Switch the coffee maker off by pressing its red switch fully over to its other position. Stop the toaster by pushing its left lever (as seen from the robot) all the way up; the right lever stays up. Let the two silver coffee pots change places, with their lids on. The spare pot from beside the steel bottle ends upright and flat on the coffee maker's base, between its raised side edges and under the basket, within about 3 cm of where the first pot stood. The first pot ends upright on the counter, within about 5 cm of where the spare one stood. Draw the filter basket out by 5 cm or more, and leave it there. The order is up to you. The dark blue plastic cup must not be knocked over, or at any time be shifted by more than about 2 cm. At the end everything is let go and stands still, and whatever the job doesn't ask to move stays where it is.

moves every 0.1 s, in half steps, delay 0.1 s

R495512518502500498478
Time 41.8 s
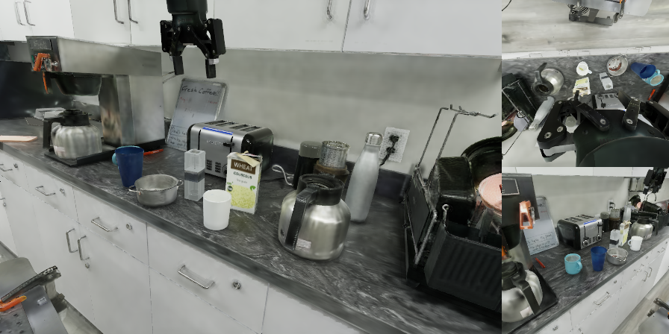C520 R470505391509598515416499554088e383439293

R489526538504498498478
R484540563506498496481
R479552581508498496492
R475558589510498496500
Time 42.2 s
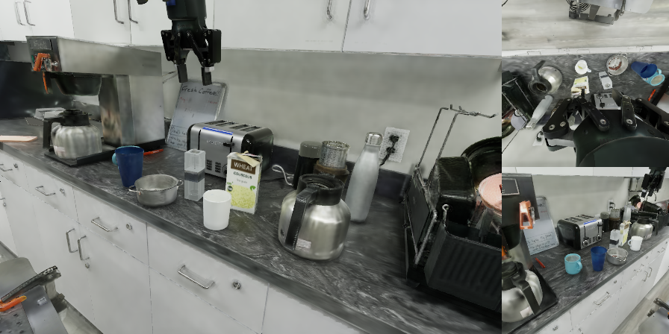C520 R470508396510598516415500553066e384439294

R475558591512498496500
R475558589512500498500
R475554587512500498500
R475554587512500498500
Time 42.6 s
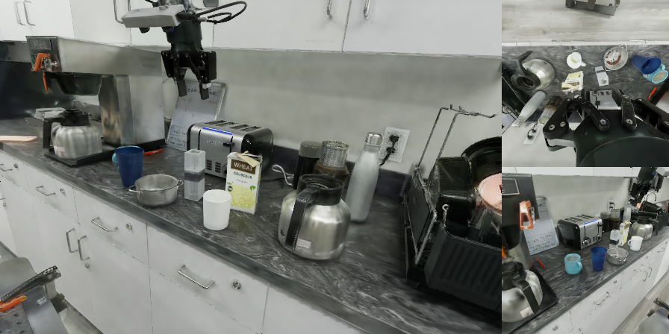C520 R466516408513597520414501551066e387439299

R473554589512498496500
R473554587512498498500
R473554587512500498500
R475554587512500498500
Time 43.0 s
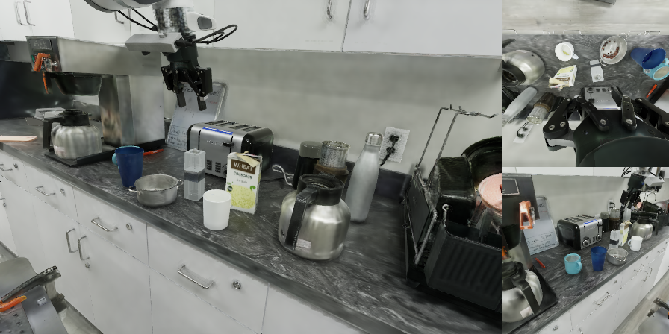C520 R463524420515596524413501550066e390439305

R477554587512500498500
R477554587512498496500
R477554589512498496500
R479552589510498496500
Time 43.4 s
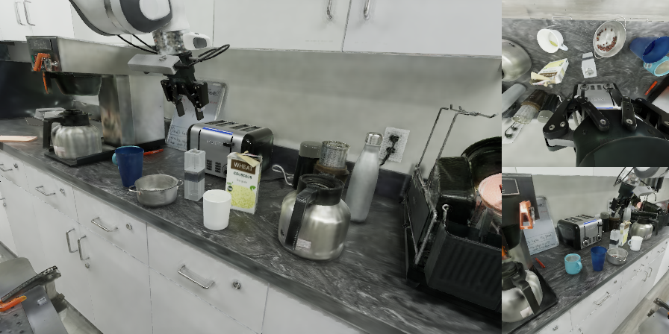C520 R459532432516594529413500549066e394439313

R481552589510498494500
R483550593510498494500
R485548595510498494500
R485550597510498494500
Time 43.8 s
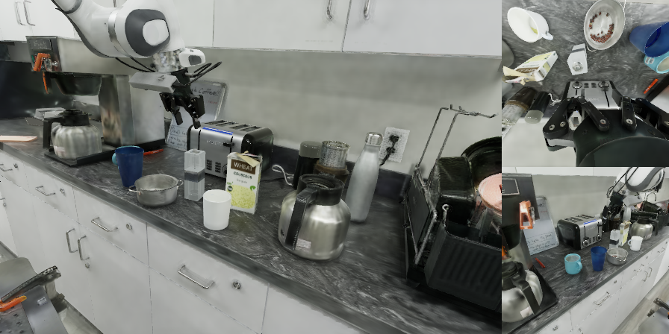C520 R456541443517592534412499547066e397441321

R487546592510500494500
R489542586508500494500
R490534574508500496500
R494526564506500496500
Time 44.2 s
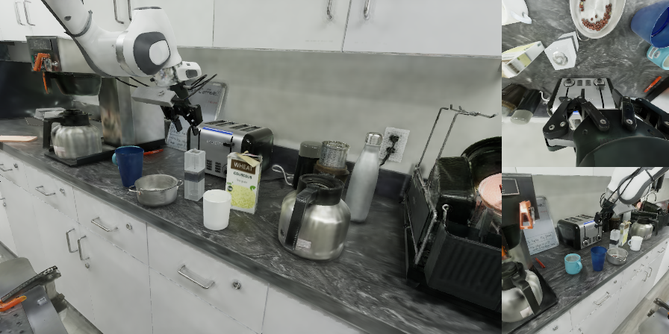C520 R453548454520591538411500547066e401444330

R496520556506500496500
R500514548506500496500
R499512542
R501510536
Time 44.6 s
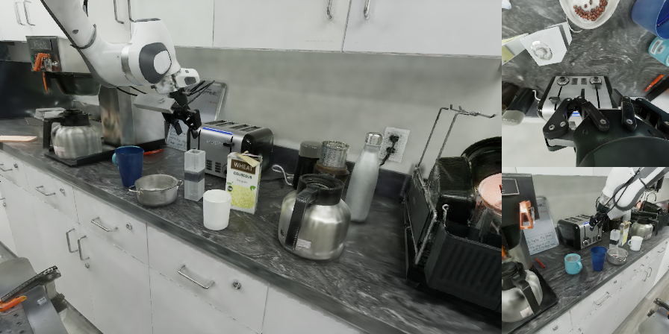C520 R451552460520590539411500546066e403446335

R503508532
R503506530504500498500
R503504526
R503504524
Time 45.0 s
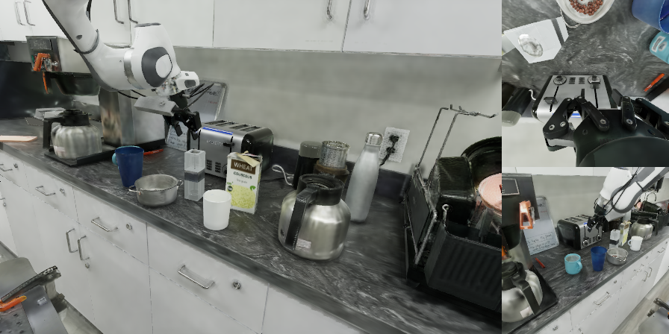C520 R450554463520589540411499546066e404448338

R503504524
R503502520
R505500518
R504498514
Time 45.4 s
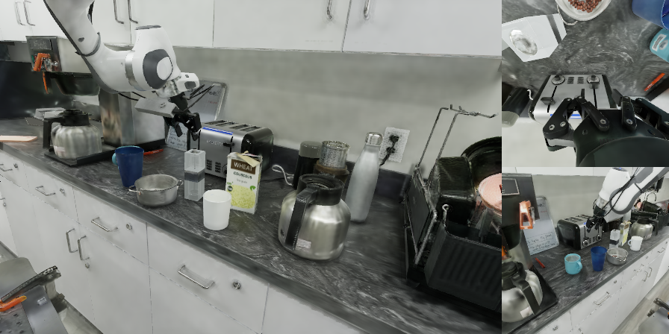C520 R450555464520589540411499546066e405448339

R504496514
R504496512
R504496512
R504498510
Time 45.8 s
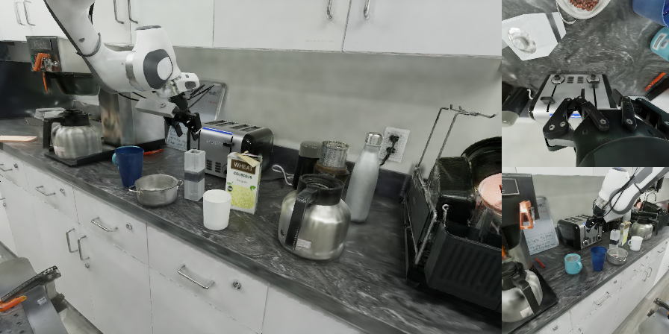C520 R450554465520589541411499546066e405449339

R502500508
R502500504
hold
hold
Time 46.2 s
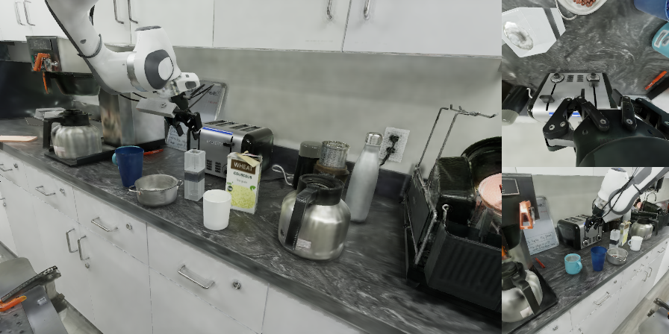C520 R451554466521589541411500546066e405449340

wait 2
R504518508
R509536518
R513556530
R515566538
R513554532
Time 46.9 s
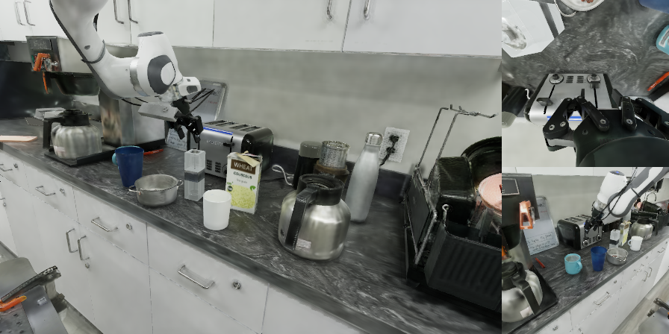C520 R452559468521589541411500546066e406451343

R513548532
R513538528
R513532526
R511526520
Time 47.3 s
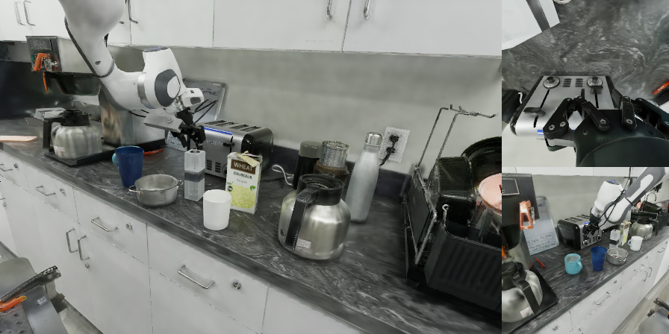C520 R453566472521589541411500546066e408455349

R509522518
R506520514
R506518514
R506518512
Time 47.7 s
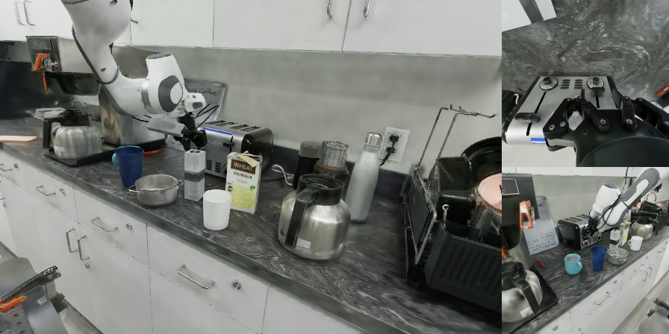C520 R454570474521589541411500546066e410458352

R506518512
R506516512
R504512510
R504506506
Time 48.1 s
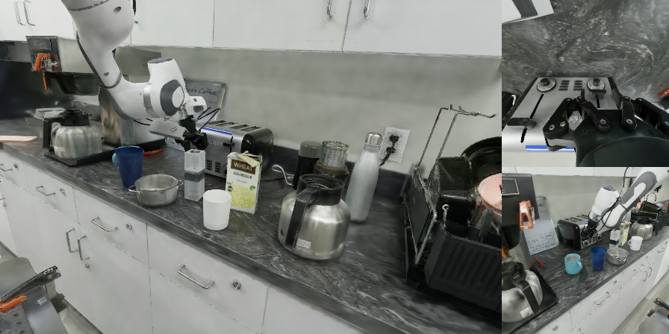C520 R455572475521589541411500546066e410460354

R502502504
hold
R502500502502500498460
R502500500502500498460
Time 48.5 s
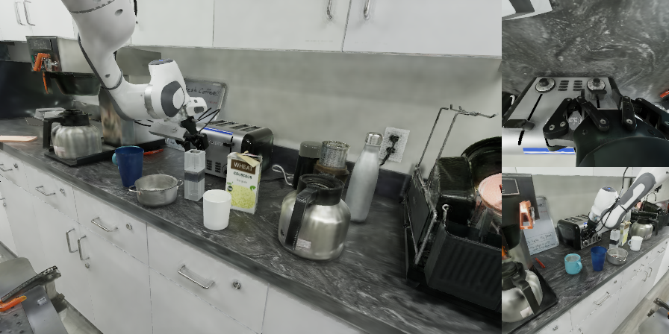C520 R455573476521589541411500546066e411460355

R502500500500500500460
R500502498500500500460
R500500498500500500460
R496500498500500500466
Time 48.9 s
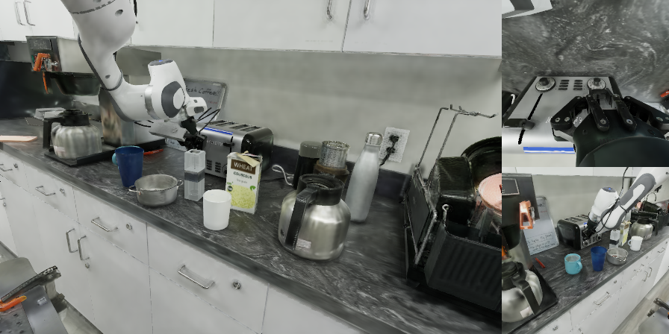C520 R456573476522588542411500546034e410461355

R496500498500500500466
R496500498500500500466
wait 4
R496478498
R496458498
R496434498
R496410498
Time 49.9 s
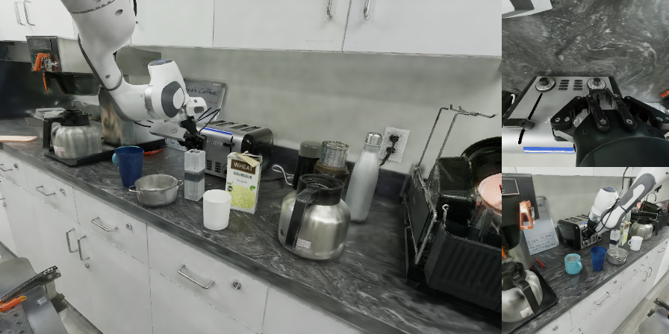C520 R456573476522588542411500546034e410460354

R496394498
R496386498
R496416498
R496452498
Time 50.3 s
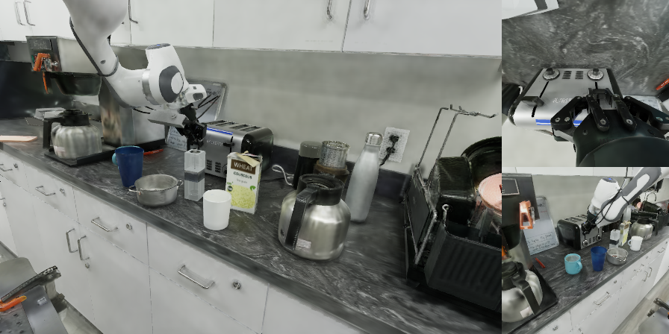C520 R456561476524588542411502546034e408456350

R496482498
R496488500
R496488500
R496488500
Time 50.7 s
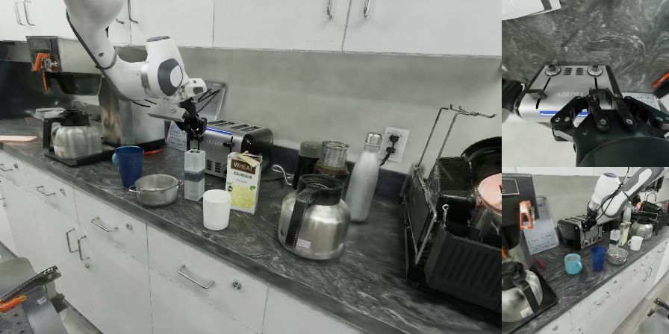C520 R456558476523588542411501546034e408455349

R498488500
R498488500
R498488500
R498488500
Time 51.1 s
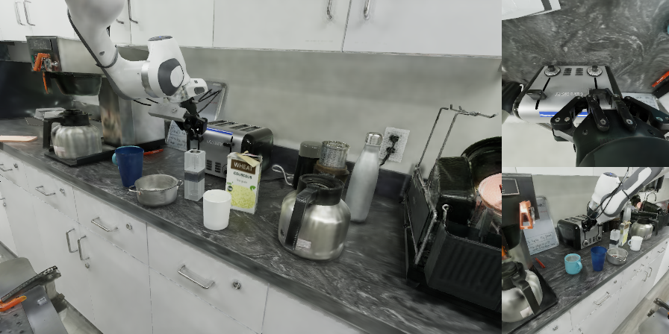C520 R456558476521588542411500546034e408455348

R498488500
R498488500
R498488500
R498488500500500500517
R498488500500500500517
R498488500500500500517
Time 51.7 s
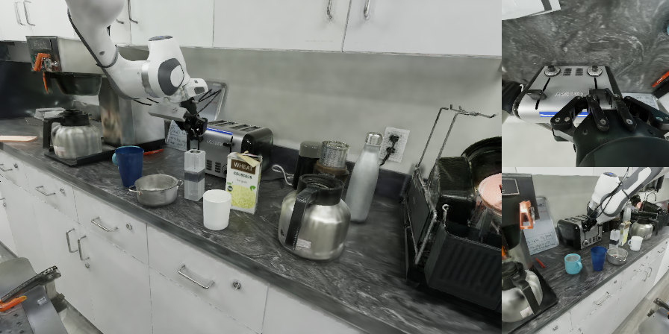C520 R455557476521588542411500546038e408455348

R500496496498500500509
R506514490
R510524490
R508524492
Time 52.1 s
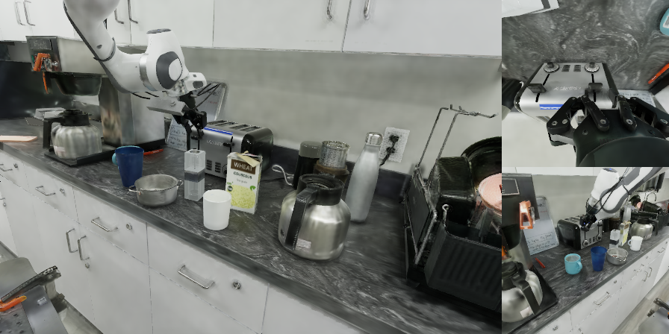C520 R454554476521588542411499546051e408454347

R506520496
R504514498
R502508502
hold
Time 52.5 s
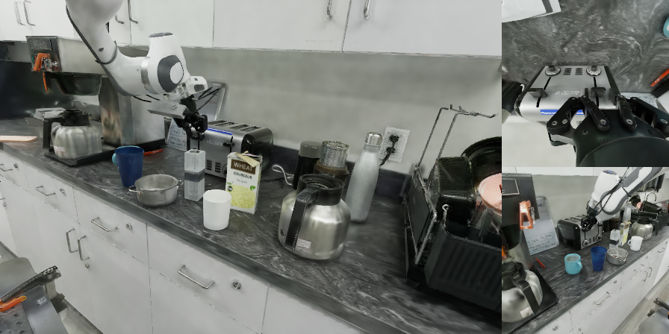C520 R455557475521589541411500546051e408454348

R494474490
R487450478
R485428458504504498500
R484414438504508496500
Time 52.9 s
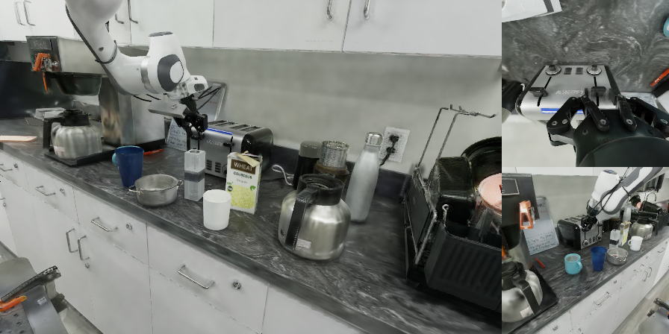C520 R455555475521589541411500546051e408453346

R495422416506518496500
R507434400506528494500
R522454391508538492500
R530468391510542490500
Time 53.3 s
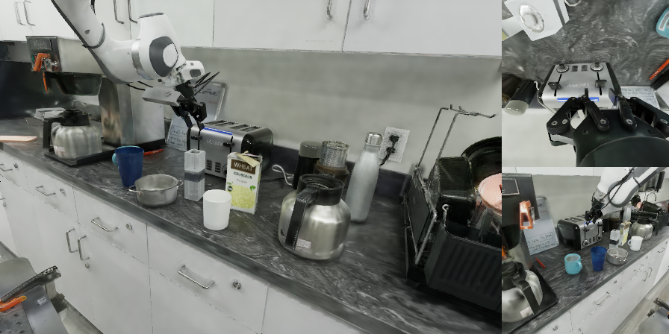C520 R457544467527587542415501553051e404448338

R533478395512544490500
R535482401514544492500
R535484405514544492500
R535484407514544492500
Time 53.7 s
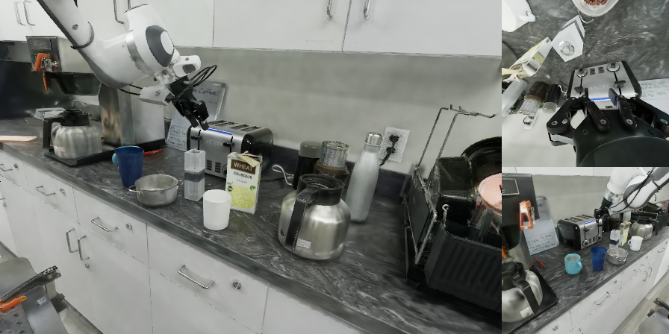C520 R464542452540584538428503570051e401444329

R537484407512546492500
R539484407510546490500
R541484405508548490500
R545484404506548490500
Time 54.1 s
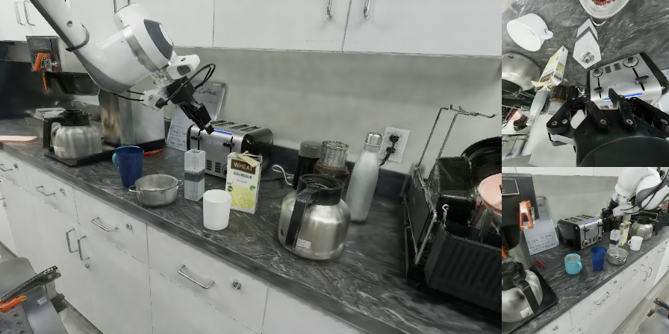C520 R471542440551580532445502584051e400442323

R547484404506548488500
R551486404506546488500
R553486404506546488500
R553488404506546488500
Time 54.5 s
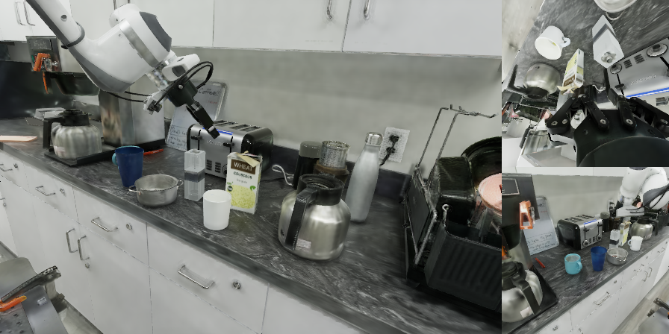C520 R478542427560578520466502594051e399440319

R555488406504546488500
R553488408502546488500
R555490410502544490500
R555490410500542490500
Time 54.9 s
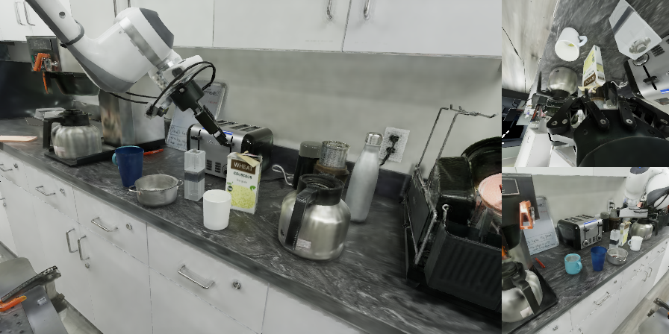C520 R487542414565576506488503599051e398440316

R557492410500540492500
R559494412498540494500
R557498414498540496500
R557502418496538500500
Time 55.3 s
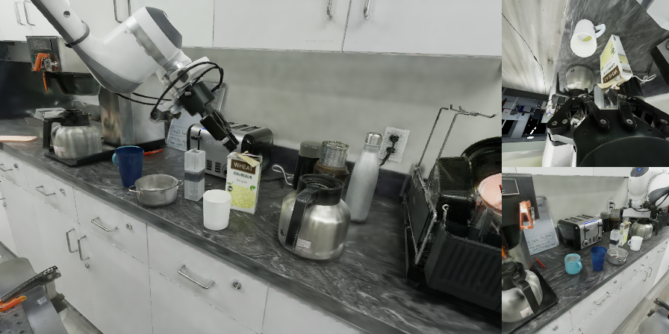C520 R495543401566574492507505600051e399440316

R558506422494538502500
R560508428492536504500
R564510432490536506500
R568514434488534508500
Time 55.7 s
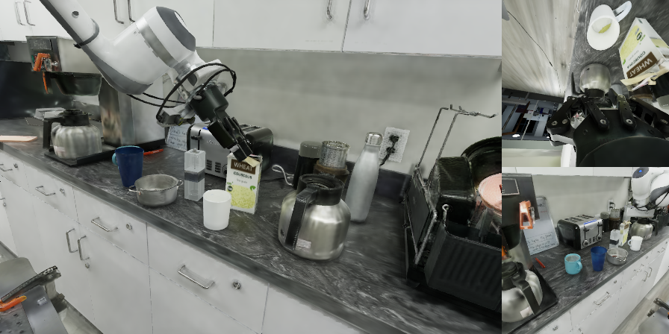C520 R502545388562575478525508597051e401440316

R570514436488530510500
R555508460490522506500
R549506464490518506500
R543504471490518506500
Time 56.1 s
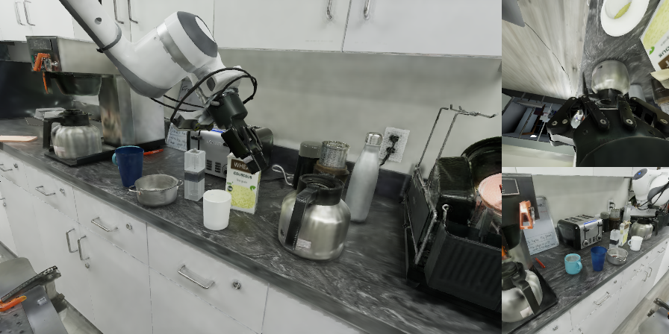C520 R510548378554577466537514592051e405442320

R541504471490516508500
R539502473492516506500
R537502477492514506500
R531500481494512504500
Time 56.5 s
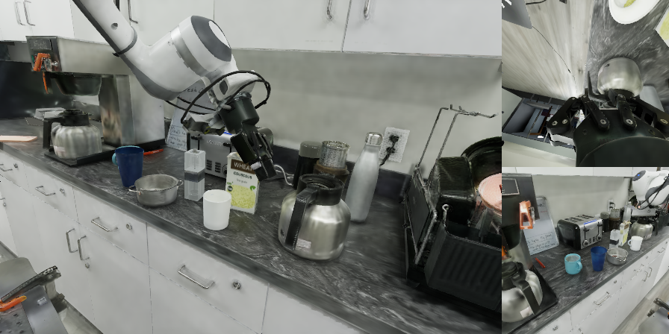C520 R514550372548578460543519588051e408443323

R528498485494510504500
R522494491494508502500
R520494493494506502500
R520494493494506502500
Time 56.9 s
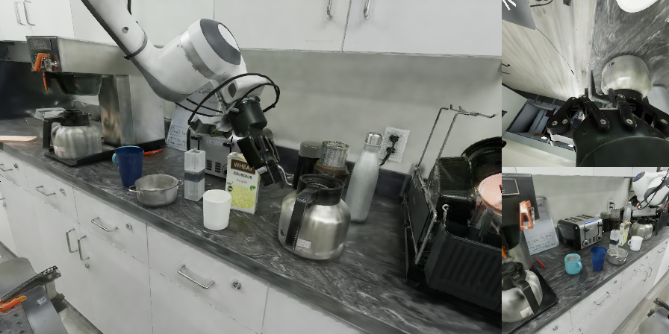C520 R517551369545578457545522586051e410444325

R522494489496508502500
R520494491496508502500
R518492493496506500500
R514492500
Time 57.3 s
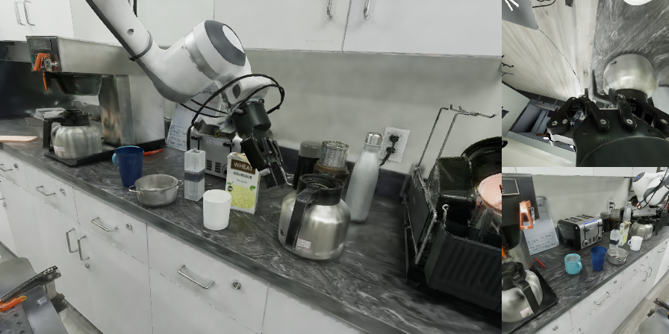C520 R518552368543579455547523585051e411445326

R510492502
R510490504
R510490502
R508490504
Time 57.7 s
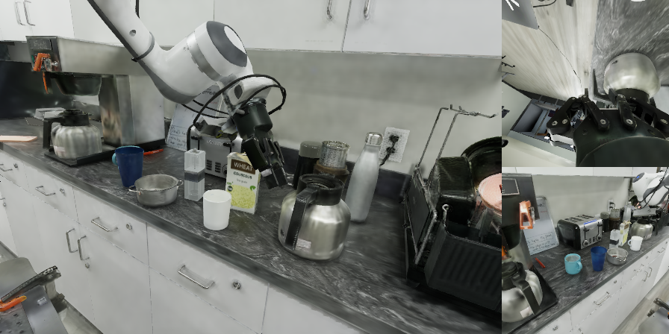C520 R519552367542578454548524585051e412445327

R506494504
hold
hold
hold
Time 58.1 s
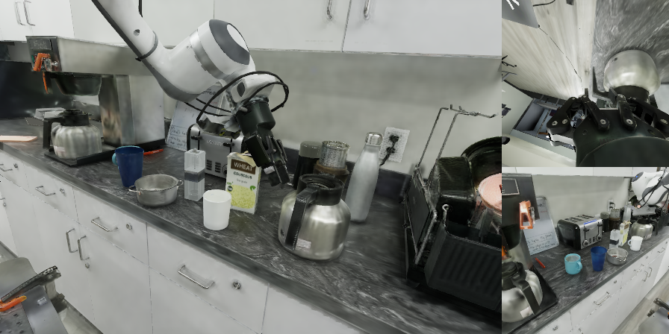C520 R520550368542578453549524584051e412446327

hold
hold
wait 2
R506518488502500500484
R515534479502500500484
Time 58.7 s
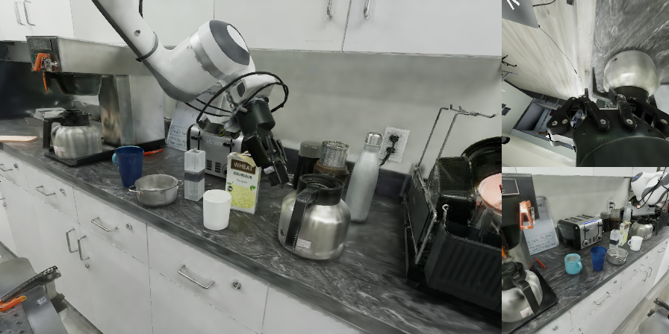C520 R520551368542578453548525584049e413446328

R523552471502500500488
R529566469
R531572469
R531566469
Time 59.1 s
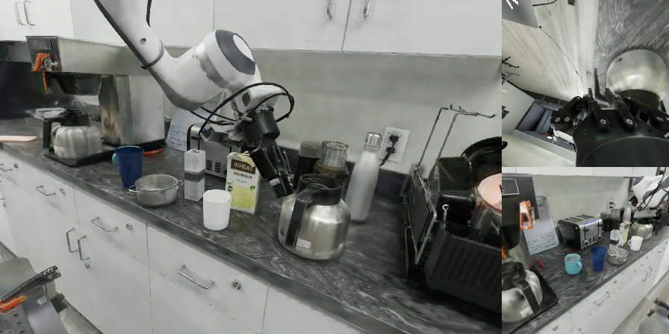C520 R523556364540578452550526583035e415447329

R525548477502494496500
R521538481502494496500
R520532485502494494500
R518528487504494494500
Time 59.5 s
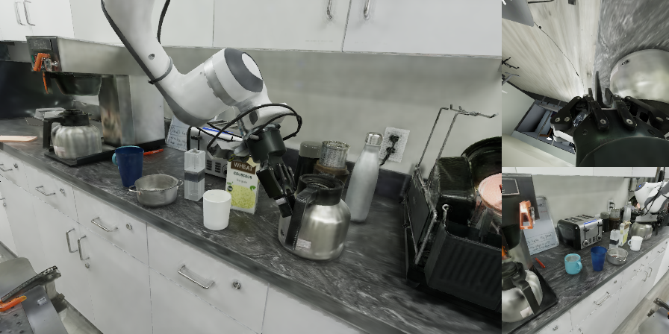C520 R526564360539578451550527583035e419449331

R518526485504494494500
R514522490504496494500
R512520490504496494500
R510518490504496494500
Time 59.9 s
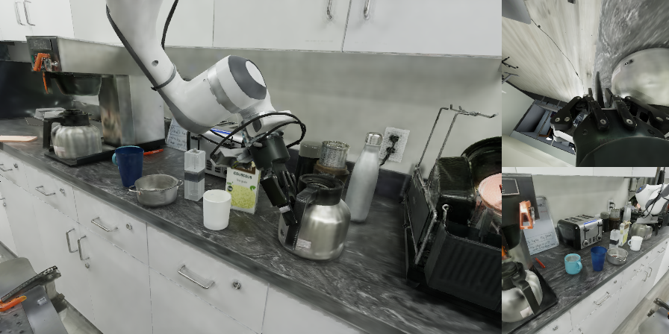C520 R528566358539578452549527583035e420450332

R510518490504496494500
R510520488504496494500
R508518490504496494500
R506514494504496494500
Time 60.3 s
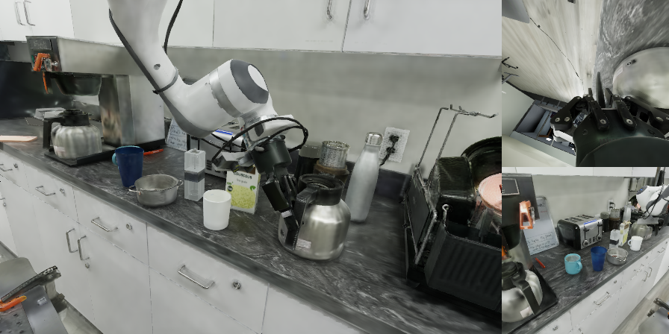C520 R529568357539579452549527583035e421451333

R504510496504496494500
R504506498504494494500
R504506498504494494500
R504506498504496494500
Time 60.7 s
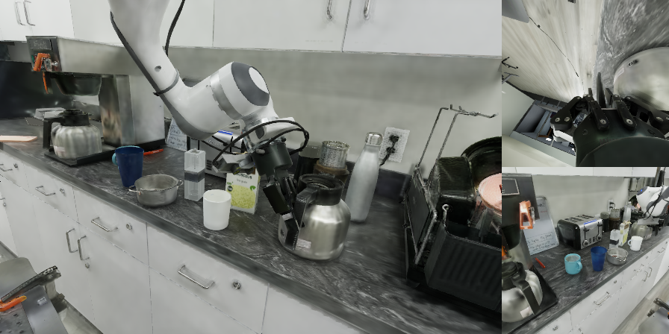C520 R529569356539578452549527583035e421451333

R500504496502498494500
hold
R496498500
R496496502
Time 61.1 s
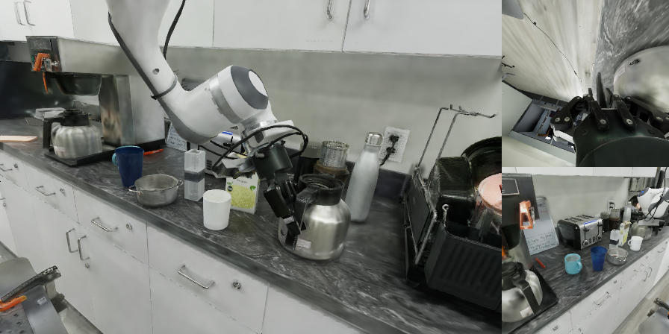C520 R530570356541578453549525584035e422451333

R496494504
R496494502
R496494500
R498496498
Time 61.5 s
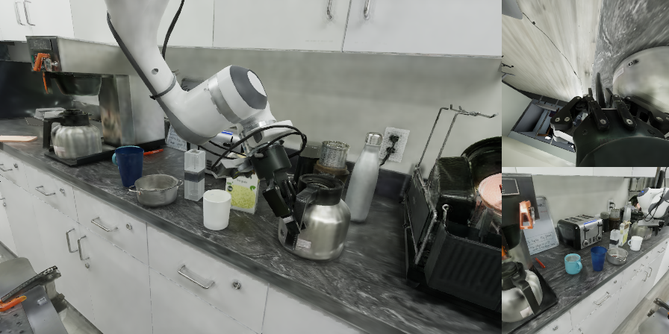C520 R530570356542578453548524584035e421451333

hold
hold
hold
hold
R500500500500500500465
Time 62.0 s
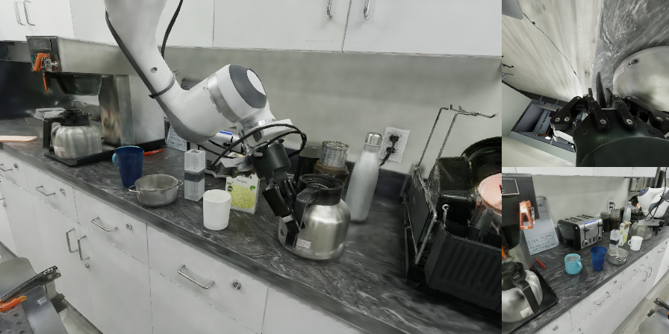C520 R529570356542578453549524584035e421451332

R500500500500500500465
R500500500500500500468
R500500500500500500479
R500500500500500500486
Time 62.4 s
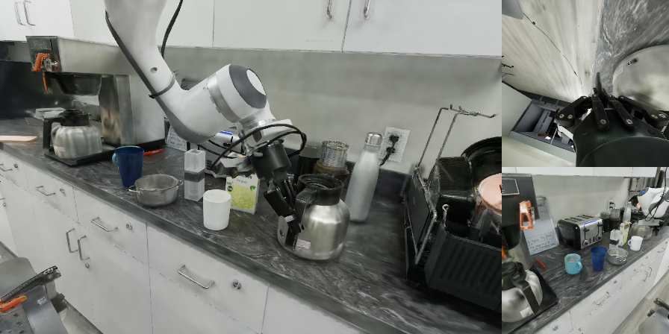C520 R529570356542578453549524584014e421451332

R498500502500500502486
R500500502500500502486
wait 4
R506474500502502496490
R514450500502506492490
R520402499504510486490
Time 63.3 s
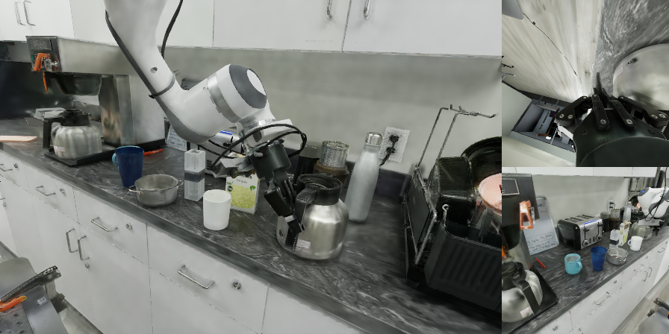C520 R529570356542578453549524584014e421450332

R526360501503514482490
R522322507505512482490
R518346511505508484490
R508340514506504488490
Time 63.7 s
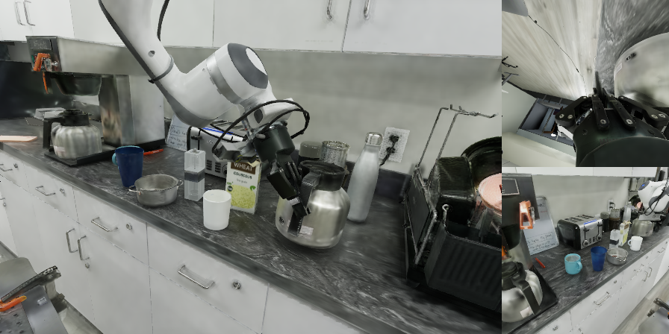C520 R531557355543576451553523582014e417448328

R500338512506502492490
R494326514504502496490
R498358514506502496490
R491358522506500494490
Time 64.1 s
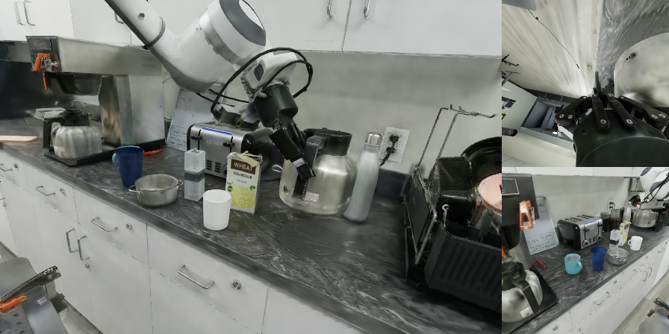C520 R530538356545575451553522582014e411444322

R483360529506498494490
R469370539504494496490
R458380549506492496490
R446404558506488496490
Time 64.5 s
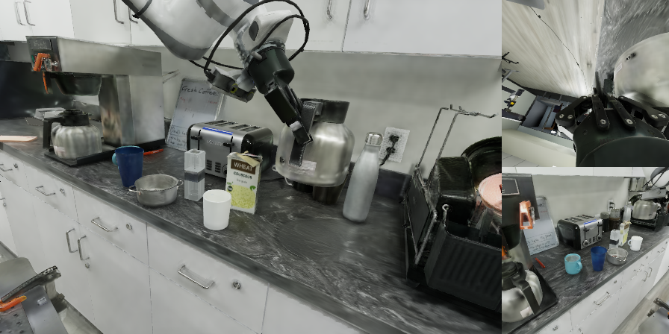C520 R525523359546575452551522583014e406441317

R438424562506488494490
R434440562506486494490
R428456560506486496490
R426464558506486496490
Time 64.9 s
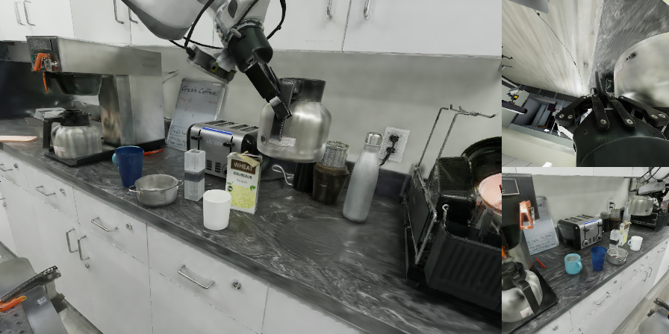C520 R516516368549575456544522587014e401440313

R426468556508486494490
R424468557508486494490
R424468557508486494490
R424466557510488494490
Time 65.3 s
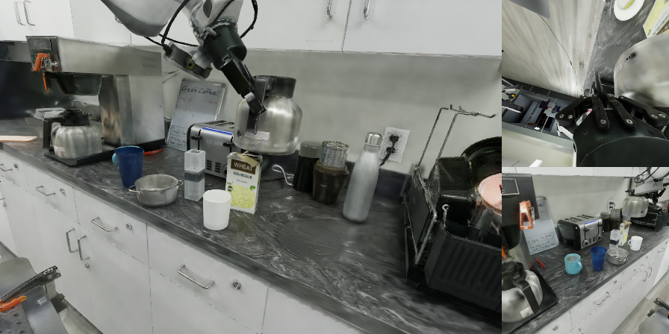C520 R504516376553575460535523591014e397439310

R424466558510488494490
R424466558510488494490
R426466558510488494490
R426468558510488494490
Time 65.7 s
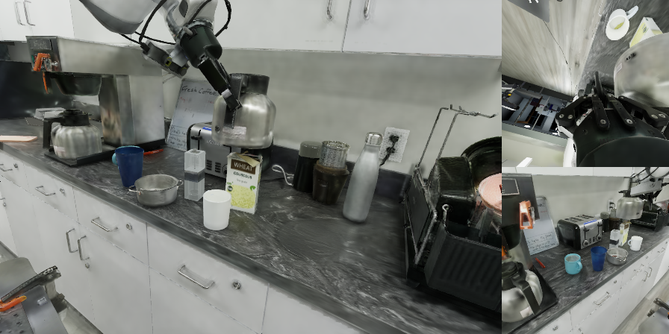C520 R492516385556575465527523594014e394439308

R426468560510488494490
R426468560510490494490
R426468562512490494490
R426468564512488496490
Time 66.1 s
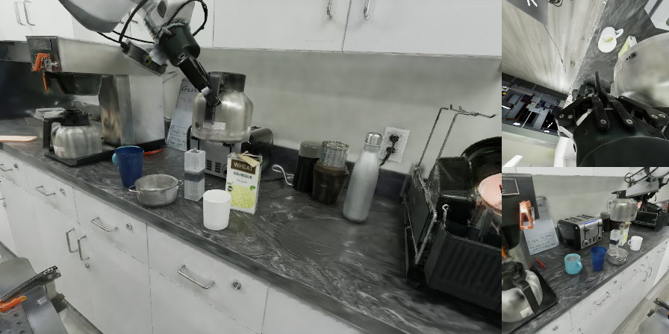C520 R480516393559575471518523596014e392439307

R430468564512488496490
R430468564510488496490
R430470566510488496490
R432472568510490496490
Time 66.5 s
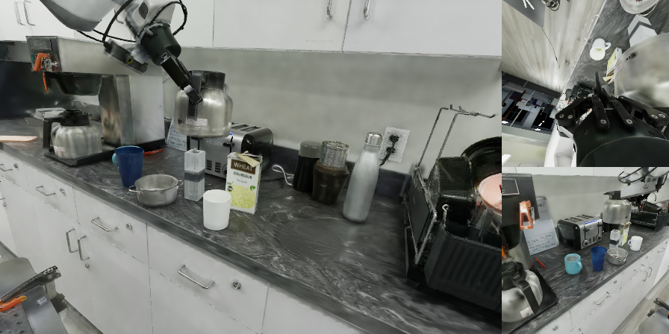C520 R469516402562575477509523597014e390439307

R432474572510490496490
R434474578510490496490
R437476582510490498490
R439478588510490498490
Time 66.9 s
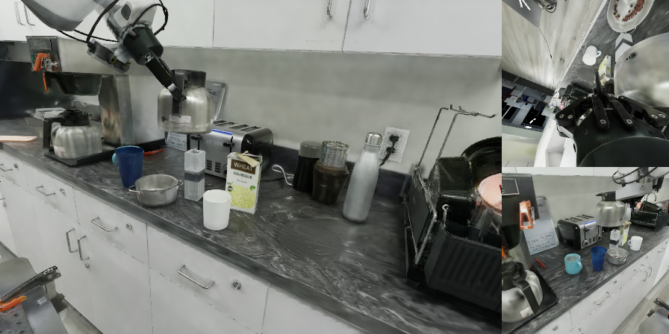C520 R457517410564575482500523597014e389439308

R441476594512490498490
R441476598512490498490
R441478602512490500490
R441478604512490500490
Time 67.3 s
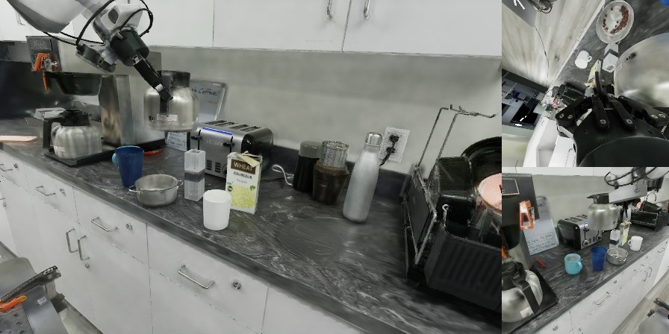C520 R447518419565575488492523597014e388439311

R441478606512490500490
R443480608512490500490
R444482610512490500490
R448482612512490500490
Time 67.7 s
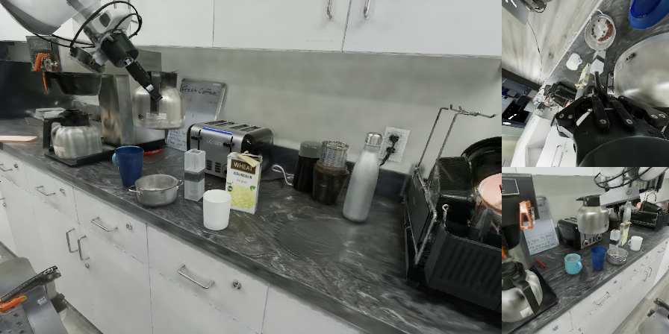C520 R437519429566575493483523596014e388440317

R456484617512490500490
R464488623512492500490
R472488627512492498490
R488492632512494498490
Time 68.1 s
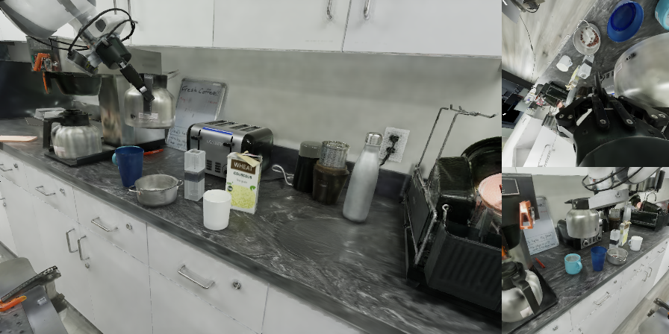C520 R429521439565576498477523595014e389441324

R500496638512496496490
R508498638512498496490
R519500639512500496490
R523502639510502496490
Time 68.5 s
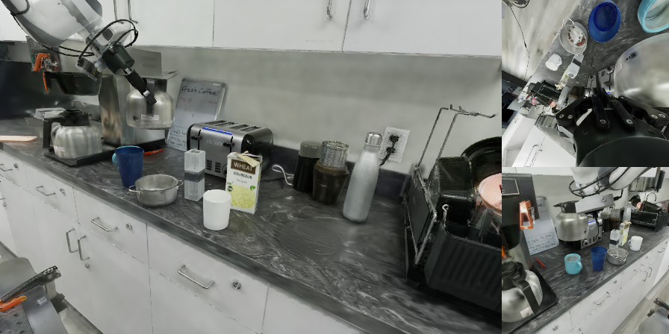C520 R426525454565576501473522594014e390446337

R526502637510504496490
R528516625510504496490
R530530613508504496490
R527538601508504496490
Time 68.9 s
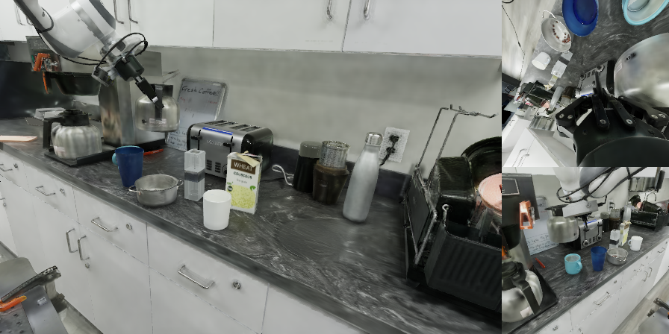C520 R427531468564577502472521594014e392453349

R525550581508504494490
R520558565510504494490
R516562552512502494490
R513566546514502494490
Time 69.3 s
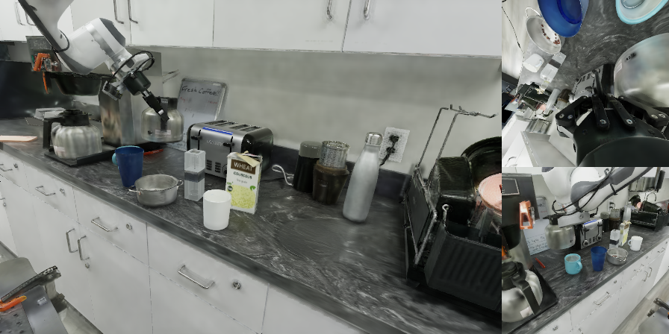C520 R429543474564577499473523593014e394460358

R513566542514502496490
R513568538514502496490
R513562534514502496490
R515554530514502494490
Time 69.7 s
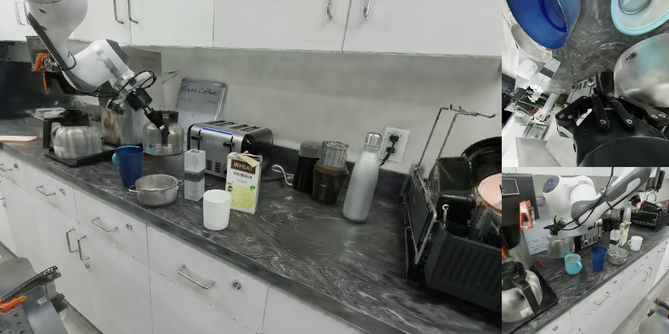C520 R429557476564577499473524593014e394465363

R513530528514502494490
R511514524516502493490
R511504520516502495490
R511502516516500495490
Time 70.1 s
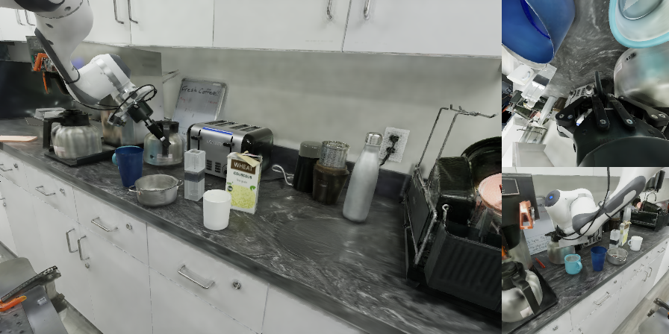C520 R429566476564576499474524593014e394468366

R510504514514500496490
R510500512512500496490
R510502508512500496490
R510504508510500496490
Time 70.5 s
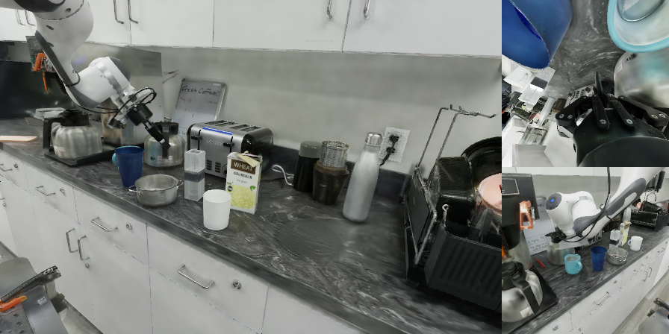C520 R429568476565576500474522594014e394469366

R510508506510502496490
R510506506510502496490
R510510504510500496490
R512514502508500498490
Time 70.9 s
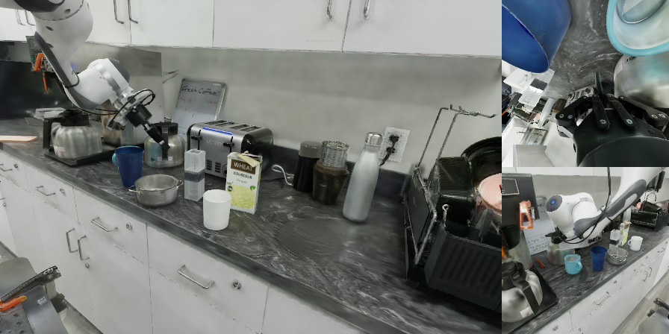C520 R428569475565576501474521594014e394469366

R512512502508500498490
R512512502508500498490
R512512502508500498490
R512512502508500498490
R512512502508502498490
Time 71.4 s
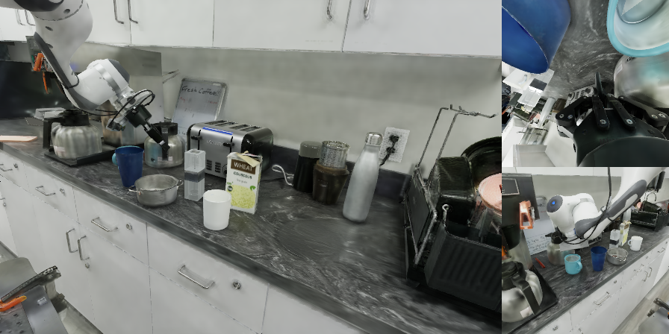C520 R428569476565576501474521594014e394468366

R512512502508502498490
R510512502506502498490
R508510502
R504510500
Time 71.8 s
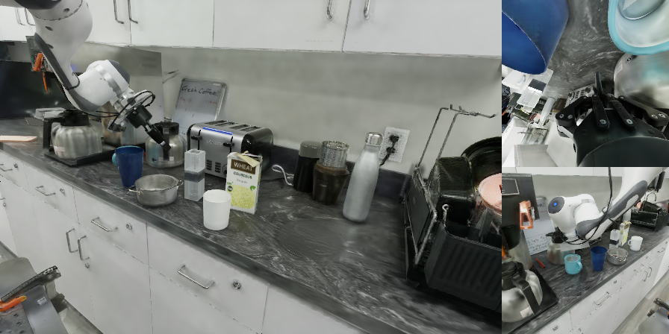C520 R429569476566575503474519595014e394468366

R502510500
R502510500
R500510500
R500510500
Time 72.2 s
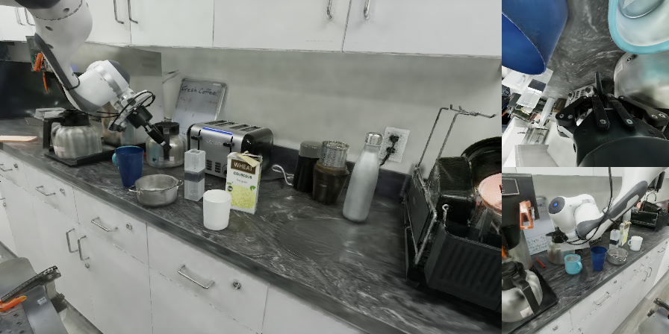C520 R430569476566575503475518595014e394468366

R500510500
R500510500
R500510500
R500510500
R500510500
R500498498500500502515
R500486498500500502515
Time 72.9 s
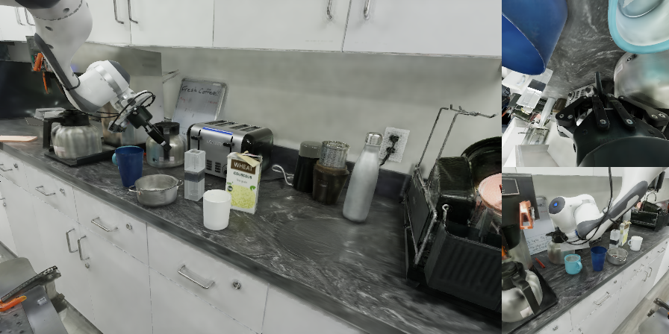C520 R430569476567575503475518595014e394468366

R484474493500500502515
R468460489498498500506
R443444482498492502500
R427432474496484504500
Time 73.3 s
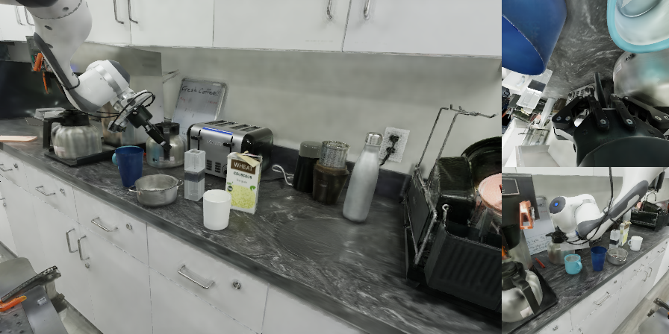C520 R429569476566575505475517595029e393467364

R431430464494470508500
R441434456494458512500
R454438449492448512500
R462442443492444512500
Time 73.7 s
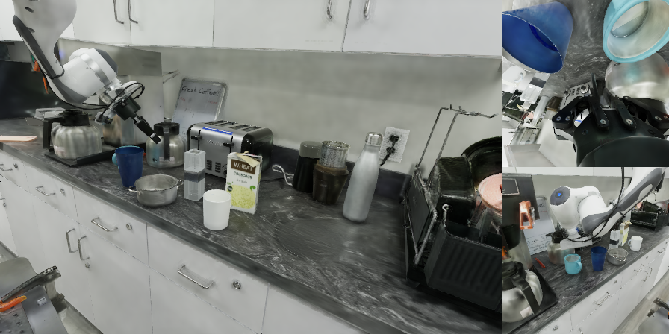C520 R419562474562577514462515591029e392460358

R466442441492442512500
R464442441492442510500
R462442441492440510500
R460442443492442510500
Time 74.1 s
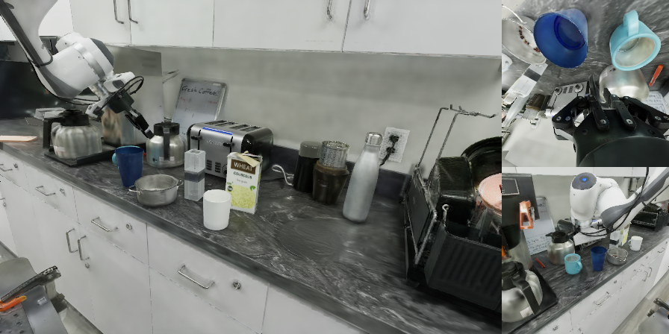C520 R415556469551581529438512577029e393451345

R458442445492442510500
R460442447494442510500
R460442449494442510500
R460444451496442510500
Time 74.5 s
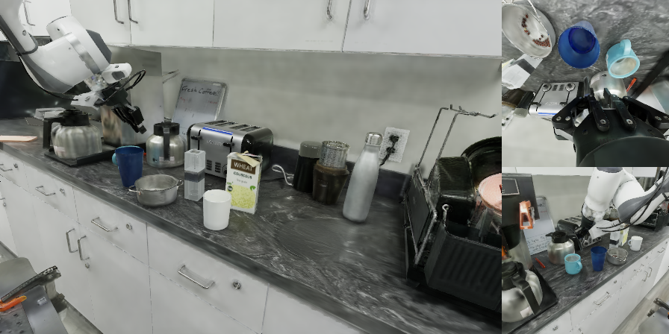C520 R409551463535585540418507557029e393445333

R459446455496440508500
R455450461498440508500
R449458470502440508500
R441464476504440508500
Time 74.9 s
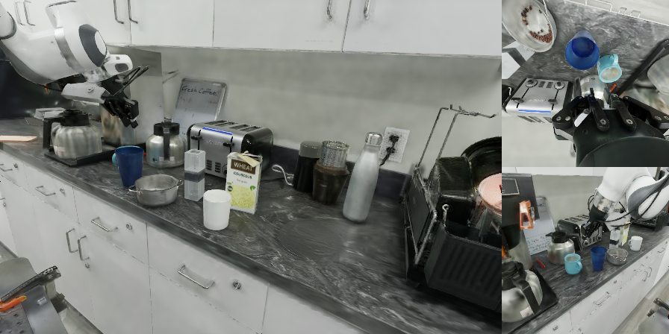C520 R404546458516587547406500533029e391441324

R432474486508440510500
R422482497508440510500
R412488507512440512500
R405494517514440514500
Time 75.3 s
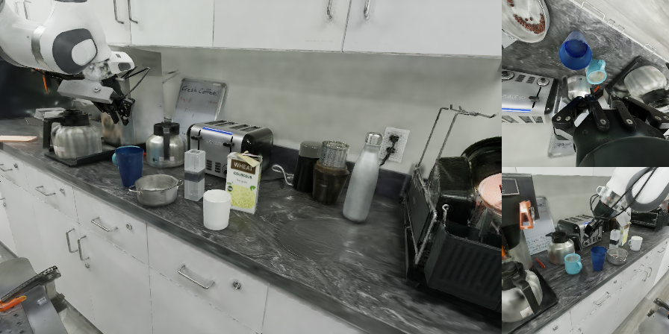C520 R396544455498585552401492508029e389440320

R399498525517438515500
R395500535519438517500
R387500546517436519500
R384498554519436521500
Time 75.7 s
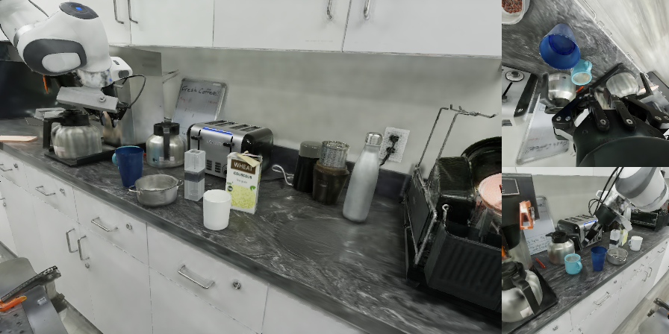C520 R388546455482582555402487487029e388440320

R380494560519436523500
R378494560521436525500
R378492562521436525500
R380490562523436527500
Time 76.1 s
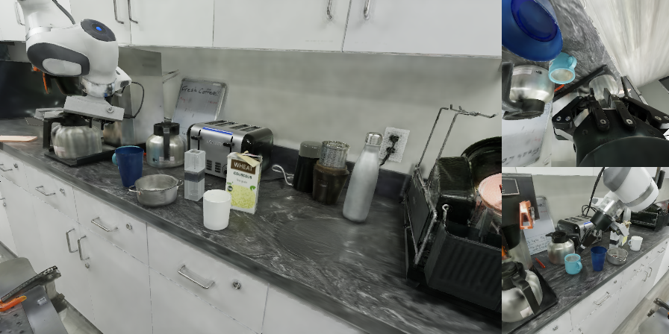C520 R374550457458576550411479459029e389442327

R382488562525436527500
R384486562525436527500
R384484562525438529500
R386482562525440529500
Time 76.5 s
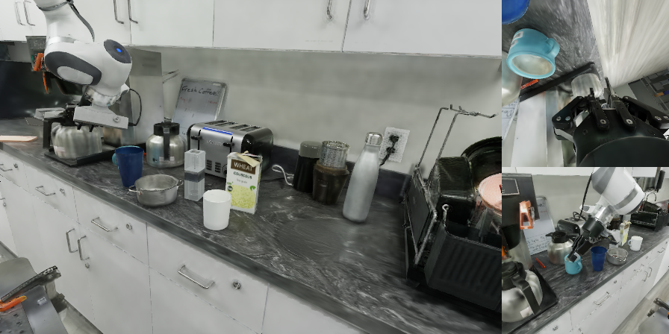C520 R362553461439568540428474436029e390446336

R406478555523454525500
R414476553521458523500
R417472547521460523500
R419468543521460521500
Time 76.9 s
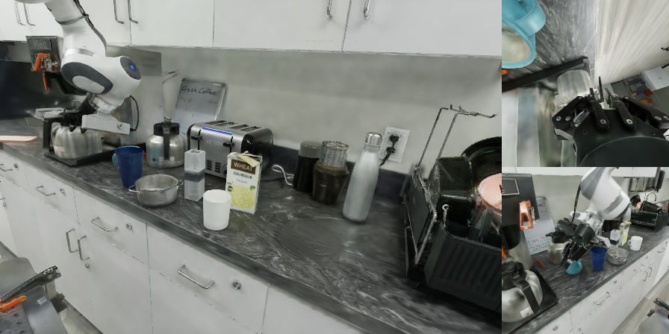C520 R353556464427562531444472422029e391451345

R427468540519464519500
R435468536517468517500
R441468530517470515500
R447468528515472516500
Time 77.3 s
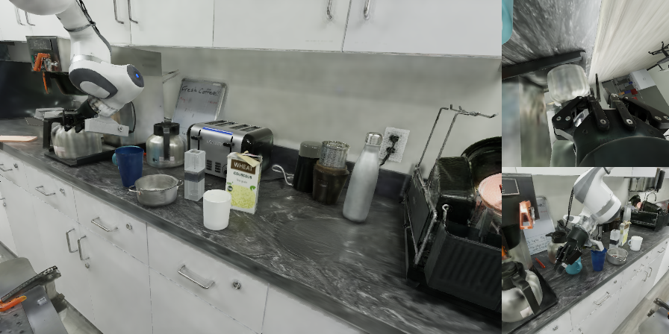C520 R347556467421557525454472416029e392454351

R449468524515472516500
R449466524515472516500
R451466524515474516500
R457466521514478514500
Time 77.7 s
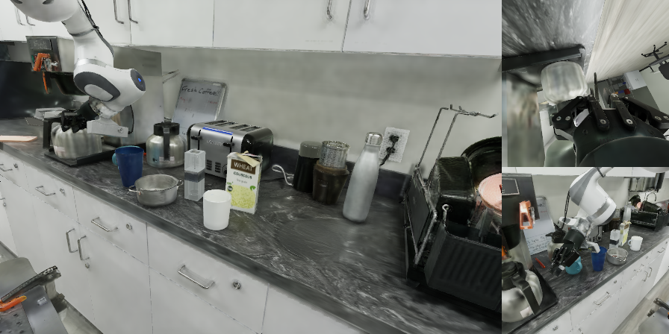C520 R344557468419555520459472413029e393457354

R463464519512480512500
R466462515512482512500
R468460515512484512500
R468460513512484512500
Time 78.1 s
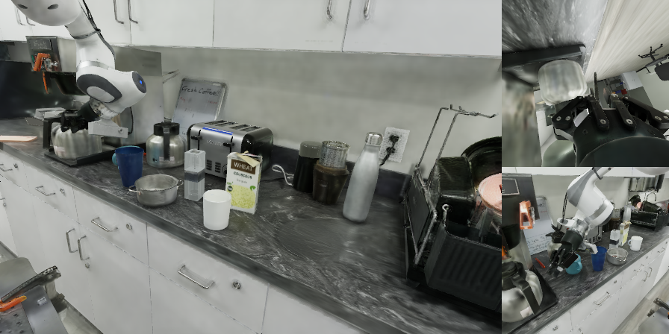C520 R342557469418554518463473411029e393459356

R468460513512486512500
R474466513510488510500
R482478511506492506500
R492490506502496504500
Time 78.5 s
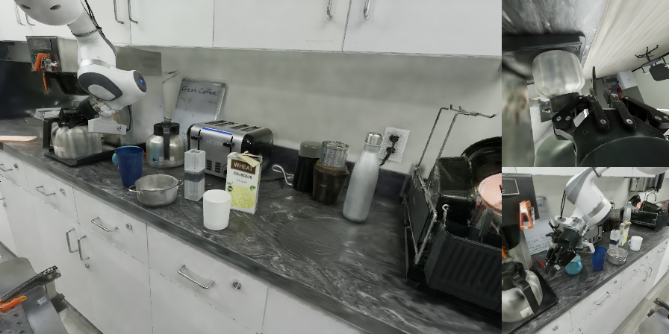C520 R339553470415550516468475408029e394459357

hold
hold
hold
hold
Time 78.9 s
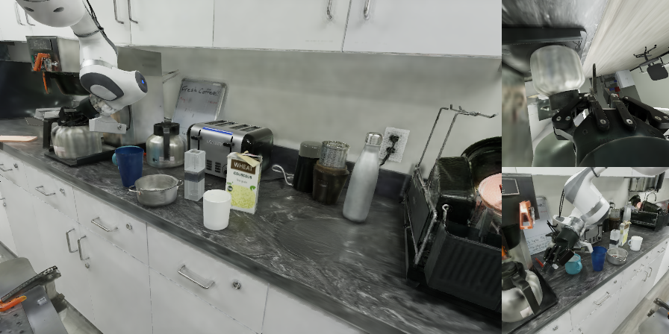C520 R338553471414548515470476408029e394460358

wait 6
R480508501500498498506
R462518505500498498506
R444528510500496498500
R433540518
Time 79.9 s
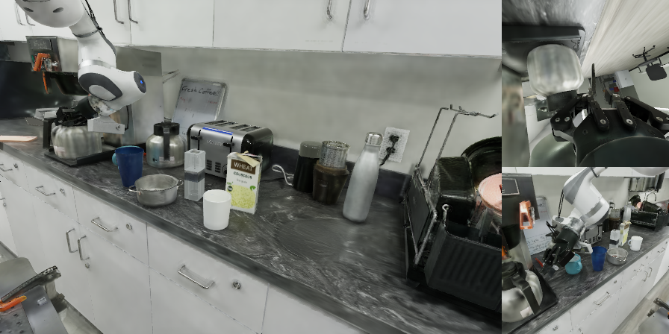C520 R336553470413548514472475407035e394461359

R431546526
R435548530
R455538529
R463532529
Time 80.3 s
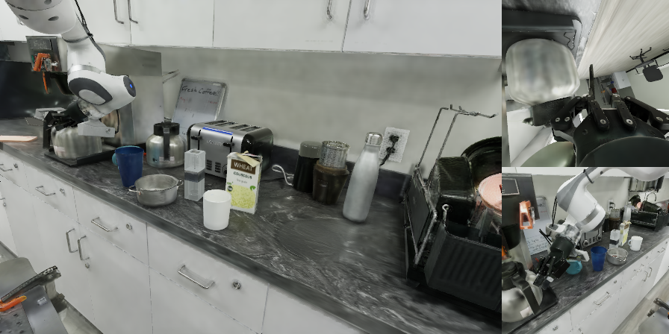C520 R326558470413548511474475407035e391463361

R469526527
R469524527
R469522525
R471520523502506500500
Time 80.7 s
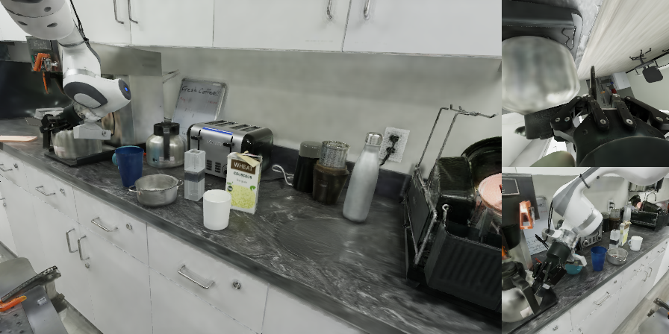C520 R322561471413549510475475406035e390465364

R473518523502506500500
R477518523502506500500
R477518523502508500500
R477518521502508500500
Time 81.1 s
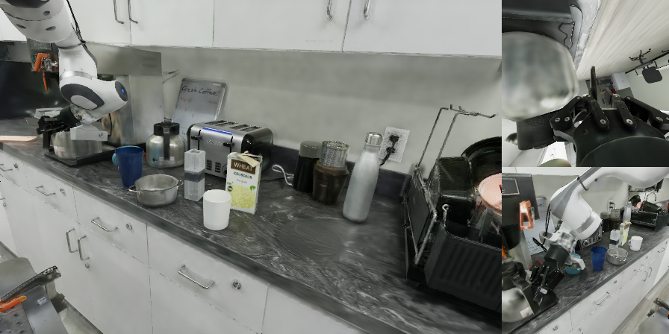C520 R319562471413549510476475406035e389467365

R481514521502508500500
R487510520502508500500
R489508520502508502500
R491508520500508502500
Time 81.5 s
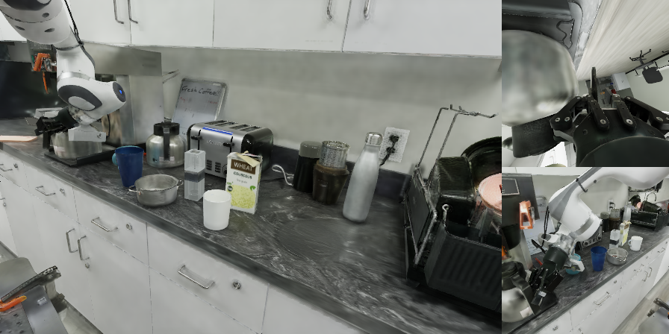C520 R318563472413549510475476406035e389467365

R491508520500508502500
R493508516
R494506512
R498504506
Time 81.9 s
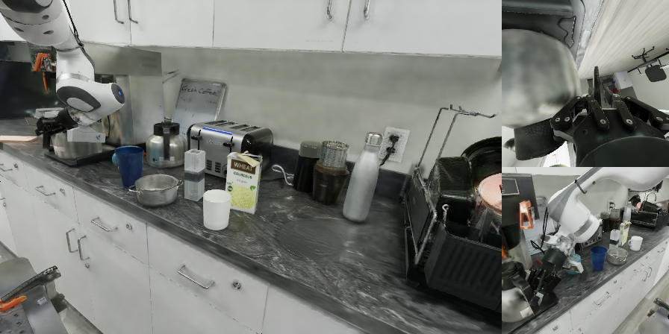C520 R317564473413548512473475407035e388468366

R502502504
R504502502
R504502502
R504502502
R504502502
R504502502
R502502500
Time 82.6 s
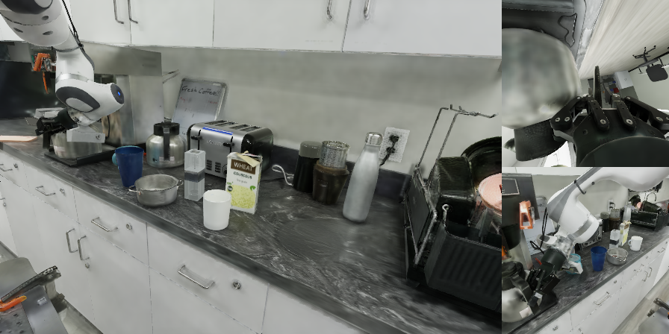C520 R316564474413548513472475407035e388468366

hold
hold
hold
R502502500500500500465
R502502500500500500465
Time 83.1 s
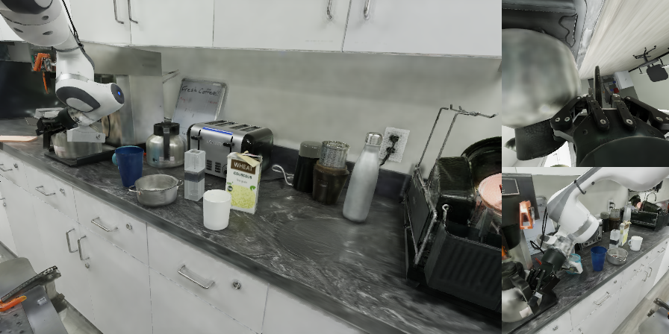C520 R317564474413548513472475407033e388468366

R500502498500498500469
R496496496502498500479
R494494496502498500487
R494494496500498500487
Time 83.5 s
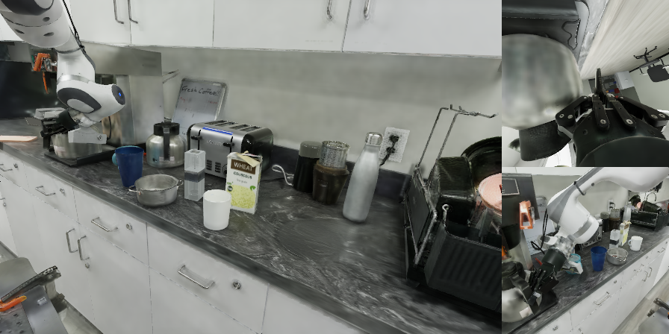C520 R317565475414549514472476407013e388469366

R494494496500498500487
R494494496
R496494496
R496494496
R498494498
R498470502502500502490
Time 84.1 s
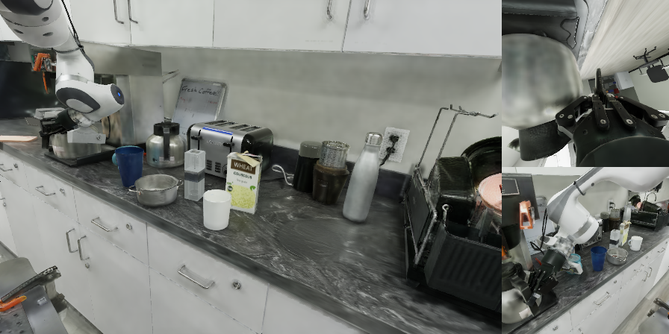C520 R317565474414549513472476407013e388469366

R498446506
R496416510504498504490
R494390512506498504490
R510402496506498504490
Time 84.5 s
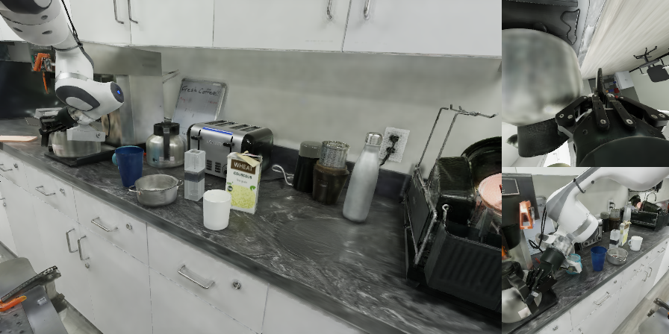C520 R316562475414548514472476407014e387468366

R523416481506496504490
R545436455504500502490
R564450430502506502490
R571456418502508502490
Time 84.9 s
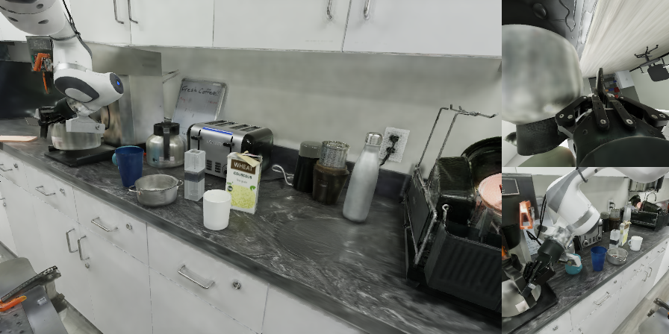C520 R317555475414548515471477407014e388464362

R573448410504512504490
R573440406506514504490
R571434406508516504490
R569418414510516502490
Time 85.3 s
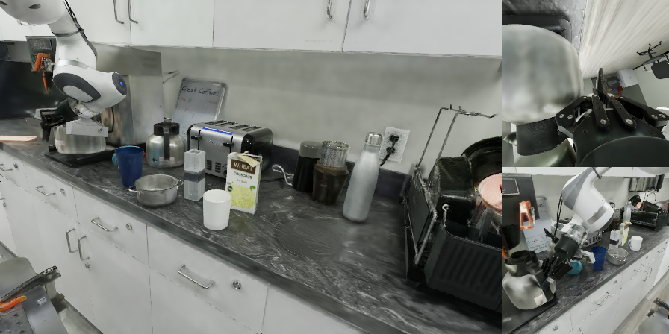C520 R326555467414548518467475409014e390458356

R568402424510516502490
R570380436510516502490
R574360446510516502490
R574360450508518502490
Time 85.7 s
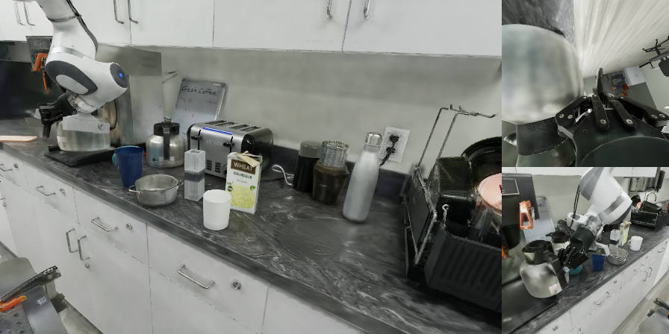C520 R336547457416549525459476412014e391449342

R574366450508518504490
R578386445506518504490
R582404443506518504490
R586418445504518504490
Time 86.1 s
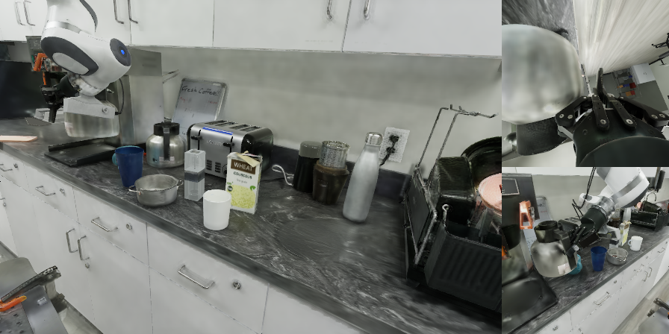C520 R346534453419549533451477416014e390443328

R590428445504518504490
R592434445506518504490
R592438445506518504490
R592440445506518504490
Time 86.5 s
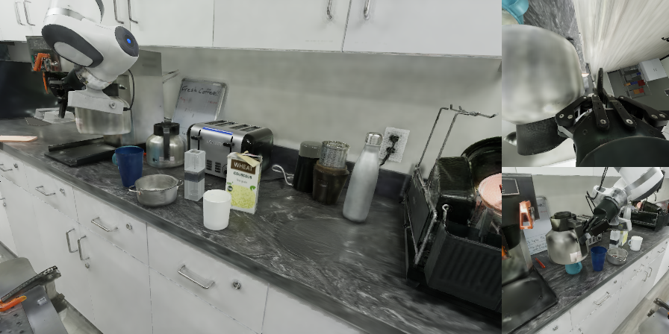C520 R359529447423549540444477421014e390440318

R592438445506518504490
R590438445506518502490
R590438445506518502490
R590440443506516502490
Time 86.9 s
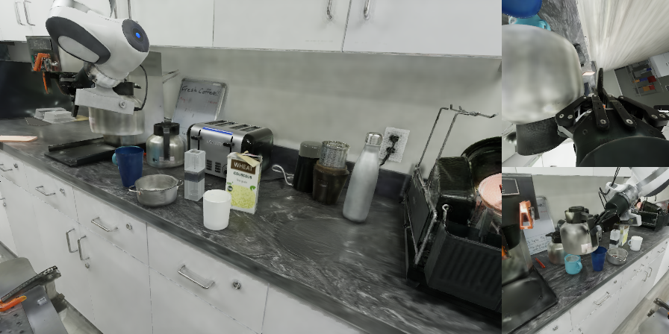C520 R373526442427548548436476427014e389439310

R590440443506516500490
R590442443506516500490
R590442445506516500490
R588442445506516500490
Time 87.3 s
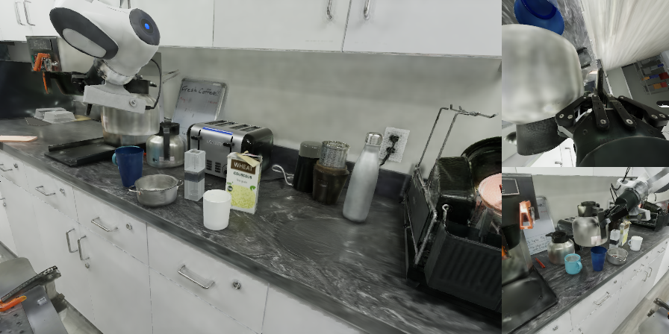C520 R387523437432548555430477433014e388439303

R588442445506516500490
R588442445506516500490
R586442445506516500490
R586444447506516500490
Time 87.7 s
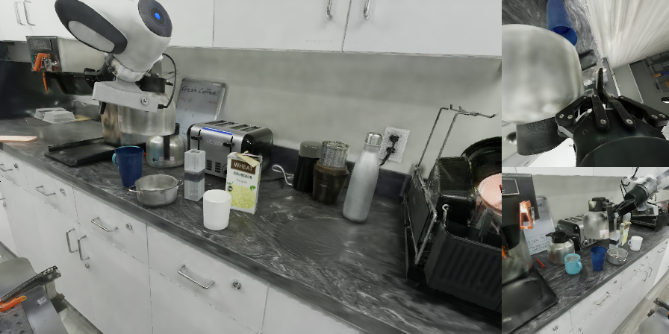C520 R401520431437548561424477440014e387439298

R586446447506516500490
R586446447506516500490
R586448447506516500490
R586450449506514500490
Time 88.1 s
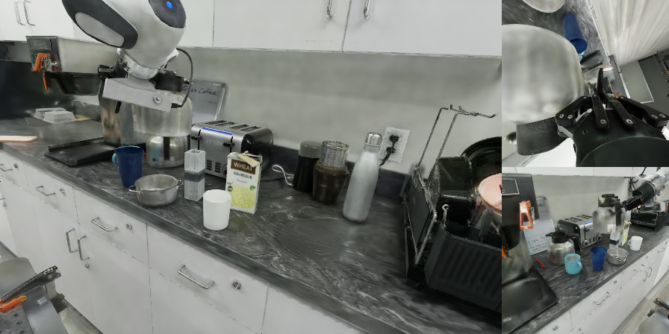C520 R414518426443548566418476447014e386439294

R584450449506514500490
R586452451506514500490
R589452453506514498490
R589452455508512498490
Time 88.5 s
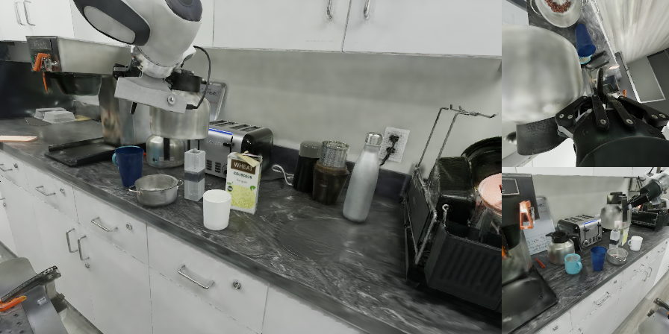C520 R428517420449548571414476455014e386439292

R589452457508512498490
R593450459508510498490
R593452461506510498490
R597456463506510498490
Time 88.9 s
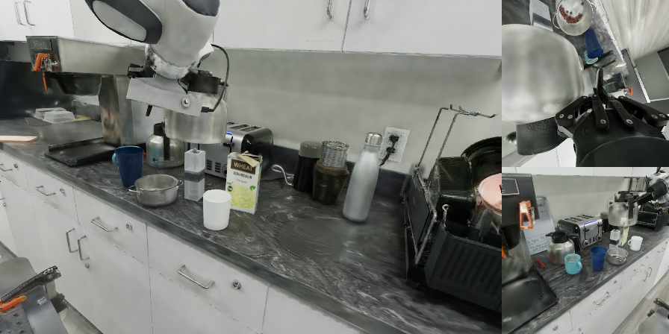C520 R441516414455548575411476462014e386439292

R599460465506510498490
R599462467506508496490
R601464467506508496490
R603462467506508496490
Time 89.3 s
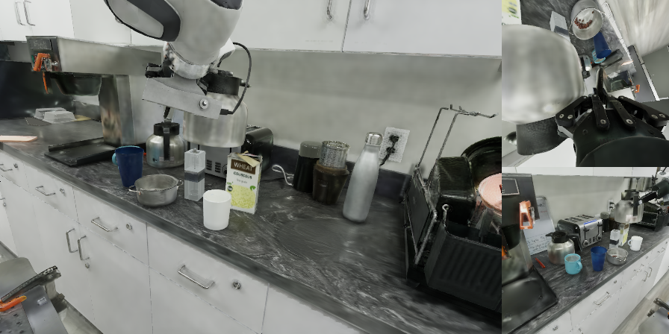C520 R454515408461548579408476469014e389439293

R603464467506506496490
R603464465506506494490
R603464465506506494490
R603464467506506494490
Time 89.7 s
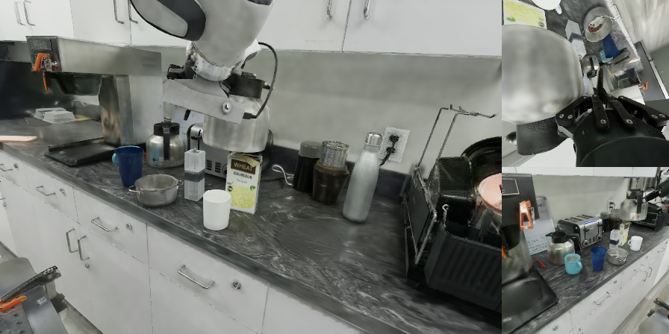C520 R468515403466547581406475475014e393439296

R603464465506506494490
R603464465504506494490
R603466465504506494490
R603470465506506494490
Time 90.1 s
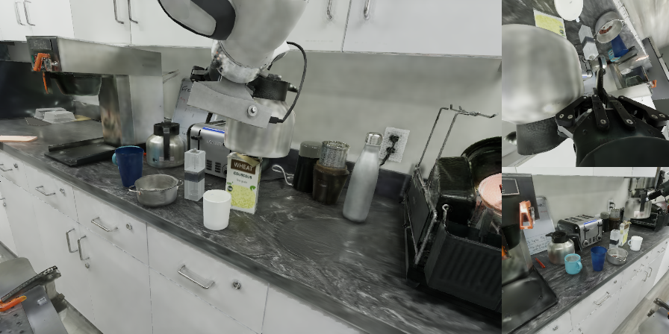C520 R482515398471548583405475481014e398439300

R603476465506506494490
R601480465506506494490
R597494467508506494490
R593504471508506496490
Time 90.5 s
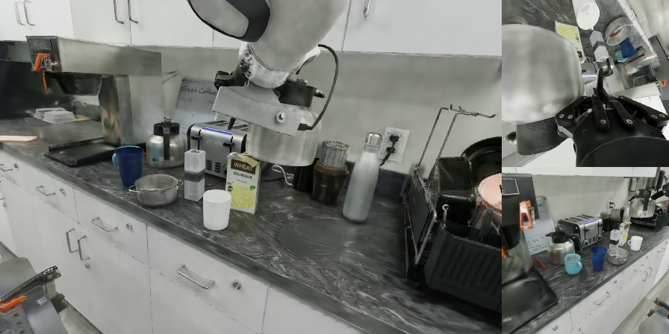C520 R493516393476549584404476486014e403440304

R589510475510506496490
R581524479510504496490
R573534482510502494490
R564536484510500494490
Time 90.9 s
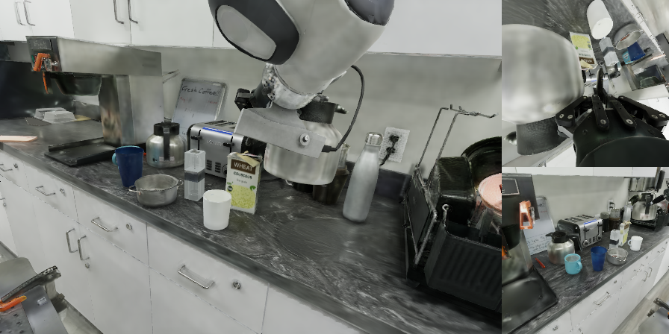C520 R506525388480550584403475492014e412442310

R552536488510500494490
R544532491512498494490
R536528493512498494490
R534526493512498496490
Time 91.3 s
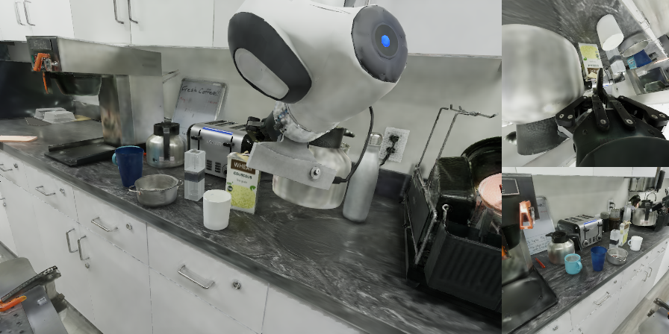C520 R511537386481551584403475493014e419445316

R532526493512498496490
R532526493512498494490
R532526493514498494490
R532528493514498494490
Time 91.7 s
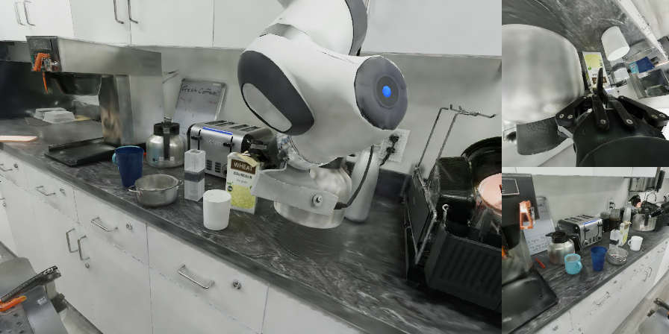C520 R513546385481551584403475493014e424448320

R534528493514498494490
R534530495514498496490
R534528497514498496490
R532526497514498496490
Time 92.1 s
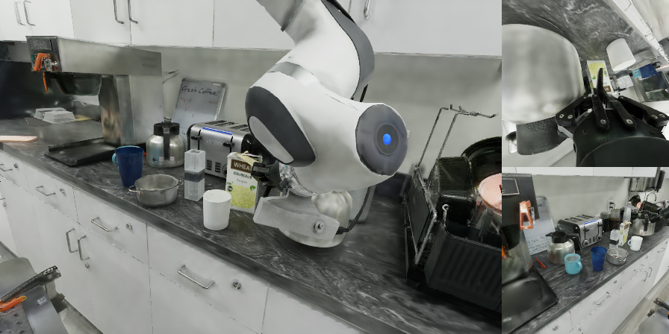C520 R515558383481551584403475493014e431453324

R528508499514498494490
R520496501514498494490
R514486502514498494490
R508486502512500496490
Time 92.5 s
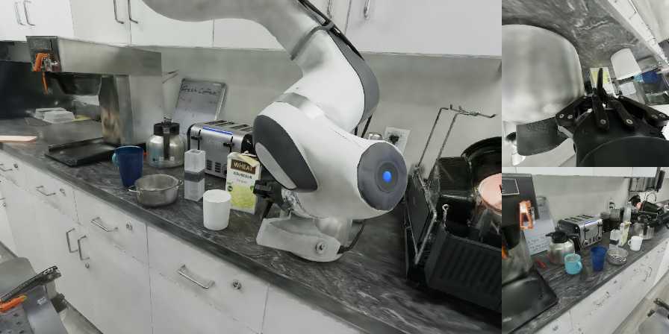C520 R517565382480551584403476492014e436457327

R504492502512500496490
R502492500512500498490
R500496500510502498490
R498498498510502500490
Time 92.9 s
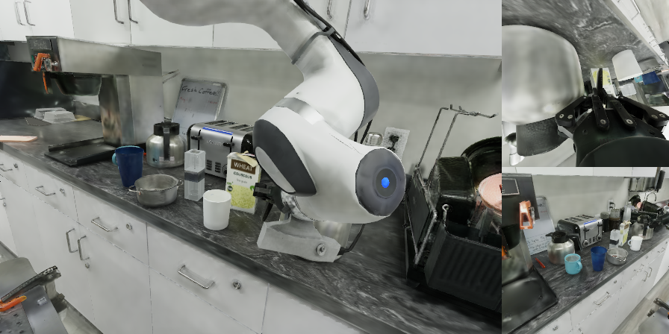C520 R517567383481550584403477491014e437458327

R496502498510502500490
R496500498510502500490
R494502496508502500490
R492504496508502500490
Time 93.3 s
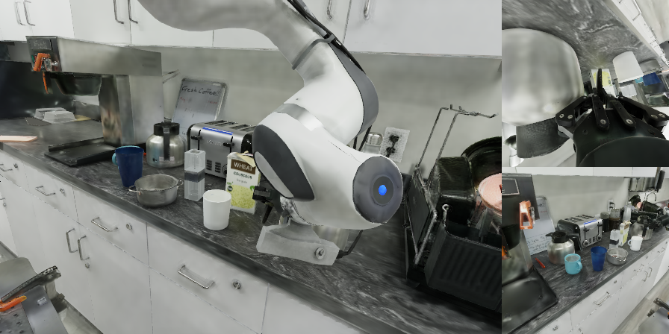C520 R517568383481550585403478491013e437458327

R492500496508502500490
R492500496508502500490
R492500496508502500490
R492500496508500500490
R492500496506500500490
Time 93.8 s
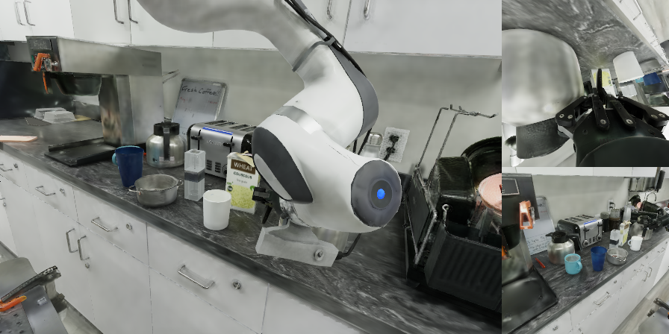C520 R517568383481549585403478491013e438459327

R494500496
R494500496
R494500496
R496500498
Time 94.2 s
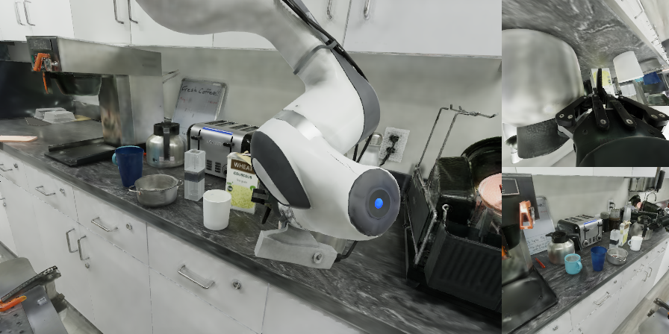C520 R517568383481547586403479491013e438459326

R496500498
hold
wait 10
R498500500500500500515
R496498500500500500515
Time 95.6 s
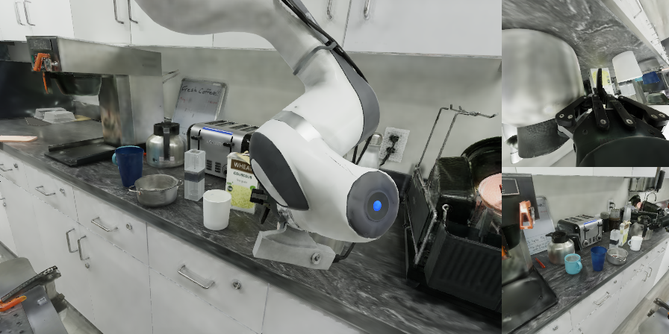C520 R516568383481546587403478490013e438459326

R497494482500500500515
R503488462500500500506
R510480436
R515472415
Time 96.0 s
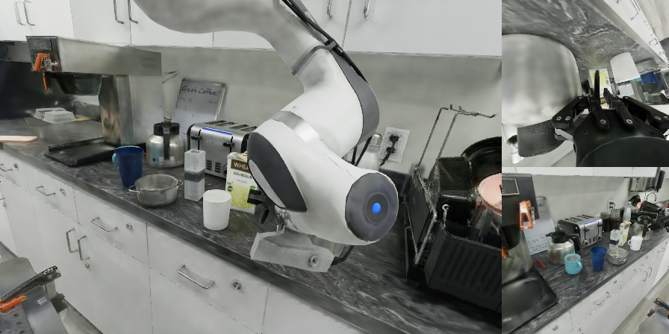C520 R515568381481546586403478491028e438458326

R519466405
R510454424490506496500
R502444444478512493500
R486434490466518491500
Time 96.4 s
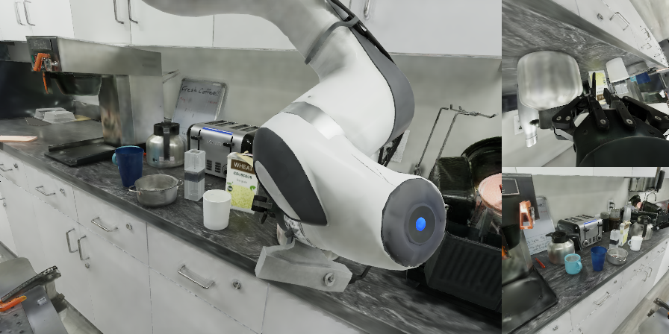C520 R517565367482548586403478492028e436455321

R477426525458526489500
R468422549454528489500
R462422555452530490500
R458424553454532489500
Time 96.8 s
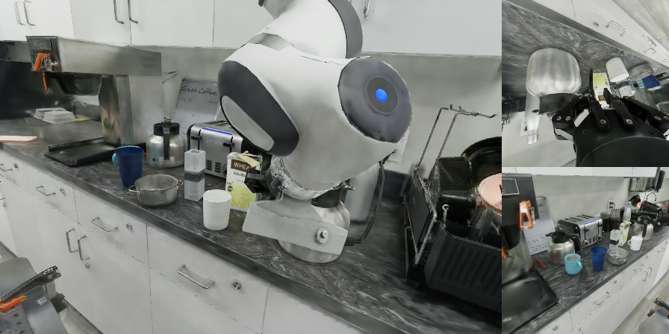C520 R514556369492566575402482505028e421446316

R458426551456534487500
R454432554462534487500
R452436558466534489500
R448446560472534491500
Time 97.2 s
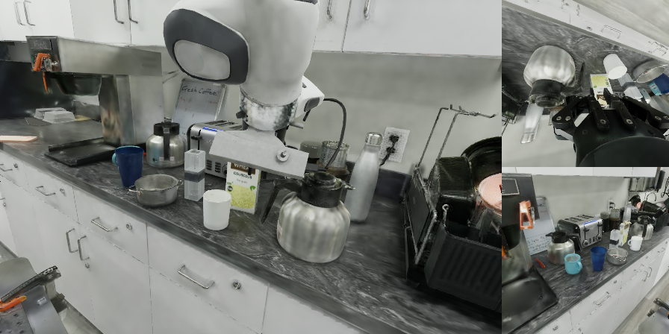C520 R507547377504582557403490521028e405440307

R448454562478532493500
R450460564482530493500
R450468566488528494500
R450474568490528494500
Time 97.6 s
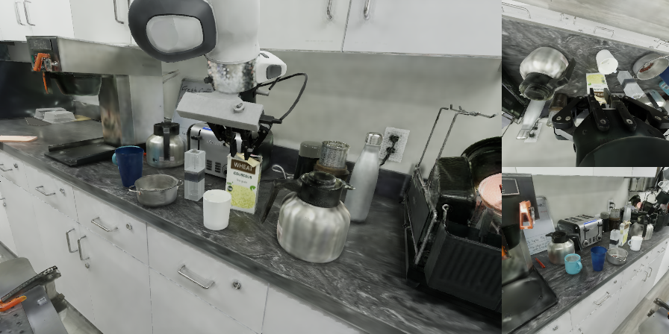C520 R498542385511589545406496533028e396439302

R450478566494526496500
R450482566496526498500
R450486566500524498500
R452488566500524498500
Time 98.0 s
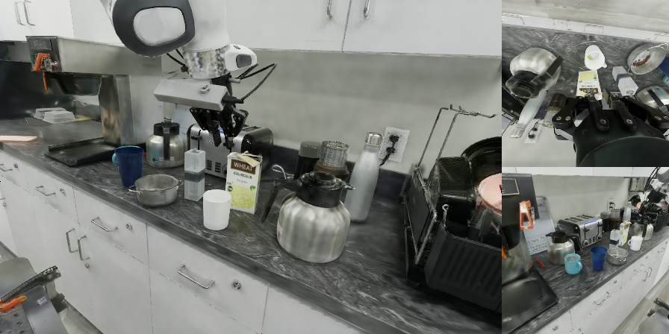C520 R486540397517591538410499543028e392439302

R450488566502524498500
R448488568502524498500
R448488570502522498500
R448488572502522498500
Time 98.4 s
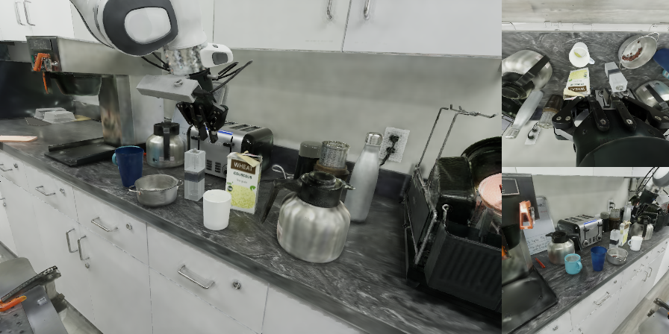C520 R476539406520592535414499551028e389439303

R448488574502522500500
R450488574504522500500
R452486578504522500500
R453484584504522500500
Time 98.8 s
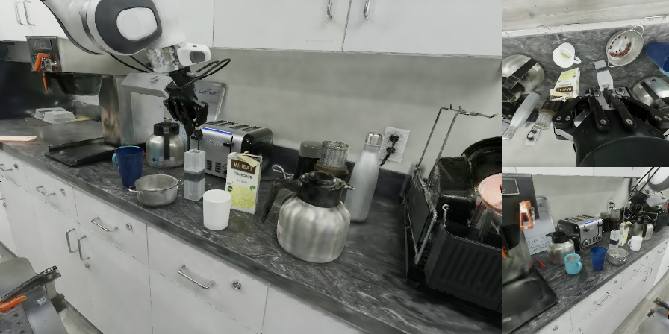C520 R465539415522592532418500557028e387439305

R453484588502522500500
R453486592502522502500
R451490592500522504500
R451492592500522506500
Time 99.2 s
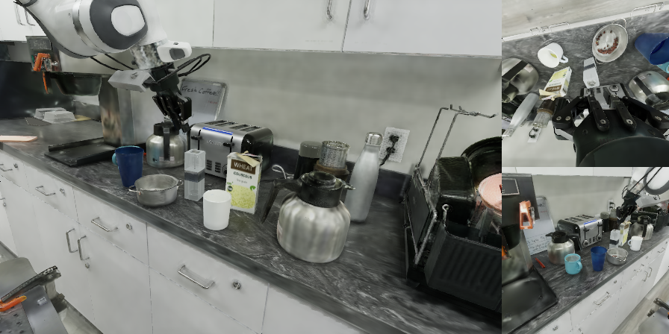C520 R455538424527591531423501564028e385439308

R451494592500522504500
R449494594500524502500
R449496594500524502500
R447502594500524498500
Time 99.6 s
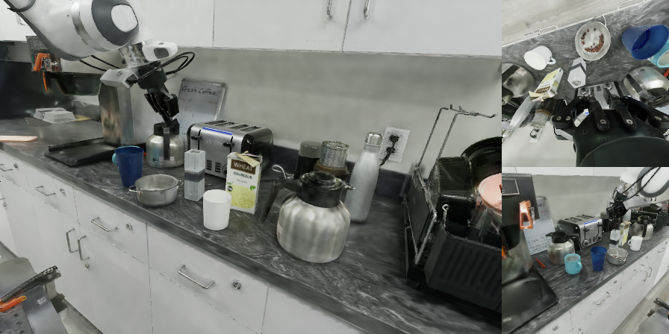C520 R445538434530591528428502570028e386439312

R447508594500526496500
R447512594500526494500
R447520596502528490500
R445526596502528486500
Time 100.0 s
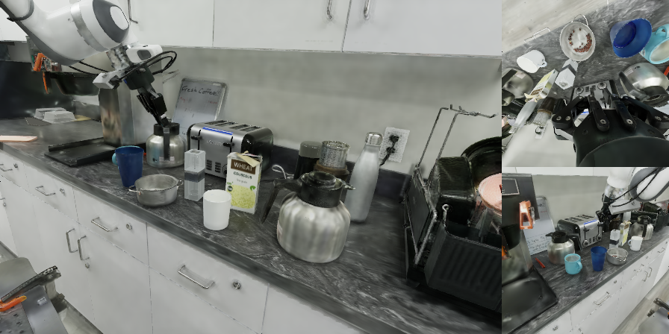C520 R435540443538589524435507576028e390440319

R445534596503530480500
R443540596503530478500
R463532579504524486500
R466534575503522484500
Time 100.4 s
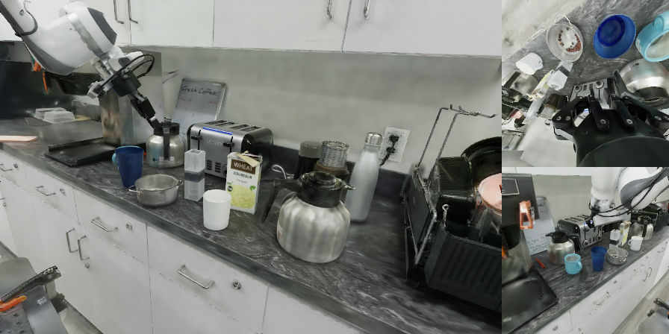C520 R428544450550584520444514582028e394442328

R476534567503522482500
R476534563503524480500
R478530555504518488500
R482530551502518490500
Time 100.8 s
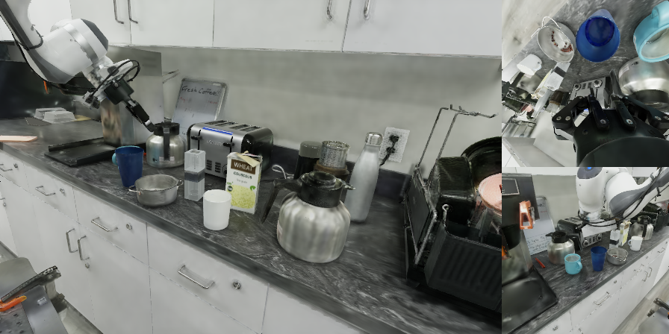C520 R422549457562577515453520586028e397447339

R489526546502516490500
R493524544502516490500
R491524540502514492500
R491524538502514492500
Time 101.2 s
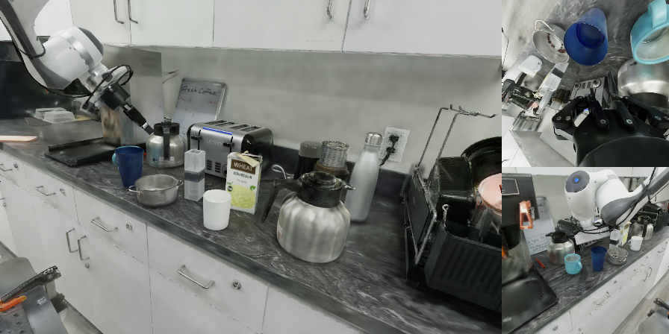C520 R420551460567573512459523588028e398451346

R491522536502514492500
R491522534502514492500
R493518530502512494500
R495518528502510496500
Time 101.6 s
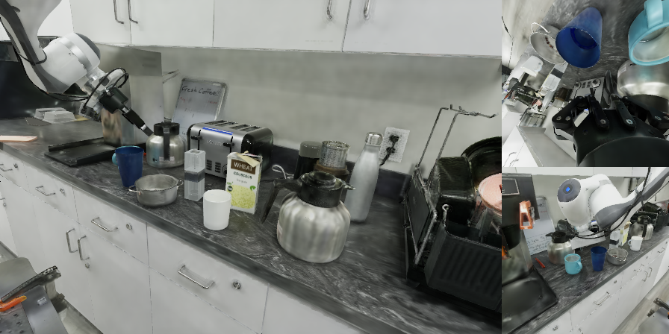C520 R418553462571570510463525590028e398454350

R497516526502510498500
R499512524502508500500
R501510522502508500500
R501510520502508500500
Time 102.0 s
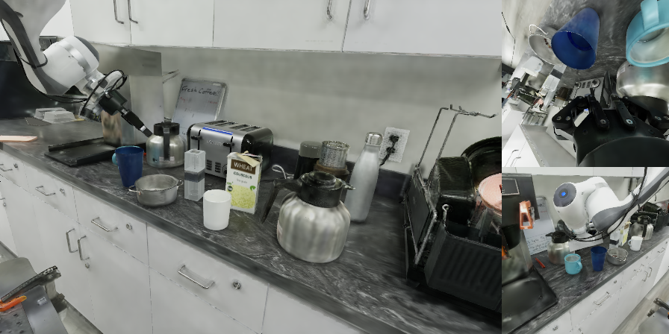C520 R418554463572569509465525590028e397456353

R501510518502508500500
R501510518502506500500
R499510518
R500506514
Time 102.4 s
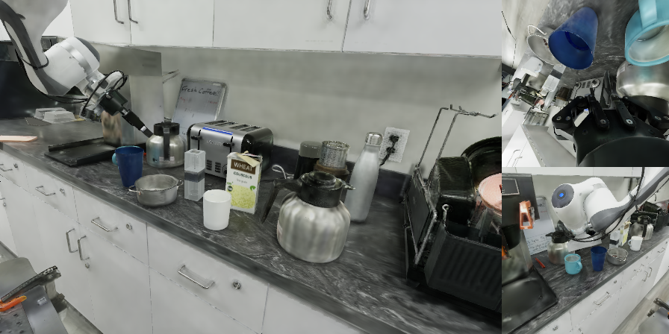C520 R418555464573568508466525591028e397457354

R500502508
hold
hold
R500496498
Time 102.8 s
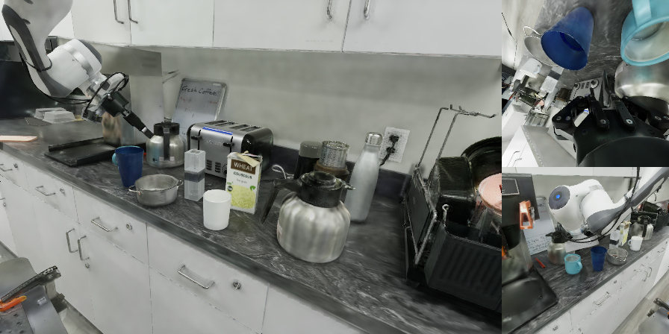C520 R418556466572569507467525591028e397459356

R500498496
R500498496
R500498496
R500498496
R500498496
R500498496
R500498496
R508506510500500500506
R515516526500500500506
R523526539500502500505
R526536555
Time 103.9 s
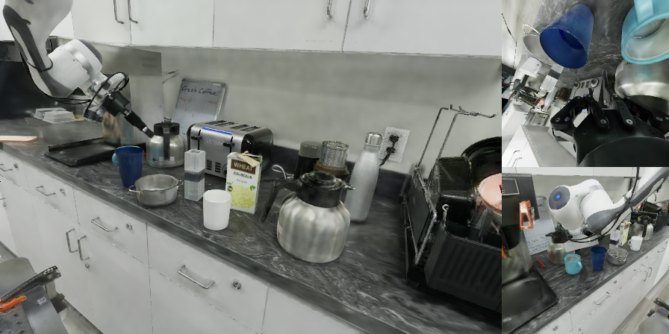C520 R419556466573568508468525591034e398459357

R528546561
R528550563
R530552551
R529548541
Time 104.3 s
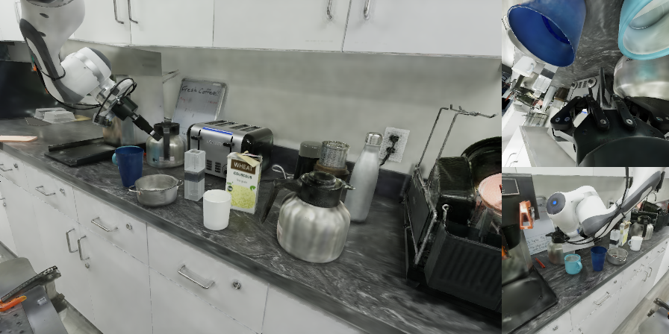C520 R423560472574567507469524592035e399464361

R523538531
R521532525
R517528523500496506500
R515526522500496506500
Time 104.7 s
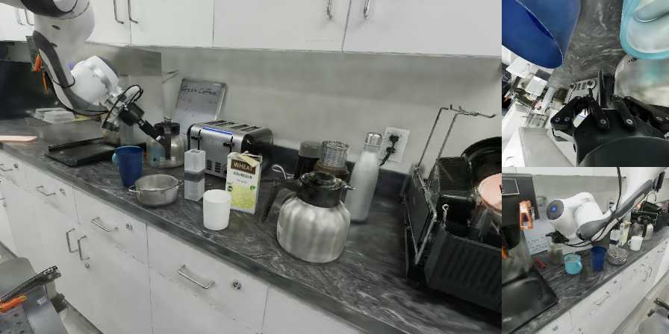C520 R427564474574567505471525592035e400467364

R515526522500496506500
R515526520500496506500
R515526520500494506500
R515528520500494506500
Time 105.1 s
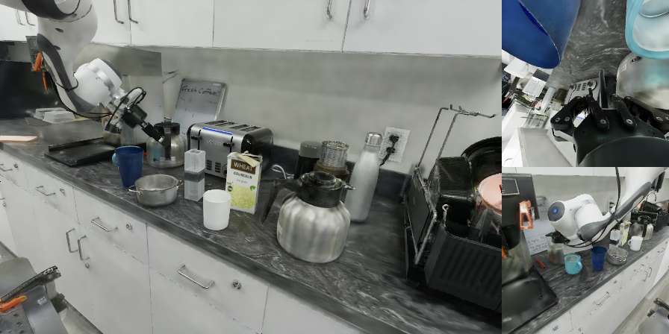C520 R429566474574567505471526592035e401468365

R511524518500494506500
R507522518500496506500
R505518518500496506500
R503516518500496508500
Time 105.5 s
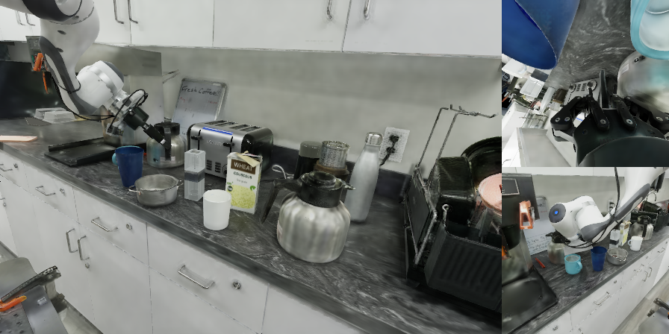C520 R431567474575566505471526592035e401469365

R503516518502496508500
R503516518502496508500
R504514514500496506500
R502512510
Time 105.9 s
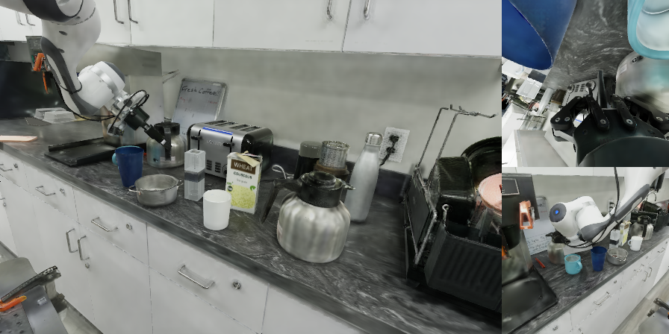C520 R431568475574567506469525592035e401469365

R500506506
R496502502
R496500500
R496498498
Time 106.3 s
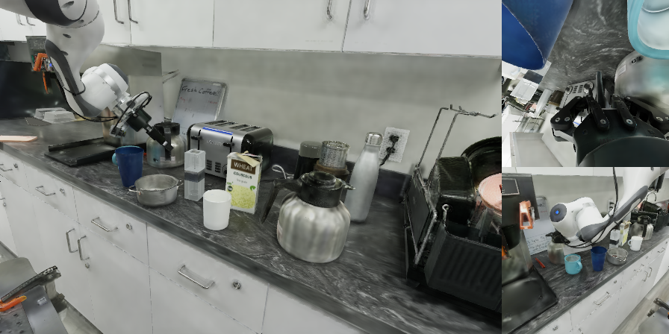C520 R431570476572569507468524592035e402470366

R496498498
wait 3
R502498496
R502498496
R502498496
R502498496500502500465
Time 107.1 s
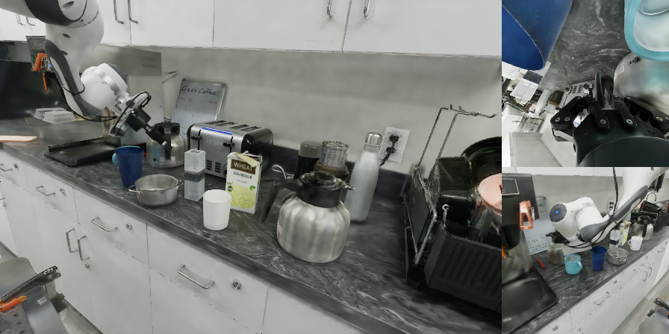C520 R431569477572569507468524591035e402470366

R502498496500502500465
R502498498500502500469
R502498498500502500479
R500498498500500500487
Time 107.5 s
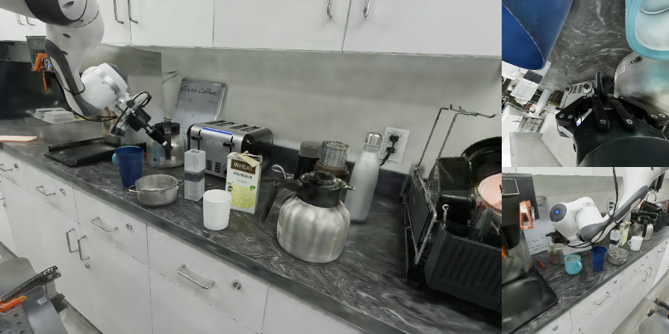C520 R431569476572569507468524591014e402470366

R500498498500500500487
R500498498500500500487
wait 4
R502474502504504498490
R502448506508506498490
R504402510512510498490
R506358514516514495490
R504320514514512498490
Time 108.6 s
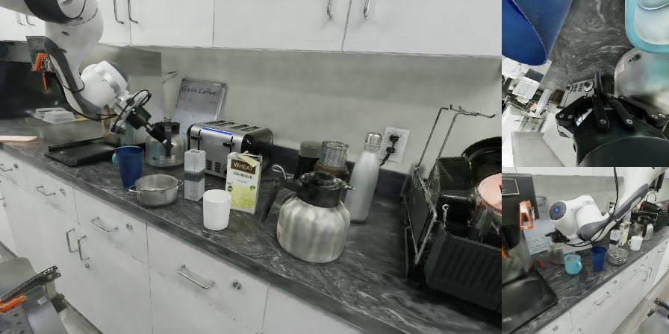C520 R432566477573569507469523592014e402468365

R502344514512508498490
R498336510510504498490
R486350496506504498490
R478354487506504498490
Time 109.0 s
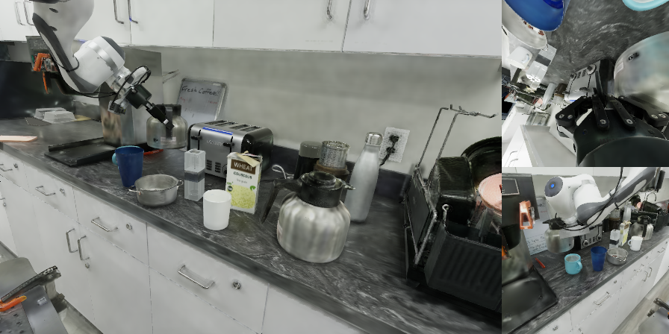C520 R432547478573568507472520594014e400463360

R457384469
R440412454506502498490
R432438442
R426456430
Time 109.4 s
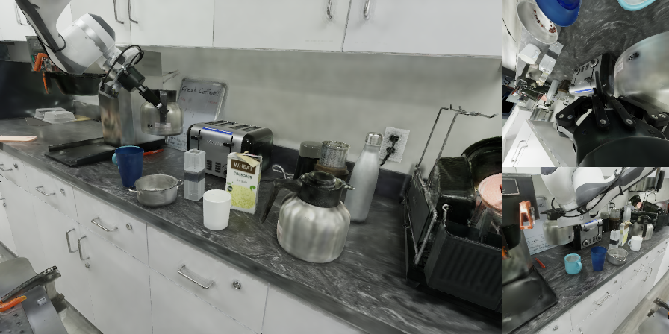C520 R427535474573568507472520594014e397458355

R427464422506502498490
R429464422508502496490
R431462420510502496490
R431460420510502496490
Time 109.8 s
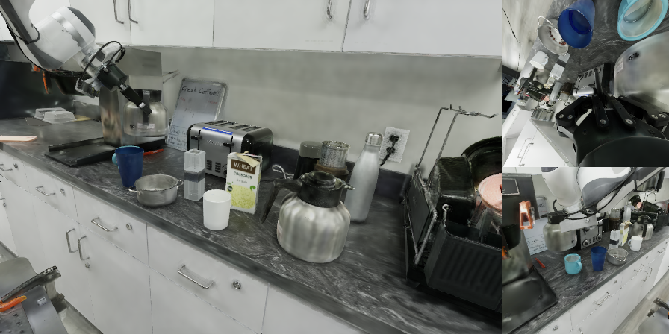C520 R415535465572569507470522593014e393453349

R431460420510504496490
R431458422512504496490
R431458422512504496490
R434458424512504496490
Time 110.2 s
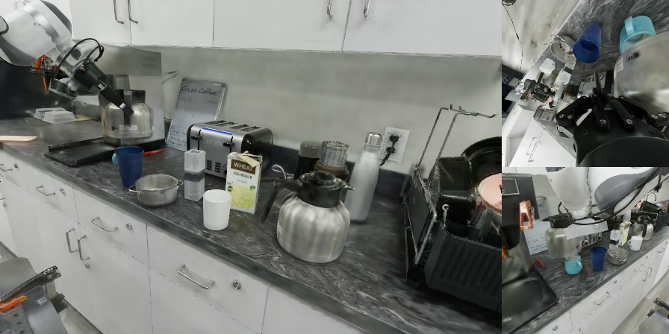C520 R405536454572569507470522593014e389448342

R432460426512504498490
R432460426512504498490
R432462428512504498490
R428470438512502496490
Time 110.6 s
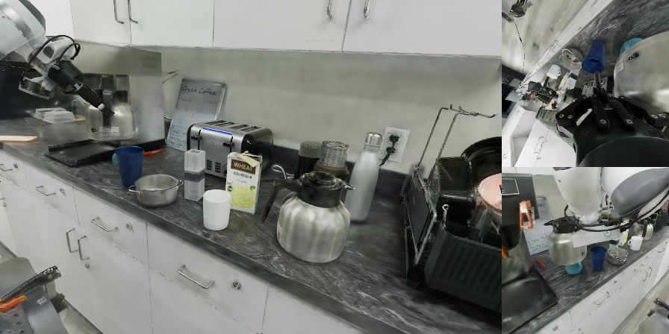C520 R394536444572569507469522592014e385445335

R422478446512502496490
R421484457512502496490
R419496473512502498490
R420506489512502498490
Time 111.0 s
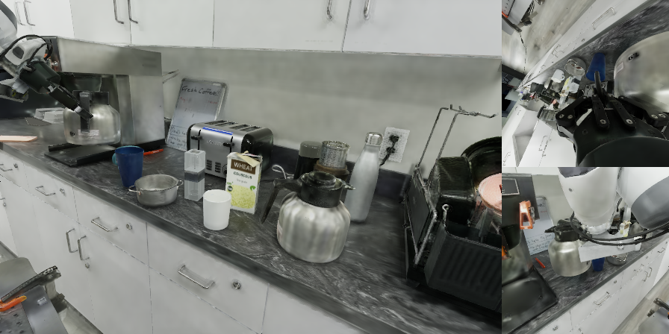C520 R382539436573568509468522592014e382444332

R420514501510502500490
R420522517510504500490
R419524533510504500490
R417520547510504498490
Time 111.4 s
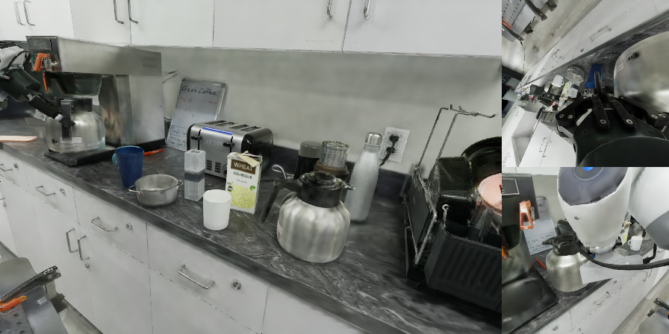C520 R372544432573568510466522592014e381445334

R416512567512504498490
R417508579512504498490
R419506587512504498490
R419500593510506498490
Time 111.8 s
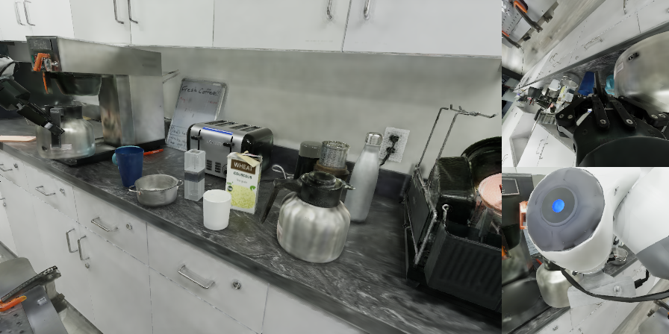C520 R360552436572568511465522591014e378452346

R421496597510506498490
R421492597510508496490
R421484599512506496490
R421478601510506496490
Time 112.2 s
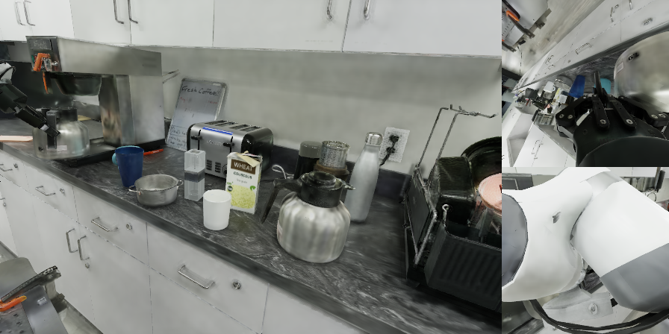C520 R350556446572569511465522591014e374461357

R423474601510506496490
R445478608508506496490
R470486615508506496490
R488492614508506496490
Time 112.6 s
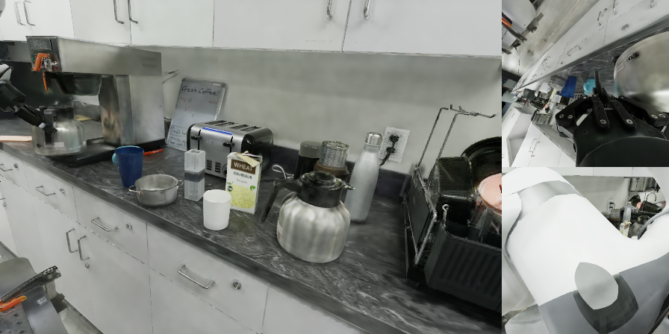C520 R340557457572569512465521591014e367472365

R512498610508506496490
R521498599508506496490
R519492577508504496490
R508492552508504496490
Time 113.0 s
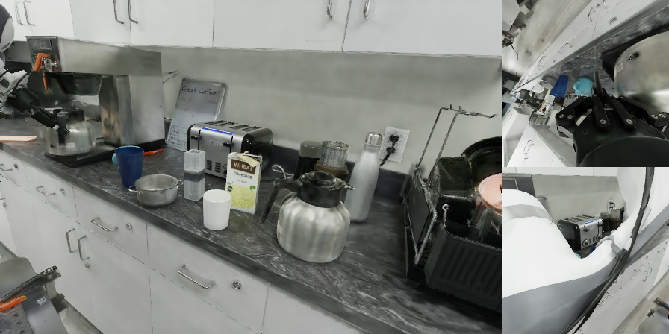C520 R342561470572569511466521592014e363483370

R497494530508502496490
R489494516510500496490
R488496508510500494490
R490496508510500496490
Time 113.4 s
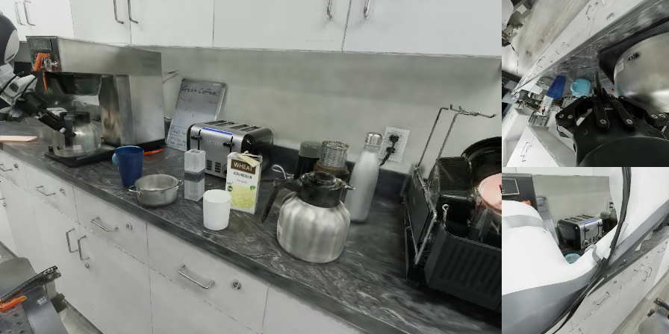C520 R344564472572569510467521592014e362487372

R492502506510500496490
R494504506508500496490
R496508506508500496490
R496506506508500496490
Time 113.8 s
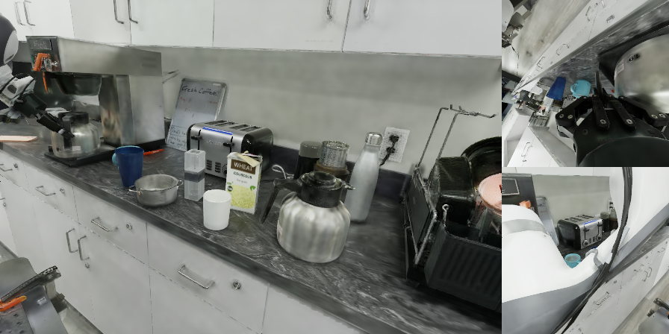C520 R343565472572569510467521592014e362487372

R496508506508500496490
R498512504508500496490
R498512504508500496490
R500512506508498496490
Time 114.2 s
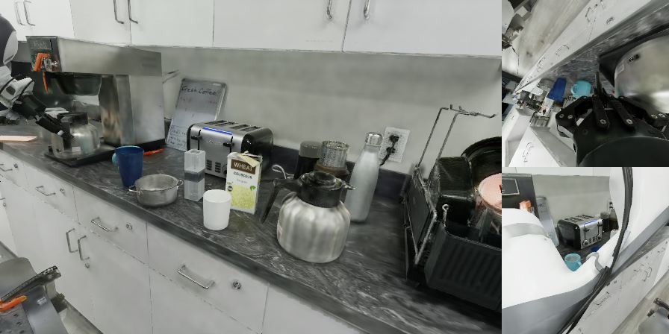C520 R342566471572569510468521593014e362487372

R500510508506498496490
R502508508506498496490
R502506508506498496490
R502506508506498496490
R502506508506498496490
R502506508506498496490
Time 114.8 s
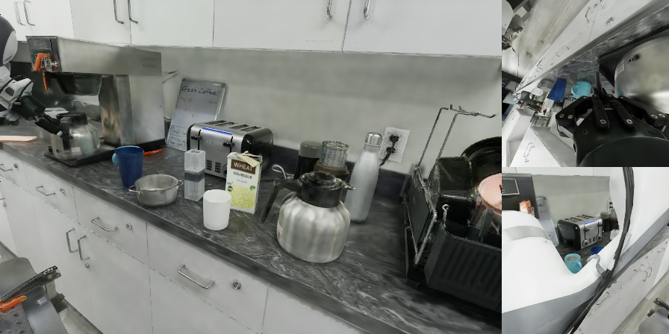C520 R342566471573568510468520593014e361487372

R500508508
R500508506
R500508506
R500508504
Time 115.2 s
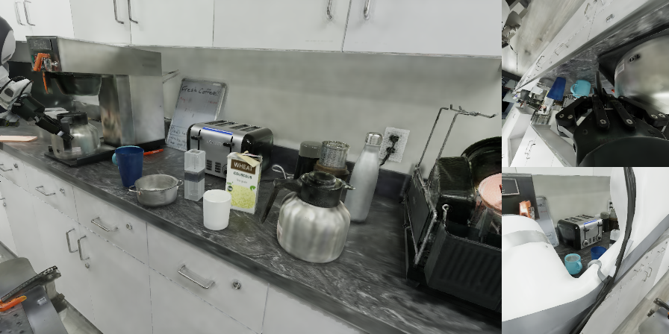C520 R342566471574566511468519593014e361487372

R498508504
R498508502
R498508500
R498508500
R498508500
R498508500
R498508500
R498500500500500502515
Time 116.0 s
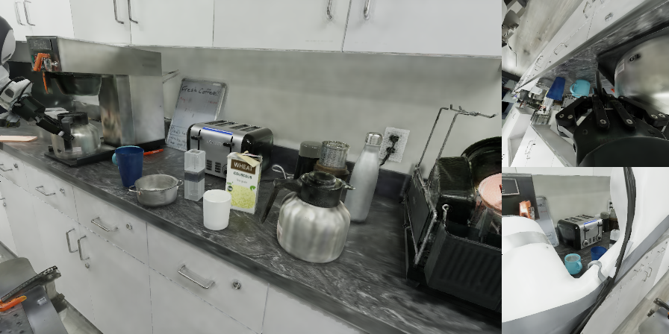C520 R343566472574566512468519593014e361487372

R500492498500500502515
R484482493500500502515
R469470481498500500506
R443454474
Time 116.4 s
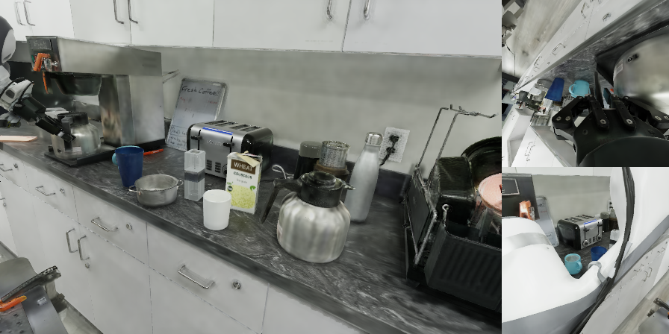C520 R342567473573566513468517593029e360487372

R425442466498498500500
R431438462506490492500
R445440458512482486500
R473450459519472477500
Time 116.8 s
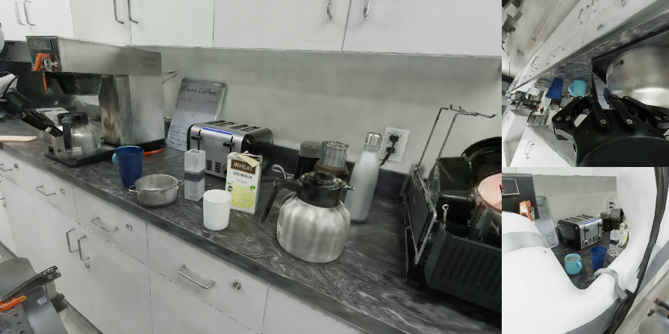C520 R332562471573566519463513592029e357485369

R495460462523466475500
R509466464525462473500
R517466463527462473500
R517462463527460473500
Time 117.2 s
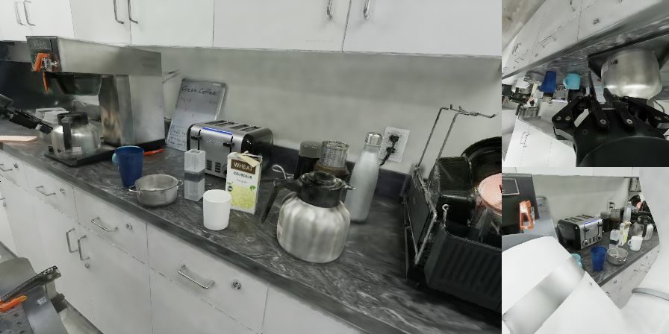C520 R328559468574554539450506586029e357477364

R513458464527458475500
R503450468527456477500
R495444470525454479500
R481432477523450481500
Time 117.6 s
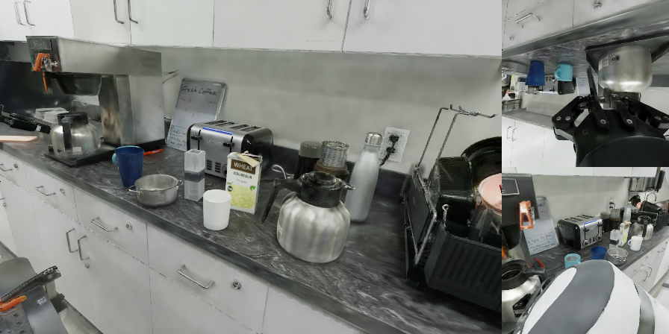C520 R329558466569539561433501575029e359468358

R471424483521450483500
R460414489518448487500
R452406496514446490500
R442398504510446492500
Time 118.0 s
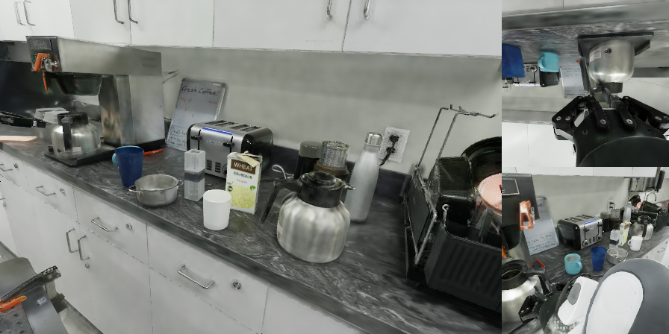C520 R324552466553528580416500555029e363460351

R440394508506448494500
R438392514504452496500
R437392518502454496500
R435392520500454496500
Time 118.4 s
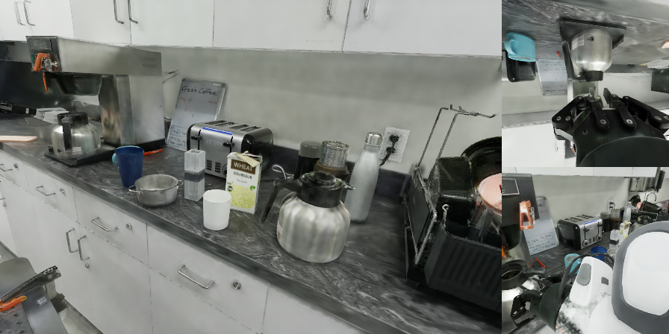C520 R316542468530526592405499531029e367453344

R431392522500454496500
R433388524502456496500
R431384528502460494500
R425364538504460494500
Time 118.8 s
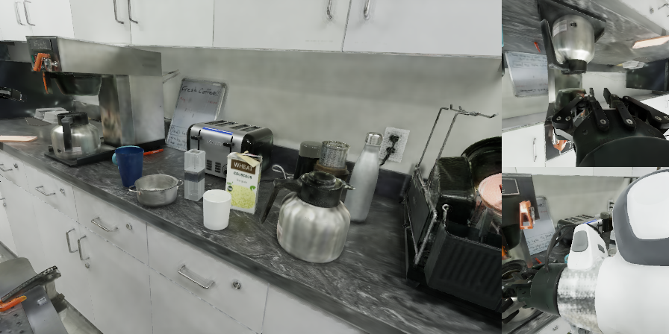C520 R307531470507529595400498508029e372449339

R417346547504460496500
R435372542506472496500
R445372544506480496500
R449374544506484496500
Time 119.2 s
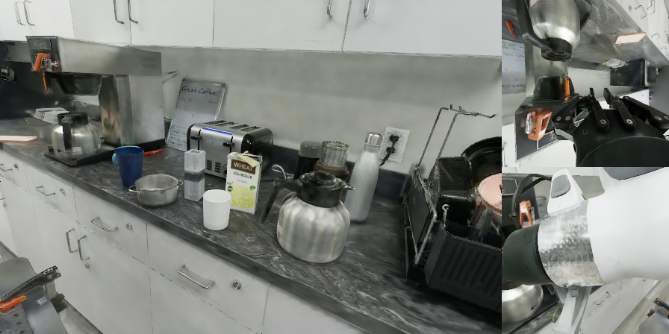C520 R299517473491531595400498491029e374447336

R455396535504490496500
R467418531506494498500
R477444525506498498500
R483462519
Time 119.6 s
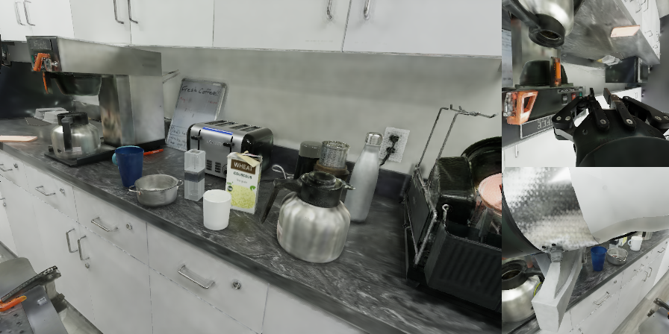C520 R295507476486531594401499485029e375447337

R485466519
R485466519
R485466519
R485470517
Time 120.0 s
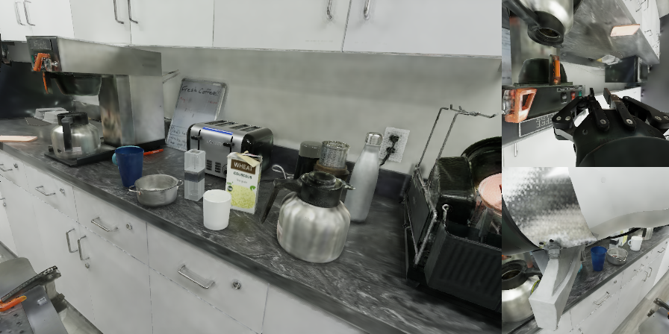C520 R295505476485530594401499485029e375447337

R486480512
R492492510
R498500506
R502502504
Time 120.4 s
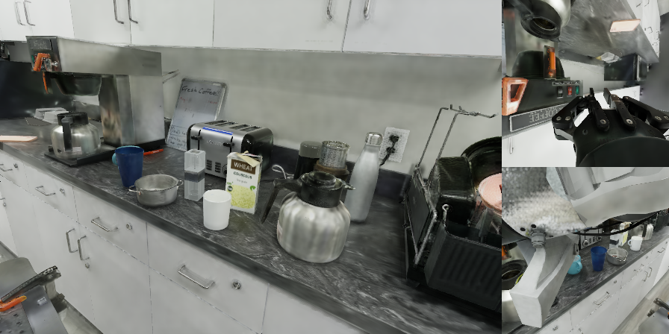C520 R293502478485529594401500484029e375448338

hold
R504498498
R502498498
R502498496
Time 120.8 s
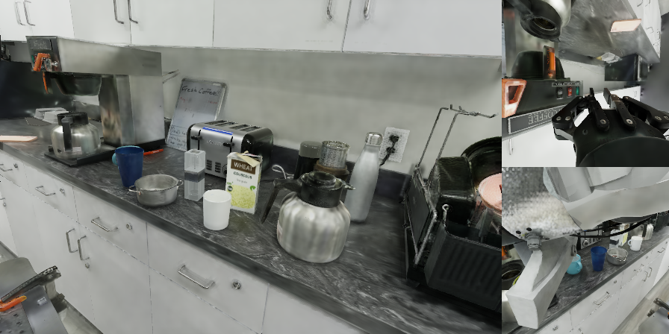C520 R293503478485529594401500485029e375448339

R502498496
R502500496
R504500496
R504500496
R504500496
R504506510500500500540
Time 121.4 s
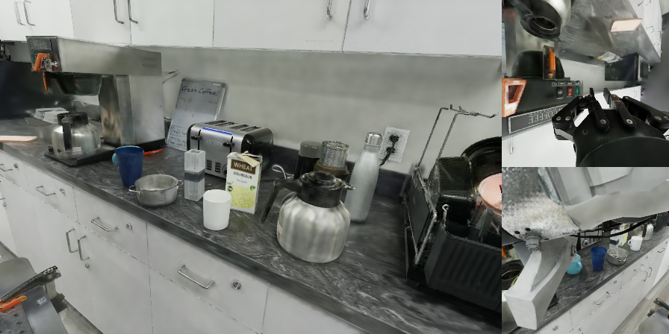C520 R293502478486529595401500485029e374448339

R505512522500500500540
R505516534500500500540
R503522546500500500540
R502520552500498500536
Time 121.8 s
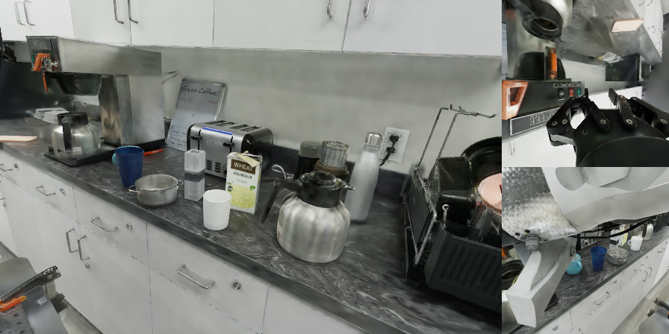C520 R294503480487530595401500486057e375449340

R500518556502498498527
R502512554502496498517
R502508552502496498507
R504504548502494500500
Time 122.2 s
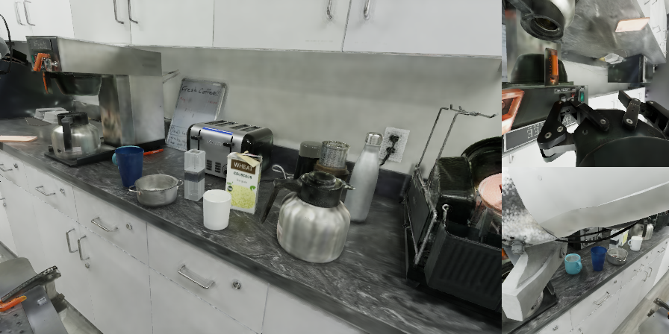C520 R296506485488530595401500488088e374451344

R505502546502494500500
R503500540502492500500
R499502534502492500500
R495502524502490500500
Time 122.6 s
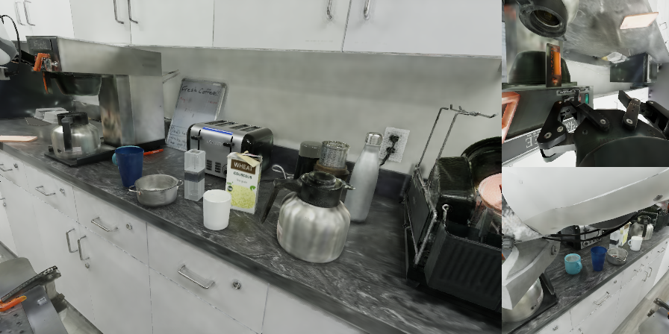C520 R298506490489530595401500489088e375453347

R491500520502490498500
R489498516502490500500
R489498516502492500500
R480496497502492500500
R471494481502492500500
R469492473502492500500
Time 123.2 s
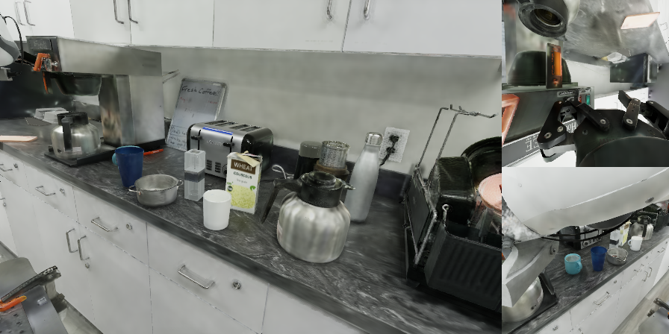C520 R298507491489530595401500489088e375453347

R473488463502492500500
R483484461502494498500
R491484460
R497486462
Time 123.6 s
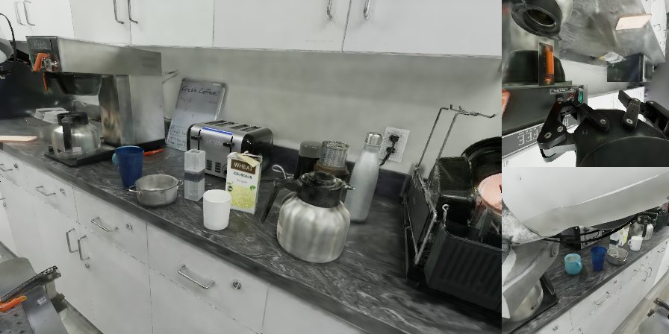C520 R294505488487529595401500486088e374453346

R499490464
R501492466
R501494468
R501496472
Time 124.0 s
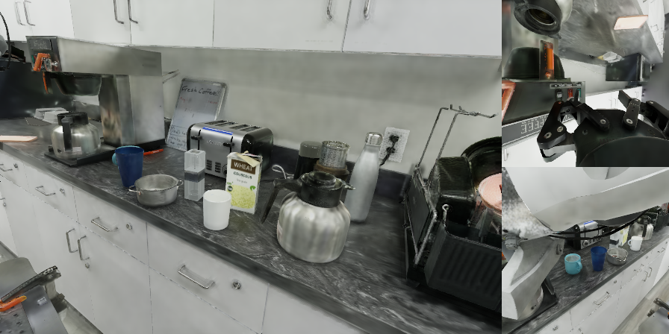C520 R293503484486529595401501485088e374451343

R503496474
R503498478
R503498482
R501500484
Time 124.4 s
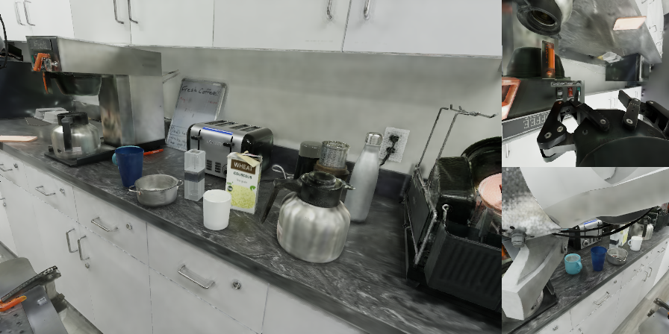C520 R293502483486529595401501485088e375450342

R502500486
R502502486
R502502488
R502500488
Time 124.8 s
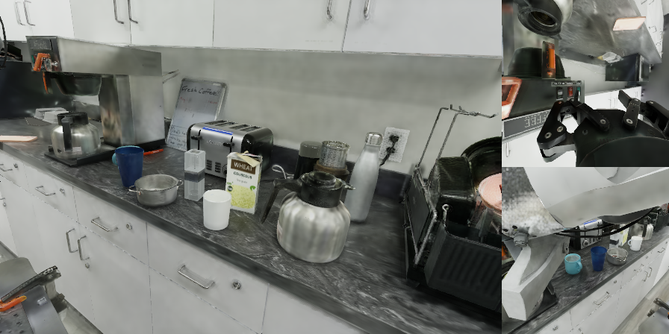C520 R293502482486529595401501485088e375450341

R502498492
R504498496
hold
hold
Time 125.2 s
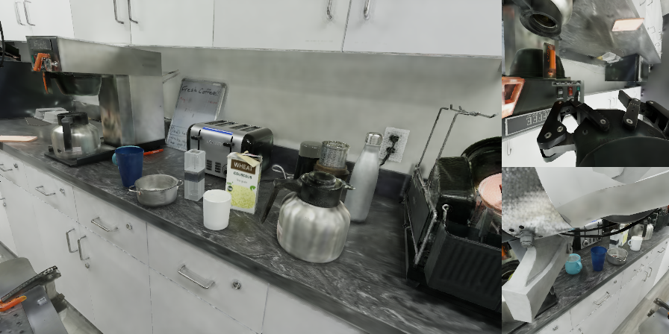C520 R293502480486529595401501485088e375449340

hold
hold
hold
hold
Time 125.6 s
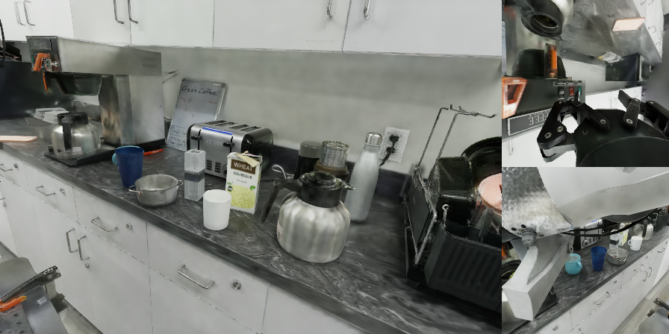C520 R294502480486529595401501485088e375449340

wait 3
R508522502504506502500
R518546501508510502500
R528570499514516500500
R534586497518520499500
R536590497520522499500
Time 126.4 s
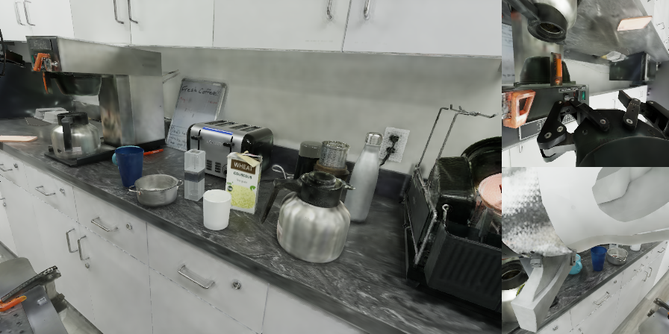C520 R297508480492526596400500492088e374449340

R548580494518524499500
R558568492516528499500
R564556492516528499500
R570536504512528500500
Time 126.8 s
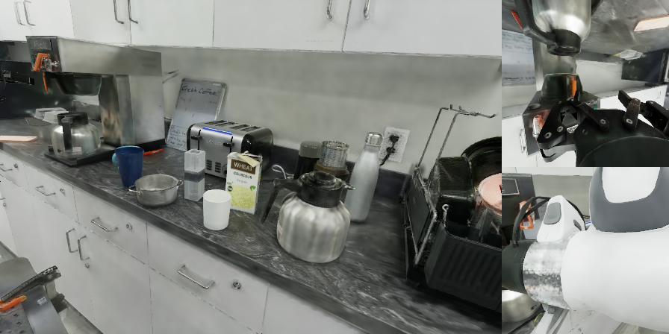C520 R306521479506518598400501506088e372451342

R568522512508526500500
R565512518504524500500
R555506520500520500500
R535506515500514500500
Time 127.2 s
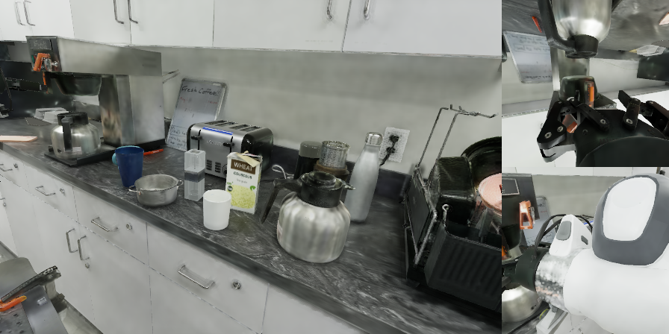C520 R317524480520514597402500520088e371451343

R519508519498508500500
R509510524
R505510530
R501510534
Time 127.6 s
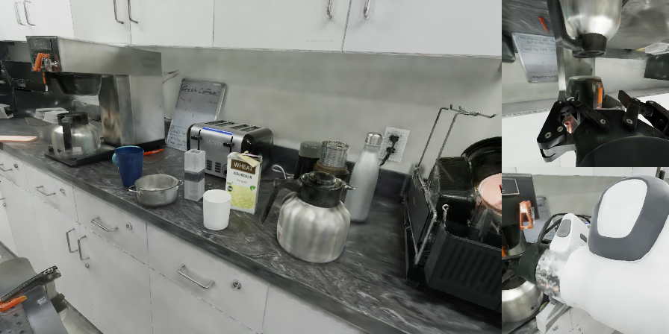C520 R321524481524513596403500524088e372452343

R499510536
R497510536
R495510536
R495510536
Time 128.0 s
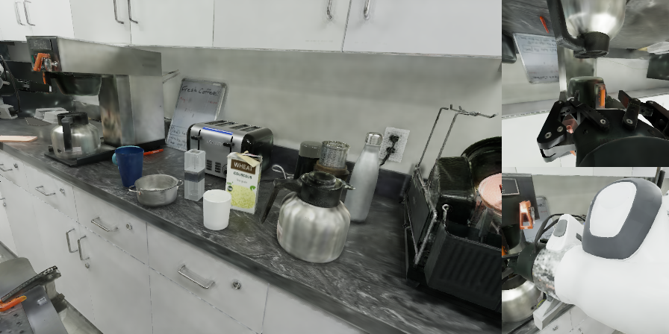C520 R322525484525513596403500525088e371452345

R493508532
R491508528
R489506524
R489506522
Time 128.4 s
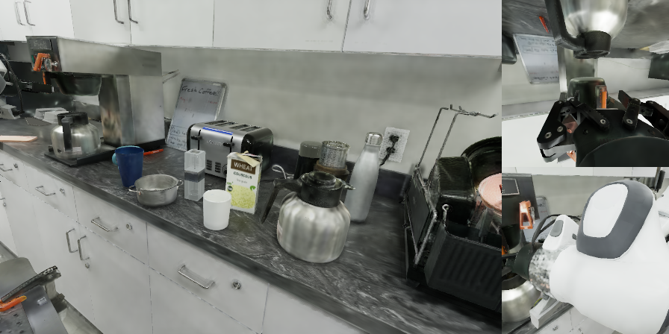C520 R323525485526513596403499526088e371453346

R489506520
R489506520
R489506518
R488506514
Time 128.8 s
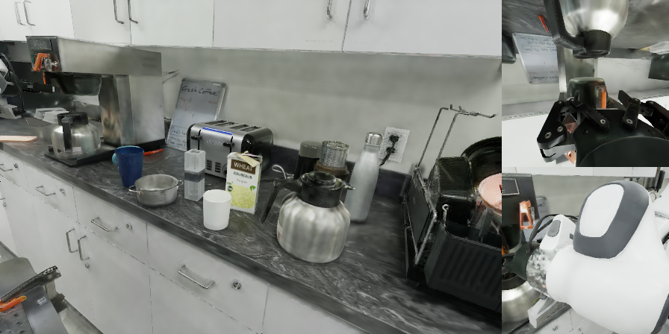C520 R323525487526513596403500526088e371454347

R490504508
R494500502
hold
R500498496
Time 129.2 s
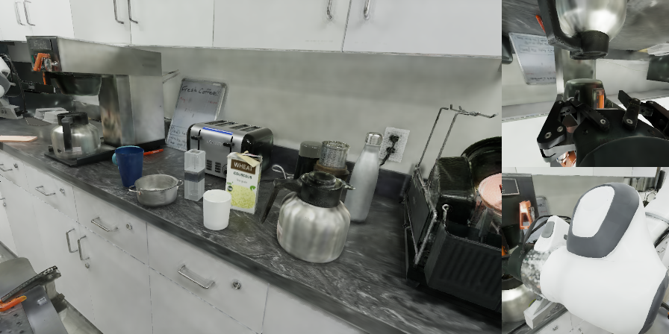C520 R322526488524514596403500525088e371455349

R500498496
R502498496
R502498496
R502498496
R502498496
R502498496
R502498496
R502498496502502500460
R502498496502502500460
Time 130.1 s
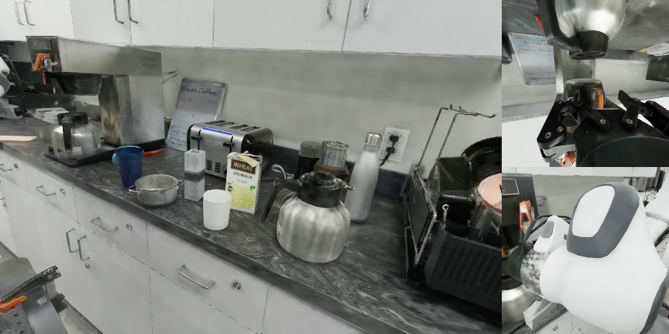C520 R321526488524514596403500524087e371455349

R502498496502502500460
R502498496502502500460
R502498496502502500460
R504498496502502500460
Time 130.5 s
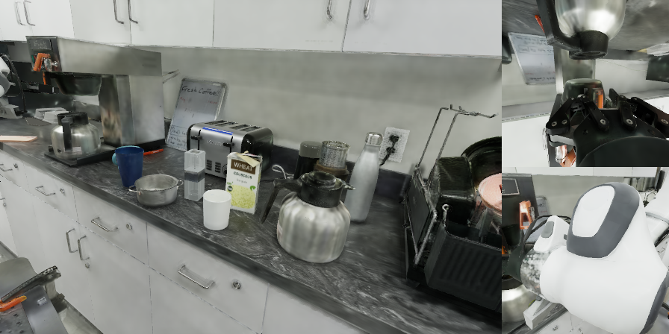C520 R321526488524514596403500524054e371455349

R504498496502502500460
R500498496500500500468
R494498498500498502474
R494498498500498502474
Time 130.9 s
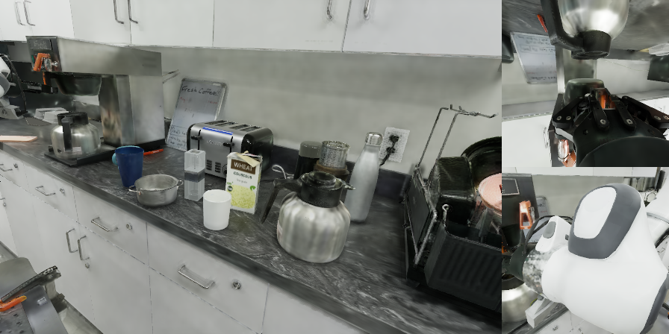C520 R322526488525514596403501525026e371455348

R494498498500498502474
R494498498
R494498498
R494498498
R494498500
R483498481
R473498463
R464498449
R460498443
R462498445
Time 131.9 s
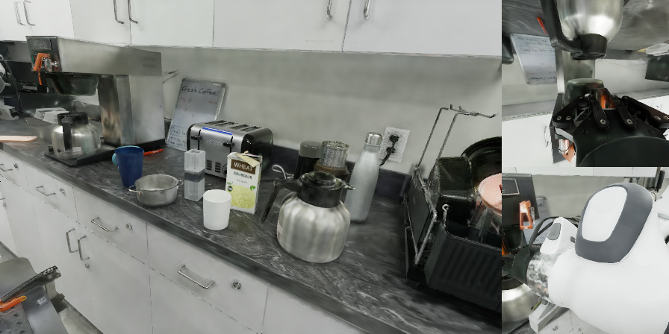C520 R320526484524514596403500524026e371454346

R471498459
R477496467
R479496475
R481496477
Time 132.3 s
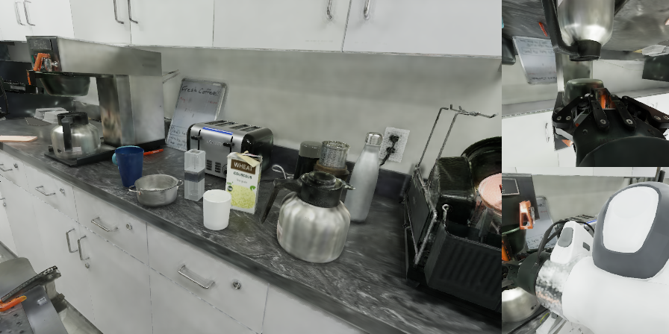C520 R317526478523514596403500524026e370452344

R481496477
R481496477
R483496479
R483496479
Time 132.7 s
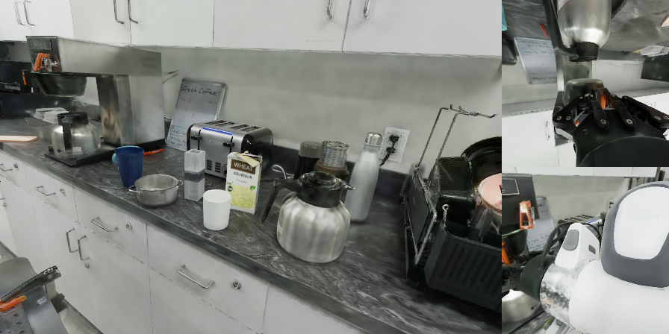C520 R315526476523514596403500523026e370451342

R485496484
R490496488
R492496492
R492496494
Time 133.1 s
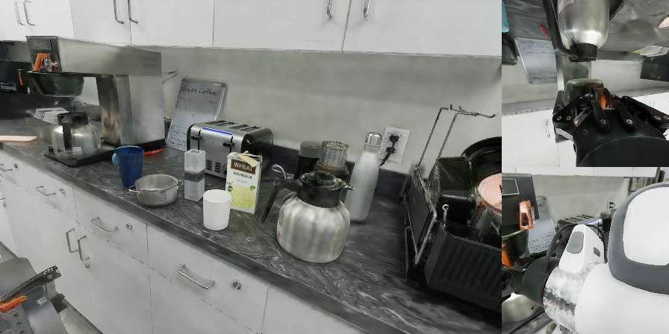C520 R314526474523514596403500523026e370451342

R494496496
R494496496
R494496496
R494496498
R496496500
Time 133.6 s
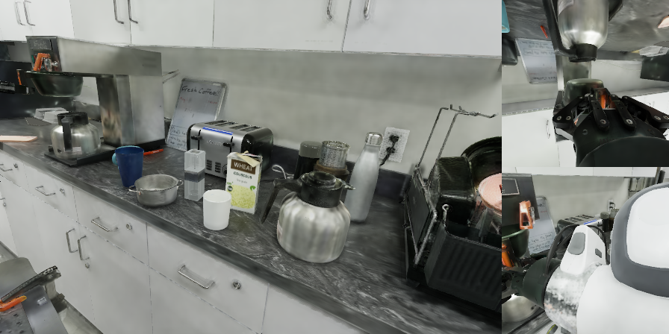C520 R314526473523514596403500524026e370451341

R496496502
R496496502
R496496502
R498496502
R498496504
R498496506
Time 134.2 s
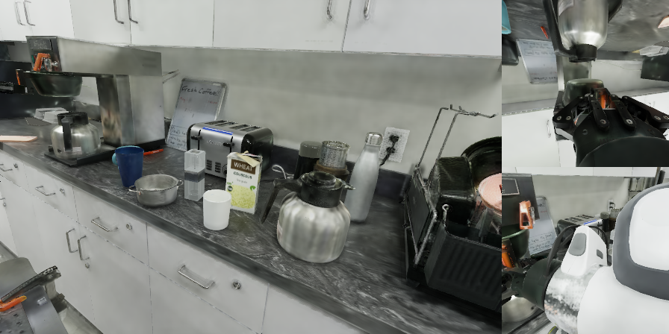C520 R313526473524514596403499524026e370451341

R498496506
R500496506
R500496506
R500496508500502498540
R500496508500502498540
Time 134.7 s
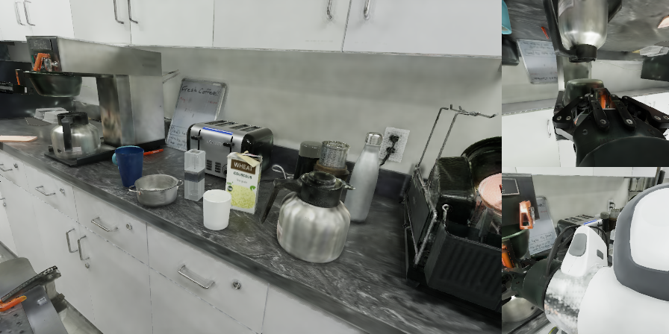C520 R313526472524514596403499524026e369451341

R500496508500502498540
R508510504498502500540
R516522501498502500540
R518526499496502500533
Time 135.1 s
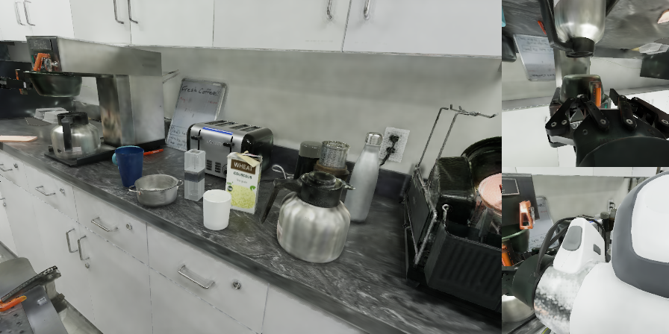C520 R311523473524513596403500524060e369451341

R518522499498502500523
R516512499498502502513
R512504498
R506498496
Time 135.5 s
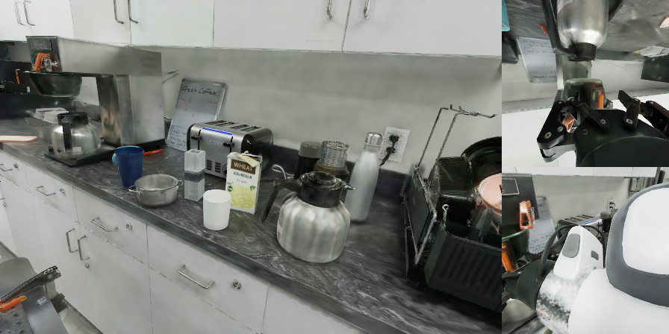C520 R312526474525514596403501525088e369452342

R504498494
R502498494
R502498494
R502498494
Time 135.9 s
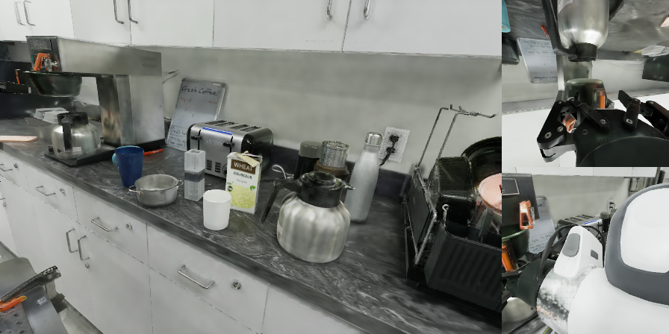C520 R313526474525514596403500526088e369452342

R500496494
R500496494
R493492474
R486492452
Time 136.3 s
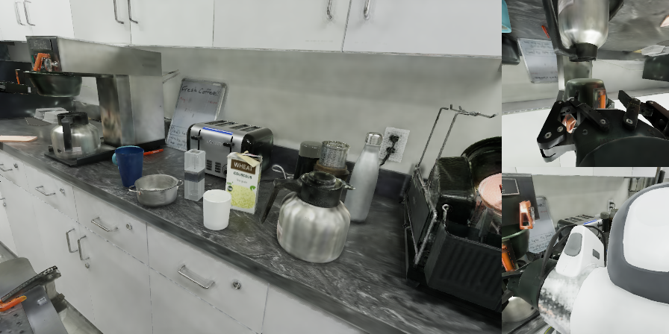C520 R313526473525514596403500526088e369451342

R482490435
R482488429
R486484432
R490484442
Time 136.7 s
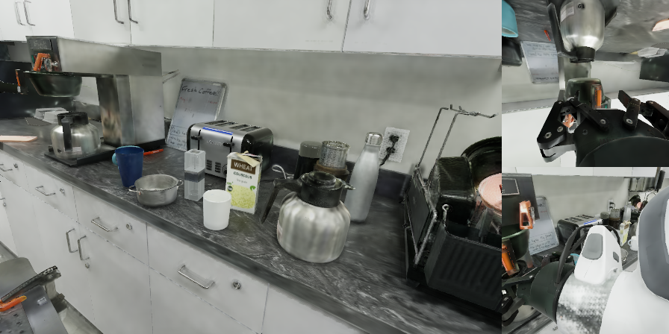C520 R310525466524516596403500525088e370449337

R493486454
R495488464
R495492474
R495492478
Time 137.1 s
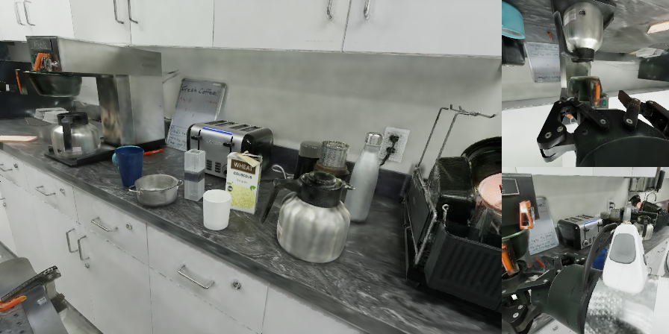C520 R309524459524516596403500524088e370447333

R493492480
R493492478
R491490478
R491490482
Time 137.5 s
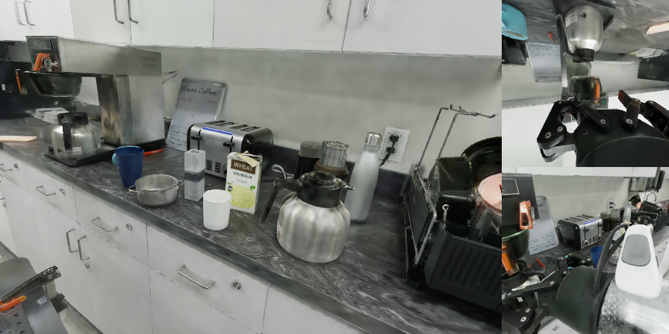C520 R309524456524516596403500524088e370446331

R494492488
R496492494
R496494496
R496494498
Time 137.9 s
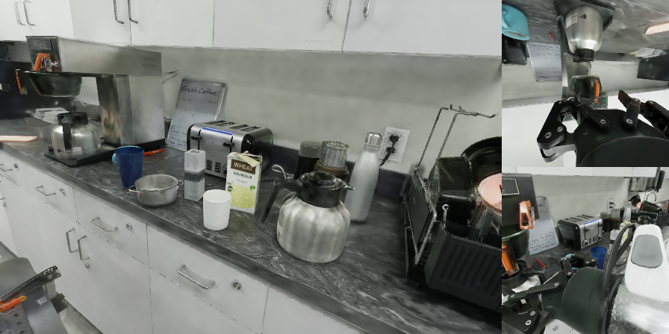C520 R309524454524516596403500524088e370446330

R496494498
R494496498
R494498500
hold
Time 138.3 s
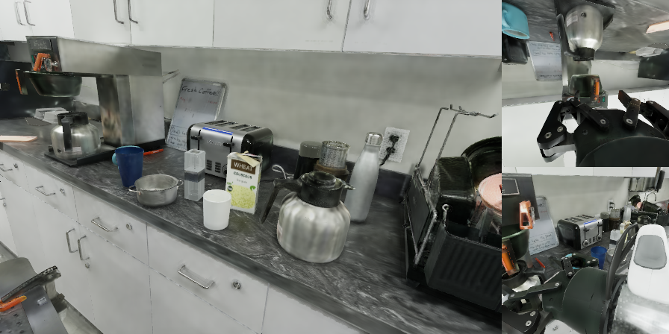C520 R308523454525514596403500525088e370446330

hold
R500502504
R500502504
R500502504
R500502504
R498502504
R498502504
R496502502
R496502502
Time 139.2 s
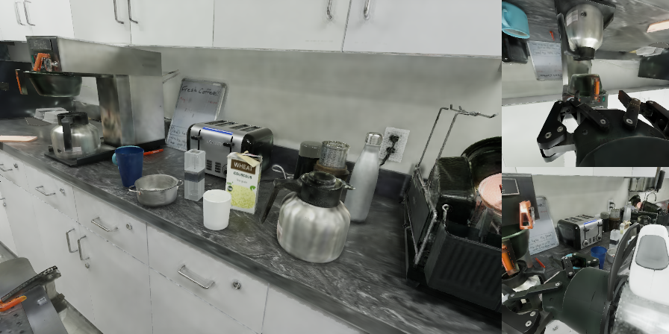C520 R308523454525514596403500525088e370446330

R496502502
R496502502
R496500502
hold
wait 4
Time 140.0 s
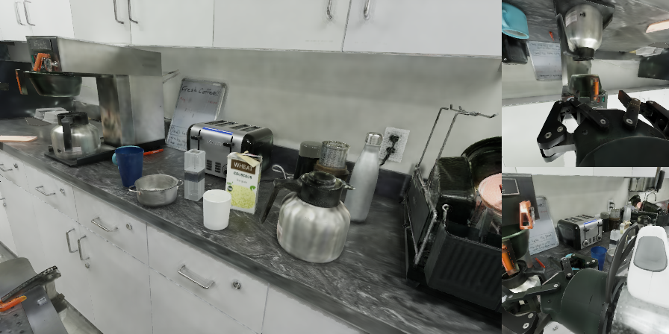C520 R308523454525514596403500525088e369446330

hold
hold
hold
hold
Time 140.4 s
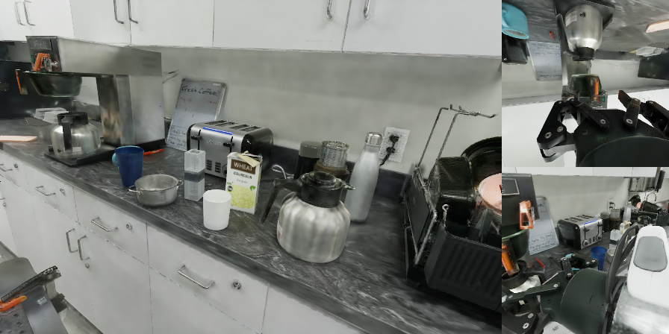C520 R308523454525514596403500525088e369446330

done
